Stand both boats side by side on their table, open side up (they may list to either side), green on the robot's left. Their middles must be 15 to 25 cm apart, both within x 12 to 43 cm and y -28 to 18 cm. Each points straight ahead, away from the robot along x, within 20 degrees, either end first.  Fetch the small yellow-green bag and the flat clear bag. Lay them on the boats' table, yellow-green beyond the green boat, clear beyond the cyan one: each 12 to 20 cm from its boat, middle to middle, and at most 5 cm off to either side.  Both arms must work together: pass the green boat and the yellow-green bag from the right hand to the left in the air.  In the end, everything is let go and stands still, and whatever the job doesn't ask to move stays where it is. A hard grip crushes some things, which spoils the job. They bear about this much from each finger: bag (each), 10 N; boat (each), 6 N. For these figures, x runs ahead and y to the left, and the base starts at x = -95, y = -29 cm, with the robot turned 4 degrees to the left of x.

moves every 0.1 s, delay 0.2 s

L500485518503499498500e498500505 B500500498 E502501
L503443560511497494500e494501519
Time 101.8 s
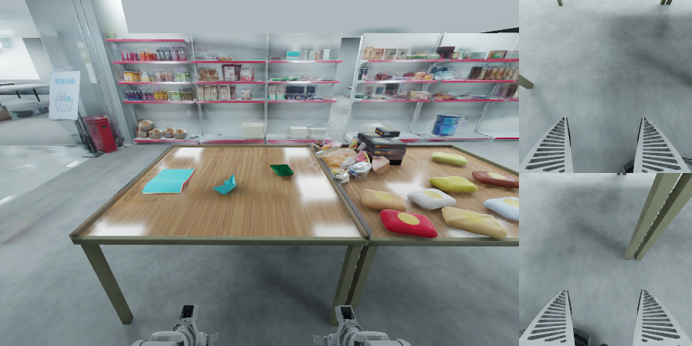C527 R564718353502587549600499499117e553612235 L446717353496586552600503502119e437612235 E500527

L507387605521496489500e489500536
L503415576516498493500e491499526
L506394577519499493500e490497531
L516354585524501488500e487494540
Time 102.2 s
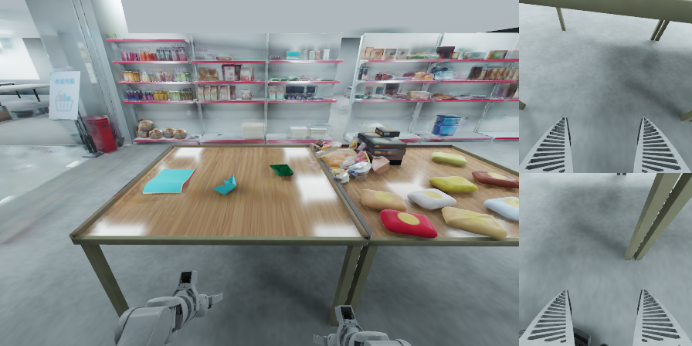C527 R565718353502587549600499499117e553612235 L449687381503574567600492505119e434612244 E500527

L509390561518501493500e491495530
L509408539514502496500e492495525
L511423527511503496500e493495520
L504450517508502498500e496497512
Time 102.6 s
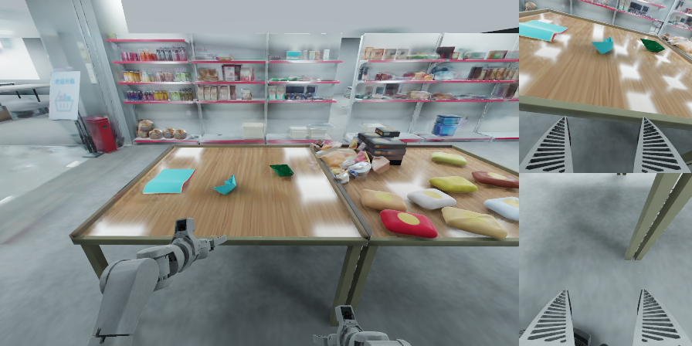C527 R564718353502587549600499499117e553612235 L454648404511556582598479501119e431611253 E500527

L500488503
hold
hold
hold
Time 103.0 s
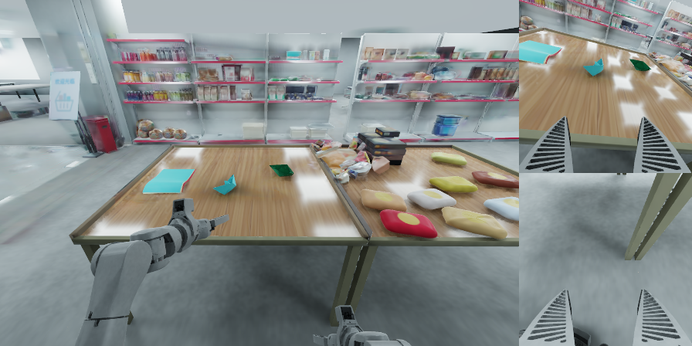C527 R564718353502587549600499499117e553612235 L455632409515548586597476497119e429610258 E500527

hold
R503484517504499499500e502500502
R511442559515498495500e506502507
R517385602528497491500e511503513
R512413573521498493500e508502509
R509391572524497493500e510502511
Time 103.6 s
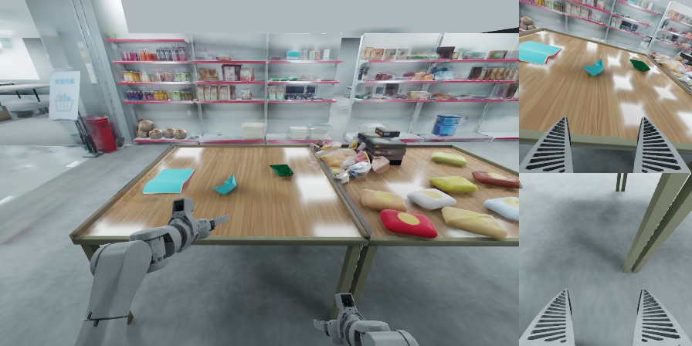C527 R568696373505576565600493500117e554613237 L455632409515548586597476497119e429609258 E500527

R505349581532496491500e513502514
R503387557523497493500e510501511
R498407535518498495500e508501510
R497420525516498496500e507500507
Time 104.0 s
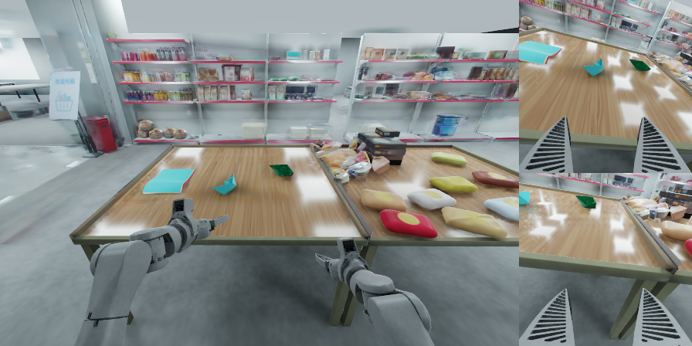C527 R570651399508550586599484500117e558613241 L455632409515548586597476497119e429609257 E500527

R499449515510499498500e504500504
R500487504
R500497501
R499498501
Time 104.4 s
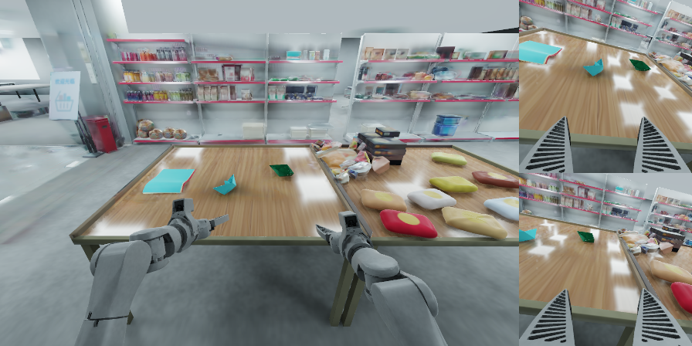C527 R569631405508538592598481499117e560613243 L455632409515548586597476497119e429609258 E500527

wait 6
B505498502
B509497504
B514495505
B518493505
B520492505
B521491506
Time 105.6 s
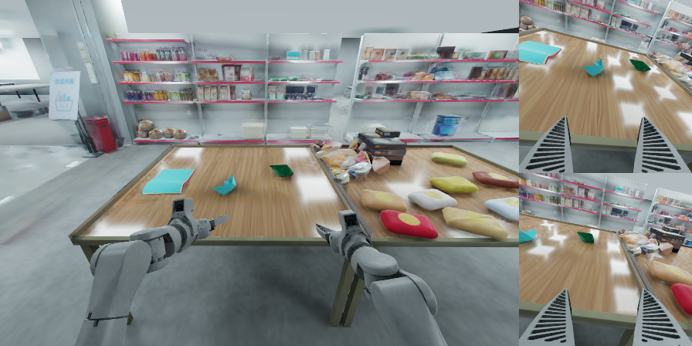C527 R569631406508538592598481500117e560613245 L455632410515548586597476497119e430609258 E500527

B521491506
B521491506
B521491506
B521491506
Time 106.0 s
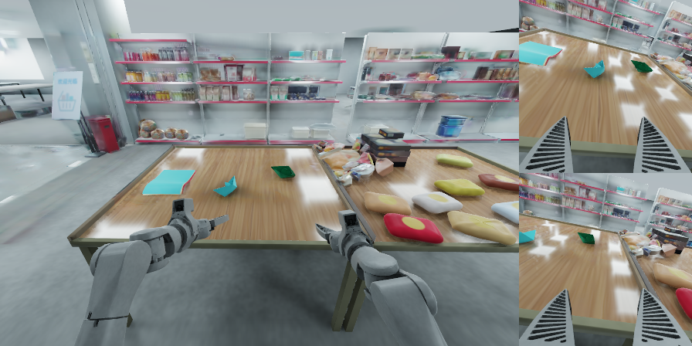C527 R572631403508538592598481500117e564614242 L459633407514548586597476497119e433610255 E500527

B521491506
B521490506
B521490506
B521490506
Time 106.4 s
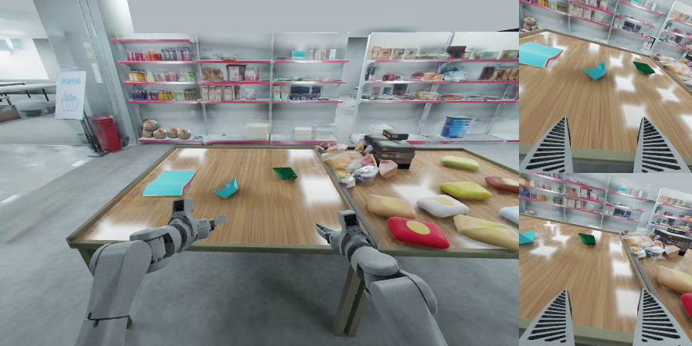C527 R571632399508538592598481499117e562614238 L458633404515548586597476496119e431610252 E500527

B521491506
B521491506
B521491506
B521491506
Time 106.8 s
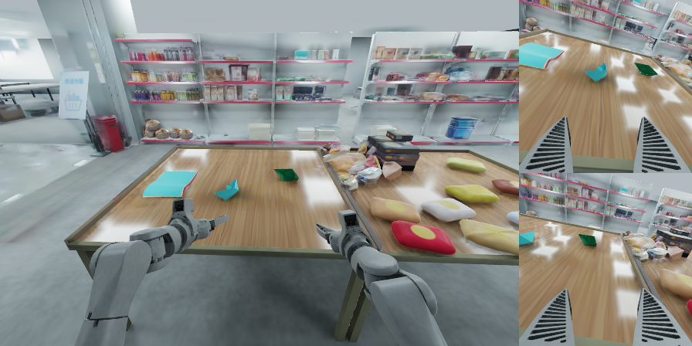C528 R568631403507538592598481500117e561614242 L455632407514548586597476497119e430610255 E500527

B521491506
B520491506
B520490506
B520490506
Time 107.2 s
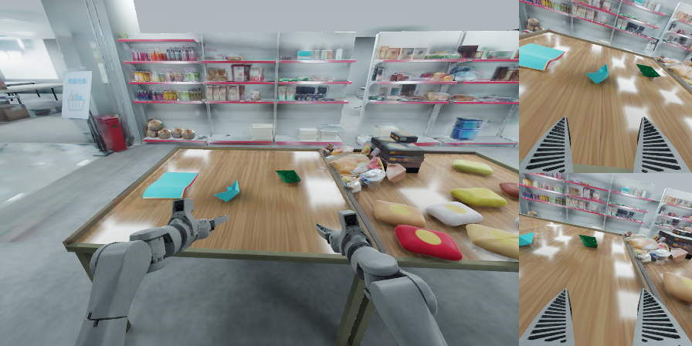C527 R567629405507538592598481500117e560612244 L454630409514548586597476498119e429608257 E500527

B521490506
B521491506
B521491506
B521491506
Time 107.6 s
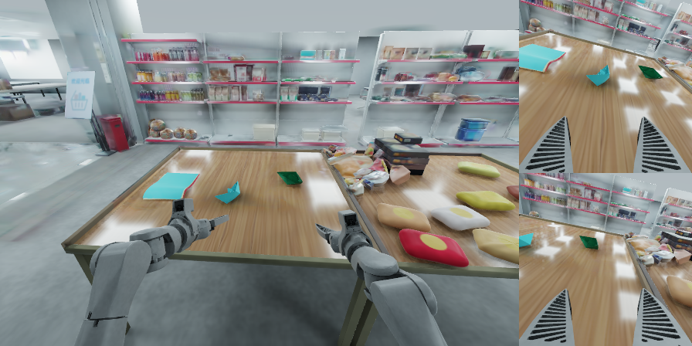C527 R569629404508538592598481500117e561612243 L456630408514548586597476497119e430608257 E500527

B521491506
B521490506
B521490506
B521490506
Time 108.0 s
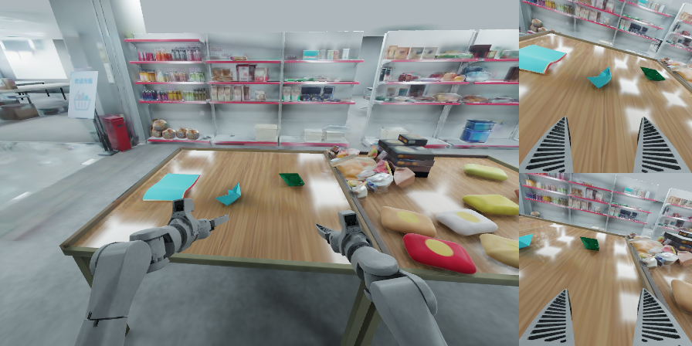C527 R570632406507538592598481501117e563615245 L456633409513548586597476498119e433611257 E500527

B521491506
B521491506
B521491506
B521491506
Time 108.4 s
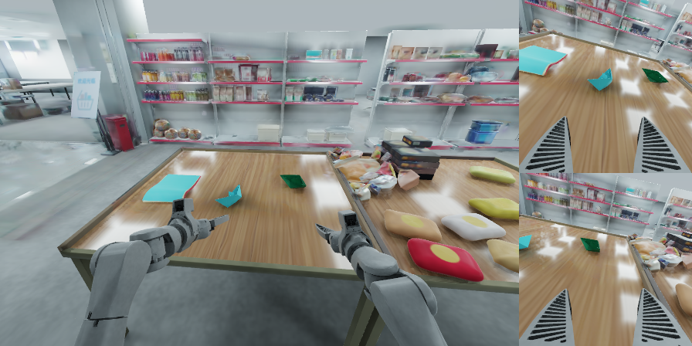C527 R569630404509538592598481499117e560613243 L456631409515548586597476496119e429609258 E500527

B521491506
B521490506
B521490506
B520490507
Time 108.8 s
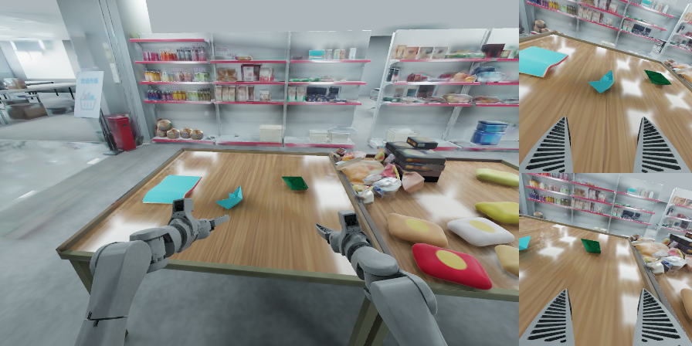C528 R569632404507538592598481500117e561614242 L456633407514548586597476497119e431611255 E500527

B520490506
B520491506
B521491506
B521491506
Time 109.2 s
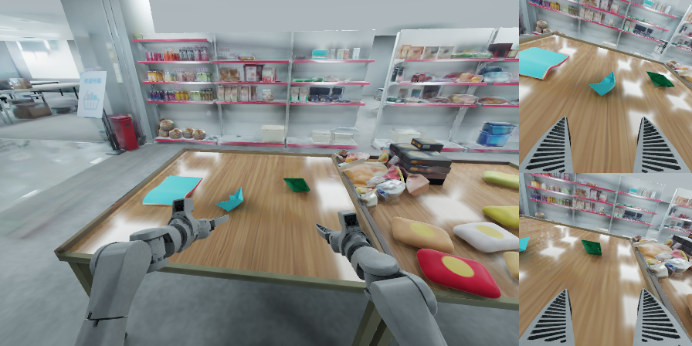C526 R570626408507538592598481500117e562609246 L457628411514548586597476497119e431605259 E500527

B521491506
B521490506
B521490506
B521490506
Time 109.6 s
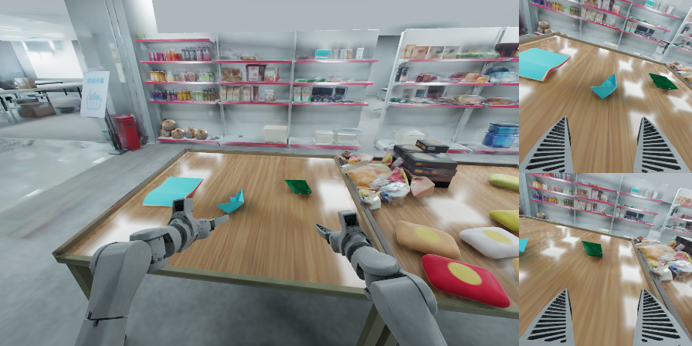C527 R568625401508538592598481500117e560608240 L455626405514548586597476497119e429604253 E500527

B521490506
B521491506
B521491506
B520491506
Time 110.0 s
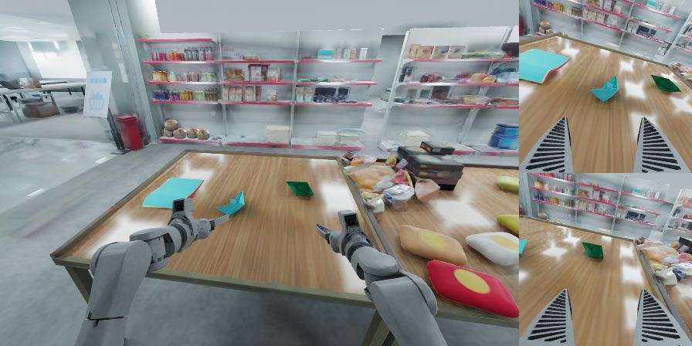C527 R574628402508538592598481499117e566611241 L461629406515548586597476497119e435607254 E500527

B520491506
B520490506
B521490506
B521490506
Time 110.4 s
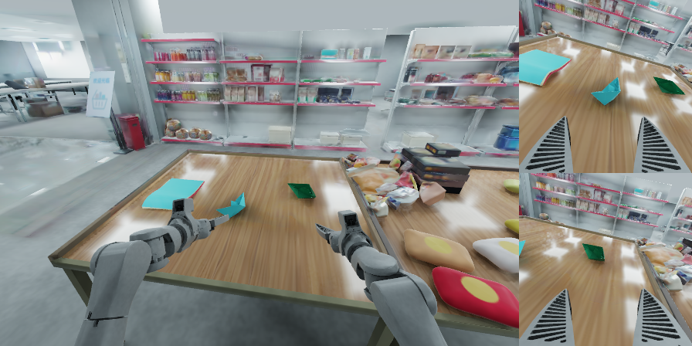C527 R569623403508538592598481500117e561606242 L456624407515548586597476497119e430602255 E500527

B521490506
B521491506
B521491506
B521491506
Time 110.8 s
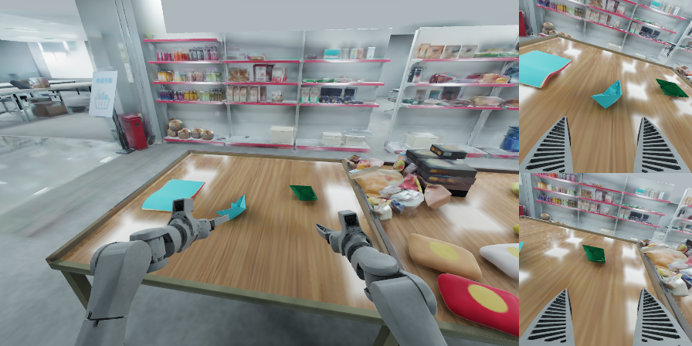C527 R567625402508538592598481499117e558608241 L454626407515548586597476497119e427604255 E500527

B520491506
B520490506
B520490506
B520490506
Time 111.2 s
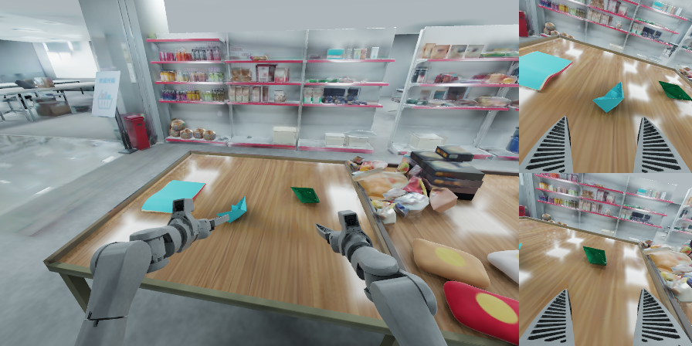C527 R568630403507538592598481500117e561613242 L455631407514548586597476497119e430609255 E500527

B521490506
B521490506
B521491506
B521491506
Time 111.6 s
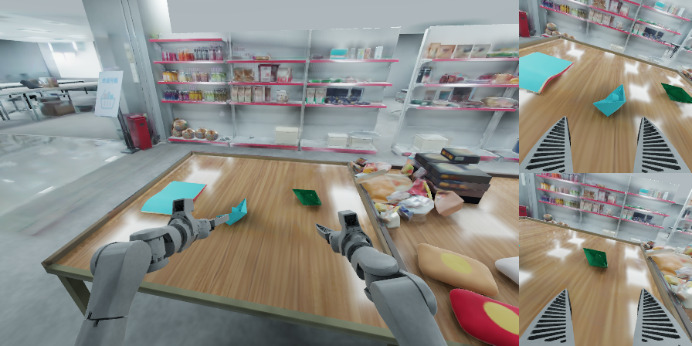C527 R569629406507538592598481500117e561612245 L455630409514548586597476497119e431608257 E500527

B521491506
B520490506
B520490506
B520490506
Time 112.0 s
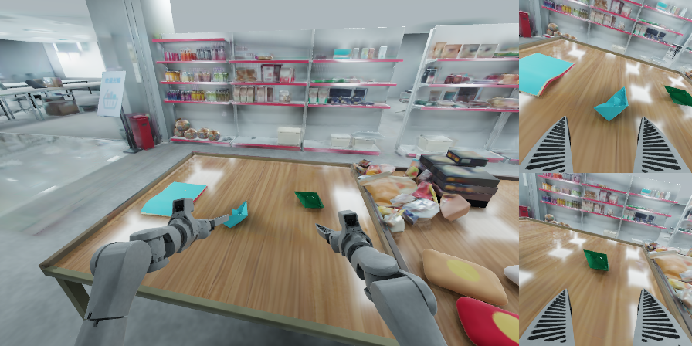C527 R567627409507538592598481500117e560610248 L454628412514548586597476498119e429606260 E500527

B520490506
B521491506
B521491506
B521491506
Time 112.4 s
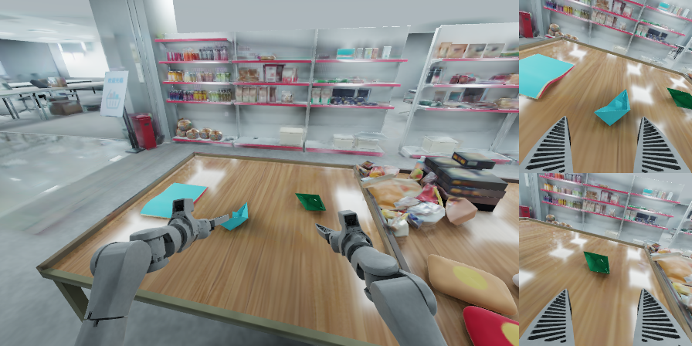C527 R571629402508538592598481499117e562612241 L458630407515548586597476496119e431608256 E500527

B521490506
B520490506
B520490506
B520490506
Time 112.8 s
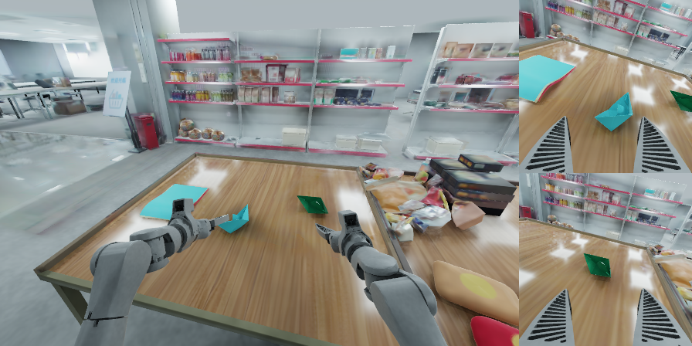C528 R569634400507538592598481500117e561617239 L456635403514548586597476497119e431613251 E500527

B520490506
B521491506
B521491506
B521491506
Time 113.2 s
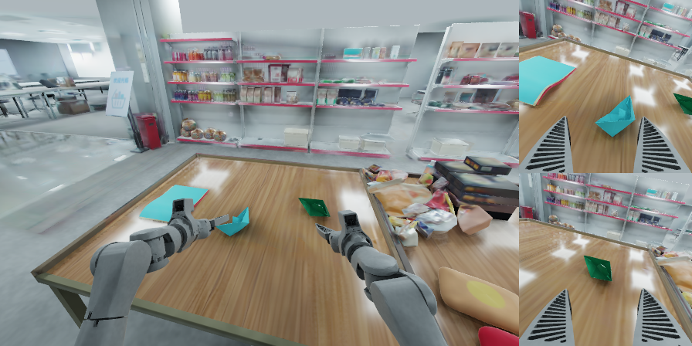C527 R569627402507538592598481501117e563609241 L456628405514548586597476498119e432605253 E500527

B521490506
B520490506
B520490506
B520490506
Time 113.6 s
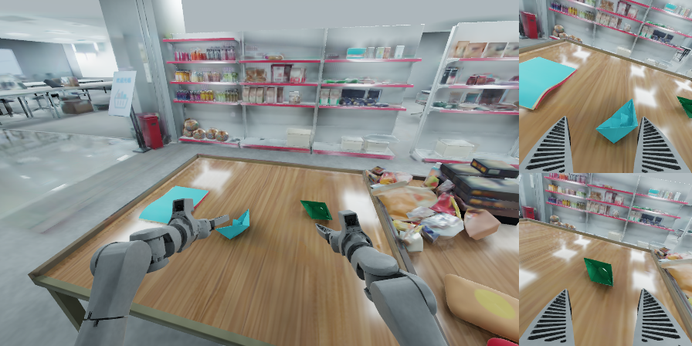C528 R571629406509538592598481499117e562612245 L458630412515548586597476496119e431608260 E500527

B520490507
B520490506
B521490506
B521491506
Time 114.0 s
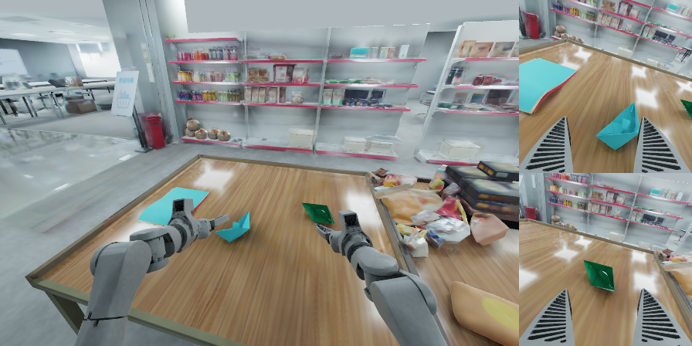C527 R566627401508538592598481500117e558610240 L453628405514548586597476497119e427606253 E500527

B521491506
B521491506
B520490506
B520490506
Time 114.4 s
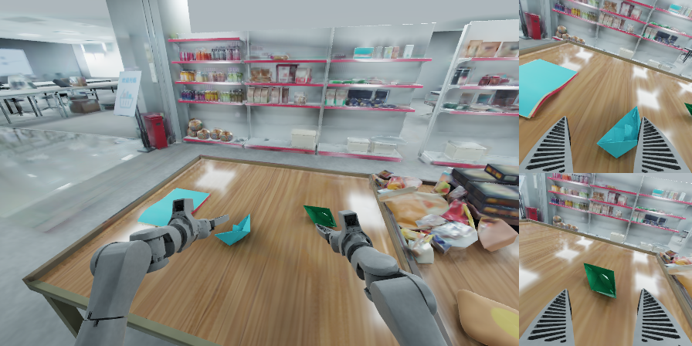C528 R569630403507538592598481501117e563613242 L456631406513548586597476498119e432609253 E500527

B520490506
B520490506
B520490506
B520490506
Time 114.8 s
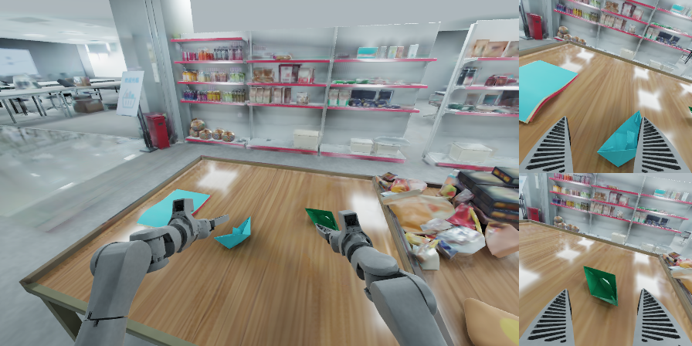C527 R569630403508538592598481499117e560613242 L456631408515548586597476496119e429609256 E500527

B520490506
B520491506
B520491506
B521491506
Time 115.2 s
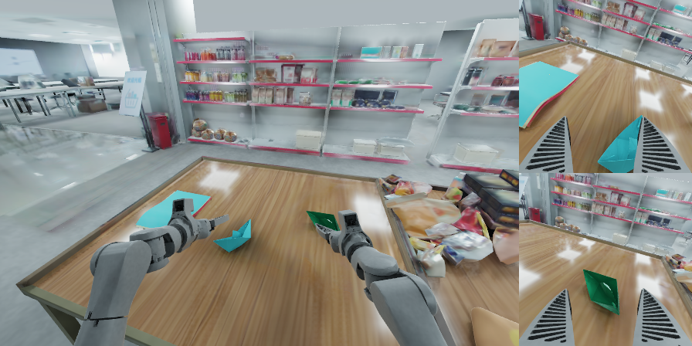C526 R570625407506538592598481501117e564608246 L457626410513548586597476498119e434604257 E500527

B521490506
B521490506
B520490506
B520490506
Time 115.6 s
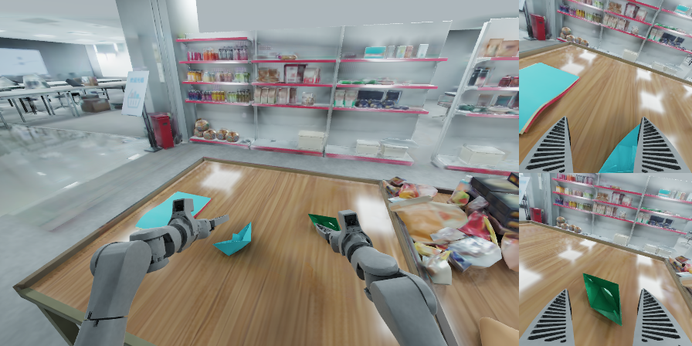C527 R568629404508538592598481500117e560612243 L455630408515548586597476497119e429608256 E500527

B515492504
B511494503
B507495502
B504496501
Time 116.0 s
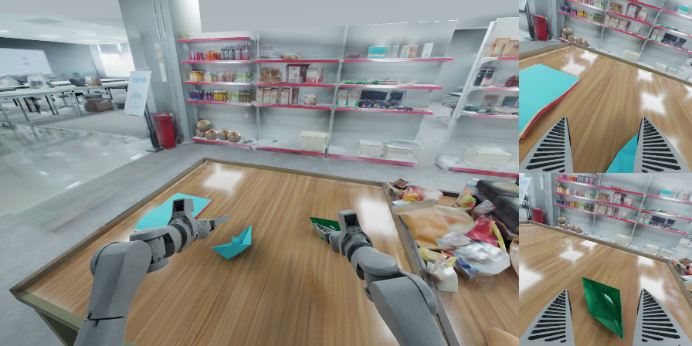C527 R571626403509538592598481498117e560609242 L458627409516548586597476495119e430605258 E500527

hold
hold
hold
hold
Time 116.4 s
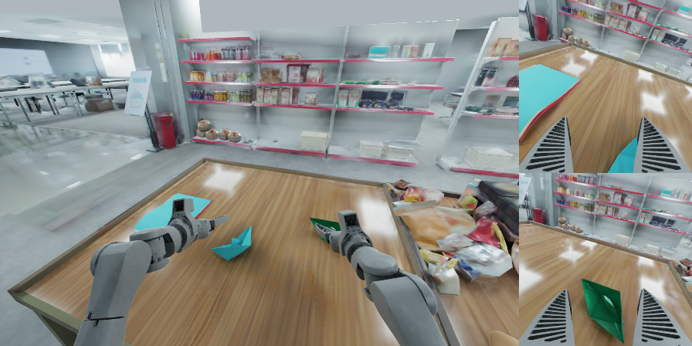C527 R571626403509538592598481498117e560609242 L458627409516548586597476495119e430604259 E500527

L522502504498504499500e501497513
L567506510493514496500e501490539
L594507509488520496500e500482558
L571501505491517499500e499481551
L526496505497507501500e499489524
L504498503
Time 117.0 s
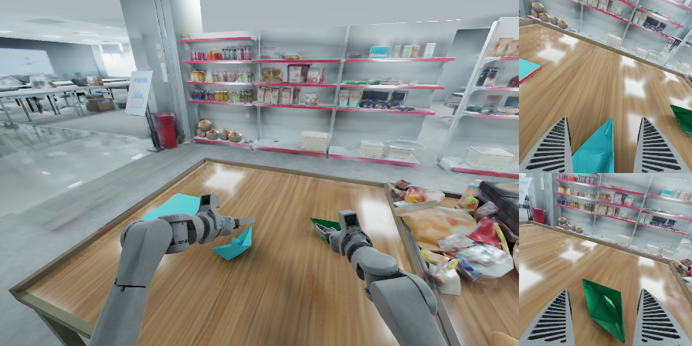C527 R572626403510538592598481498117e560609242 L489630410536557573593471477119e430601271 E500527

hold
hold
hold
hold
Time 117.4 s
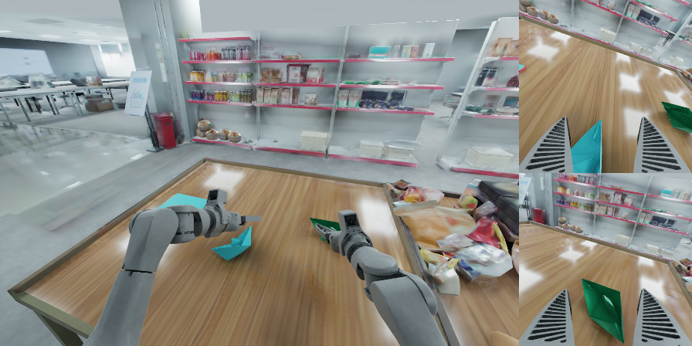C527 R571626403509538592598481498117e561609243 L490629410537558573593471476119e430599276 E500527

R510504506500502497500e505500506
R529509516498506493500e514500519
R533509519498507493500e516499523
R520503511499504496500e510499514
R504500504
hold
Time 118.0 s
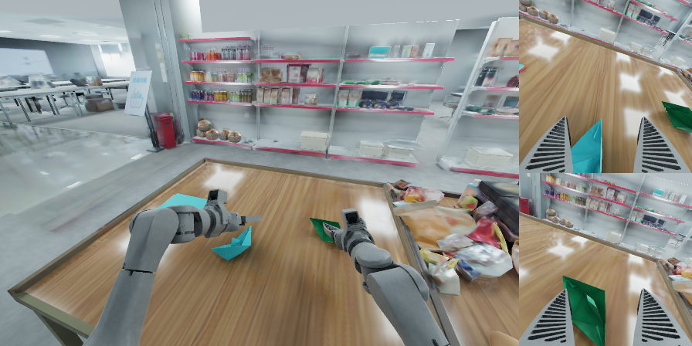C527 R582629408519538590596473491117e564609247 L490629410537558573593471476119e430599276 E500527

R499502500
R499502499
R499502500
hold
hold
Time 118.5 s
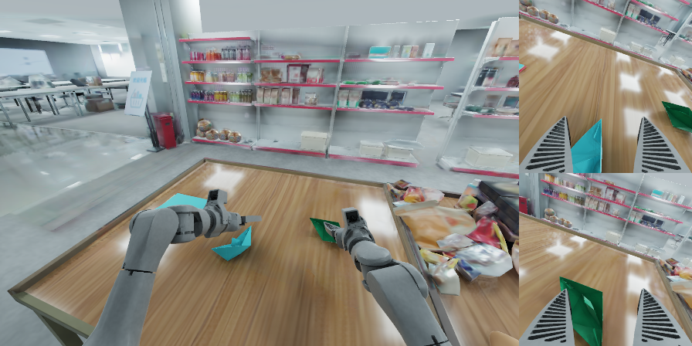C527 R581629408519538590596473491117e565609248 L490630410537558573593471476119e430599276 E500527

hold
hold
R501506500500500500460 L501505499500500499460
R502512500500500500460 L502510498500500499460
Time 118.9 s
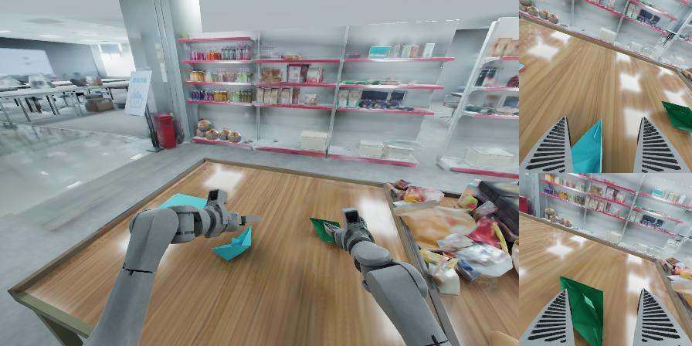C527 R581629408519538590596473491117e565609248 L490630410537558573593471476119e430599276 E500527

R502514500500500500460 L503513498500500499460
R502516500500500500460 L501514499500499500460
R503516500500500500460 L500514499500499500460
R503514499500500500477 L501512499500499500475e490498496
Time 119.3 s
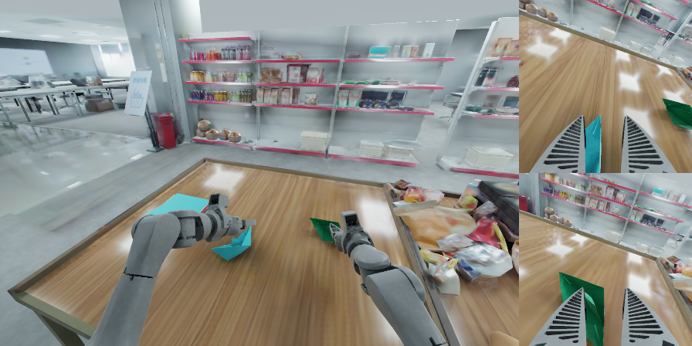C527 R582634408519538590596473491043e565609248 L491634409537558572592470476042e429599274 E500527

R503514500500500500492 L502512499500500500490e489498497
R504515500 L498513500
R505515500 L502514499
R506515500 L503514499
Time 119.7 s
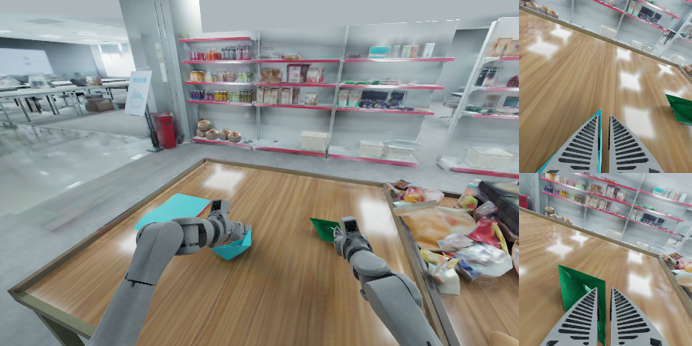C527 R583639409519538590596473491020e565609247 L492639409537558572593470477016e427599273 E500527

R506513500 L502512500
R505510500 L501509500
R504508500 L501507500
R504504500500501500485 L501504500501499500489
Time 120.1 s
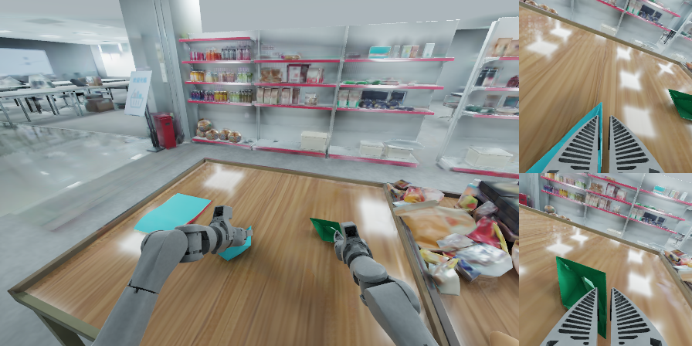C527 R584644409519538590596473491020e565609247 L493644408537559572592470477016e427600272 E500527

R503501500500501500485 L500501501501499500489
R502499500 Le496498500
L500498502501500500505e496498501
L497498502
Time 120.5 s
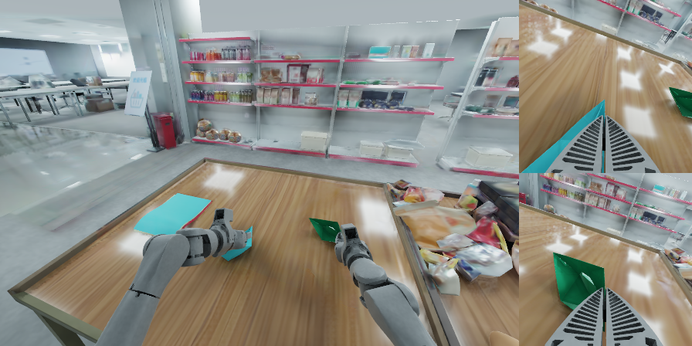C527 R585646409520539590596473491001e565609247 L494646408537558572593470477001e427600271 E500527

R502499500 L498498502
R501493500 L500492501
R501487500 L500486501
R500484501 L500484500
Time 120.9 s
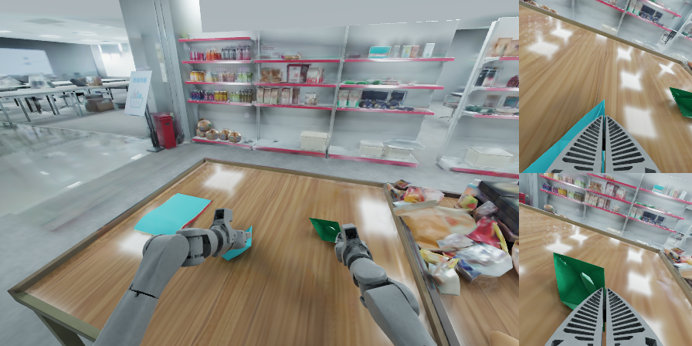C527 R585645409520539590596473491001e565609247 L493646408537558573593471477002e427600271 E500527

R499484501 L501484500
R499486501 L500485500
R500486501 L501485500
R500485500 L501484500
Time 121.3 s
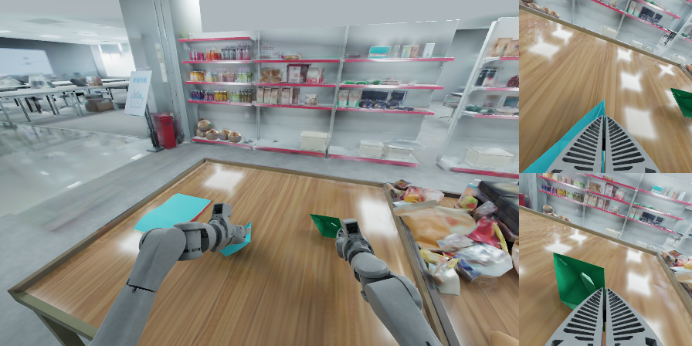C527 R585639409520539590596473490001e565609248 L492639408537558573593470477002e427599272 E500527

R500484500 L502483499e494495507
R499489501 L502488499e491494506
R499495501 L497495501
L499498501
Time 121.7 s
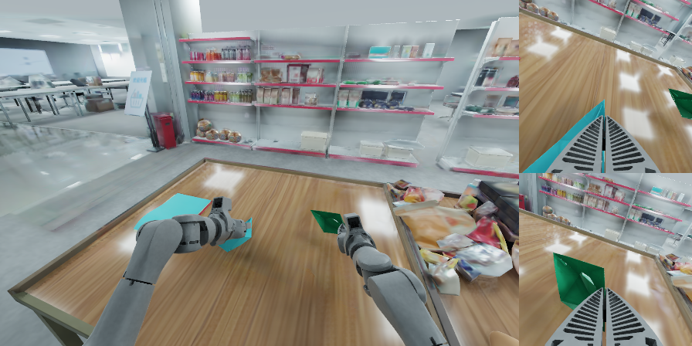C527 R585635409520539590596473490001e566609248 L493635408537558573592470477002e427599274 E500527

L500498501
hold
hold
hold
hold
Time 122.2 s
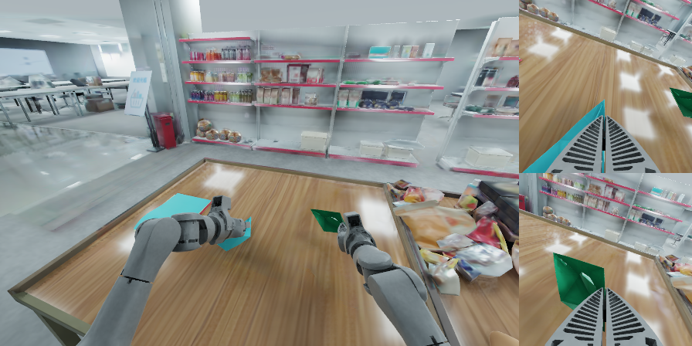C527 R585634409520539590596473490001e566609248 L492634408537558573593470477002e426598274 E500527

hold
L506501500e505501501
L519505500500497500500e515505501
L536507500500494500500e528509501
L551507496500492500500e539511500
L558502492500491499500e546510498
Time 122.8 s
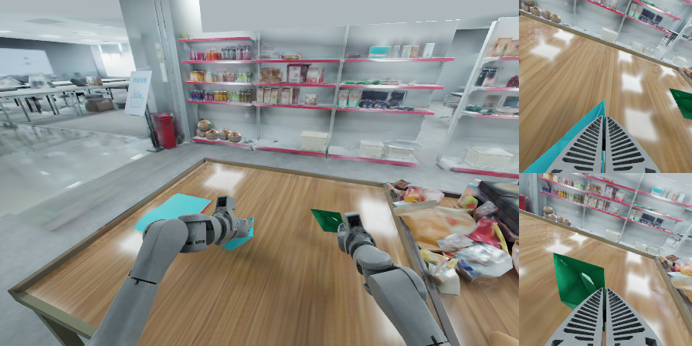C527 R585634409520539590596473490001e566609248 L497635409534558574594471479002e429599275 E500527

L559496487500490498500e548508496
L553491485500491498500e545505495
L542488485500492498500e537502496
L525491490499495498500e524501497
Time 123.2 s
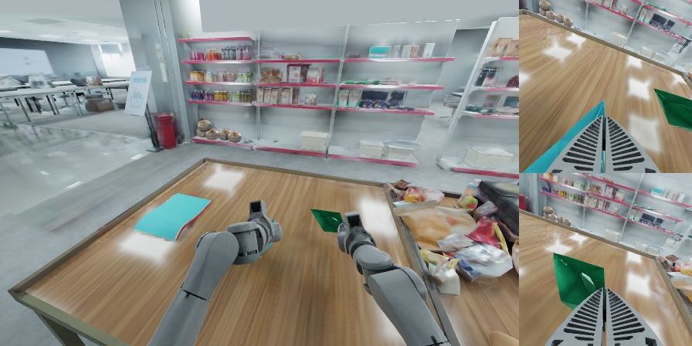C527 R585634409520539590596473490001e566609248 L522634404524557579595471492002e447602274 E500527

L510498496e510500498
L502502499
L499503499
L500502499
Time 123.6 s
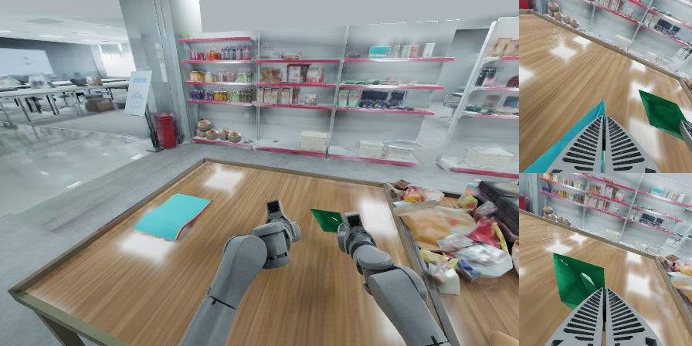C527 R585634409520539590596473490001e566609248 L529631401521557579595469496002e455603273 E500527

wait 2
L510506499500498500500e507499500
L532514496500494500500e523496503
L548517492500492499500e534492505
L541510493501494499500e530492505
L519502498501497499500e515495503
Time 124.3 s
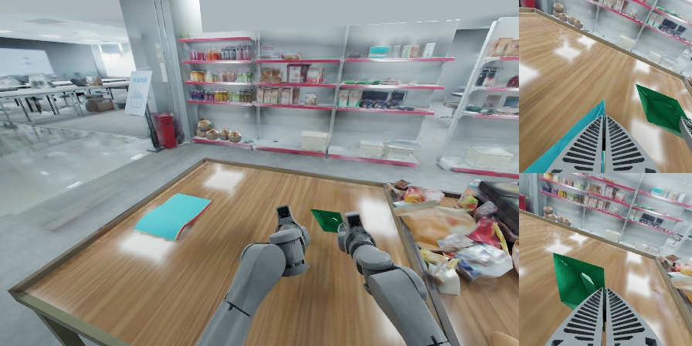C527 R585634409520539590596473490001e566609248 L540636399516557580595470503002e460602274 E500527

L504498501
L500498501
hold
hold
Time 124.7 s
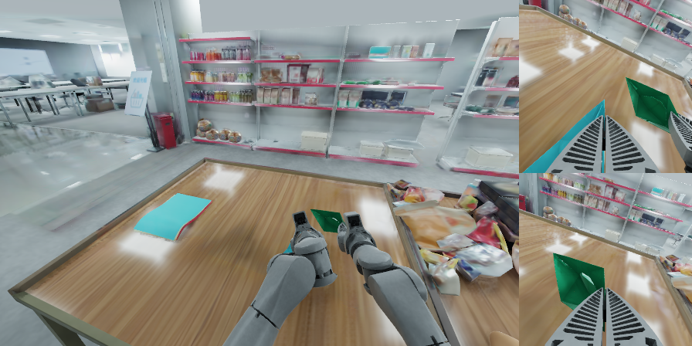C527 R585634409520539590596473490001e566609248 L544637398514557581595469505002e466600274 E500527

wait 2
L500505501
L500511502500500501500
L501515501
L501515501
L501512501
L500510501
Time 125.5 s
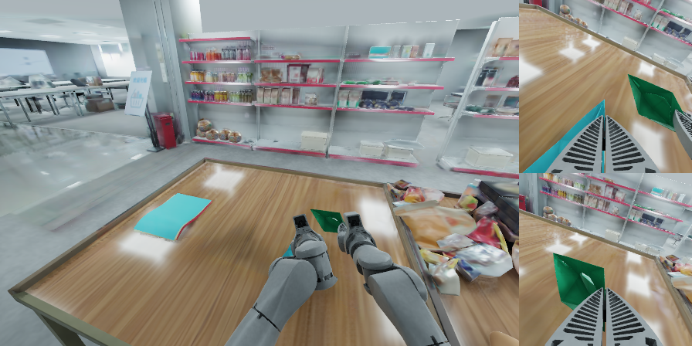C527 R585634409520539590596473490001e566609248 L545642399513557581595470505002e466600275 E500527

L500508500
L500505500500500501511
L500503500500500501511
L500501500500500500506
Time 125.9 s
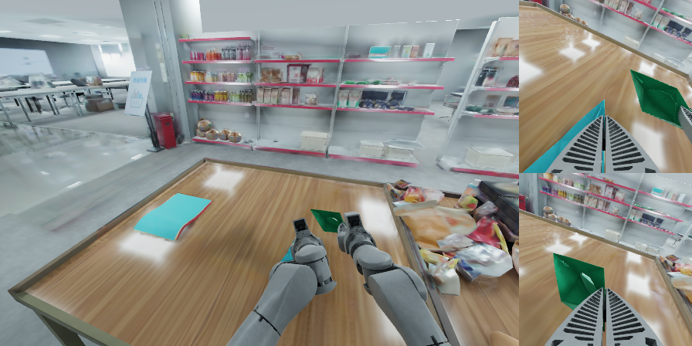C527 R585634409520539590596473490001e566609248 L545645399513557581595470505006e466600275 E500527

hold
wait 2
L498494500
L497489500
L496487500
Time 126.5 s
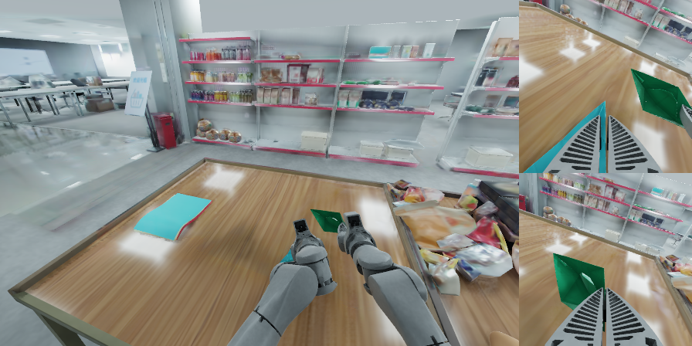C527 R585634409520539590596473490001e566609248 L545644399513556582595470506011e466600275 E500527

L495488499
L495487499
L496491499
L497491499500500500509
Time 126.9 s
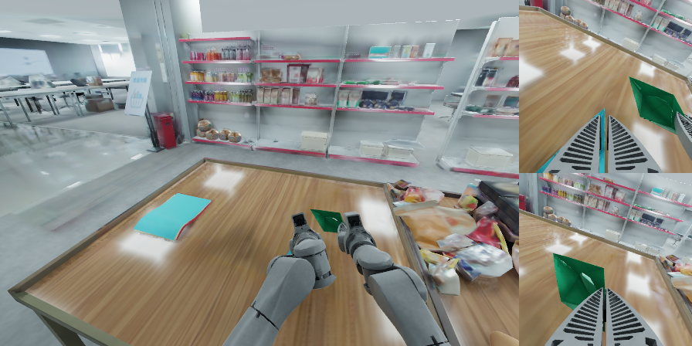C527 R585634409520539590596473490001e566609248 L543638399513556582595470506011e465600275 E500527

L497489499499500500509
L497488499499500500505
L500491500
L501497500
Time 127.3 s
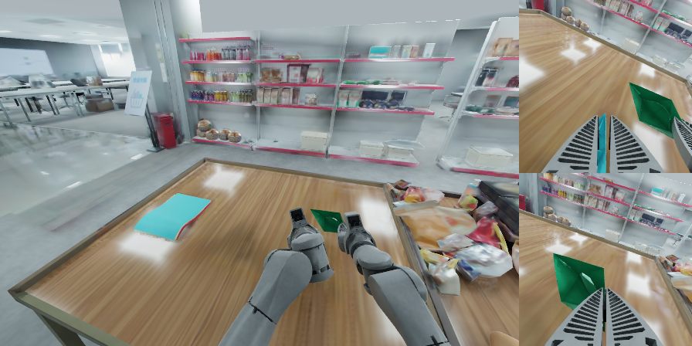C527 R585634409520539590596473490001e566609248 L541634399512557581595470506019e465600275 E500527

hold
hold
hold
hold
hold
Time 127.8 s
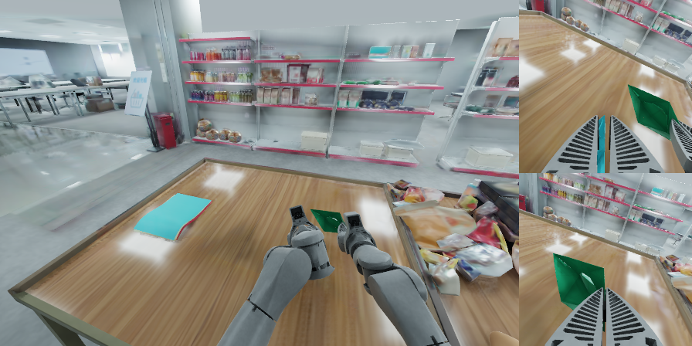C527 R585634409520539590596473490001e566609248 L541633399513557581595470506019e465600275 E500527

R501500500500499500500e504500498
R505502501500496500500e512500497
R511503502501492499500e522499495
R515504500501488499500e532497493
R518502498500485498500e540494492
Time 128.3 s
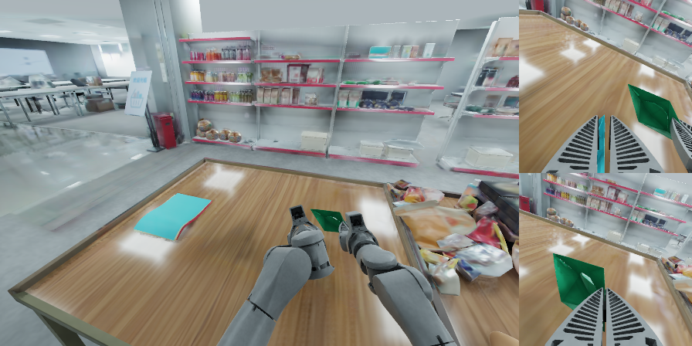C527 R587634410515538591596473496001e572608248 L541633399513557581595470506019e465600275 E500527

R520497495500483496500e546490492
R520490491500481495500e550485492
R519484486500479494500e551481492
R516478481499478493500e550477493
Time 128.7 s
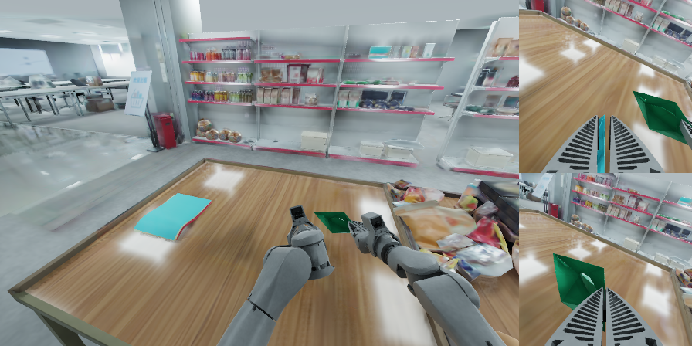C527 R593631408493537593594470519001e588604245 L541633399513557581595470506019e465600275 E500527

R511475477499478492500e547474495
R507474475499479491500e542472496
R504476474499480491500e536473498
R502479476498483492500e529476499
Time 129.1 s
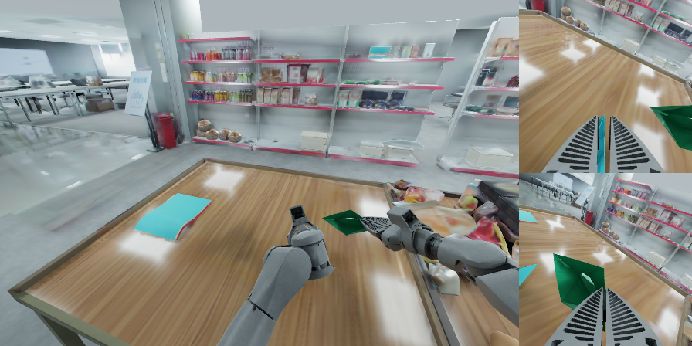C527 R597620400469540586580462546001e605595243 L541633399513557581595470506019e465600275 E500527

R501484481498488494500e521481500
R501491488499493496500e512488500
R501498494500497498500e505495499
R500501497
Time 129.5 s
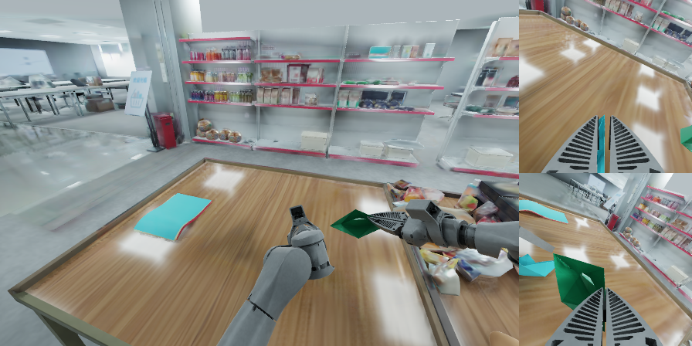C527 R597613393457544579567456560001e614588243 L541633399513557581595470506019e465600275 E500527

R500501498
hold
hold
hold
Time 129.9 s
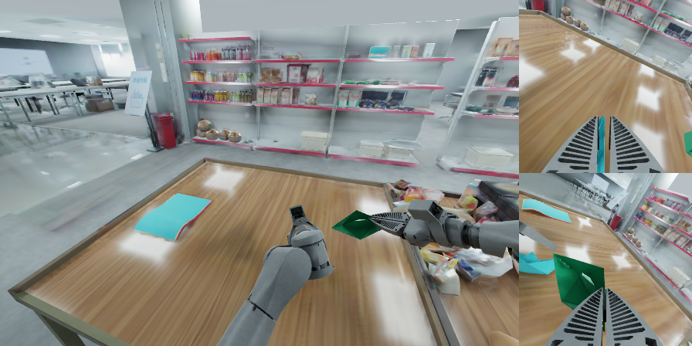C527 R597613392457545579566456561001e615587243 L541633399513557581595470506019e465600275 E500527

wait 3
L502497502501501500500e498500501
L507489508505504501500e495499505
L515478515510509501500e489498509
L519468521514512502500e484497513
L524460522518515503500e481495517
L530456518520518505500e477493519
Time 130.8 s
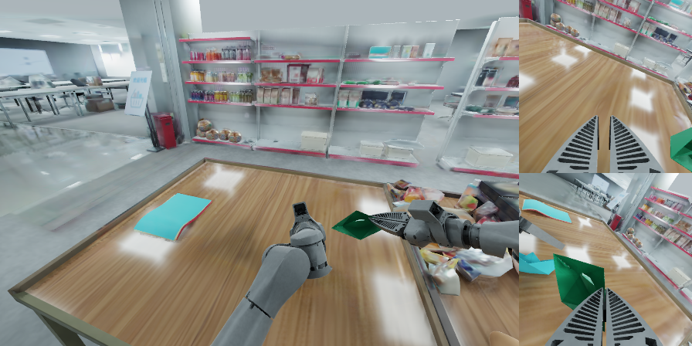C527 R597613392457545579566456561001e615587242 L547627403520550584595471495019e463599278 E500527

L532457512520520506500e475491521
L534461505520523508500e473489522
L533469496519524510500e471487522
L530479488517524511500e471485521
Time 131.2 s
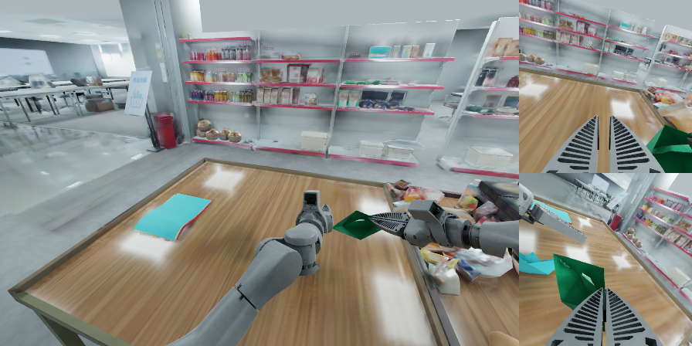C527 R597613392457545579566456561001e615587242 L564608407545526585589485457019e453596286 E500527

L525488483515524511500e472485519
L519497479513522512500e474485517
L512505479511519512500e477485514
L506508482508516511500e481487511
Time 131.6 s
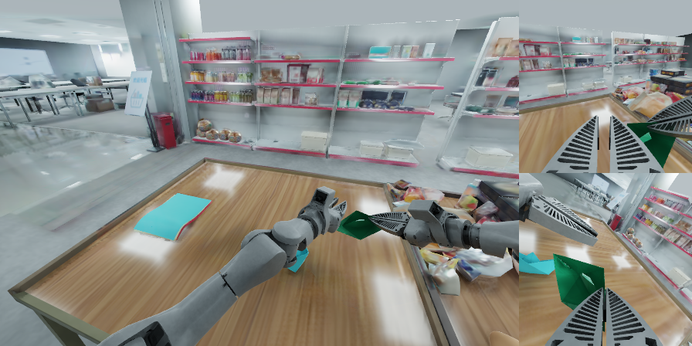C527 R597613392457545579566456561001e615587242 L576604398570519569569509428019e443590294 E500527

L501509486506512509500e486490508
L500506491504507505500e491494505
L499502497502503502500e496497502
hold
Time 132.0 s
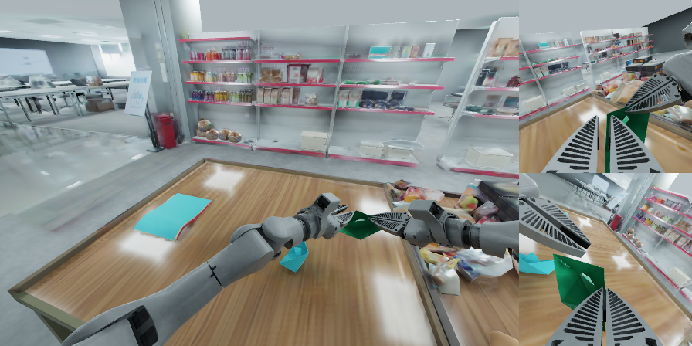C527 R597613392457545579566456561001e615587242 L578607392578522558554523419019e438587297 E500527

hold
hold
hold
hold
hold
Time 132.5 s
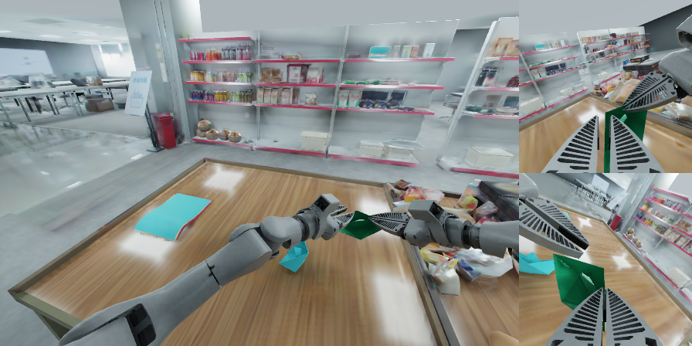C527 R597613392457544579566456561001e615587242 L578607392579522558553524419019e437586298 E500527

hold
L501505502
L502508503501501501500
L503508502
L502506502
L503507502
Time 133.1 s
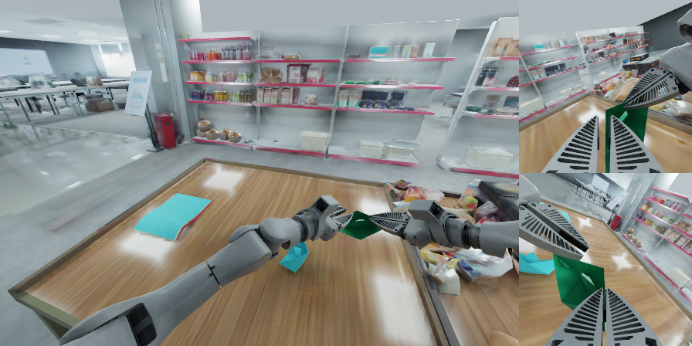C527 R597613392457544579566456561001e615587242 L578609393579522557552525418019e437586298 E500527

L503508501
L503507501
L502506501
L502505500
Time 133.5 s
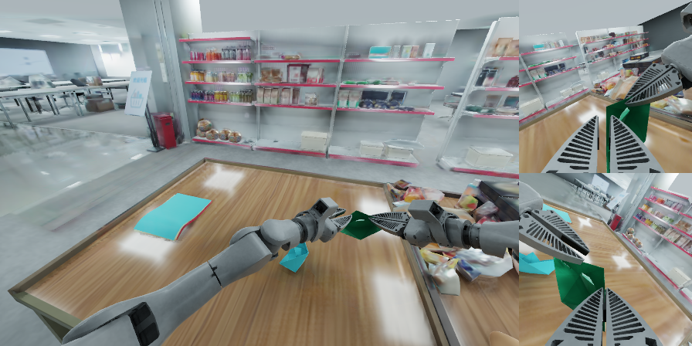C527 R597613392457544579566456561001e615587242 L578612394579522557552525419019e438586298 E500527

L503504500
L503504500
L503504500
L502504500
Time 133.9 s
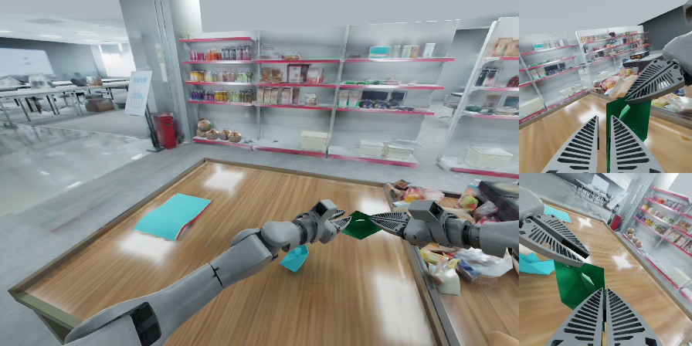C527 R597613392457544579566456561001e615587242 L578613395579522557552525418019e439586298 E500527

L502503500
L502503500
L503503499
L503503499
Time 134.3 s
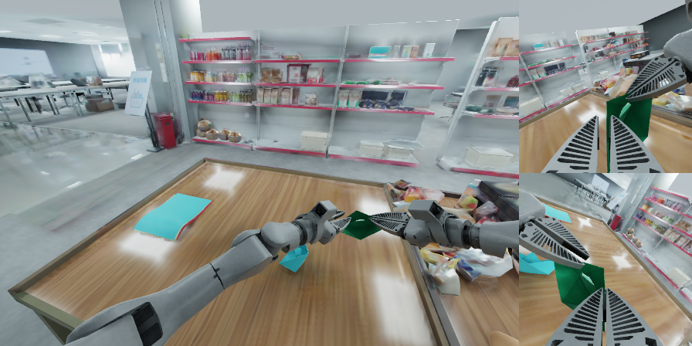C527 R597613392457544579566456561001e615587242 L579615396579522557552525419019e439586298 E500527

L502503500
L502502500
L502502499
L503502499
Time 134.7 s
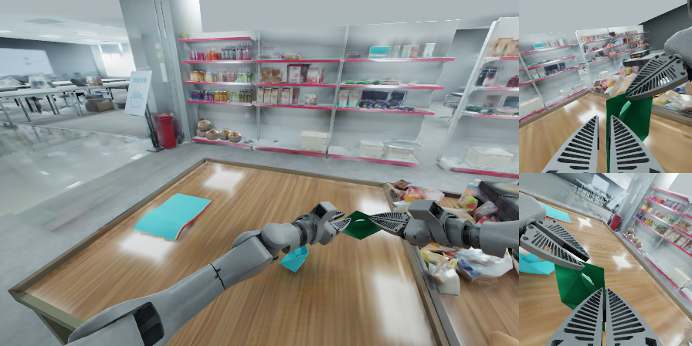C527 R597613392457544579566456561001e615587242 L579616396579522557552525418019e440586299 E500527

L502503499
L502503499
L503503499
L503503499
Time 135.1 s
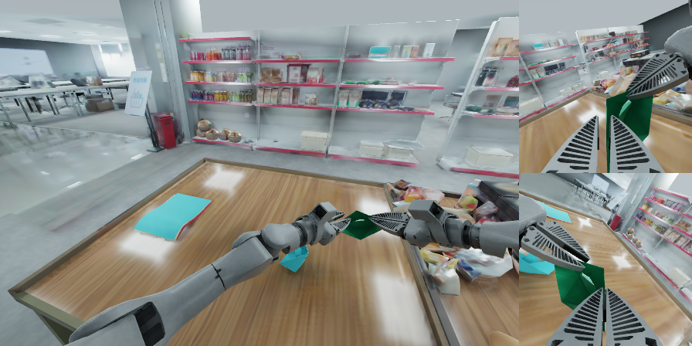C527 R597613392457544579566456561001e615587242 L579617396579522557552525419019e440586299 E500527

L502502498500500500487
L502501498500500500487
L502500498
hold
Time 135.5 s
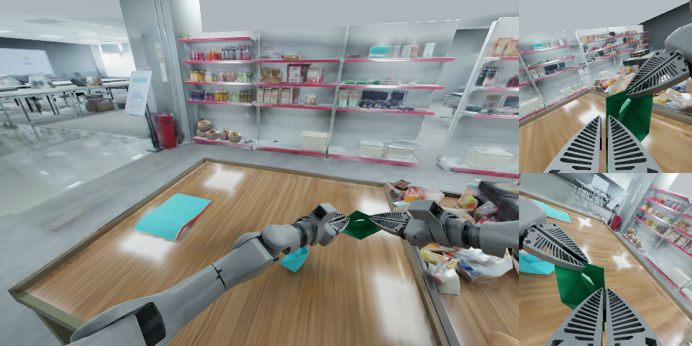C527 R597613392457544579566456561001e615587242 L579618396579522557552525418002e441586299 E500527

hold
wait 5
R500500500499500500511
R500501500499500500511
R499500500500499500508
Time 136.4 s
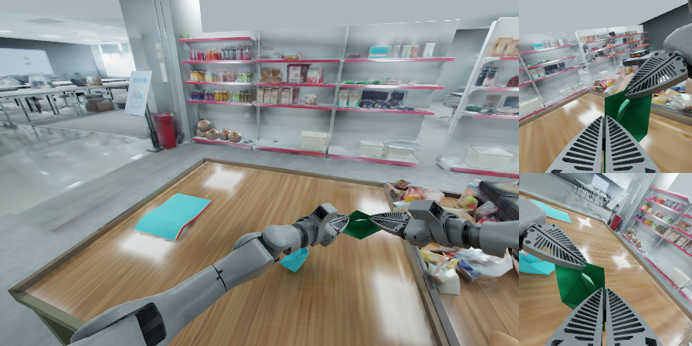C527 R598613392457545579566456561004e615587243 L580617396579522557552525418002e441586298 E500527

hold
hold
hold
R497495498
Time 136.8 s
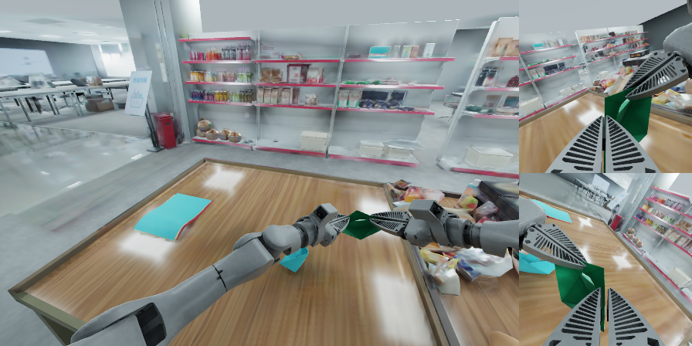C527 R598613392457545578566456561010e616587243 L580617396579522557552525418002e441586298 E500527

R496490496
R496487495
R496488494
R496488494
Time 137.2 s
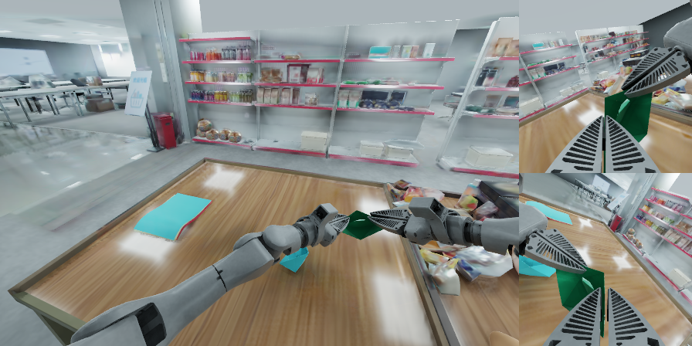C527 R596610391457544578565456561010e616586242 L580617396579522557552525418002e441586298 E500527

R497492495
R497492495500500500540
R496489495500501500540
R497493496499500500540
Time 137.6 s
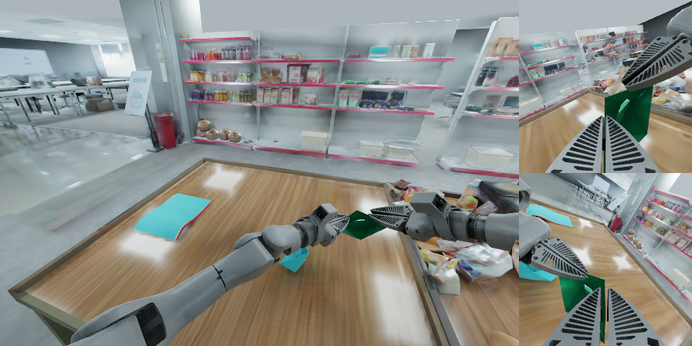C527 R594605389457544578565456561027e617585241 L580617396579522557552525418002e441586298 E500527

R500498498499500500540
R502499500500500500529
R502499500500501500513
hold
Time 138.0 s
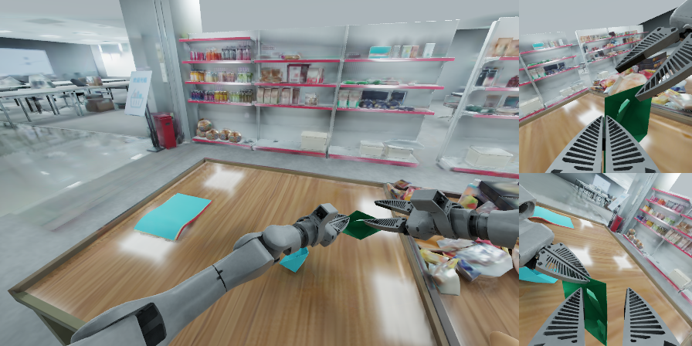C527 R593603388457545578565456562080e617585240 L580617396579522557552525418002e441586298 E500527

hold
hold
hold
hold
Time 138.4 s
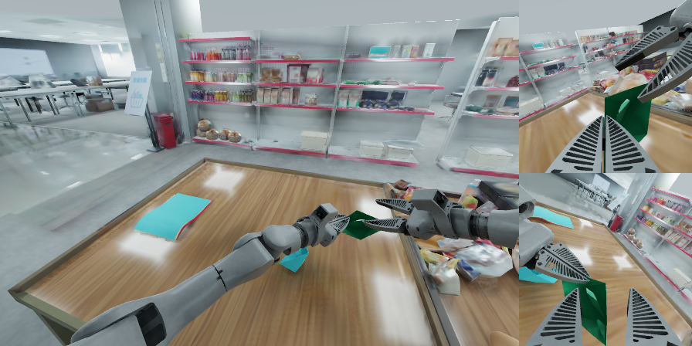C527 R594603388457545578566456561082e617585240 L580617396579522557552525418002e441587297 E500527

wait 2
L497500504500497499500e502503497
L487498514499489499500e506512488
L468496525497479498500e512523475
L442501530495469498500e517531462
L408514527492461500500e520534452
L375528515489456503500e522532446
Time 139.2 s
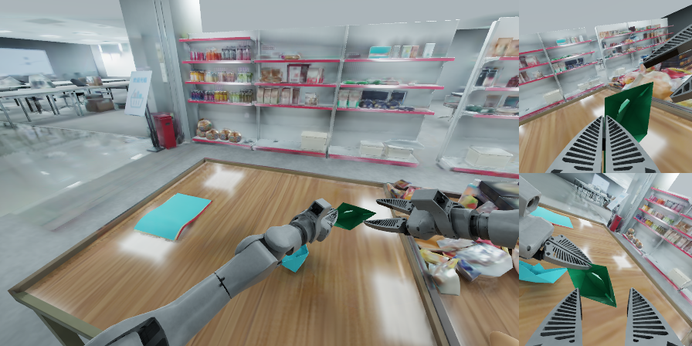C527 R594603388457545578566456561082e617585240 L563616408559522578574523437002e444593289 E500527

L354542494487455506500e522528443
L354548472486459508500e520521446
L377544459486467507500e516514455
L424530465490480504500e511508471
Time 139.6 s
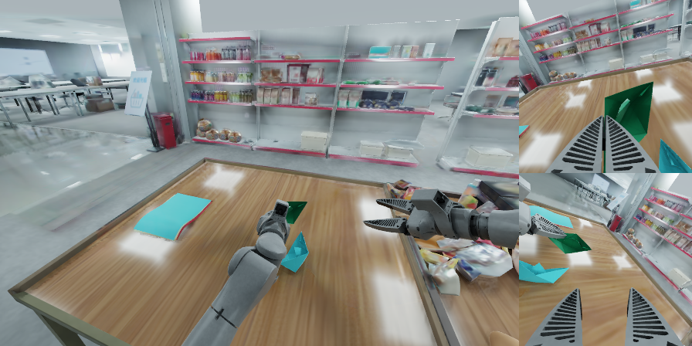C527 R594603388457545578566456561082e617585240 L503629411498538593596526491002e451604271 E500527

L472513483496492502500e505503487
L496503496
hold
hold
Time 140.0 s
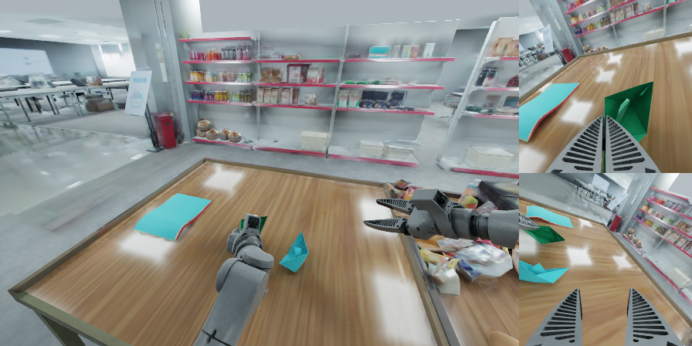C527 R594603388457545578566456561082e617585240 L484636403480545587595530506002e454607261 E500527

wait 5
L501505500
L502511500
L502516500500501499500
L502517500
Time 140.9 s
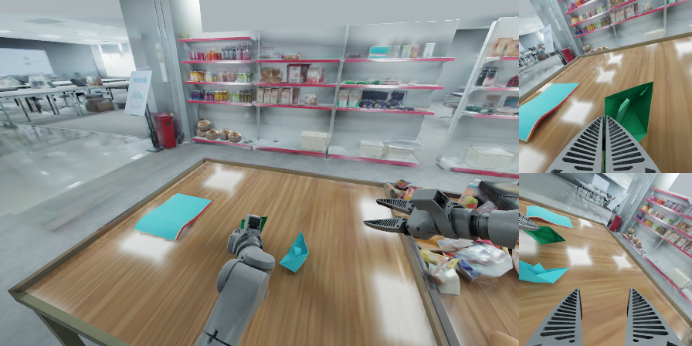C527 R594603388457545578566456561082e617585240 L484638403480545587595530506002e454607261 E500527

L500514499
L500511499
L499510499
L499507499499500500511
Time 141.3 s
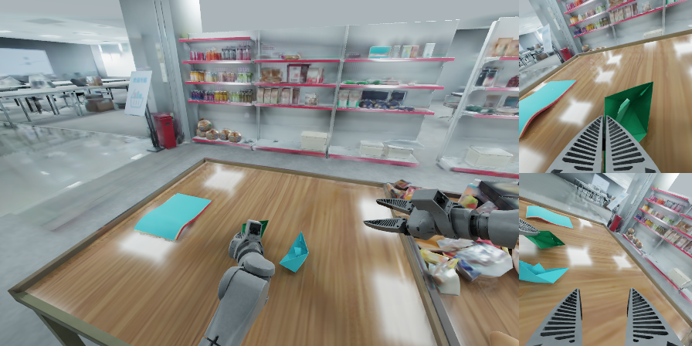C527 R594603388457545578566456561082e617585240 L485642403481545588595529505002e454607260 E500527

L499504499499500500511e495500502
L499503499500500500506e495500502
L497502500
hold
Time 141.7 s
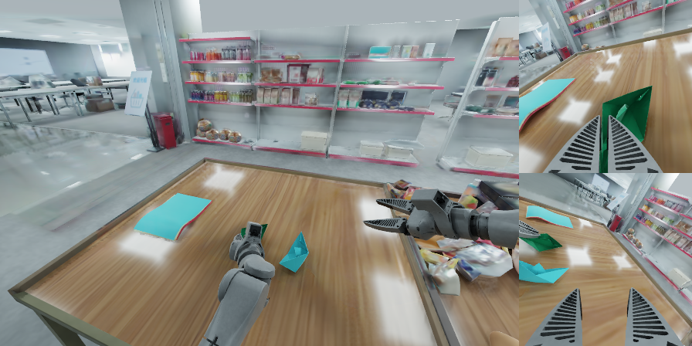C527 R594603388457545578566456561082e617585240 L485644403481545587595529505011e453607260 E500527

hold
L501495499
L503489499
L505485500
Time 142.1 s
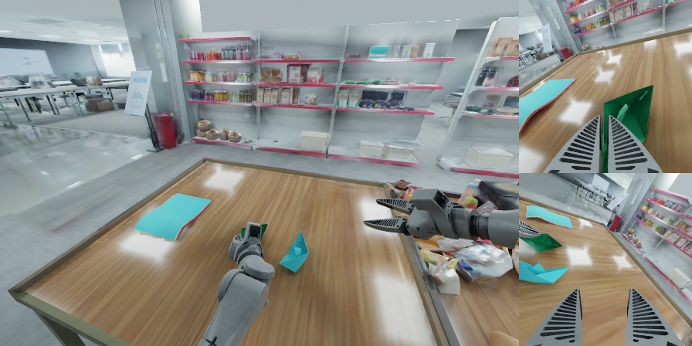C527 R594603388457545578566456561082e617585240 L485644403481545587595530505011e453607261 E500527

L505484500
L504483500
L502486500
L502486501500500500540
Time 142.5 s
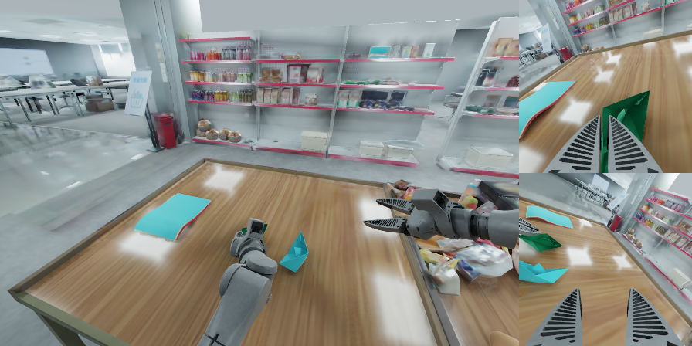C527 R594603388457545578566456561082e617585240 L487639402482545587595529505011e454606262 E500527

L502485501500500500540
L503483501500500500536
L501488500500500500518
L500493500501500500509e497499504
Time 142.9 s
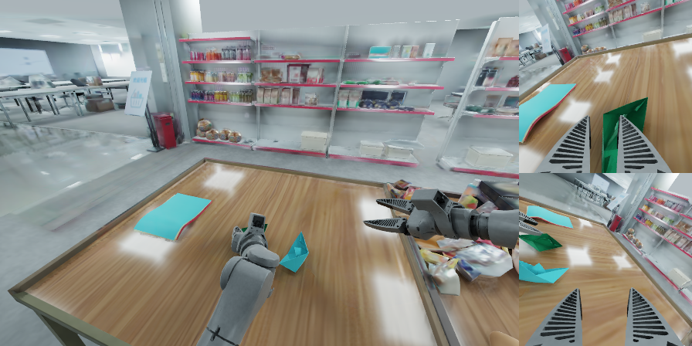C527 R594603388457545578566456561082e617585240 L488635403482546587596529505052e455606263 E500527

L499497500e496500503
L498498501
L500497502
L500497502
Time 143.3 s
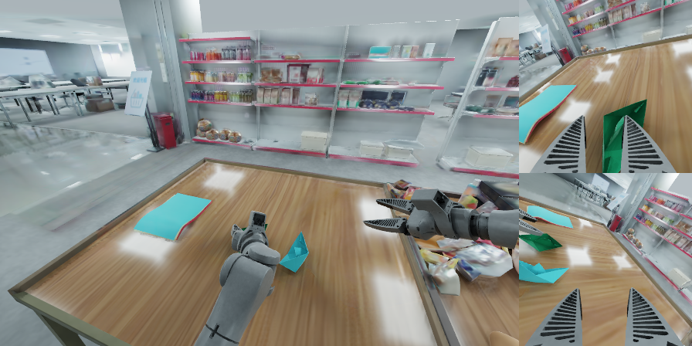C527 R594603388457545578566456561082e617585240 L488633402482546587595529504065e455606264 E500527

L500498501
hold
hold
R503498502501501502500e499501499
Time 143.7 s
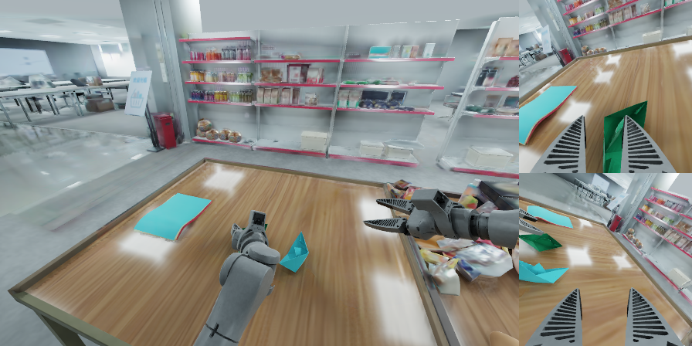C527 R594603388457545578566456561082e617585240 L488632403482545587596529505065e455606264 E500527

R510494506501506505500e497504497
R523490509501513509500e494507493
R535491508500520513500e491509489
R547497503499525516500e488511485
R556509494497528517500e486512483
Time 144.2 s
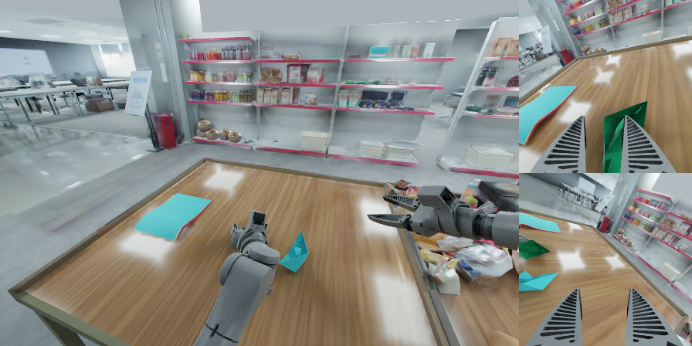C527 R603599392467539586581464547082e615587237 L488632403482545587596529505065e454606264 E500527

R562522481493529517500e484513481
R563536467490530516500e483512480
R559547454487529514500e482512478
R549555441485526512500e481510478
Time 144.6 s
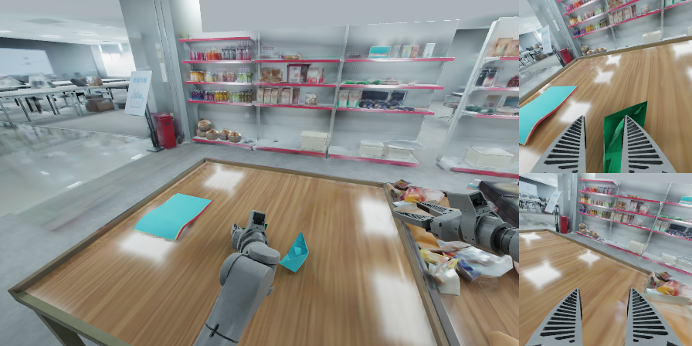C527 R629604386496540592599488510082e609591231 L488632403482545587596529505065e454606264 E500527

R540556432484524510500e481509478
R529555428483520508500e482507479
R520548430484516506500e484505482
R512539439486512504500e487504485
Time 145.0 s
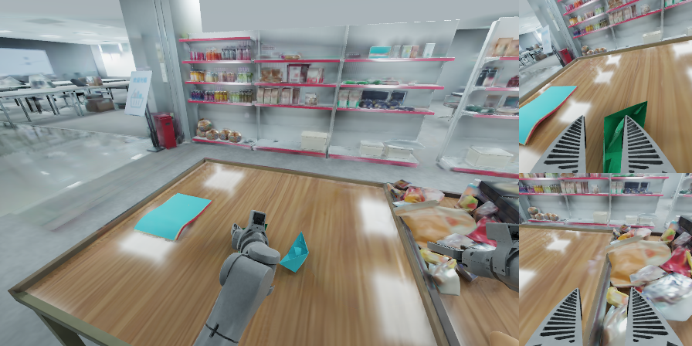C527 R646623363517557580598500479082e603595224 L488632403482545587596529505065e454606264 E500527

R506529452489508502500e490503488
R503517471494504501500e493502492
R501507488e497501497
R500501497
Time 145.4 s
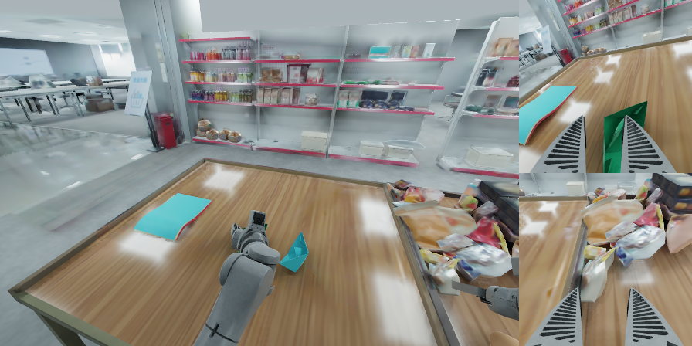C527 R651637340526571565593500463082e598596218 L488632403482545587596529505065e454606264 E500527

hold
hold
R502499500
R502499500
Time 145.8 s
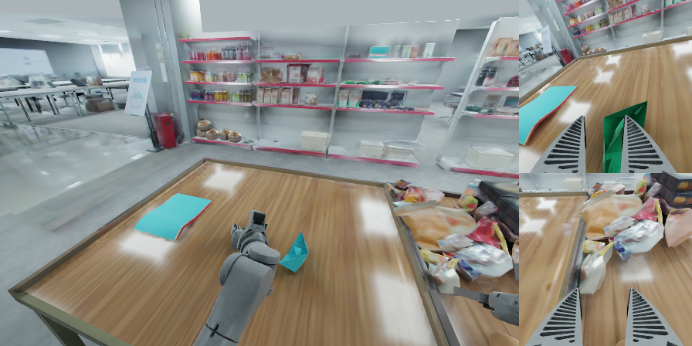C527 R651638339526572565593500463082e598597218 L488632403482545587596529505065e454606264 E500527

hold
hold
hold
R503505501500498500537
R504509501500497500537
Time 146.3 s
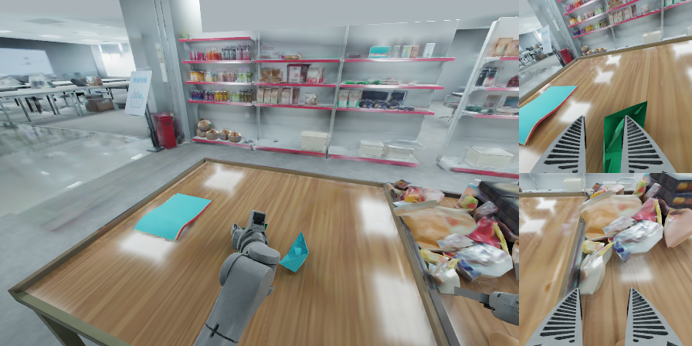C527 R651638339526572565593500463082e598596217 L488632403482545587596529505065e454606264 E500527

R504512500499497500521
R503511500499497500505e517483486
R504510500499497499500e517482486
R503509499499497499500
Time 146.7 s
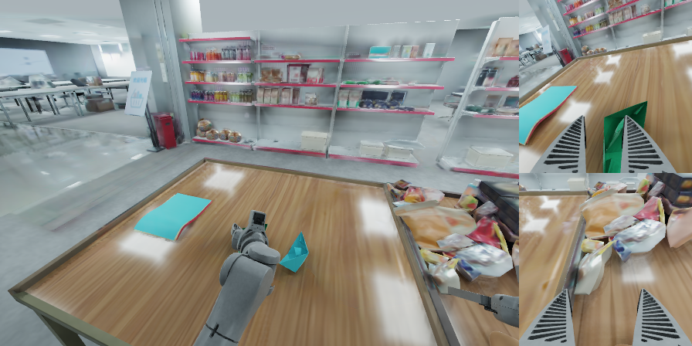C527 R653640340523571566594500467116e601593214 L488632403482545587596529505065e454606264 E500527

R499509499
R499509499
R498509500
R498508500
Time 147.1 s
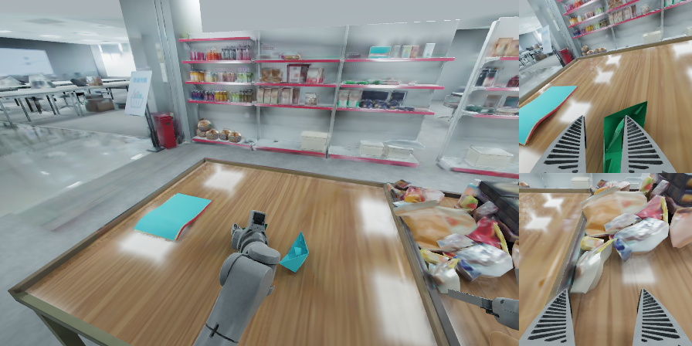C527 R654643340522572566595499469116e604590211 L488632403482545587596529505065e454606264 E500527

R498507500
R497506500
R497506499e503497497
R498506499e503496497
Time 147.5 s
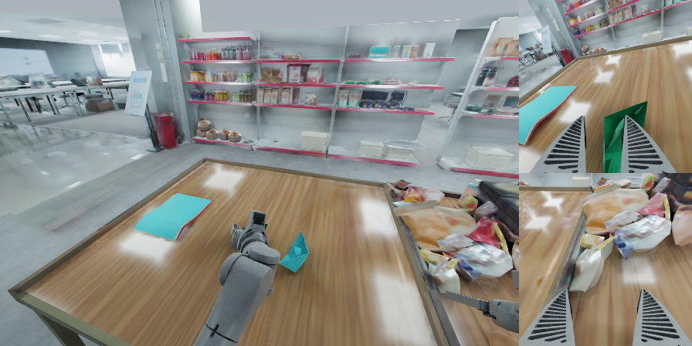C527 R653645341522572566595499469116e604590211 L488632403482545587596529505065e454606264 E500527

R498505499
R498505500
R498505500
R498504500
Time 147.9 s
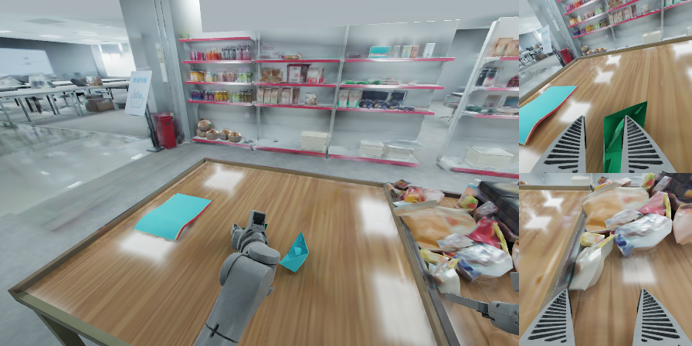C527 R654646340522572566595499469116e604589210 L488632403482545587596529505065e454606264 E500527

R498504500
R499505499
R499505499
R499505499
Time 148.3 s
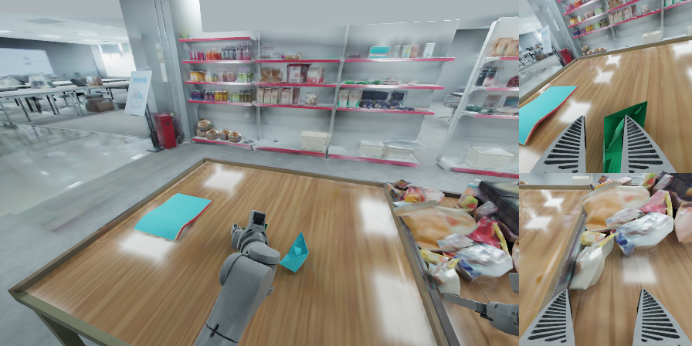C527 R653647341522572566595499469116e604589210 L488632403482545587596529505065e454606264 E500527

R499505499
R498505499
R498505500
R499505499
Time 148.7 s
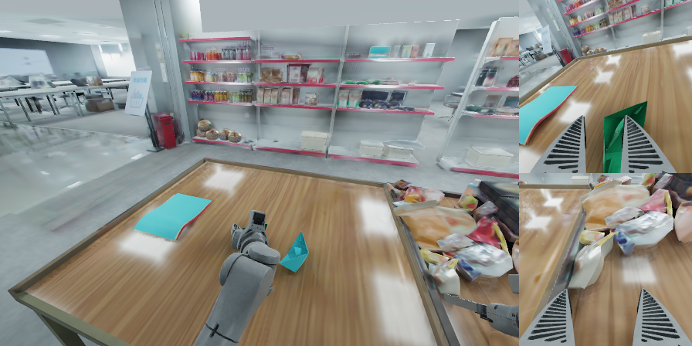C527 R653648341522572566595499469116e604589210 L488632403482545587596529505065e454606264 E500527

R499505499
R498504500
R498503499
R499502499
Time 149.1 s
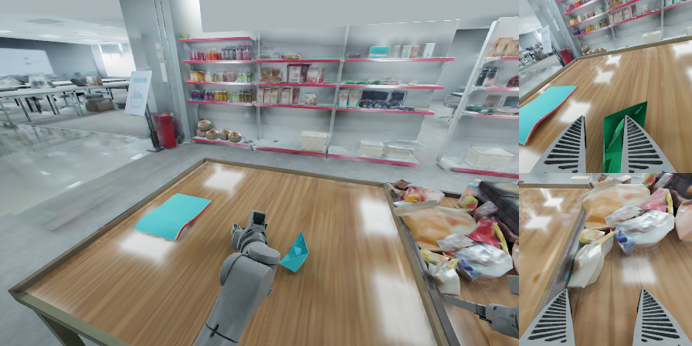C527 R653649341522572566595499469116e604589210 L488632403482545587596529505065e454606264 E500527

R499502499
R499502499
R499502500
R499502500
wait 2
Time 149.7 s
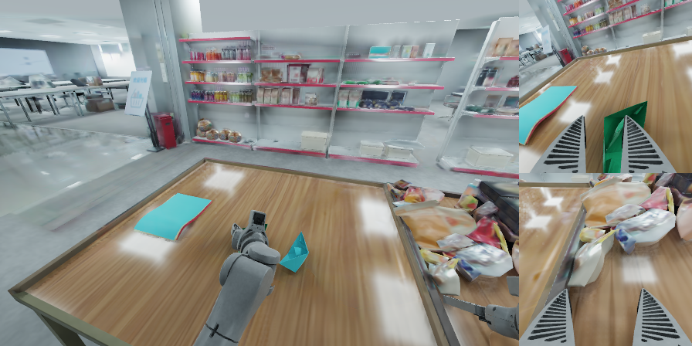C527 R653650340522572566595499469116e604589210 L488632403482545587596529505065e454606264 E500527

hold
R499499503
R498499506
R499499506
R501499506
R502499506
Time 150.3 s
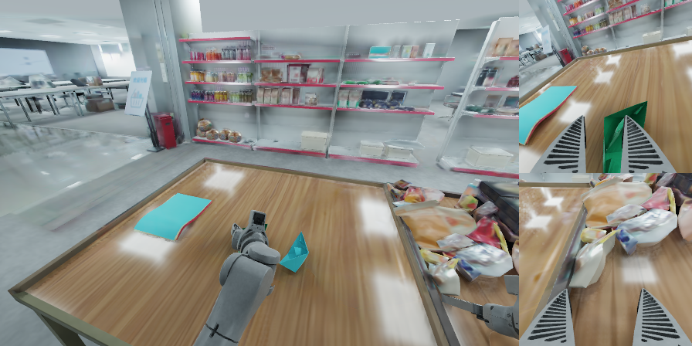C527 R653650341522572566595499469116e604590211 L488632403482545587596529505065e454606264 E500527

R502499506
R501499505
R500499504
R500500504
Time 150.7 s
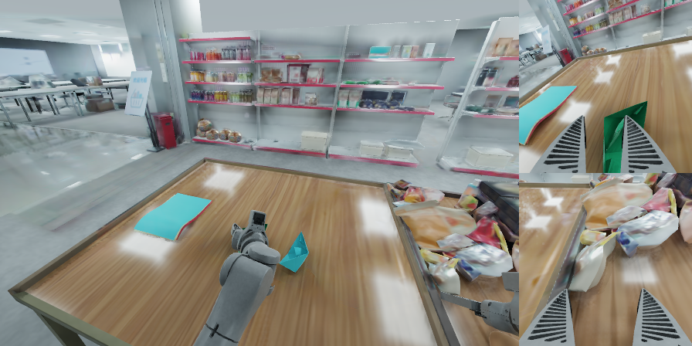C527 R654650344522572566595499469116e604590213 L488632403482545587596529505065e454606264 E500527

R500500504
R502499502
R502499500
R502499500
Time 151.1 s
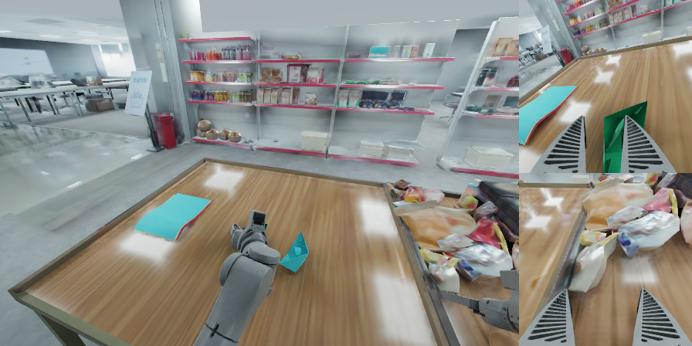C527 R654650344522572566595499469116e605590214 L488632403482545587596529505065e454606264 E500527

R503498500
R504498499
R504498499
R504498499
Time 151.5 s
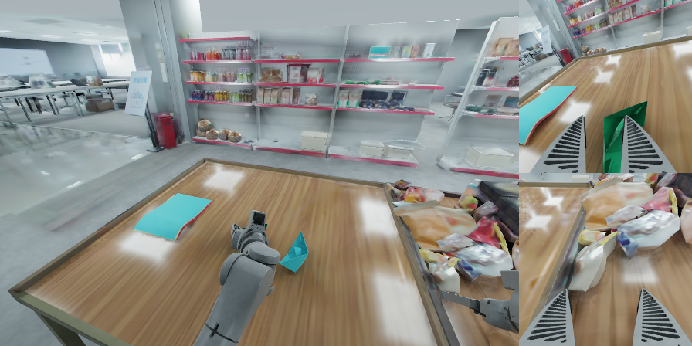C527 R654650344522572566595499470116e605590214 L488632403482545587596529505065e454606264 E500527

R504497499
R504497499
R504498499
R504498499
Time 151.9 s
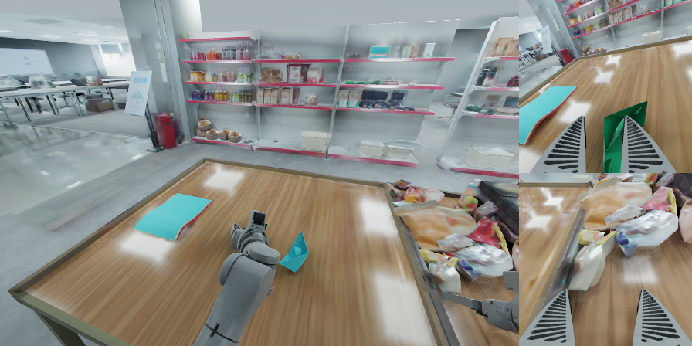C527 R655650344522572566595499470116e605590213 L488632403482545587596529505065e454606264 E500527

R505498499
R505498499
R505498498
R504497499
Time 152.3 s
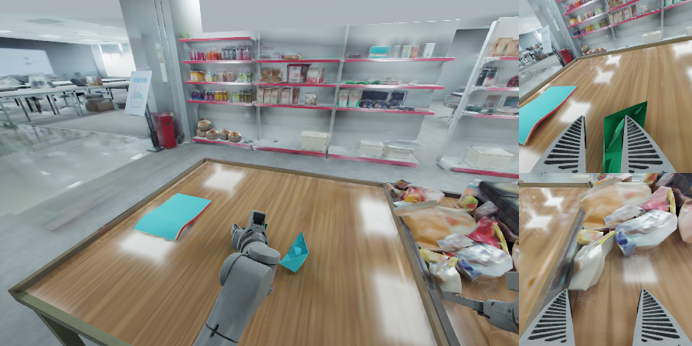C527 R656650343521572566595500470116e606589213 L488632403482545587596529505065e454606264 E500527

R504498499
R503498500
R503498500
R503498500
R503498500
R502498500
hold
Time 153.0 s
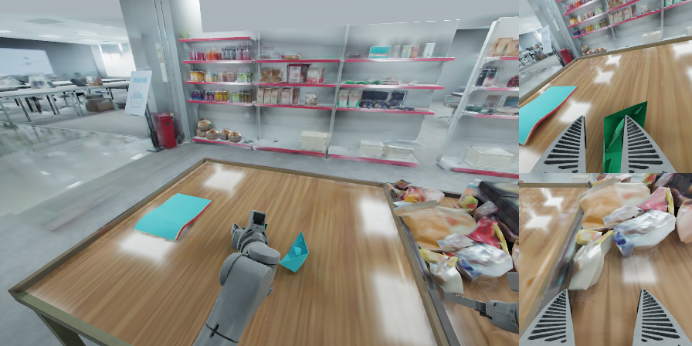C527 R656650343522572566595500469116e606589213 L488632403482545587596529505065e454606264 E500527

hold
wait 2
R496501501
R493501502
R493503506
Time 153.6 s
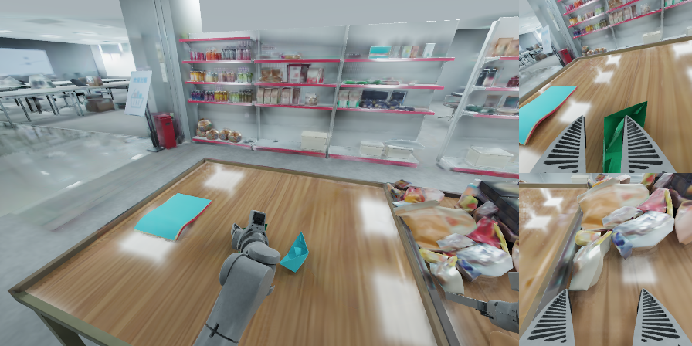C527 R657649343522572566595499469116e606589213 L488632403482545587596529505065e454606264 E500527

R496504510
R500503512
R503501514
R504500508
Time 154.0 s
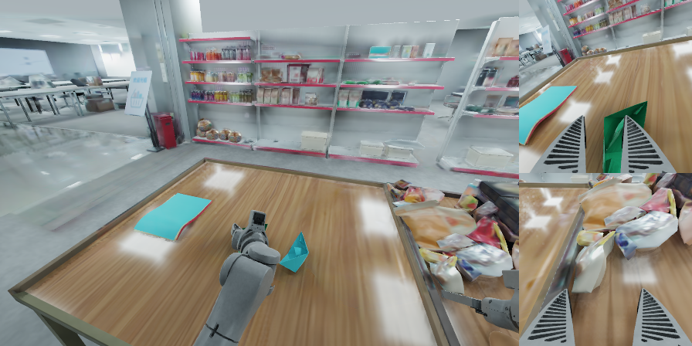C527 R656650346522572566595499469116e606590215 L488632403482545587596529505065e454606264 E500527

R505500502
R508500496
R512499493
R508500494
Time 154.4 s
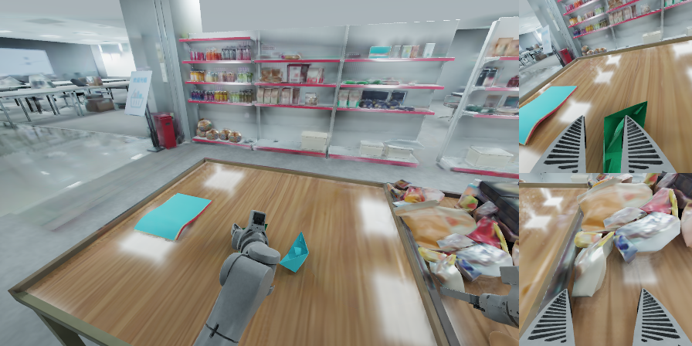C527 R658650347522572566595499469116e607590217 L488632403482545587596529505065e454606264 E500527

R507500494
R509499493
R508500494
R507501494
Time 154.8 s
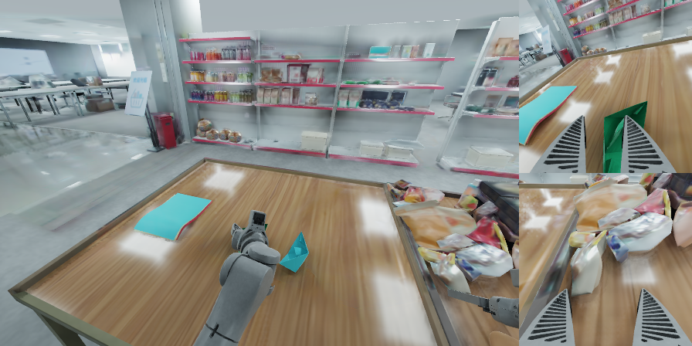C527 R662650345522572566595499469116e608588215 L488632403482545587596529505065e454606264 E500527

R509500493
R503496497
R495492502
R489490505
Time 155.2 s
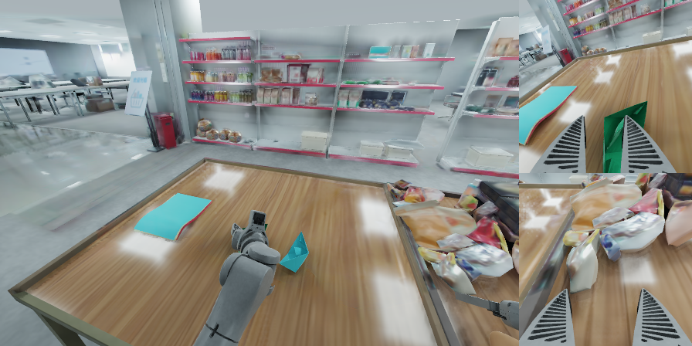C527 R665649342522572566595499469116e609587214 L488632403482545587596529505065e454606264 E500527

R490491505
R493493509501499501468
R495494513501498501468
R494495516501497501483
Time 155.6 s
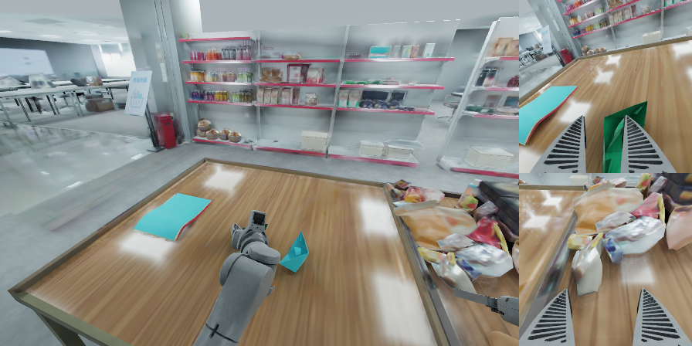C527 R662646344522572566595498469109e609587215 L488632403482545587596529505065e454606264 E500527

R493496516502497501500
R494495516502497500500
R495495515502497500500
R496495514501497500500
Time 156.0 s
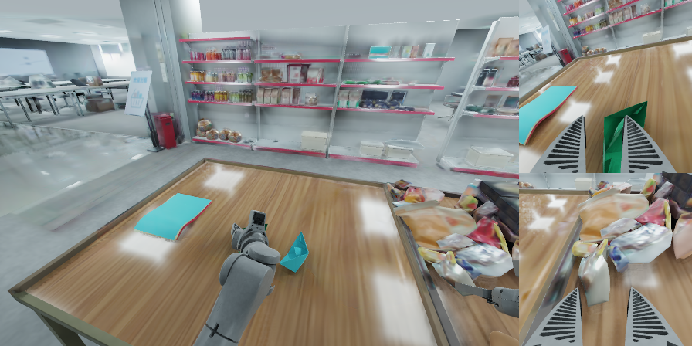C527 R661644350520571568596499473082e611587218 L488632403482545587596529505065e454606264 E500527

R497497510
R497497510501498500500
R496498509
R497497510501498500500
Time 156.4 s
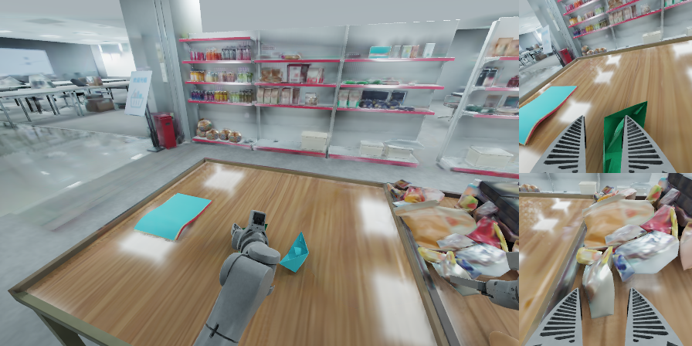C527 R660642353518570569597499476082e613586220 L488632403482545587596529505065e454606264 E500527

R497497509
R497497509501499500500
R496498508501499500500
R497499507
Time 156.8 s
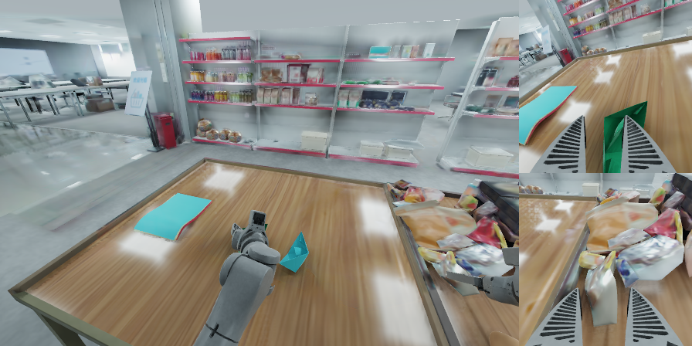C527 R660641357517569570597499478082e614586222 L488632403482545587596529505065e454606264 E500527

R498498507501498500500
R498498506
R498499505
R497500505
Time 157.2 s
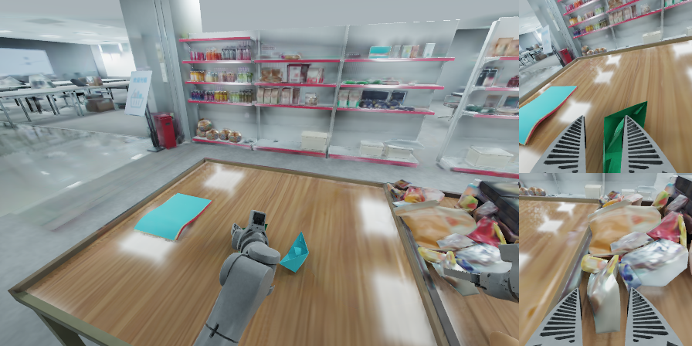C527 R659640359516568571598499479082e614585224 L488632403482545587596529505065e454606264 E500527

R498499505
R498500504501499500500
R498501503
R498501502
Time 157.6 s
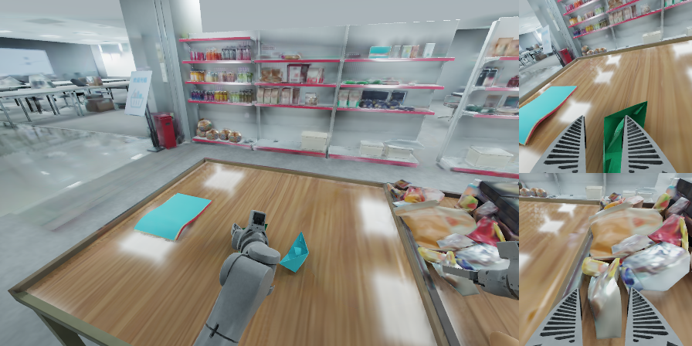C527 R659639361516568572598499480082e615585224 L488632403482545587596529505065e454606264 E500527

R497502502
R497501503
R498500503
R498500503500499500500
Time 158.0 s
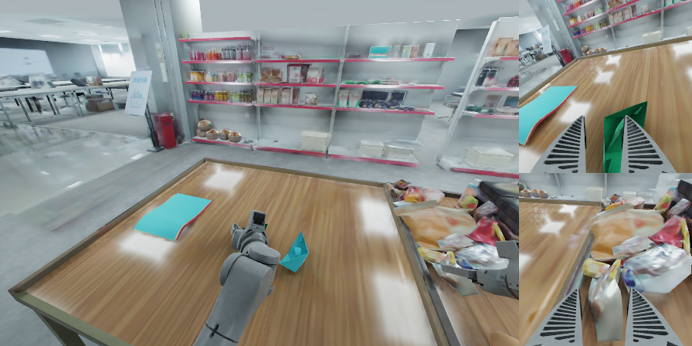C527 R659639361515567572598499480082e615585225 L488632403482545587596529505065e454606264 E500527

R498501503
R498500503
R498500504
R497500504
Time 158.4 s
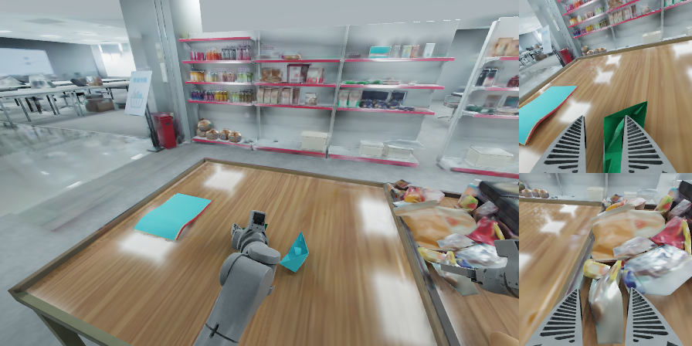C527 R659639362515567572598499481082e615585225 L488632403482545587596529505065e454606264 E500527

R498500503
R498500502
R498501501
R498502500
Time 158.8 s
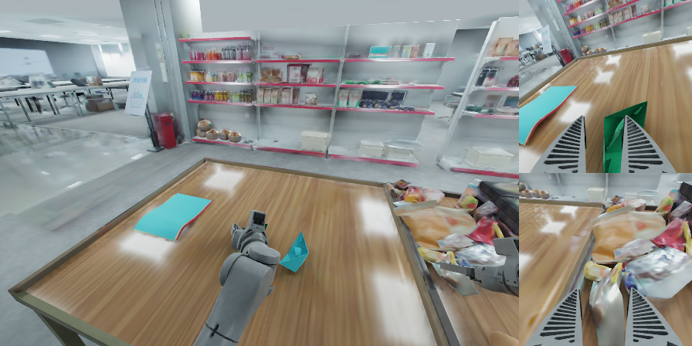C527 R658638363515567573598499481082e615585226 L488632403482545587596529505065e454606264 E500527

R498502500
R498502500
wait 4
R500502494497498501481
R501503488494497501481
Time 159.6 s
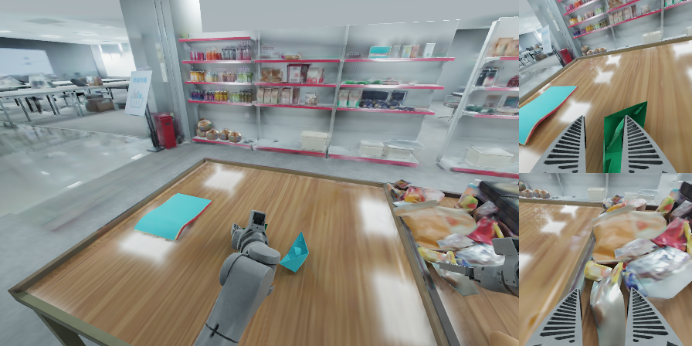C527 R658638363515567573598499481082e616585226 L488632403482545587596529505065e454606264 E500527

R503501485493497501490
R502501489495498501500
R502502489495498501500
R501502486494497501500
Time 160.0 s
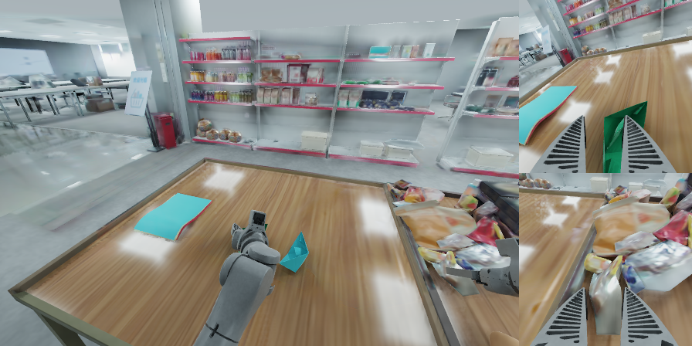C527 R659640359511573567599499485062e619581227 L488632403482545587596529505065e454606264 E500527

R502502485493497501500
R501502488494498501500
R501506495
R500511499
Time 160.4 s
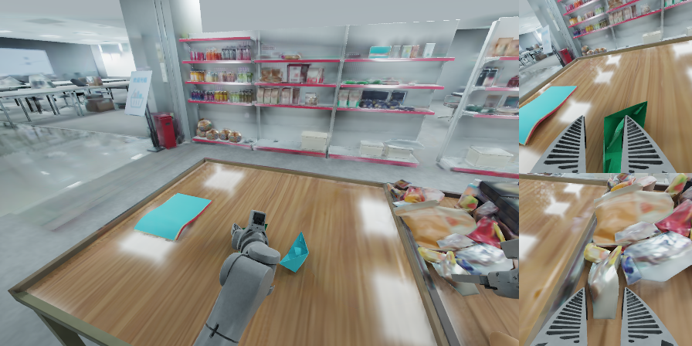C527 R659641354508578562599499488062e621578228 L488632403482545587596529505065e454606264 E500527

R499514500
R501513501
R500513501
R500510501
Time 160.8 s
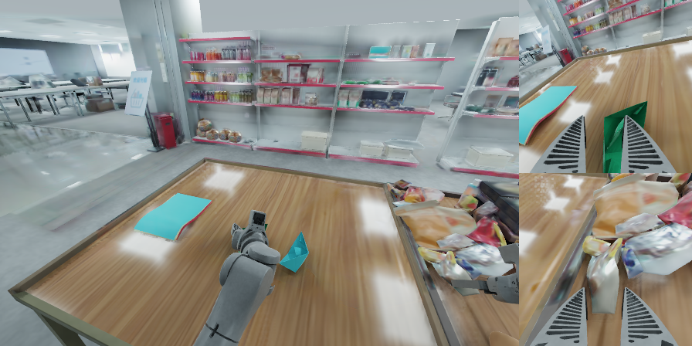C527 R659647353508579560599500488062e622578228 L488632403482545587596529505065e454606264 E500527

R501507501
R501506502
R500503502501499500490
R500500501501499500490
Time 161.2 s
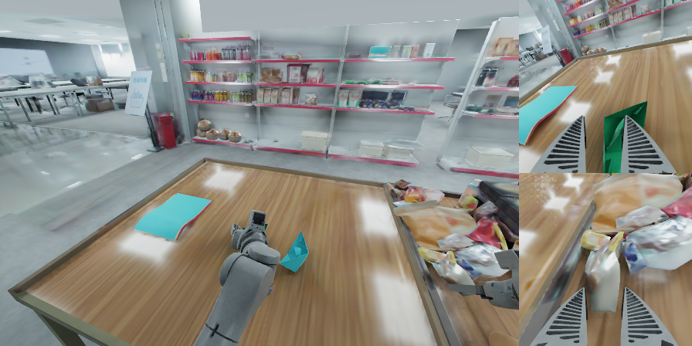C527 R659651353508579560599500488062e621579228 L488632403482545587596529505065e454606264 E500527

R501499500500500499493
hold
hold
hold
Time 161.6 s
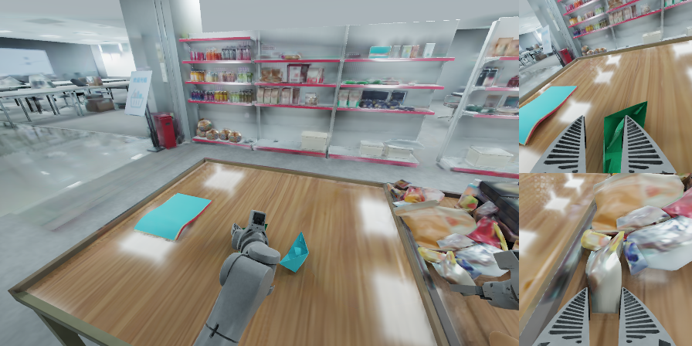C527 R659651353508579561599499489053e621579228 L488632403482545587596529505065e454606264 E500527

R500499500501500500494
R500499500501500500494
hold
hold
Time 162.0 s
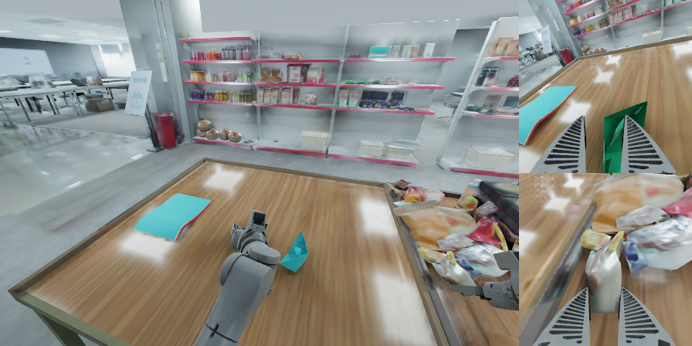C527 R659651353508579561599499488049e621579228 L488632403482545587596529505065e454606264 E500527

hold
hold
R498500495
R496500489
R495501486
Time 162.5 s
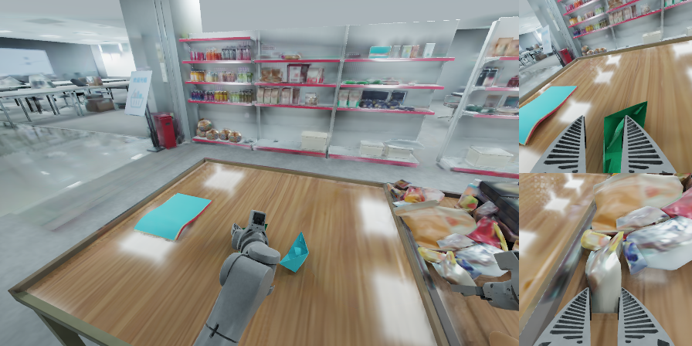C527 R659650353508579561599499489048e620579227 L488632403482545587596529505065e454606264 E500527

R495502485
R496503487
R498504492499500500536
R500503496499500500536
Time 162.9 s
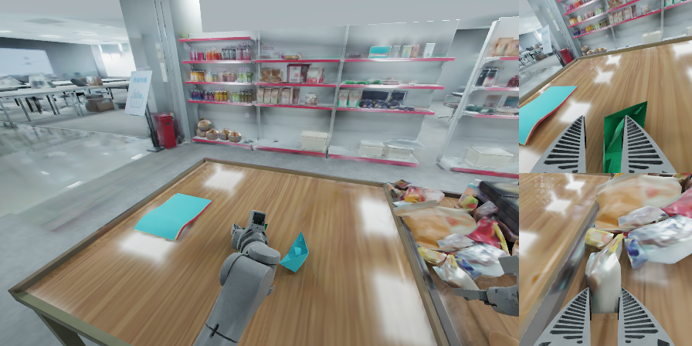C527 R657650349507578562599499489048e619579222 L488632403482545587596529505065e454606264 E500527

R501501498499500500522
R501501499499500500506
hold
hold
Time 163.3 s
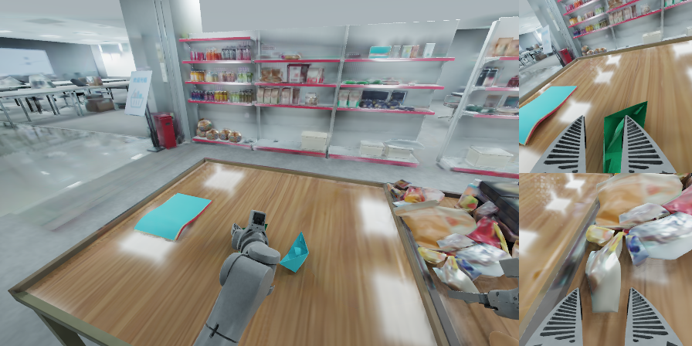C527 R657650348507579561599499489082e619579221 L488632403482545587596529505065e454606264 E500527

hold
R500500504502501500500
R500500509504501500500
R500500510505500500500
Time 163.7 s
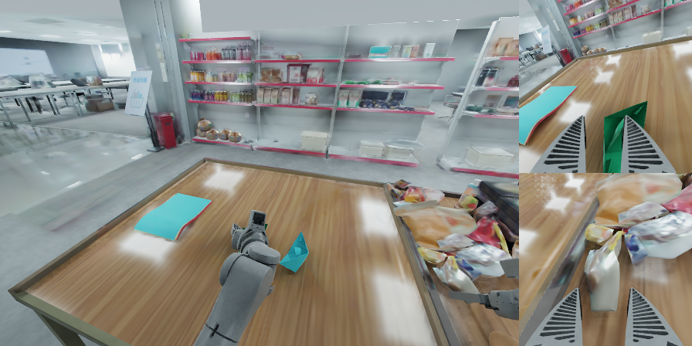C527 R657650348508578561599499489082e619579221 L488632403482545587596529505065e454606264 E500527

R501499509504500499500
R500501508503500499500
R500500508503500500500
R501499506503501500500
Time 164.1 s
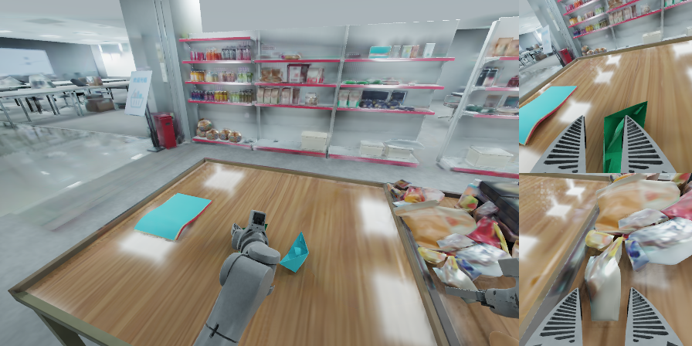C527 R657650351508575565599499489082e617581221 L488632403482545587596529505065e454606264 E500527

R500500505503501500500
R500501505
R501500506502500499500
R502500505503500499500
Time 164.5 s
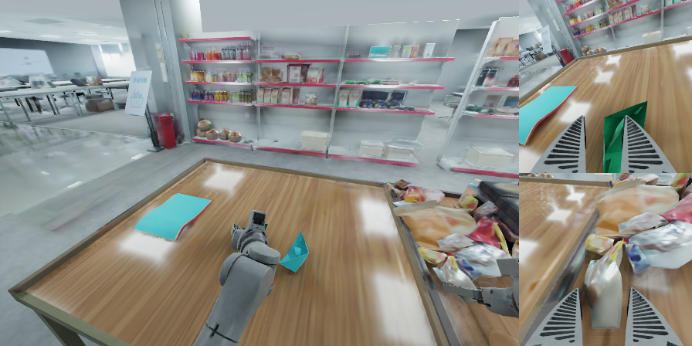C527 R657650353508573568599500488082e616582221 L488632403482545587596529505065e454606264 E500527

R501500504
R499501503
R500501503501500500500
R500500504502500500500
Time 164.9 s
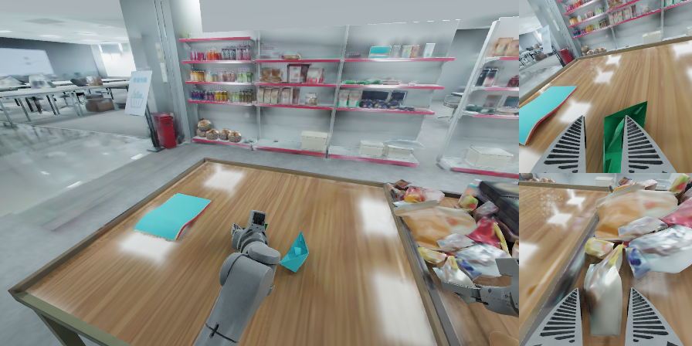C527 R657650355509571570599500488082e616583221 L488632403482545587596529505065e454606264 E500527

R500500503
R499501503502500500500
R500501503
R499501503
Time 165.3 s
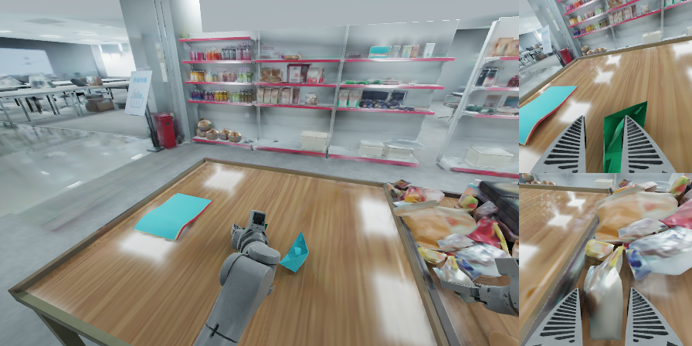C527 R657649356509569571599500488082e615583221 L488632403482545587596529505065e454606264 E500527

R500500503501500499500
R500500503
R500500503502500500500
R500500504
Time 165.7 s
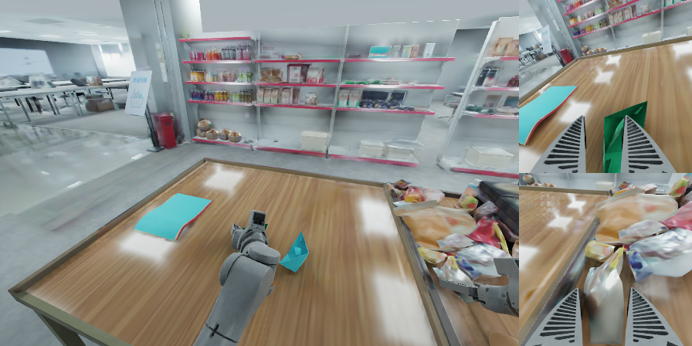C527 R657650357509569572599499488082e615584221 L488632403482545587596529505065e454606264 E500527

R500501503
R499500502
hold
hold
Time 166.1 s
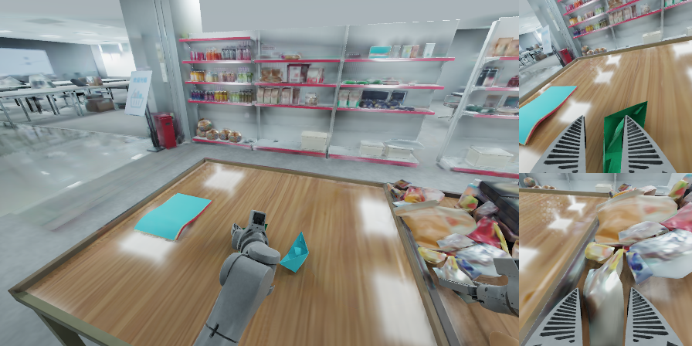C527 R658650358509568573599500488082e614584221 L488632403482545587596529505065e454606264 E500527

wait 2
R500500502
R500500503501499499500
R501500503
R500501502
R501501502
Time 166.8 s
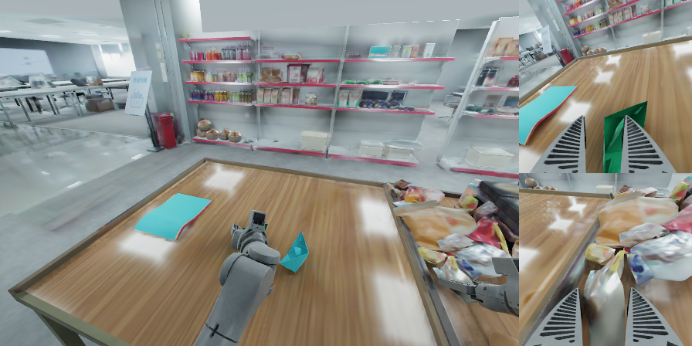C527 R657650359509567574599499489082e614585221 L488632403482545587596529505065e454606264 E500527

R501500503500499500500
R501500503
R501500503500498500500
R500500503
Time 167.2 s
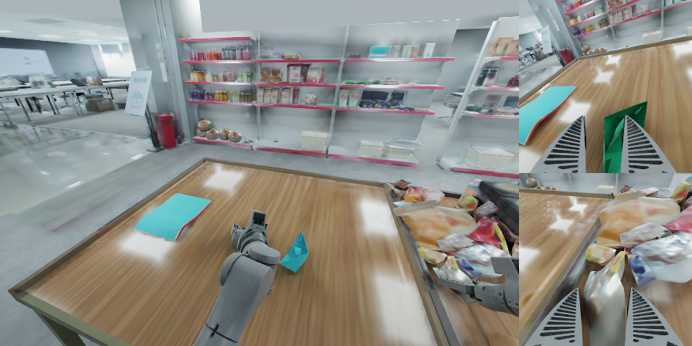C527 R657650359509567574599499489082e615584222 L488632403482545587596529505065e454606264 E500527

R501500503
R500500503
R501500501500499500490
R501500500500499500490
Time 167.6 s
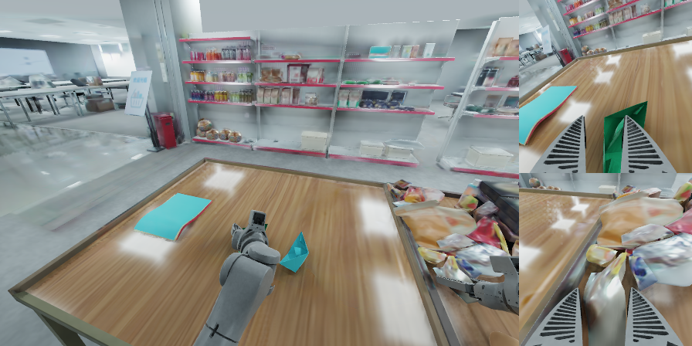C527 R657650361507567574600499491082e615584223 L488632403482545587596529505065e454606264 E500527

R501500500500500500493
hold
hold
hold
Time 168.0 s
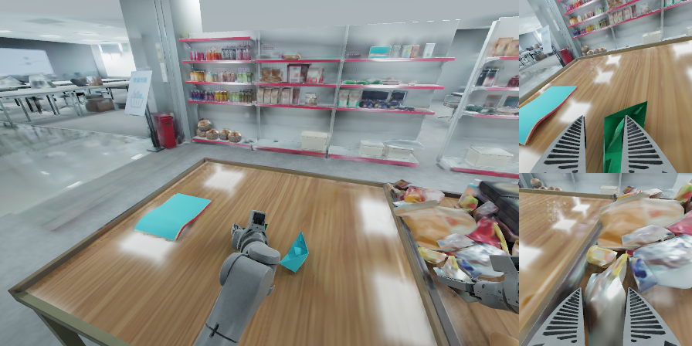C527 R658650361507567574600499491073e616584223 L488632403482545587596529505065e454606264 E500527

R500501499500500500493
R500501499500500500493
hold
hold
hold
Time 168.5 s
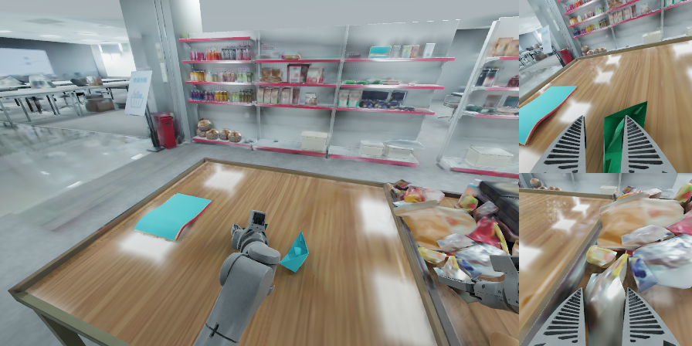C527 R658650361507567574600499491069e616584223 L488632403482545587596529505065e454606264 E500527

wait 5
R500494500
R500488500
R500484501
R500483501
R500483501
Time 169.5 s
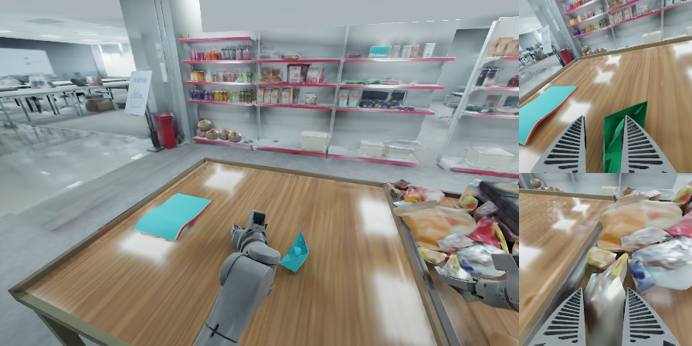C527 R657647361507567574600499492069e616583223 L488632403482545587596529505065e454606264 E500527

R500484501
R499484501
R500486501
R500486501
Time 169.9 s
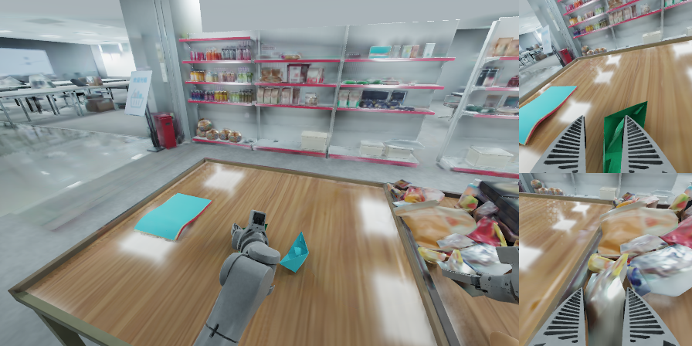C527 R658642361507567574600499492069e617582223 L488632403482545587596529505065e454606264 E500527

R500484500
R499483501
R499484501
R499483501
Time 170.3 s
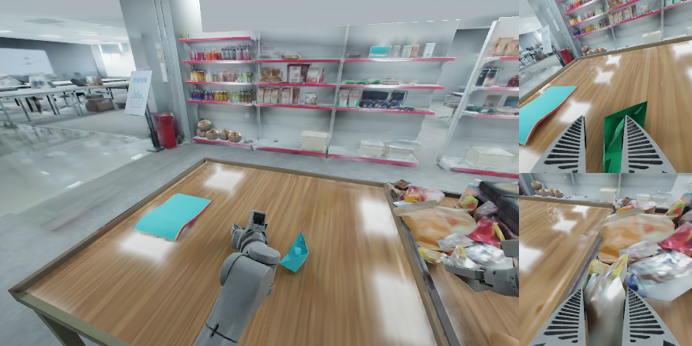C527 R658635361507567574600499491069e618580223 L488632403482545587596529505065e454606264 E500527

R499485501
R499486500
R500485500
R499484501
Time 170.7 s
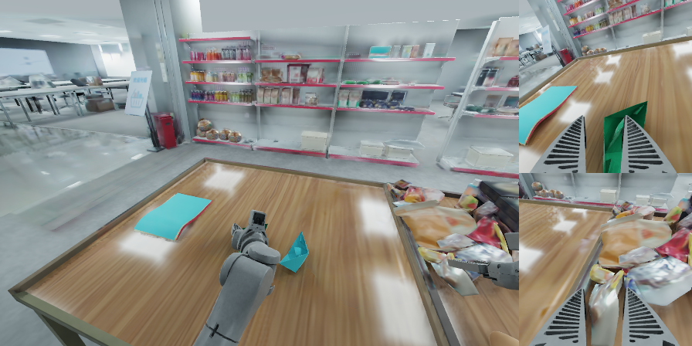C527 R658630361507567574600499491067e620579223 L488632403482545587596529505065e454606264 E500527

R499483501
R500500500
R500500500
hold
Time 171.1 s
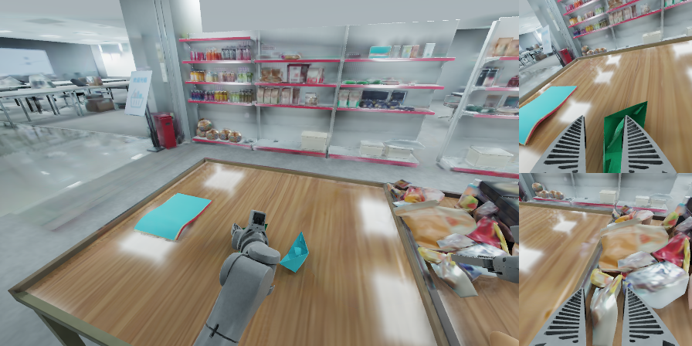C527 R658626361507567574600499492067e621578224 L488632403482545587596529505065e454606264 E500527

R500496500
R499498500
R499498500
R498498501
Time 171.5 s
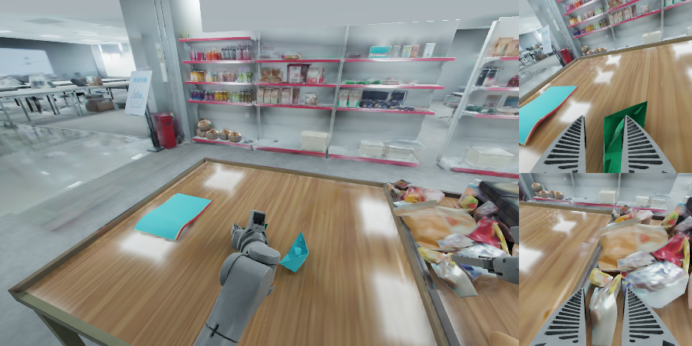C527 R658626361507567574600499491067e621578224 L488632403482545587596529505065e454606264 E500527

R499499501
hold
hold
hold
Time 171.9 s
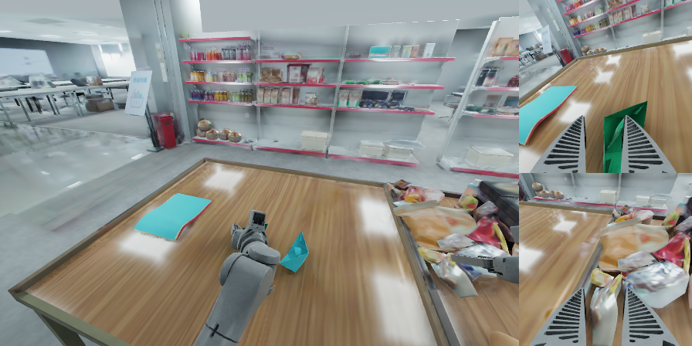C527 R658626361507567574600499492067e621578224 L488632403482545587596529505065e454606264 E500527

R500505500497501499517
R499510501494502499517
R498513501493502499512
R499509501494502499500
R499508501494502499500
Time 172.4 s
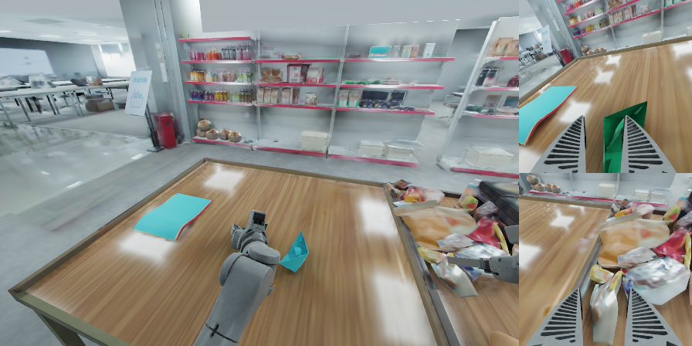C527 R657629361509572569599498490081e622577227 L488632403482545587596529505065e454606264 E500527

R500508501495501498500
R500507502496501498500e506492509
R500508501496501499500e507491508
R501507500496501499500
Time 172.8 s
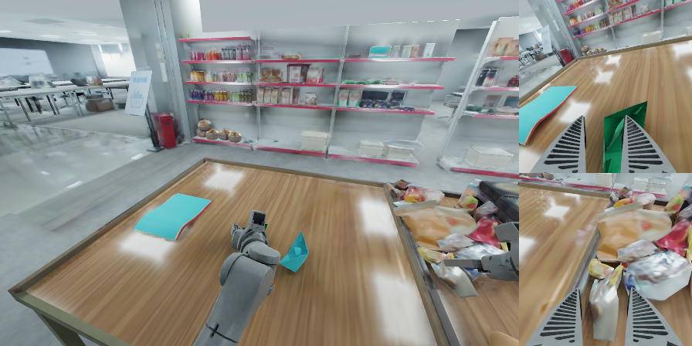C527 R656632361511576564599496488082e623576232 L488632403482545587596529505065e454606264 E500527

R501506500496501499500
R500504500497501499500
R501504500497501499500
R500505500e506489503
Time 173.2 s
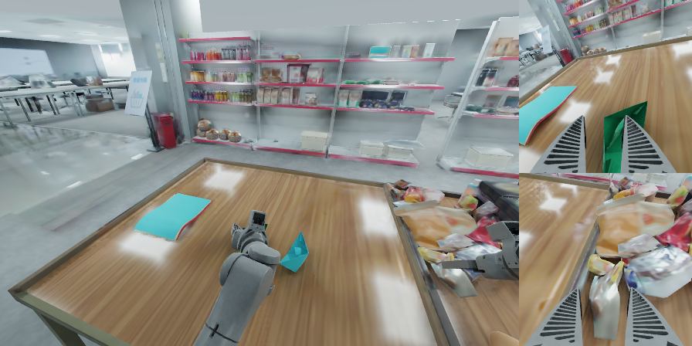C527 R657635361513579560599494487082e625574235 L488632403482545587596529505065e454606264 E500527

R500504500498501499500e508486501
R502506498497501498500
R501507498497500499500
R501504500
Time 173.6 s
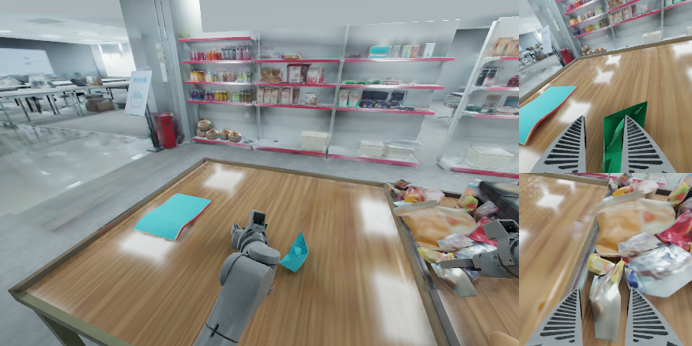C527 R656636361514580558599493486082e626571236 L488632403482545587596529505065e454606264 E500527

R500503500498501500500
R499504500e504492503
R501502500498501499500e505490502
R503504499
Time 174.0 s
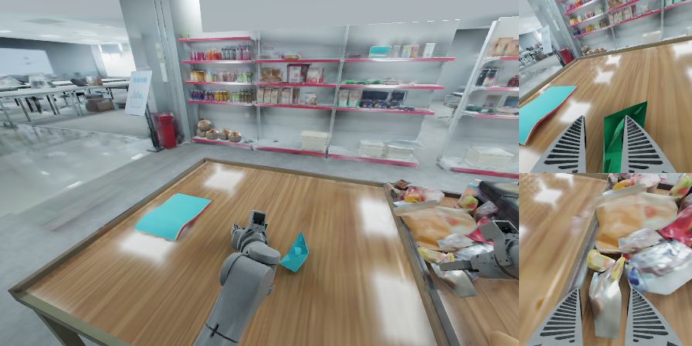C527 R656637362514582555599493485082e627570238 L488632403482545587596529505065e454606264 E500527

R501505498
R501503500498500499500
R500504500
R501502501498501499500
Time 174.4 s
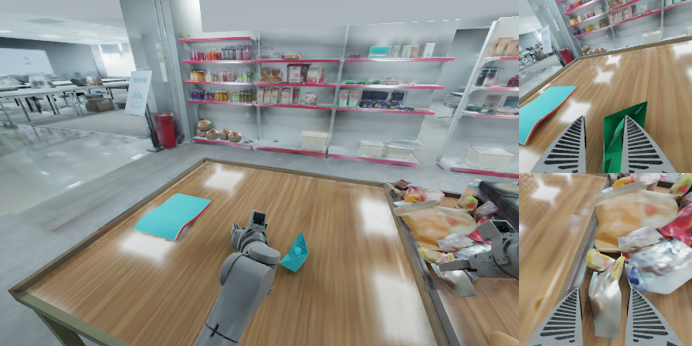C527 R656638361515583554599492485082e628568239 L488632403482545587596529505065e454606264 E500527

R501503499
R502501500
R501502499
R501502499
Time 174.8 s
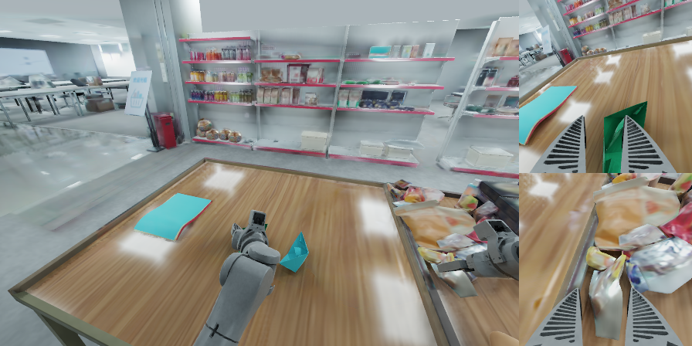C527 R656639361516584552598491485082e629567240 L488632403482545587596529505065e454606264 E500527

R501502499
R501502499
R501502499
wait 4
R501504501
R501508502
R501508502
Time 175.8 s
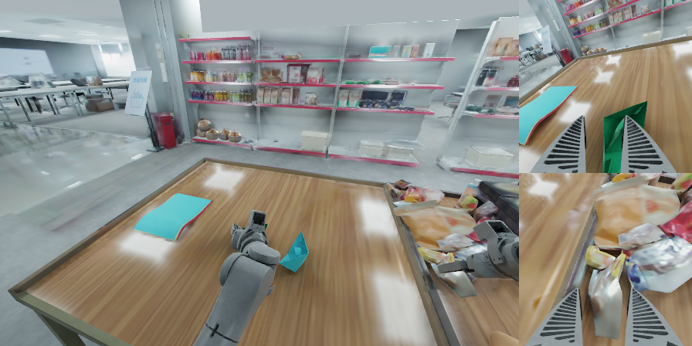C527 R656641361516584551598491485082e628567240 L488632403482545587596529505065e454606264 E500527

R500507503
R500506502
R500505502
R500504502
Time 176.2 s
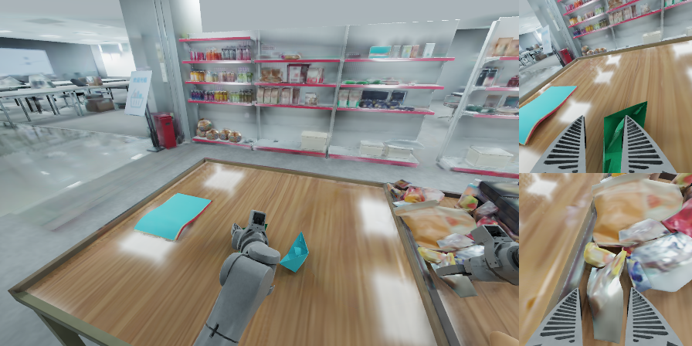C527 R657644361516584551598491484082e628568241 L488632403482545587596529505065e454606264 E500527

R500504502
R500503503
R500503503
R500502503
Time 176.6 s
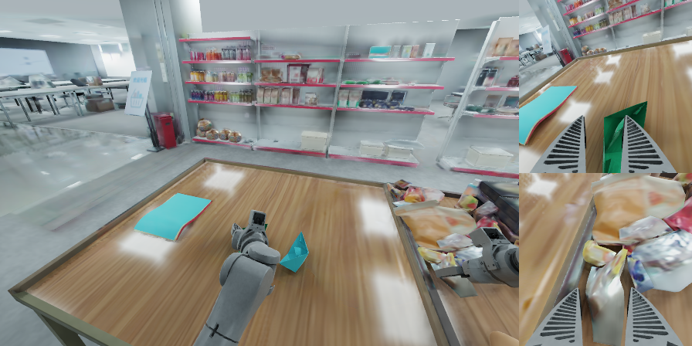C527 R657646362516584551598491484082e628568241 L488632403482545587596529505065e454606264 E500527

R500502502
R500501502
R500501502e498505505
R500501502e497506505
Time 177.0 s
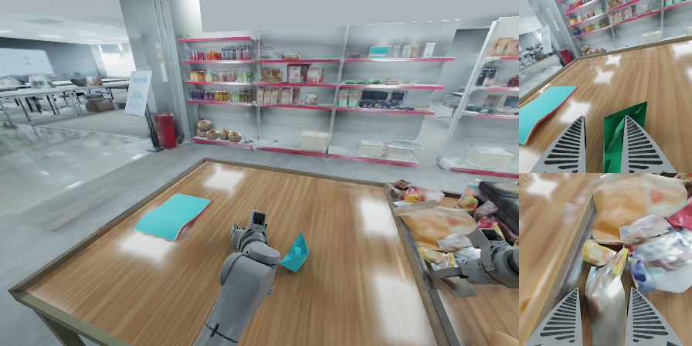C527 R657648362516584551598491484082e628569241 L488632403482545587596529505065e454606264 E500527

R497503501
R498503501
R499503500
hold
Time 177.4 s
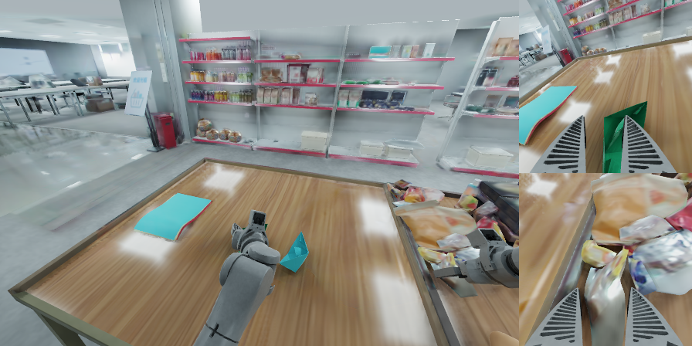C527 R657649363516584552598490484082e627570242 L488632403482545587596529505065e454606264 E500527

R499501501
R499502502
R499502502
R500501502
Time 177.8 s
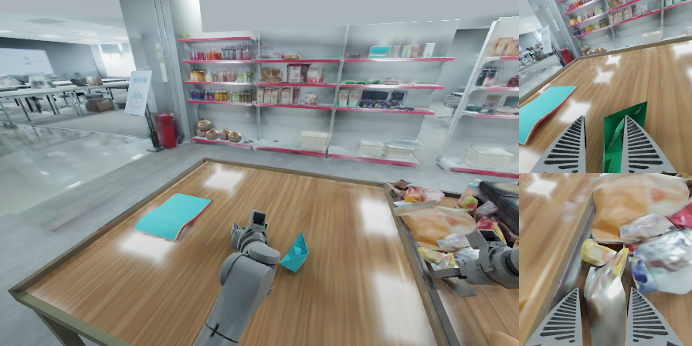C527 R657650363516584551598490484082e627571242 L488632403482545587596529505065e454606264 E500527

R500501502
R500501502
R500500502500499500493
R499499501500499500493
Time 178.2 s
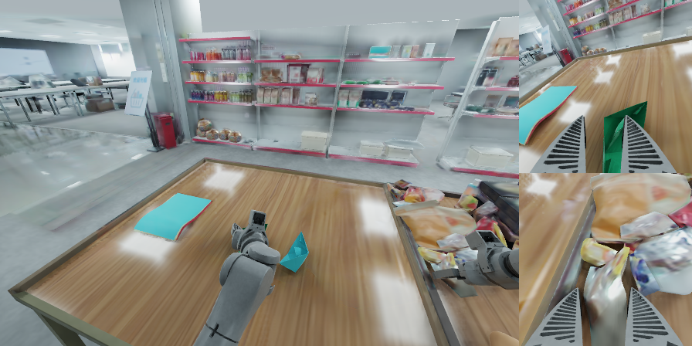C527 R658650363516584551598491484082e627571243 L488632403482545587596529505065e454606264 E500527

R499498501500500500494e498503503
Re498503503
hold
hold
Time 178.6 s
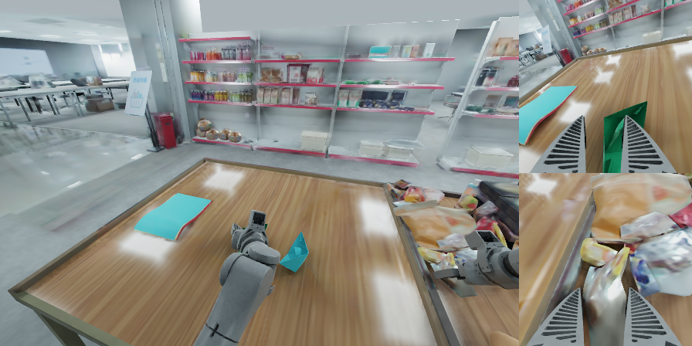C527 R657651364516584551598491485076e627571243 L488632403482545587596529505065e454606264 E500527

R500499500500500500493
R500500500500500500493
hold
hold
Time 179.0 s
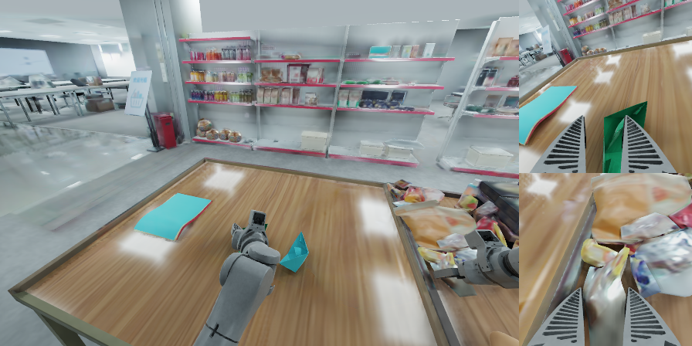C527 R657650364516584551598491485070e627571243 L488632403482545587596529505065e454606264 E500527

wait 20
R500498498
R499497496
R499494494
R499491493
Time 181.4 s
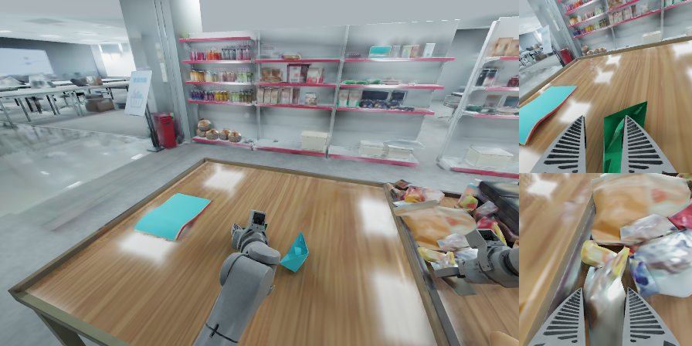C527 R658649364516584552598491485070e627571243 L488632403482545587596529505065e454606264 E500527

R498495495
R498501496
R499502498
R499502498
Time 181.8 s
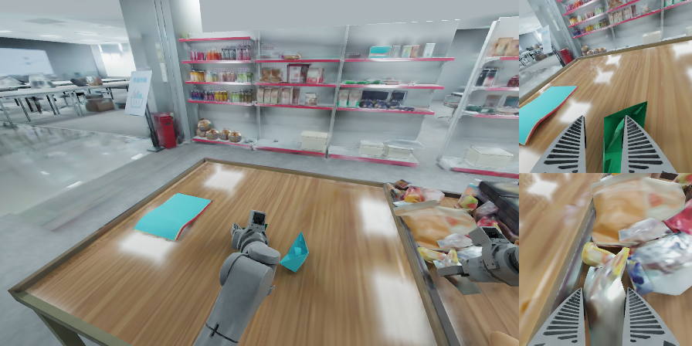C527 R658646363516584552598490485070e627571242 L488632403482545587596529505065e454606264 E500527

R499502499
R499501499
hold
hold
hold
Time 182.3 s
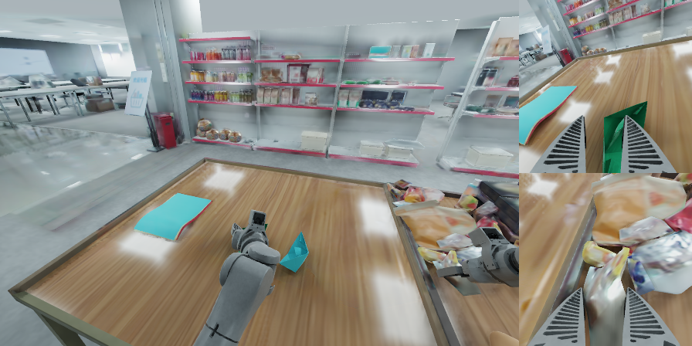C527 R657646362516584552598491485070e627571242 L488632403482545587596529505065e454606264 E500527

R500495499
R500489499
R500484501
R500486500
R500486500
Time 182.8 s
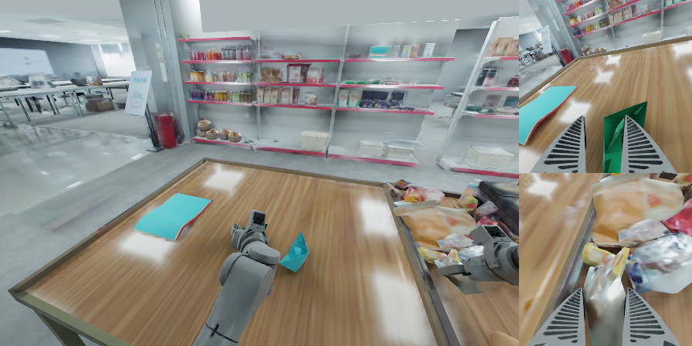C527 R657643362516584551598491484070e627570242 L488632403482545587596529505065e454606264 E500527

R500486500
R500485501e505488502
R500484501e506487501
R502484500
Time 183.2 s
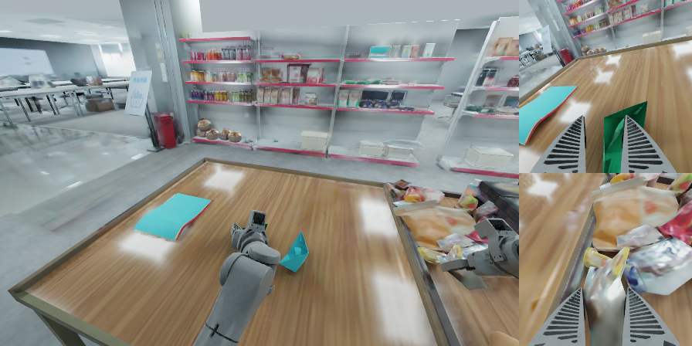C527 R657638362516584551598491485070e628568242 L488632403482545587596529505065e454606264 E500527

R501489500
R499495500
R500498501
R500498501
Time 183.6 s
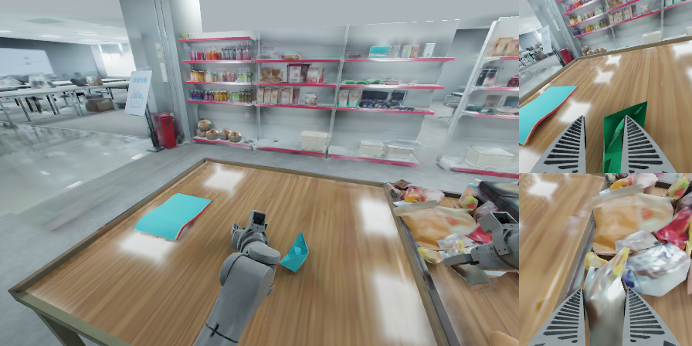C527 R657634362516584551598491485070e629565243 L488632403482545587596529505065e454606264 E500527

R500498501
R500498501
R499498501
R499499501
hold
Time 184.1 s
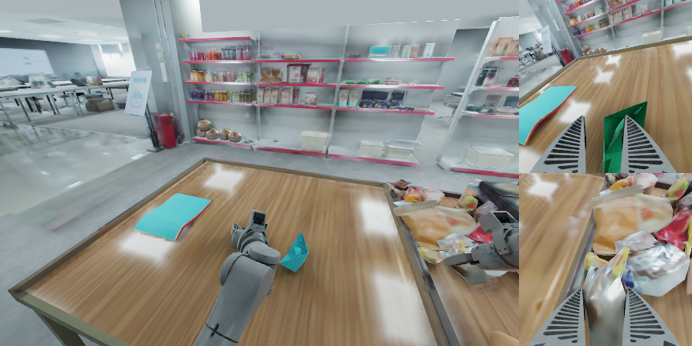C527 R657633362516584551598491485070e629565244 L488632403482545587596529505065e454606264 E500527

hold
R495498504500498501500e500499504
R481495514500494501500e500498510
R467490524501490500500e500498518
R457480533502486500500e500496524
R453474534502484500500e500493528
R457470532502485499500e501490528
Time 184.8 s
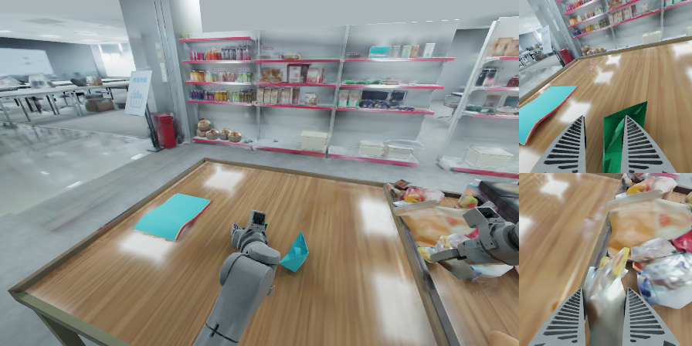C527 R647633368509585552600492495070e629564247 L488632403482545587596529505065e454606264 E500527

R465470527502487498500e501489524
R475473520502490498500e501489519
R486480513501494498500e501492512
R496490506e500496506
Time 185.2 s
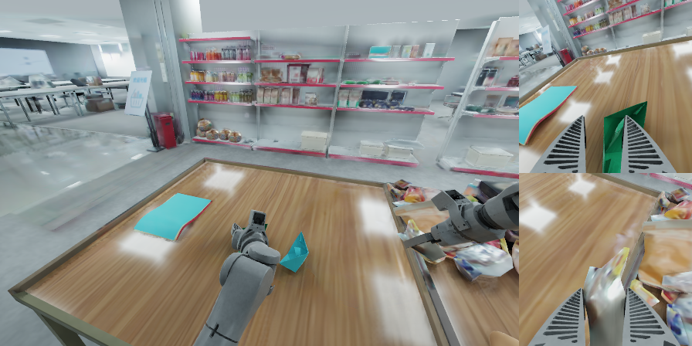C527 R628623379498584554598492517070e630562257 L488632403482545587596529505065e454606264 E500527

R501494504
R502499501
hold
hold
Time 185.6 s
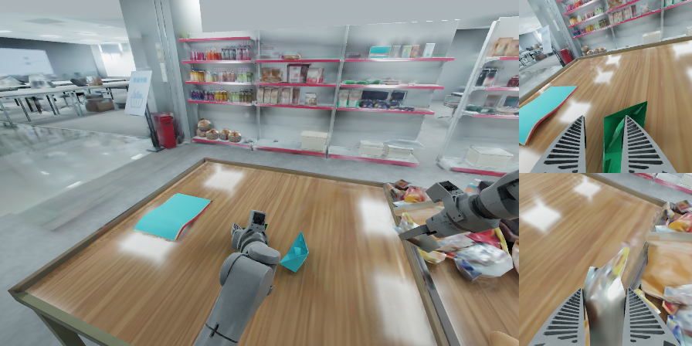C527 R627621380498584554598491519070e630560259 L488632403482545587596529505065e454606264 E500527

hold
hold
R500502503501500501500e500502500
R499506513502500504500e497508503
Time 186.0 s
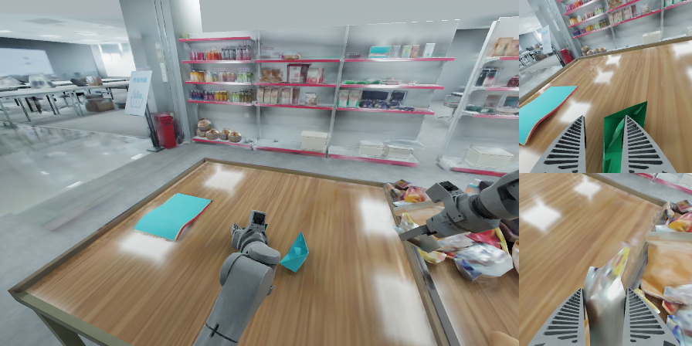C527 R627621380498584554598490519070e630561260 L488632403482545587596529505065e454606264 E500527

R496513525504501508500e492516510
R489515539507500510500e486522517
R478519549507498511500e480526525
R463521556507494511500e474526535
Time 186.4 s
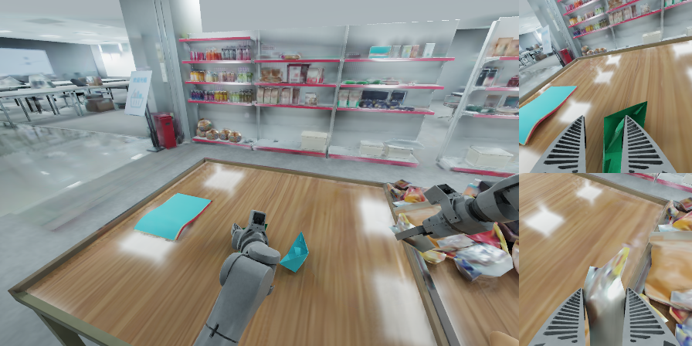C527 R627626386493582556598496519070e627564262 L488632403482545587596529505065e454606264 E500527

R446516562508489509500e469522542
R429514561507483507500e464516547
R415509555506478503500e460508552
R409501548506475499500e458500552
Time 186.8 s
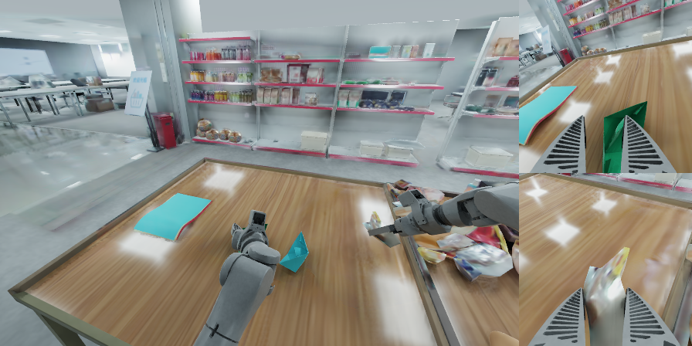C527 R612639405476577559595506530070e617573276 L488632403482545587596529505065e454606264 E500527

R408496537504472496500e457492551
R417493525502471492500e458485547
R431488517502473490500e463481541
R448486511501477489500e469480532
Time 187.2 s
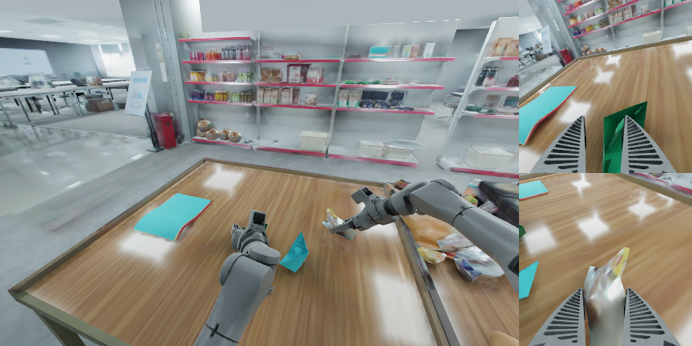C527 R574646420459579546574499567070e600573296 L488632403482545587596529505065e454606264 E500527

R466487507501483491500e476483524
R480488506501490495500e485488514
R490494503501495498500e493495506
R496496502
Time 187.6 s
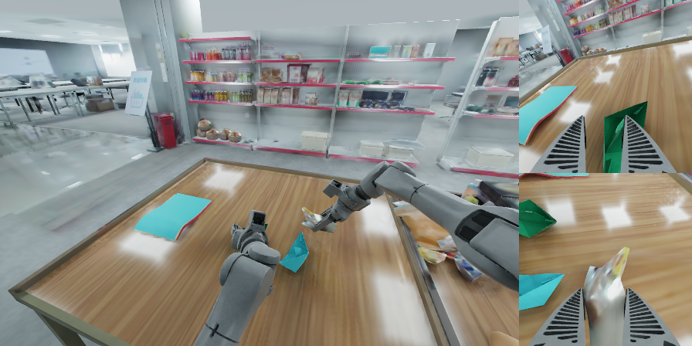C527 R560643422459584536554491583070e591568306 L488632403482545587596529505065e454606264 E500527

R497498501
R497499501
R498498501
R498499501
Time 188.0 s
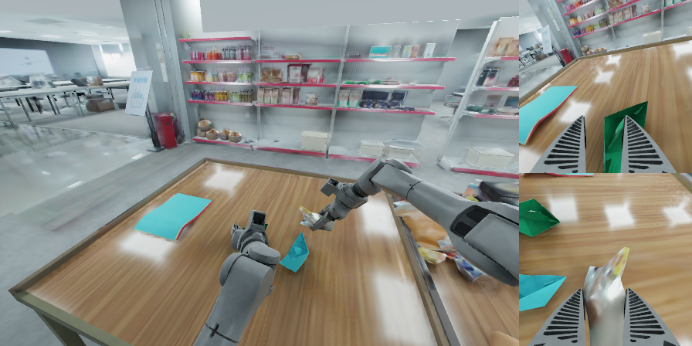C527 R560642422459584536553490584070e590567307 L488632403482545587596529505065e454606264 E500527

hold
hold
hold
hold
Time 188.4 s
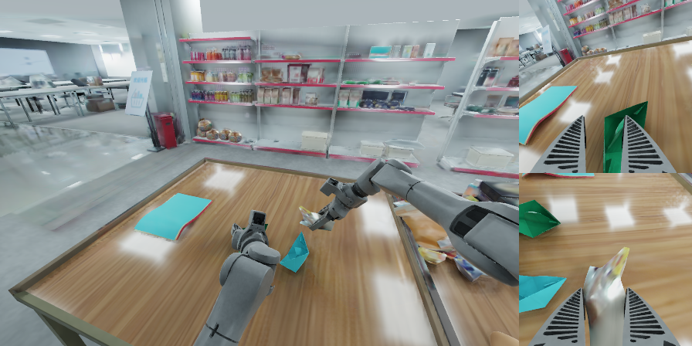C527 R559642422459584536553490584070e589567307 L488632403482545587596529505065e454606264 E500527

R500506499500501500500
R501512499500502500500
R501516498
R500516498499503500500
R499511499
R499509498
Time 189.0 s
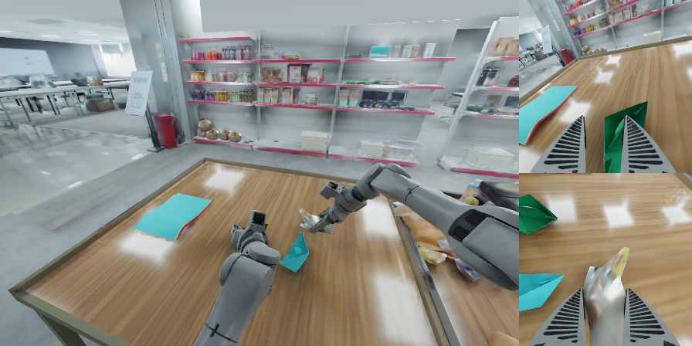C527 R560647422460584537555489583070e589569307 L488632403482545587596529505065e454606264 E500527

R499508499
R499505500500500501514
R498502500500500501514
R498500500500500500510
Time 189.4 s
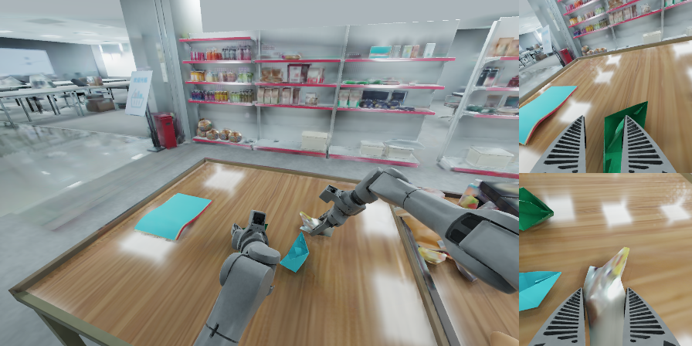C527 R560650422461584537556490583074e588570306 L488632403482545587596529505065e454606264 E500527

R498500500
hold
hold
hold
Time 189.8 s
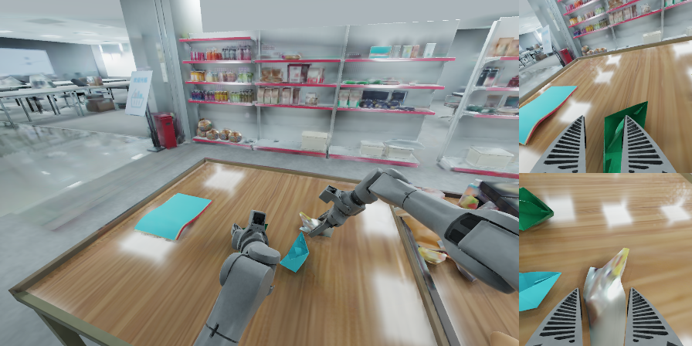C527 R560650422460584537555490583082e588570306 L488632403482545587596529505065e454606264 E500527

R500495499
R499488498
R500484498
R501484499
R501484499
R500486500
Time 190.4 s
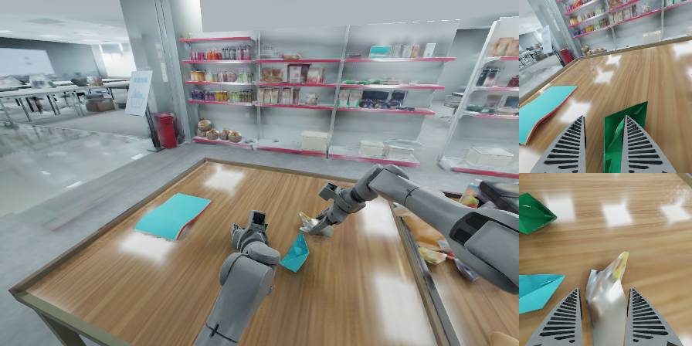C527 R559646421461584537555490583082e590569306 L488632403482545587596529505065e454606264 E500527

R500485501
R500483500
R500481500
R501482500
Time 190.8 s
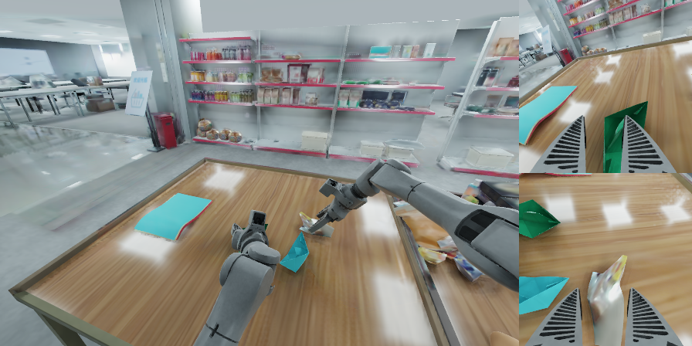C527 R559641421461584537555490583082e592568306 L488632403482545587596529505065e454606264 E500527

R501484501
R500489501
R500494501
R500497500
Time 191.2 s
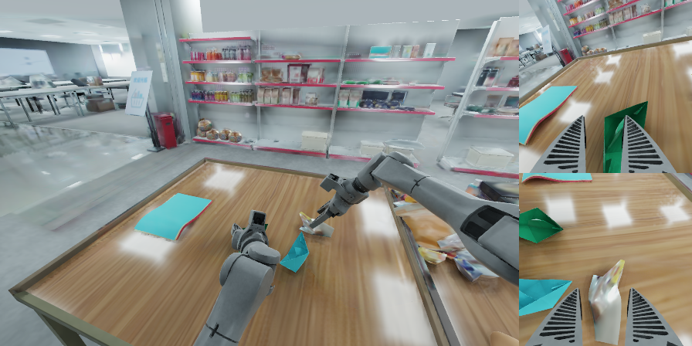C527 R559636420461584537556490583082e593566306 L488632403482545587596529505065e454606264 E500527

R500497500
R500497500
R501497500
hold
hold
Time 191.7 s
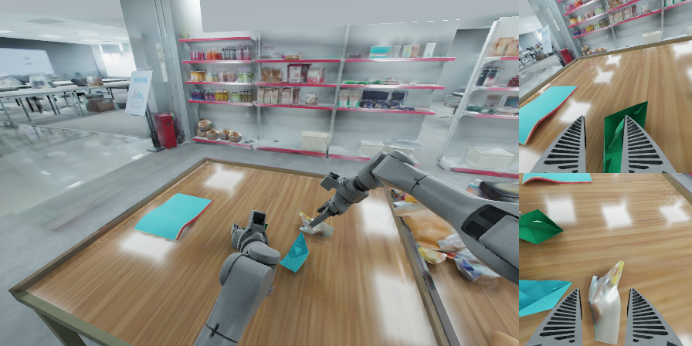C527 R559635421461584537556490583082e594566306 L488632403482545587596529505065e454606264 E500527

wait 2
R508500500e503498499
R530501497500500497500e513494496
R562502492500501493500e526488491
R591499486499502490500e538482485
R613496477499503489500e544477479
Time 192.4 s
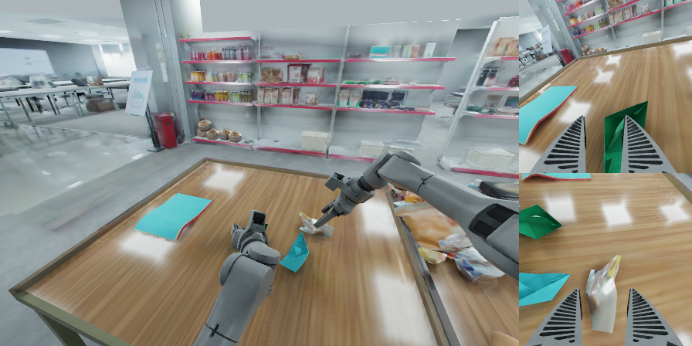C527 R566636419463585536555489583082e598564304 L488632403482545587596529505065e454606264 E500527

R627492467498505490500e548475471
R631491454497506491500e546473465
R626488445497508493500e543474460
R613487439497508495500e537477457
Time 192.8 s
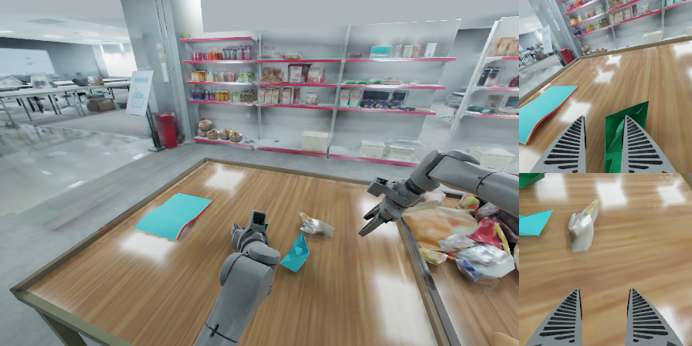C527 R616636403478592533557485581082e616555292 L488632403482545587596529505065e454606264 E500527

R593489440498508497500e528481460
R569491451499507498500e520486467
R541495467499504499500e511492479
R516497487e504496492
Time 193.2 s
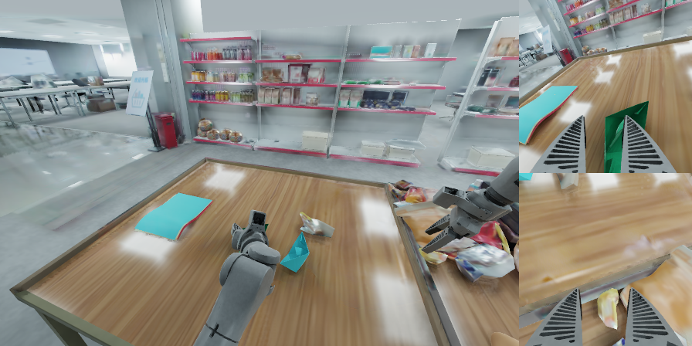C527 R653633380485594531565485574082e627548279 L488632403482545587596529505065e454606264 E500527

R505499497
hold
hold
hold
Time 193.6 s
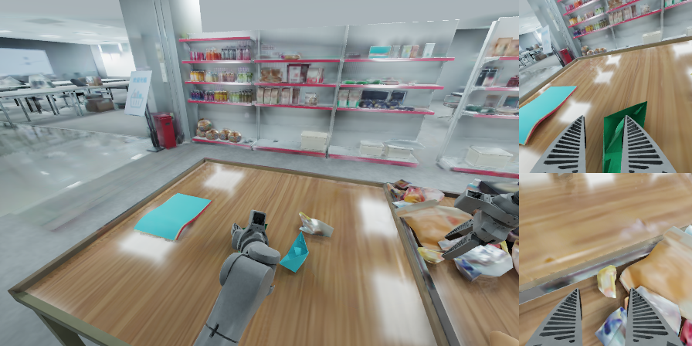C527 R657632377486594531566485574082e629546275 L488632403482545587596529505065e454606264 E500527

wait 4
R500506501500500499479
R500512502500500499479
R500516503499500500489
R500517503
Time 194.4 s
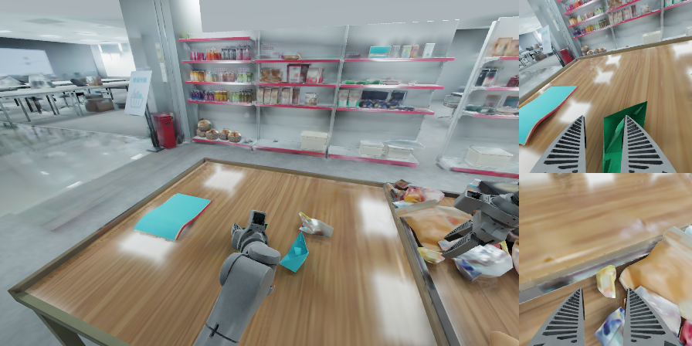C527 R657633377486594532566485574066e629547276 L488632403482545587596529505065e454606264 E500527

R498517503
R499517503
R500511502
R500511502
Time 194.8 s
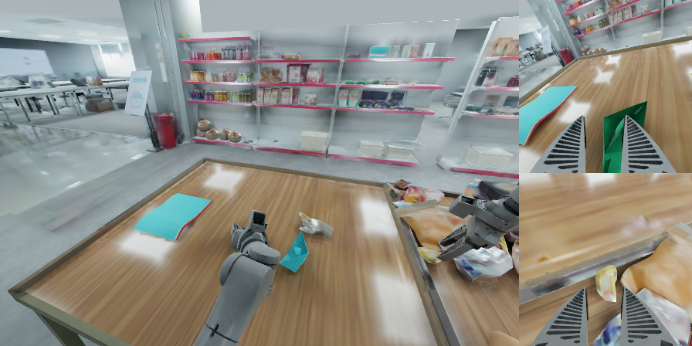C527 R657639378486594531566486574060e627549279 L488632403482545587596529505065e454606264 E500527

R501513503
R500515503
R499514503
R500512503
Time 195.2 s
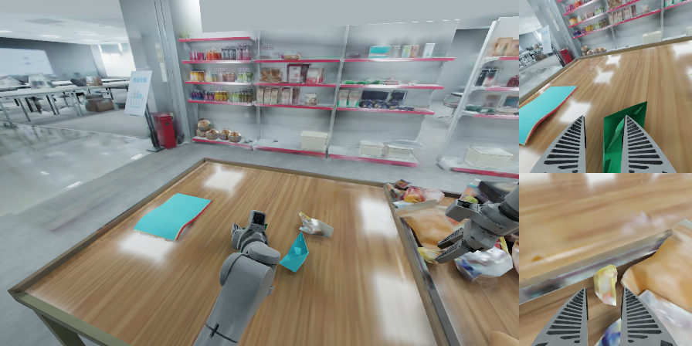C527 R657643380486594531566486574060e625552282 L488632403482545587596529505065e454606264 E500527

R500511501
R499511499e500501499
R500508498e501499498
R500498502
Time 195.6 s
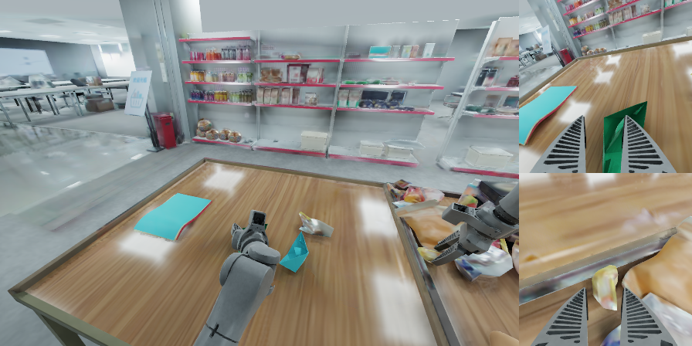C527 R657648380486594530566486574060e623554284 L488632403482545587596529505065e454606264 E500527

R499498499
R501499495
R502499495
R502500496
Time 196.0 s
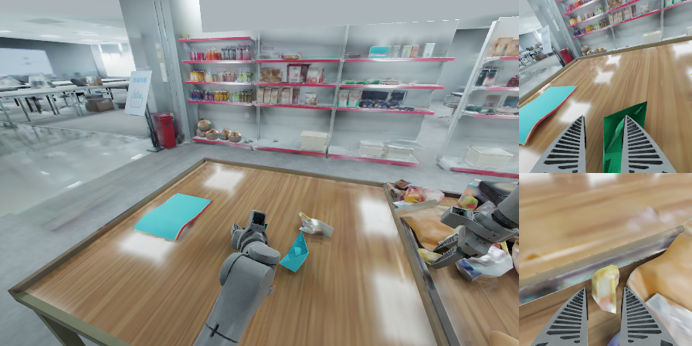C527 R656649379486594530565486574060e624553282 L488632403482545587596529505065e454606264 E500527

R502500496
R502500495
R502500495
R502500496
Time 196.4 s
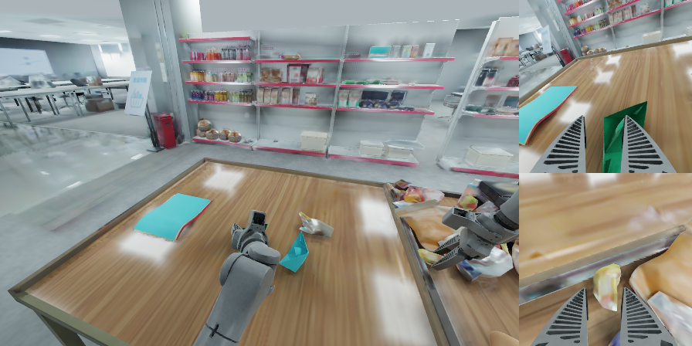C527 R656649377486594530565486574060e626552279 L488632403482545587596529505065e454606264 E500527

R502500499
R502500501
R502501502
R502501503
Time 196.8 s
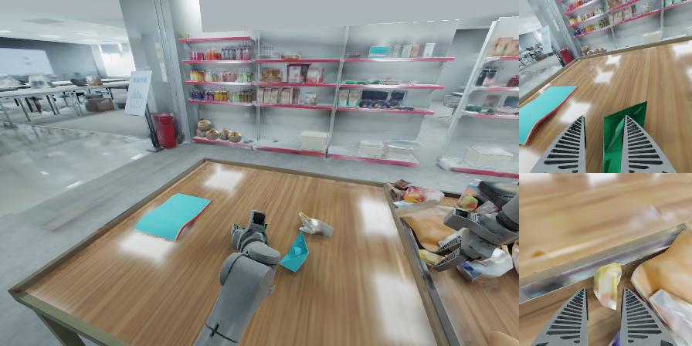C527 R656648376486594530565486574060e627552278 L488632403482545587596529505065e454606264 E500527

R501500503
R500501502
R500501502
R500500502
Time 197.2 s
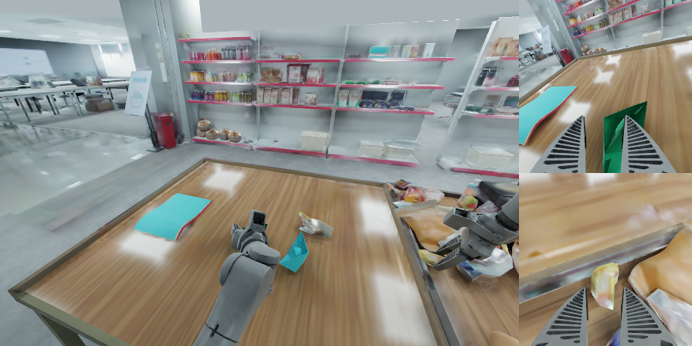C527 R657649378486594531566486574060e626552280 L488632403482545587596529505065e454606264 E500527

R500500503
R501501503
R501500503
R500500502
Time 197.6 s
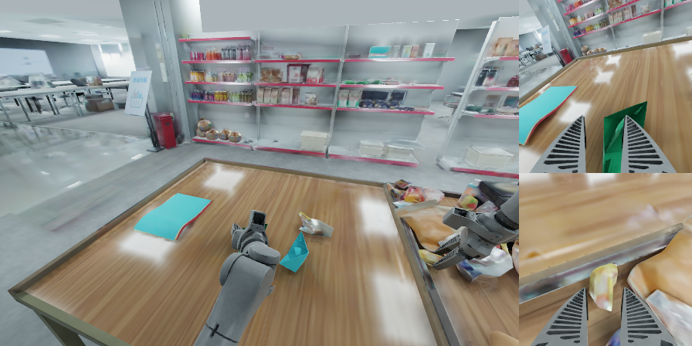C527 R657649379486594531566486574060e625553281 L488632403482545587596529505065e454606264 E500527

hold
hold
hold
hold
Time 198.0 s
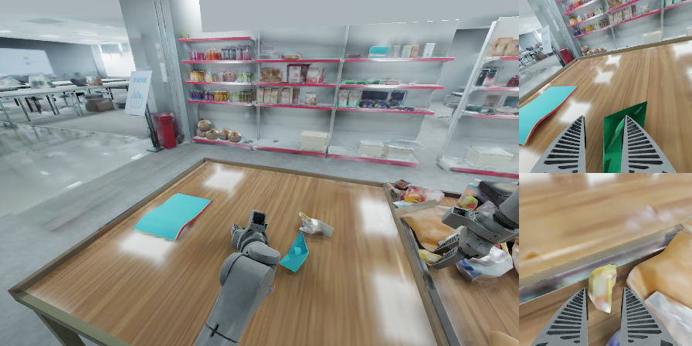C527 R657649379486594531566486574060e625553282 L488632403482545587596529505065e454606264 E500527

R500501500500501499500
R499503499500502499500
R500503497500504500500
R499503497500504500500
R499502498500503500500
R498502498500503500500
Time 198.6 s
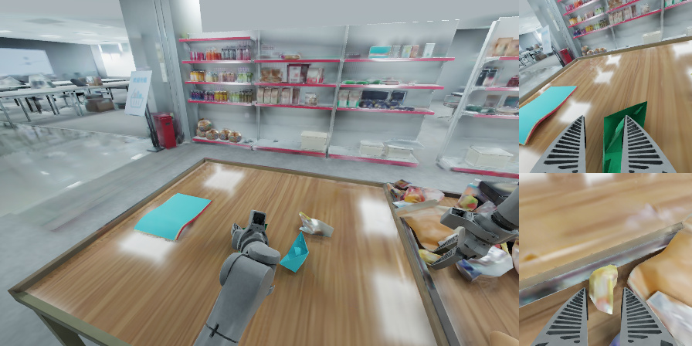C527 R656650379487594531568485572060e626552280 L488632403482545587596529505065e454606264 E500527

R498502499500503500500
R498502498
R499502499
R500502500
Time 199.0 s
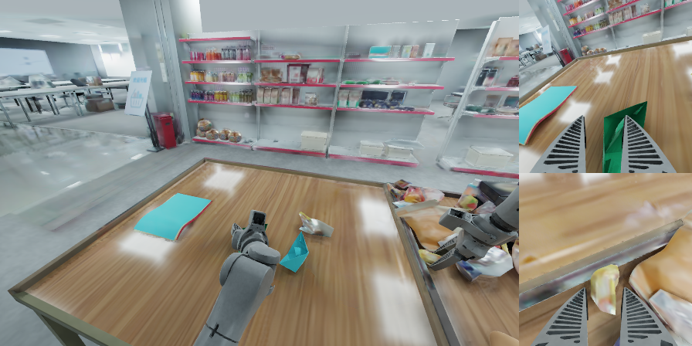C527 R655650378489594531570485570060e627552278 L488632403482545587596529505065e454606264 E500527

R499503501
R497503502
R498503502
R498503502
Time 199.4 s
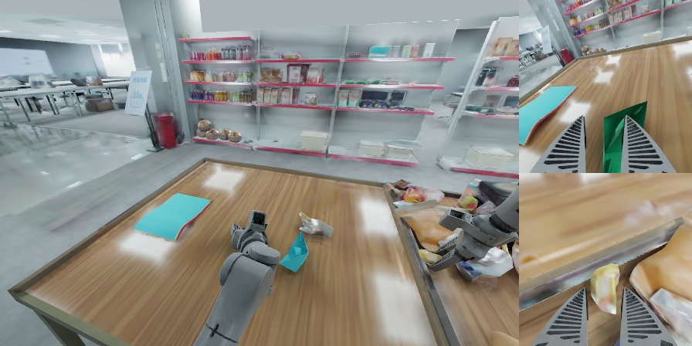C527 R655651378489594531570485570060e626552278 L488632403482545587596529505065e454606264 E500527

R498503501
R498503501
R498502501501501501490
R498501501501501501490
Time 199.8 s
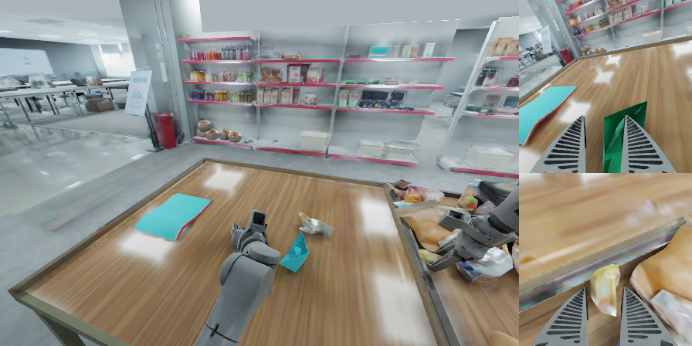C527 R656652378489594531570485570060e626553279 L488632403482545587596529505065e454606264 E500527

R499501501500501500494
hold
hold
hold
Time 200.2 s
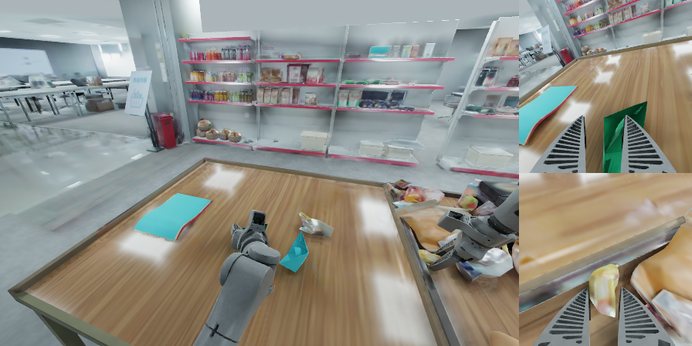C527 R655652379489594531571485569051e626553279 L488632403482545587596529505065e454606264 E500527

R499500500500500500494
R499499500500500500494
R500499500500500500495
hold
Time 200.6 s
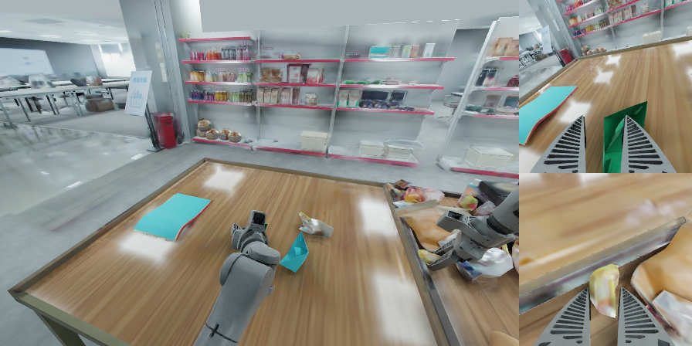C527 R655652379489594531571485569048e626553279 L488632403482545587596529505065e454606264 E500527

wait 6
R501495498
R503489497
R504489496
R504494498
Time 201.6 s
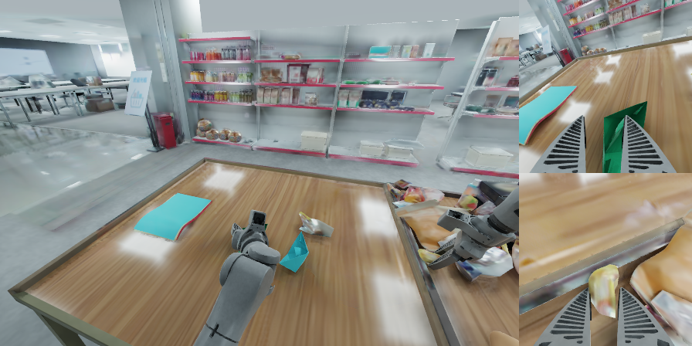C527 R655651379489594532571485569047e627552278 L488632403482545587596529505065e454606264 E500527

R503498499
R502500499
R502500499
R503500499
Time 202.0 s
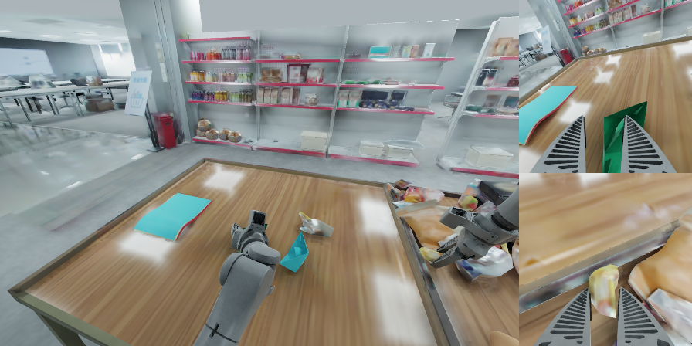C527 R655649378488594532571485569047e627551277 L488632403482545587596529505065e454606264 E500527

R502500499
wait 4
R501494500
R501488501
R500484501
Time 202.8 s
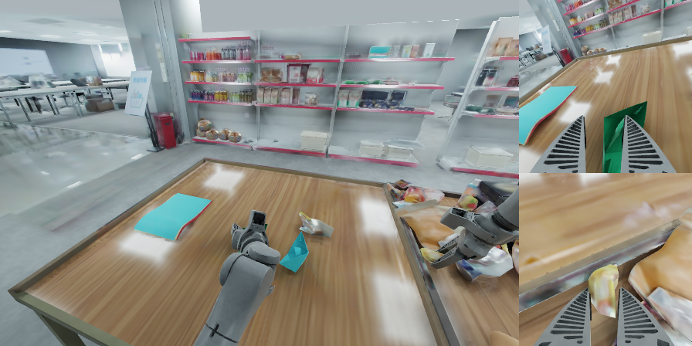C527 R656648378489594531571485569047e628550277 L488632403482545587596529505065e454606264 E500527

R499484501
R499484501
R499485501
R500485501
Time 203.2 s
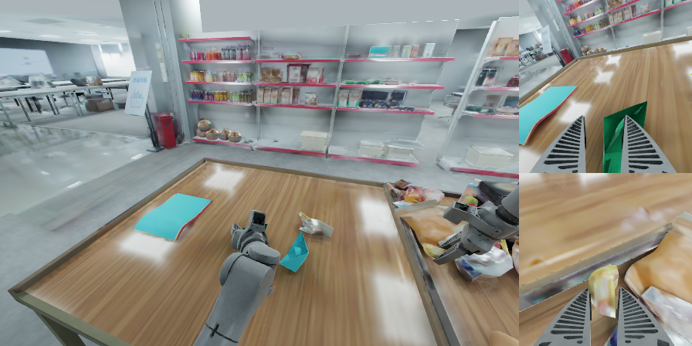C527 R656642378489594531571485569047e629548276 L488632403482545587596529505065e454606264 E500527

R500484500
R499484500
R499484501
R500488501
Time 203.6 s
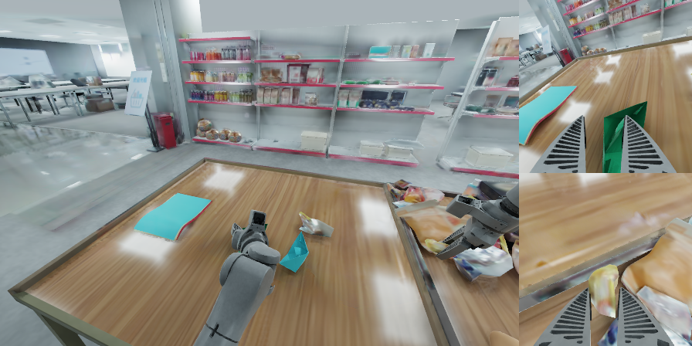C527 R656637378489594531571485569047e629546275 L488632403482545587596529505065e454606264 E500527

R500488501
R499486500
R499484501
R499484501
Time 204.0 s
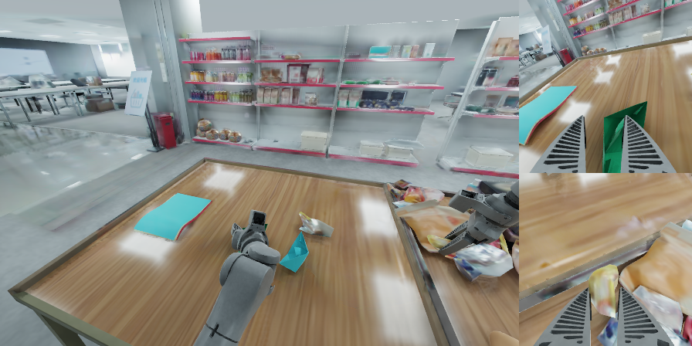C527 R656632378489594531571485569047e630545275 L488632403482545587596529505065e454606264 E500527

R499488501
R499494500
R499498500
hold
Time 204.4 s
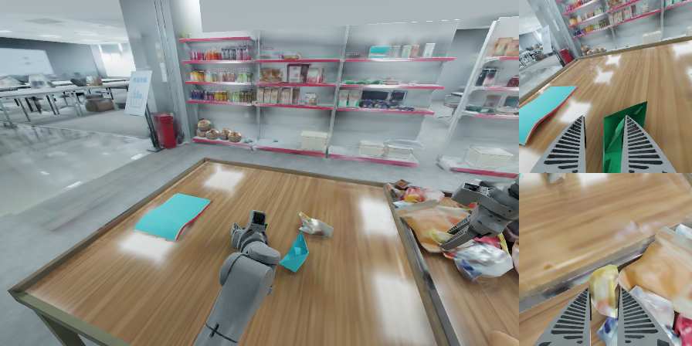C527 R656627378489594532571485569047e630543275 L488632403482545587596529505065e454606264 E500527

hold
R496499505501497499500e499500502
R486496519503490496500e497500508
R469493540506479492500e492501518
R450490556508470488500e488501526
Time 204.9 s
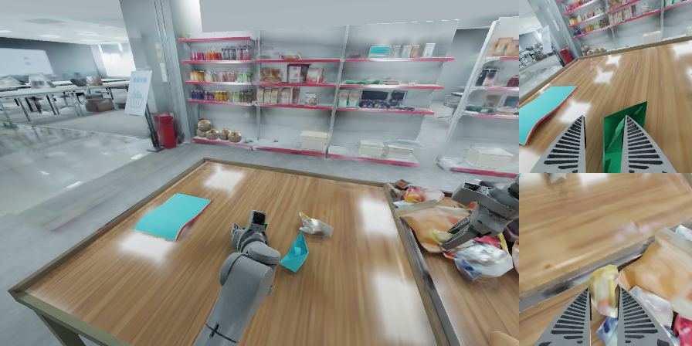C527 R655626381490594532567482572047e629543277 L488632403482545587596529505065e454606264 E500527

R431488564509463485500e484500531
R411484566510457484500e481498534
R396482560511453484500e478497535
R388482549511452485500e476496534
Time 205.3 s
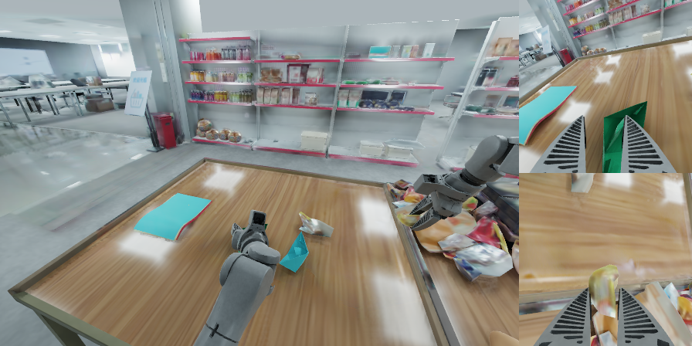C527 R636623401493592538528465590047e625543285 L488632403482545587596529505065e454606264 E500527

R388485533509454486500e475495532
R396489519507457487500e475494529
R411493508505463489500e477494524
R433496501503472491500e482496518
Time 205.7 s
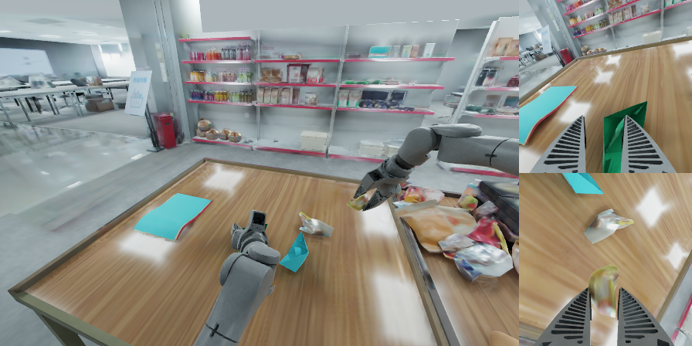C527 R590616419485589544454455576047e616541299 L488632403482545587596529505065e454606264 E500527

R460498498502484494500e489497510
R482499498501493498500e496499504
R494500499
R498501500
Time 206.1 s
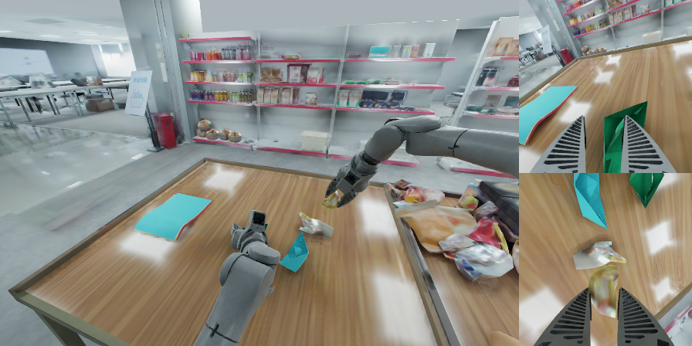C527 R573615419482589542432458560047e610540304 L488632403482545587596529505065e455606264 E500527

R498501500
R498501500
R497501500
R498501499
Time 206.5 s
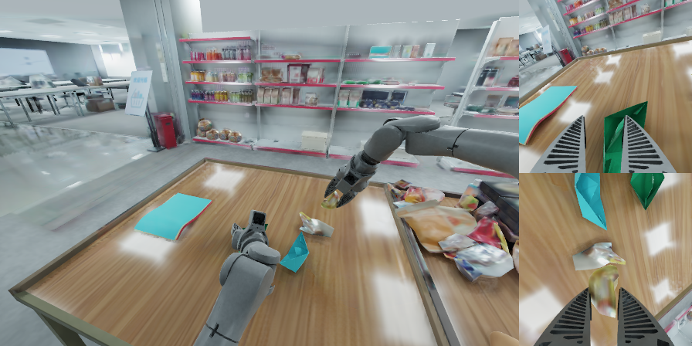C527 R573615419482589542432458560047e610540304 L488632403482545587596529505065e455606264 E500527

hold
hold
hold
hold
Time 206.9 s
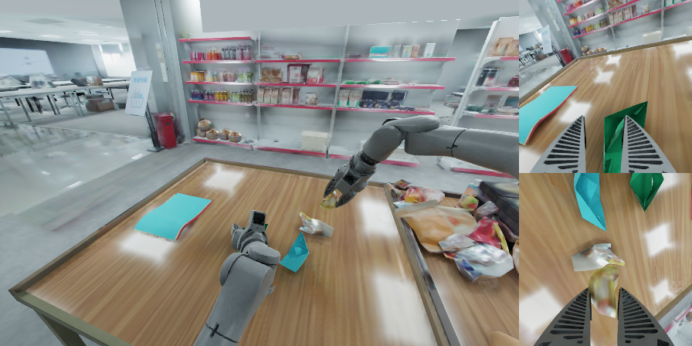C527 R572615419481589542432457559047e610540304 L488632403482545587596529505065e454606265 E500527

L513494506501503499500e499498506
L549479521505513497500e493494522
L592461534509526496500e483486540
L615449534512535496500e475477555
L618449523511539498500e470467563
L602460509508539502500e468458564
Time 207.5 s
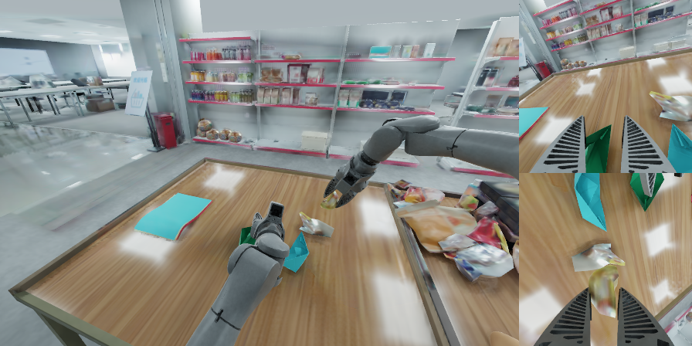C527 R572615419481589542432457559047e610540304 L517623410509539592595524481065e451602275 E500527

L575473501506535505500e468452558
L545485499504528506500e470452548
L521491501502520505500e476458535
L505493504501511504500e484472520
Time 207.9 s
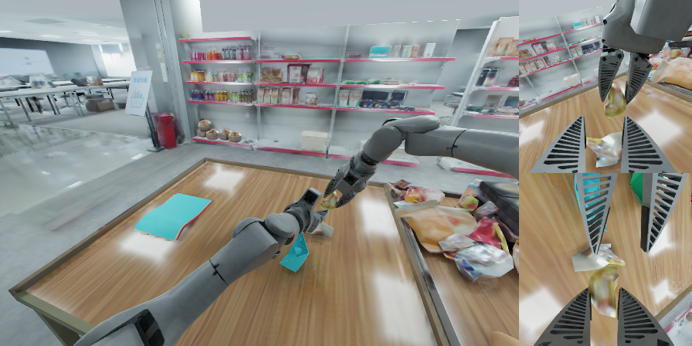C527 R572615419481589542432457559047e610540304 L561612407559533574568529433065e439586298 E500527

L498494505501504502500e493488508
L499497502
hold
hold
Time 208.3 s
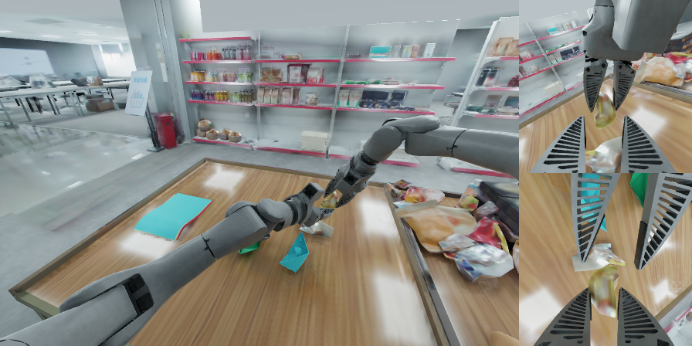C527 R572615419481589542432457559047e610540304 L563610408565535568560532427065e435577305 E500527

hold
L502503505
L505506508
L508506507501501500500
L509504506
L507504505
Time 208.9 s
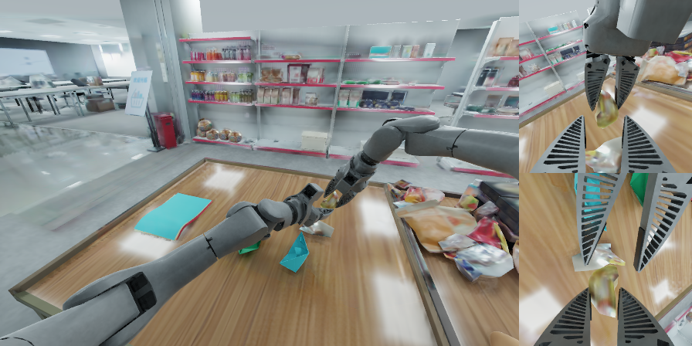C527 R572615419481589542432457559047e610540304 L563612411565534568560532427065e436577306 E500527

L507504504
L506504504
L506503503
L506503503
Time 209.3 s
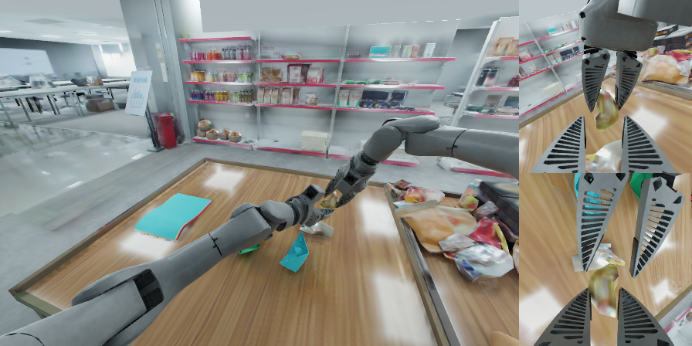C527 R572615419481589542432457559047e610540304 L565614413565534568560532427065e438576307 E500527

L505503502
L505502502
L505502502
L505502501
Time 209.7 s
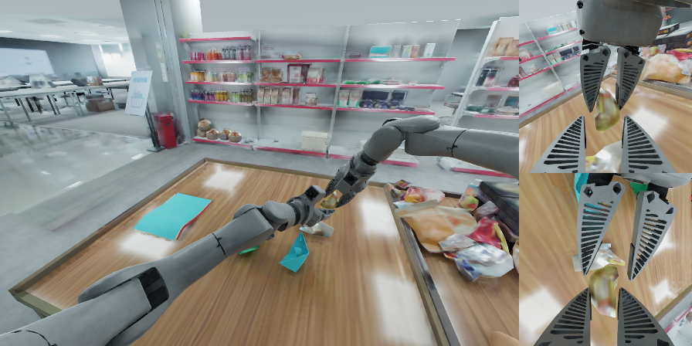C527 R572615419481589542432457559047e610540304 L566616415565534568560532427065e441576308 E500527

L504502501
L504501501
L504501501
L504501500
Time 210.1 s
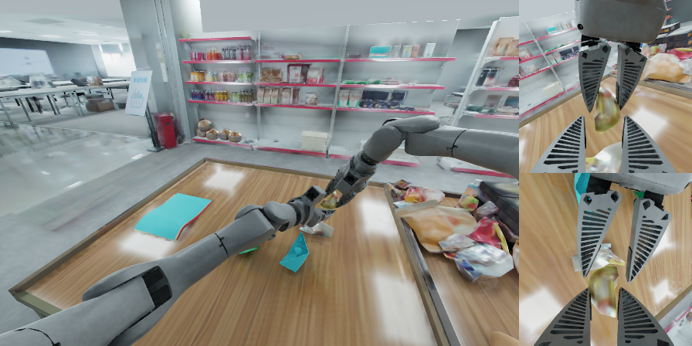C527 R572615419481589542432457559047e610540304 L567617416565534568560532427065e442575308 E500527

L504501500
L504501500
L504501500
L503501500
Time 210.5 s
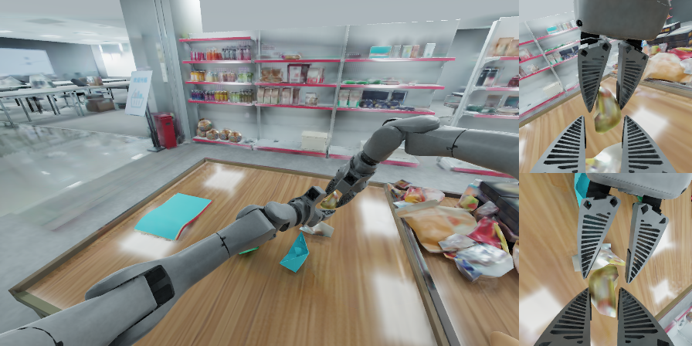C527 R572615419481589542432457559047e610540304 L568618416565534568560532427065e443575308 E500527

L503501500
L503501500
L504501500
L504501500
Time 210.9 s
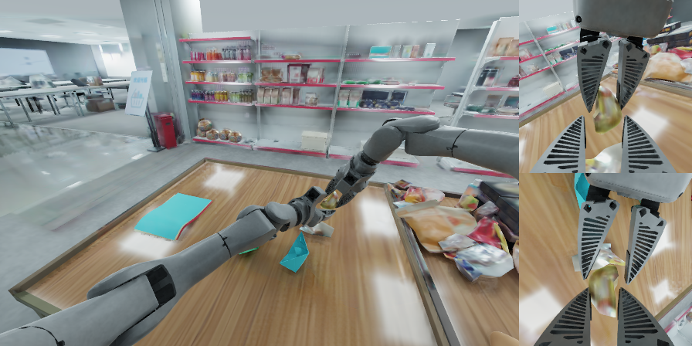C527 R572615419481589542432457559047e610540304 L568618417565534568560532427065e443575309 E500527

L504501500
L504500500
L503500500501501501481
L503499499501501501481
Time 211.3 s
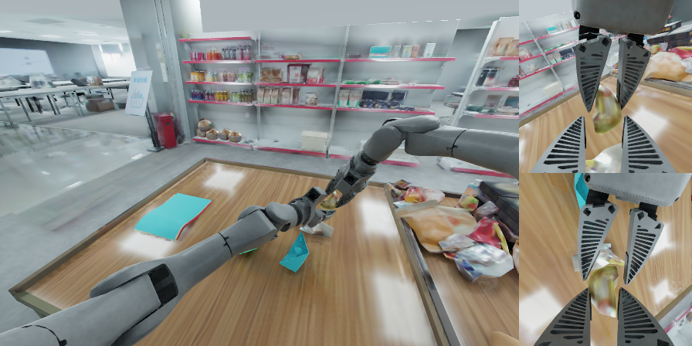C527 R572615419481589542432457559047e610540304 L568619418565534568560532427065e444575309 E500527

L502499499500500500492
hold
hold
hold
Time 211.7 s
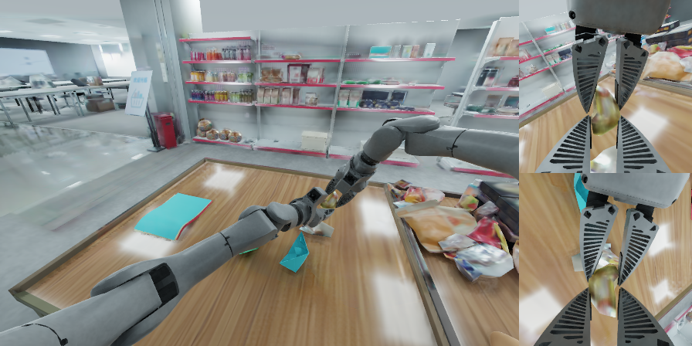C527 R572615419481589542432457559047e610540304 L569619417565534568559533426045e445574309 E500527

L500499500500500500495
L500500500500500500495
hold
hold
hold
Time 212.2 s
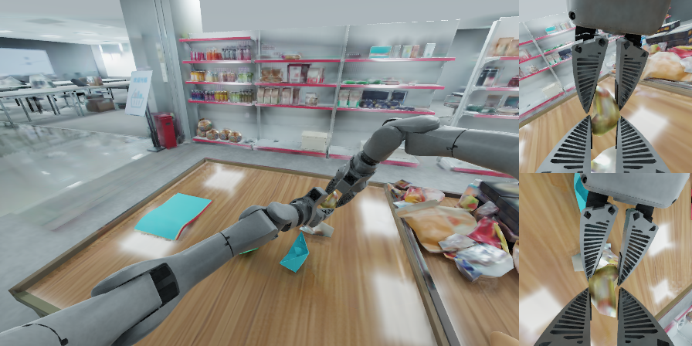C527 R572615419481589542432457559047e610540304 L569619417565534568559533426042e445574309 E500527

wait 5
R500500500500500500512
R500500500500500500512
R500499500500500500509
hold
hold
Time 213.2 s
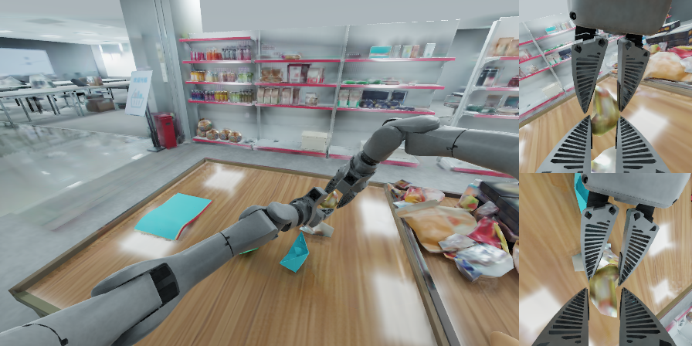C527 R572615419482589542432458559056e610540304 L569619417565534568559533426042e445574309 E500527

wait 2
R499495497
R499490493
R500486492
R500485492
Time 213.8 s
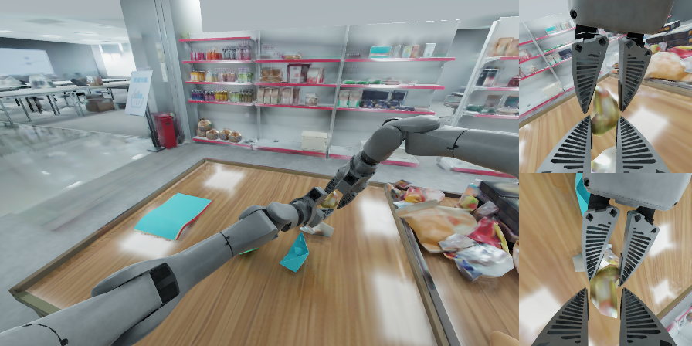C527 R572614418482589542431458559057e612540303 L569619417565534568559533426042e445574309 E500527

R500485492
R500488495
R499488495
R498486494
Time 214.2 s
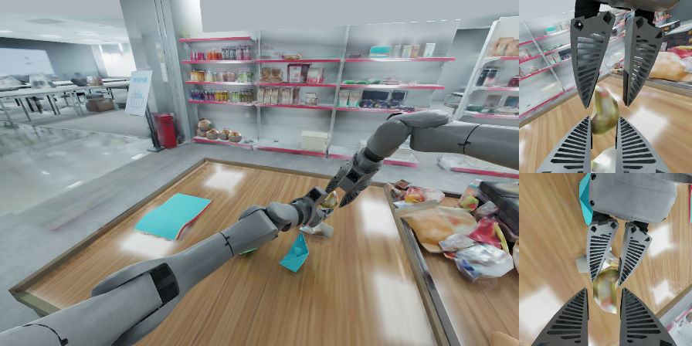C527 R572610414482589542431458559057e615538301 L569619417565534568559533426042e445574309 E500527

R498484493
R499484493
R499486494
R499491497
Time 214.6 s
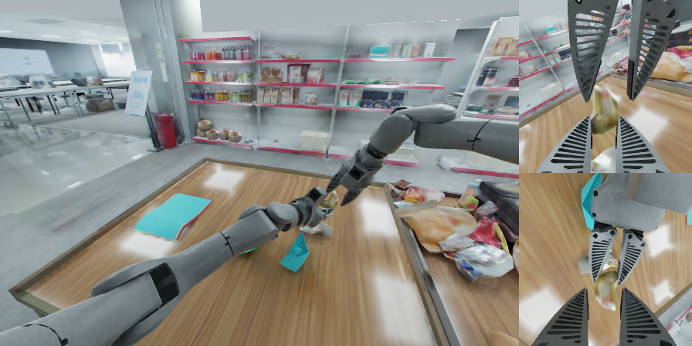C527 R572606411482589542431458559057e616537299 L569619417565534568559533426042e445574309 E500527

R499495500
R499496501
R499496501
R499497501
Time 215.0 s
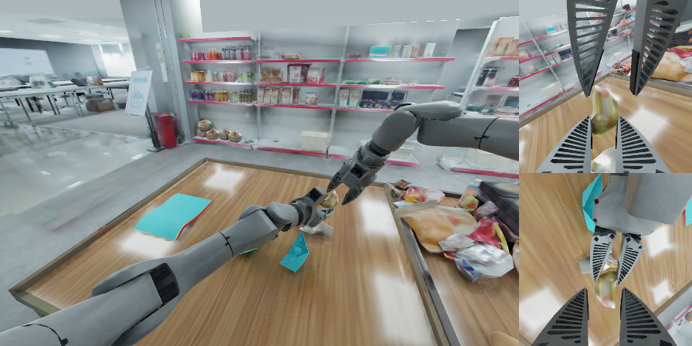C527 R572604410482589542431458559057e618536298 L569619417565534568559533426042e445574309 E500527

R499497501
R499497501
R499498501
hold
hold
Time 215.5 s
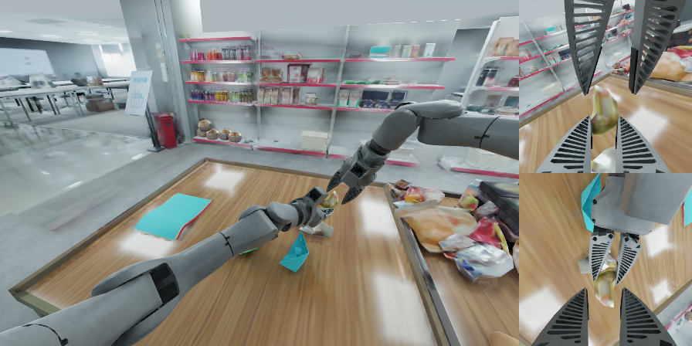C527 R571603410482589542432458559057e618536298 L569619417565534568559533426042e444574309 E500527

hold
L483505515497495500500e499497502
L438518548489482500500e497489507
L386536571478468500500e495480512
L360548562471462499500e494473515
L369551531468465497500e494471515
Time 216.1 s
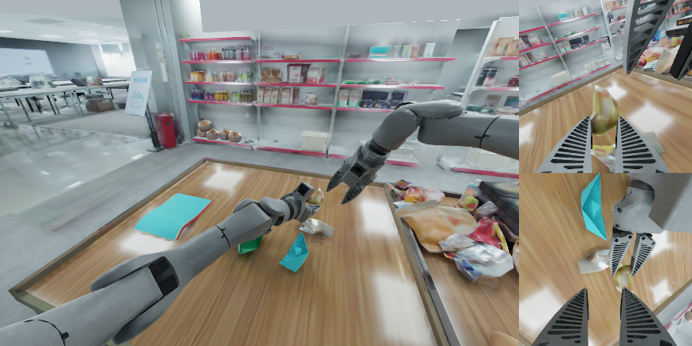C527 R571603410482589542432458559057e618536298 L545626435548545575576521439042e443570311 E500527

L401543503471473496500e495475512
L445526490480484497500e498483508
L483510492491494499500e501492504
L500502496
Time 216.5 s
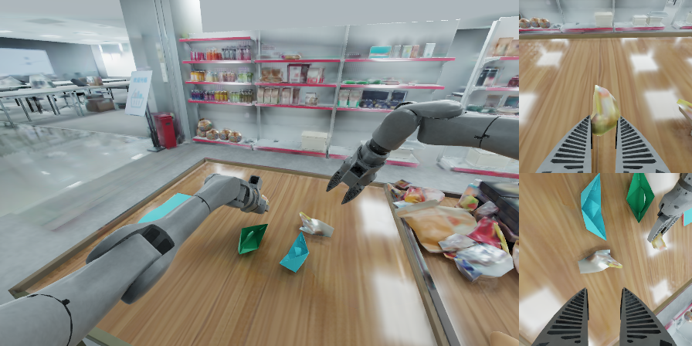C527 R571603410481589542432458559057e618536298 L504642443522570568595501468042e441562316 E500527

L503501498
L502501498
L502501498
L502501498
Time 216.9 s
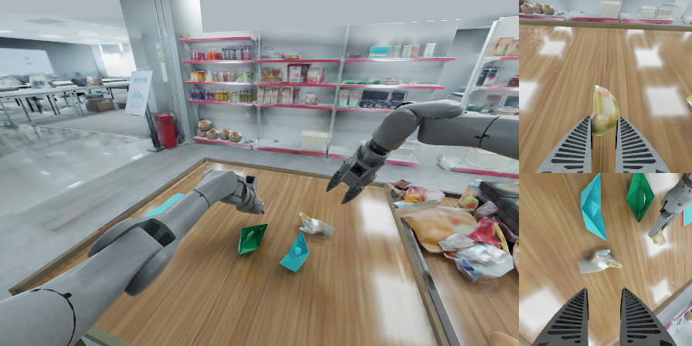C527 R571603410481589542432458559057e618536298 L502644441520573565596499471042e441560317 E500527

L502501498
L502500499
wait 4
L500506500
L501512500499501499500
L501515500
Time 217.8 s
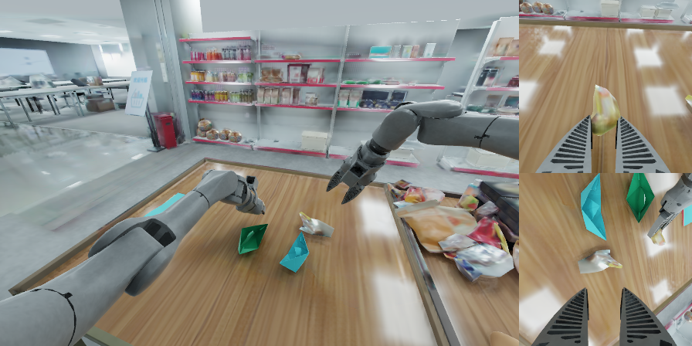C527 R571603410481589542432458559057e618536298 L502644441521573565596499471042e442560317 E500527

L500513502
L501512502
L501510501
L500507502
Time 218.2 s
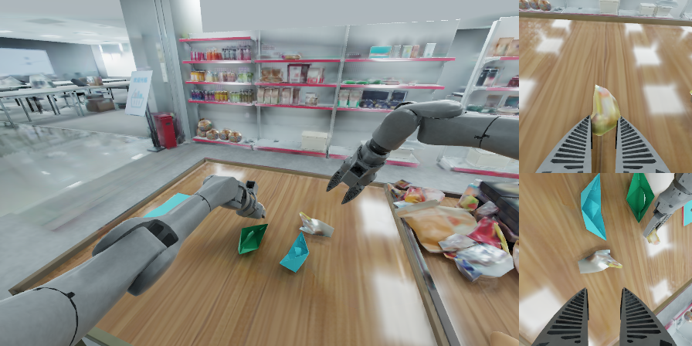C527 R571603410481589542432458559057e618536298 L503651440522574564595497470042e443560317 E500527

L500504502500500500516e504496502
L500501502500500500516
L501497502500500500509
L501498501
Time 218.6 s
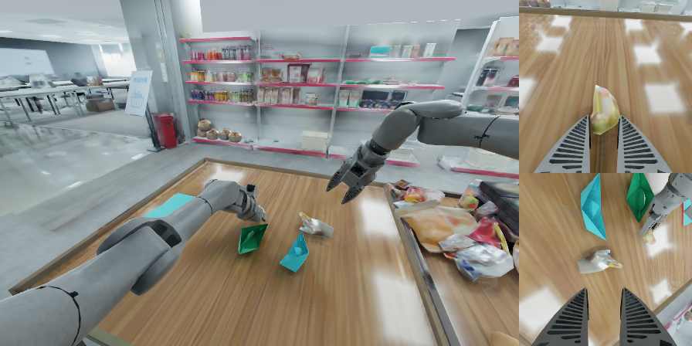C527 R571603410481589542432458559057e618536298 L503653441522574563595498470056e445560317 E500527

hold
hold
L499495498
L498489496
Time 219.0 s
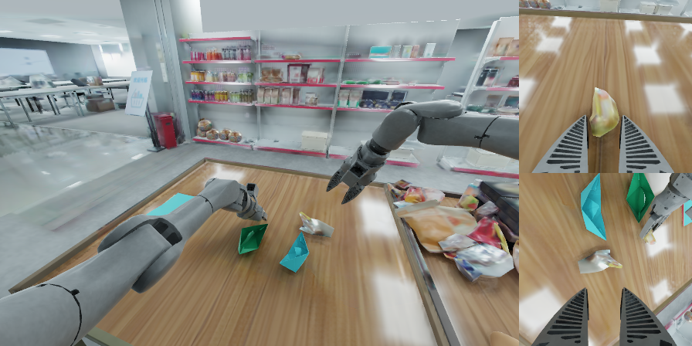C527 R571603410481589542432458559057e618536298 L503652441522574563595498470056e444559317 E500527

L495487496
L494488495
L495488495
L496491496
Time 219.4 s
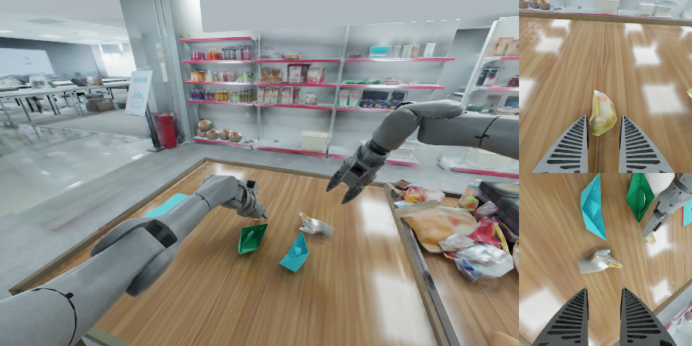C527 R571603410481589542432458559057e618536298 L503647439522574563595497470056e442561316 E500527

L496491496
L496489496
L496487496
L496487495
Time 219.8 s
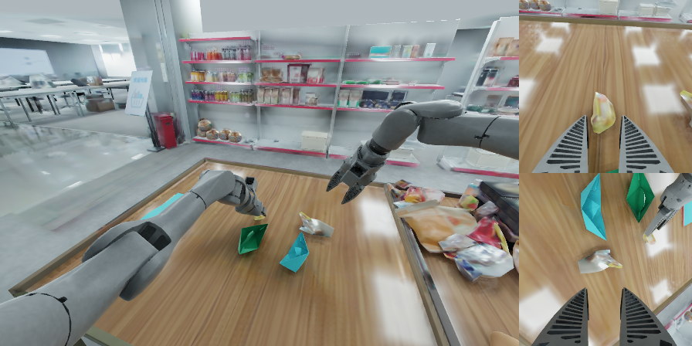C527 R571603410481589542432458559057e618536298 L502643438522574563595497470056e439562315 E500527

L496489496
L496495498
L497499500
L497500500
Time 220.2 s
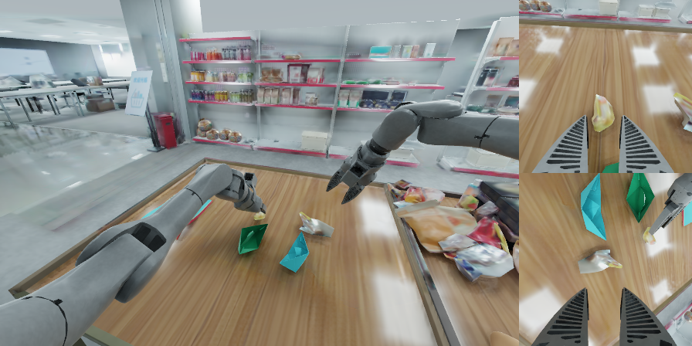C527 R571603410481589542432458559057e618536298 L502638436522574563595497470056e437563315 E500527

L498500500
L498500500
L498500500
hold
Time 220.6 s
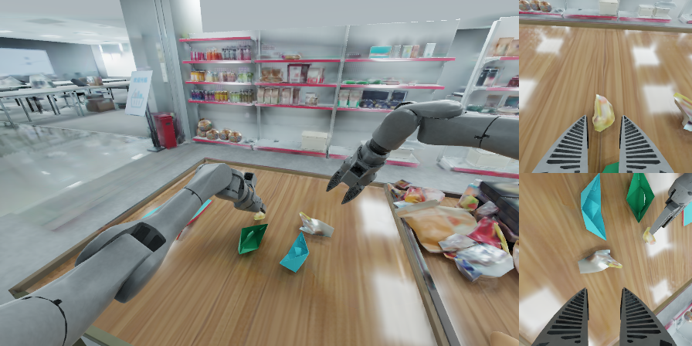C527 R571603410481589542432458559057e618536298 L501638436522574563595497470056e437563315 E500527

hold
hold
hold
hold
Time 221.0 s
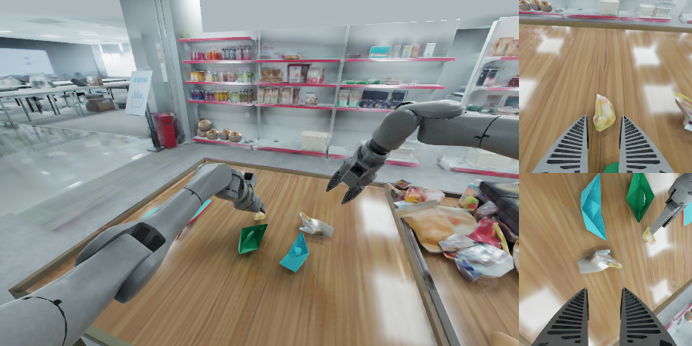C527 R571603410481589542432458559057e618536298 L501638436522574563595498470056e437563315 E500527

hold
hold
hold
hold
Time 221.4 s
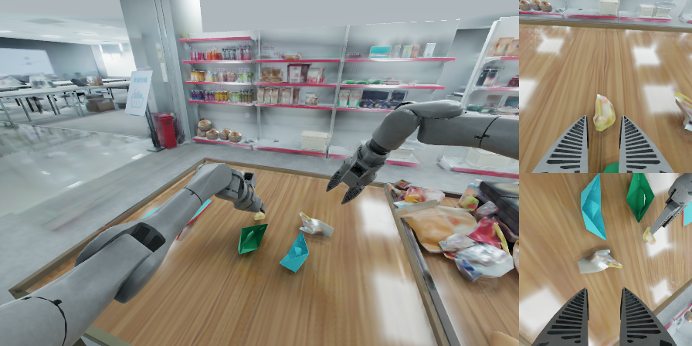C527 R571603410481589542432458559057e618536298 L501638436522574563595498470056e437563315 E500527

done
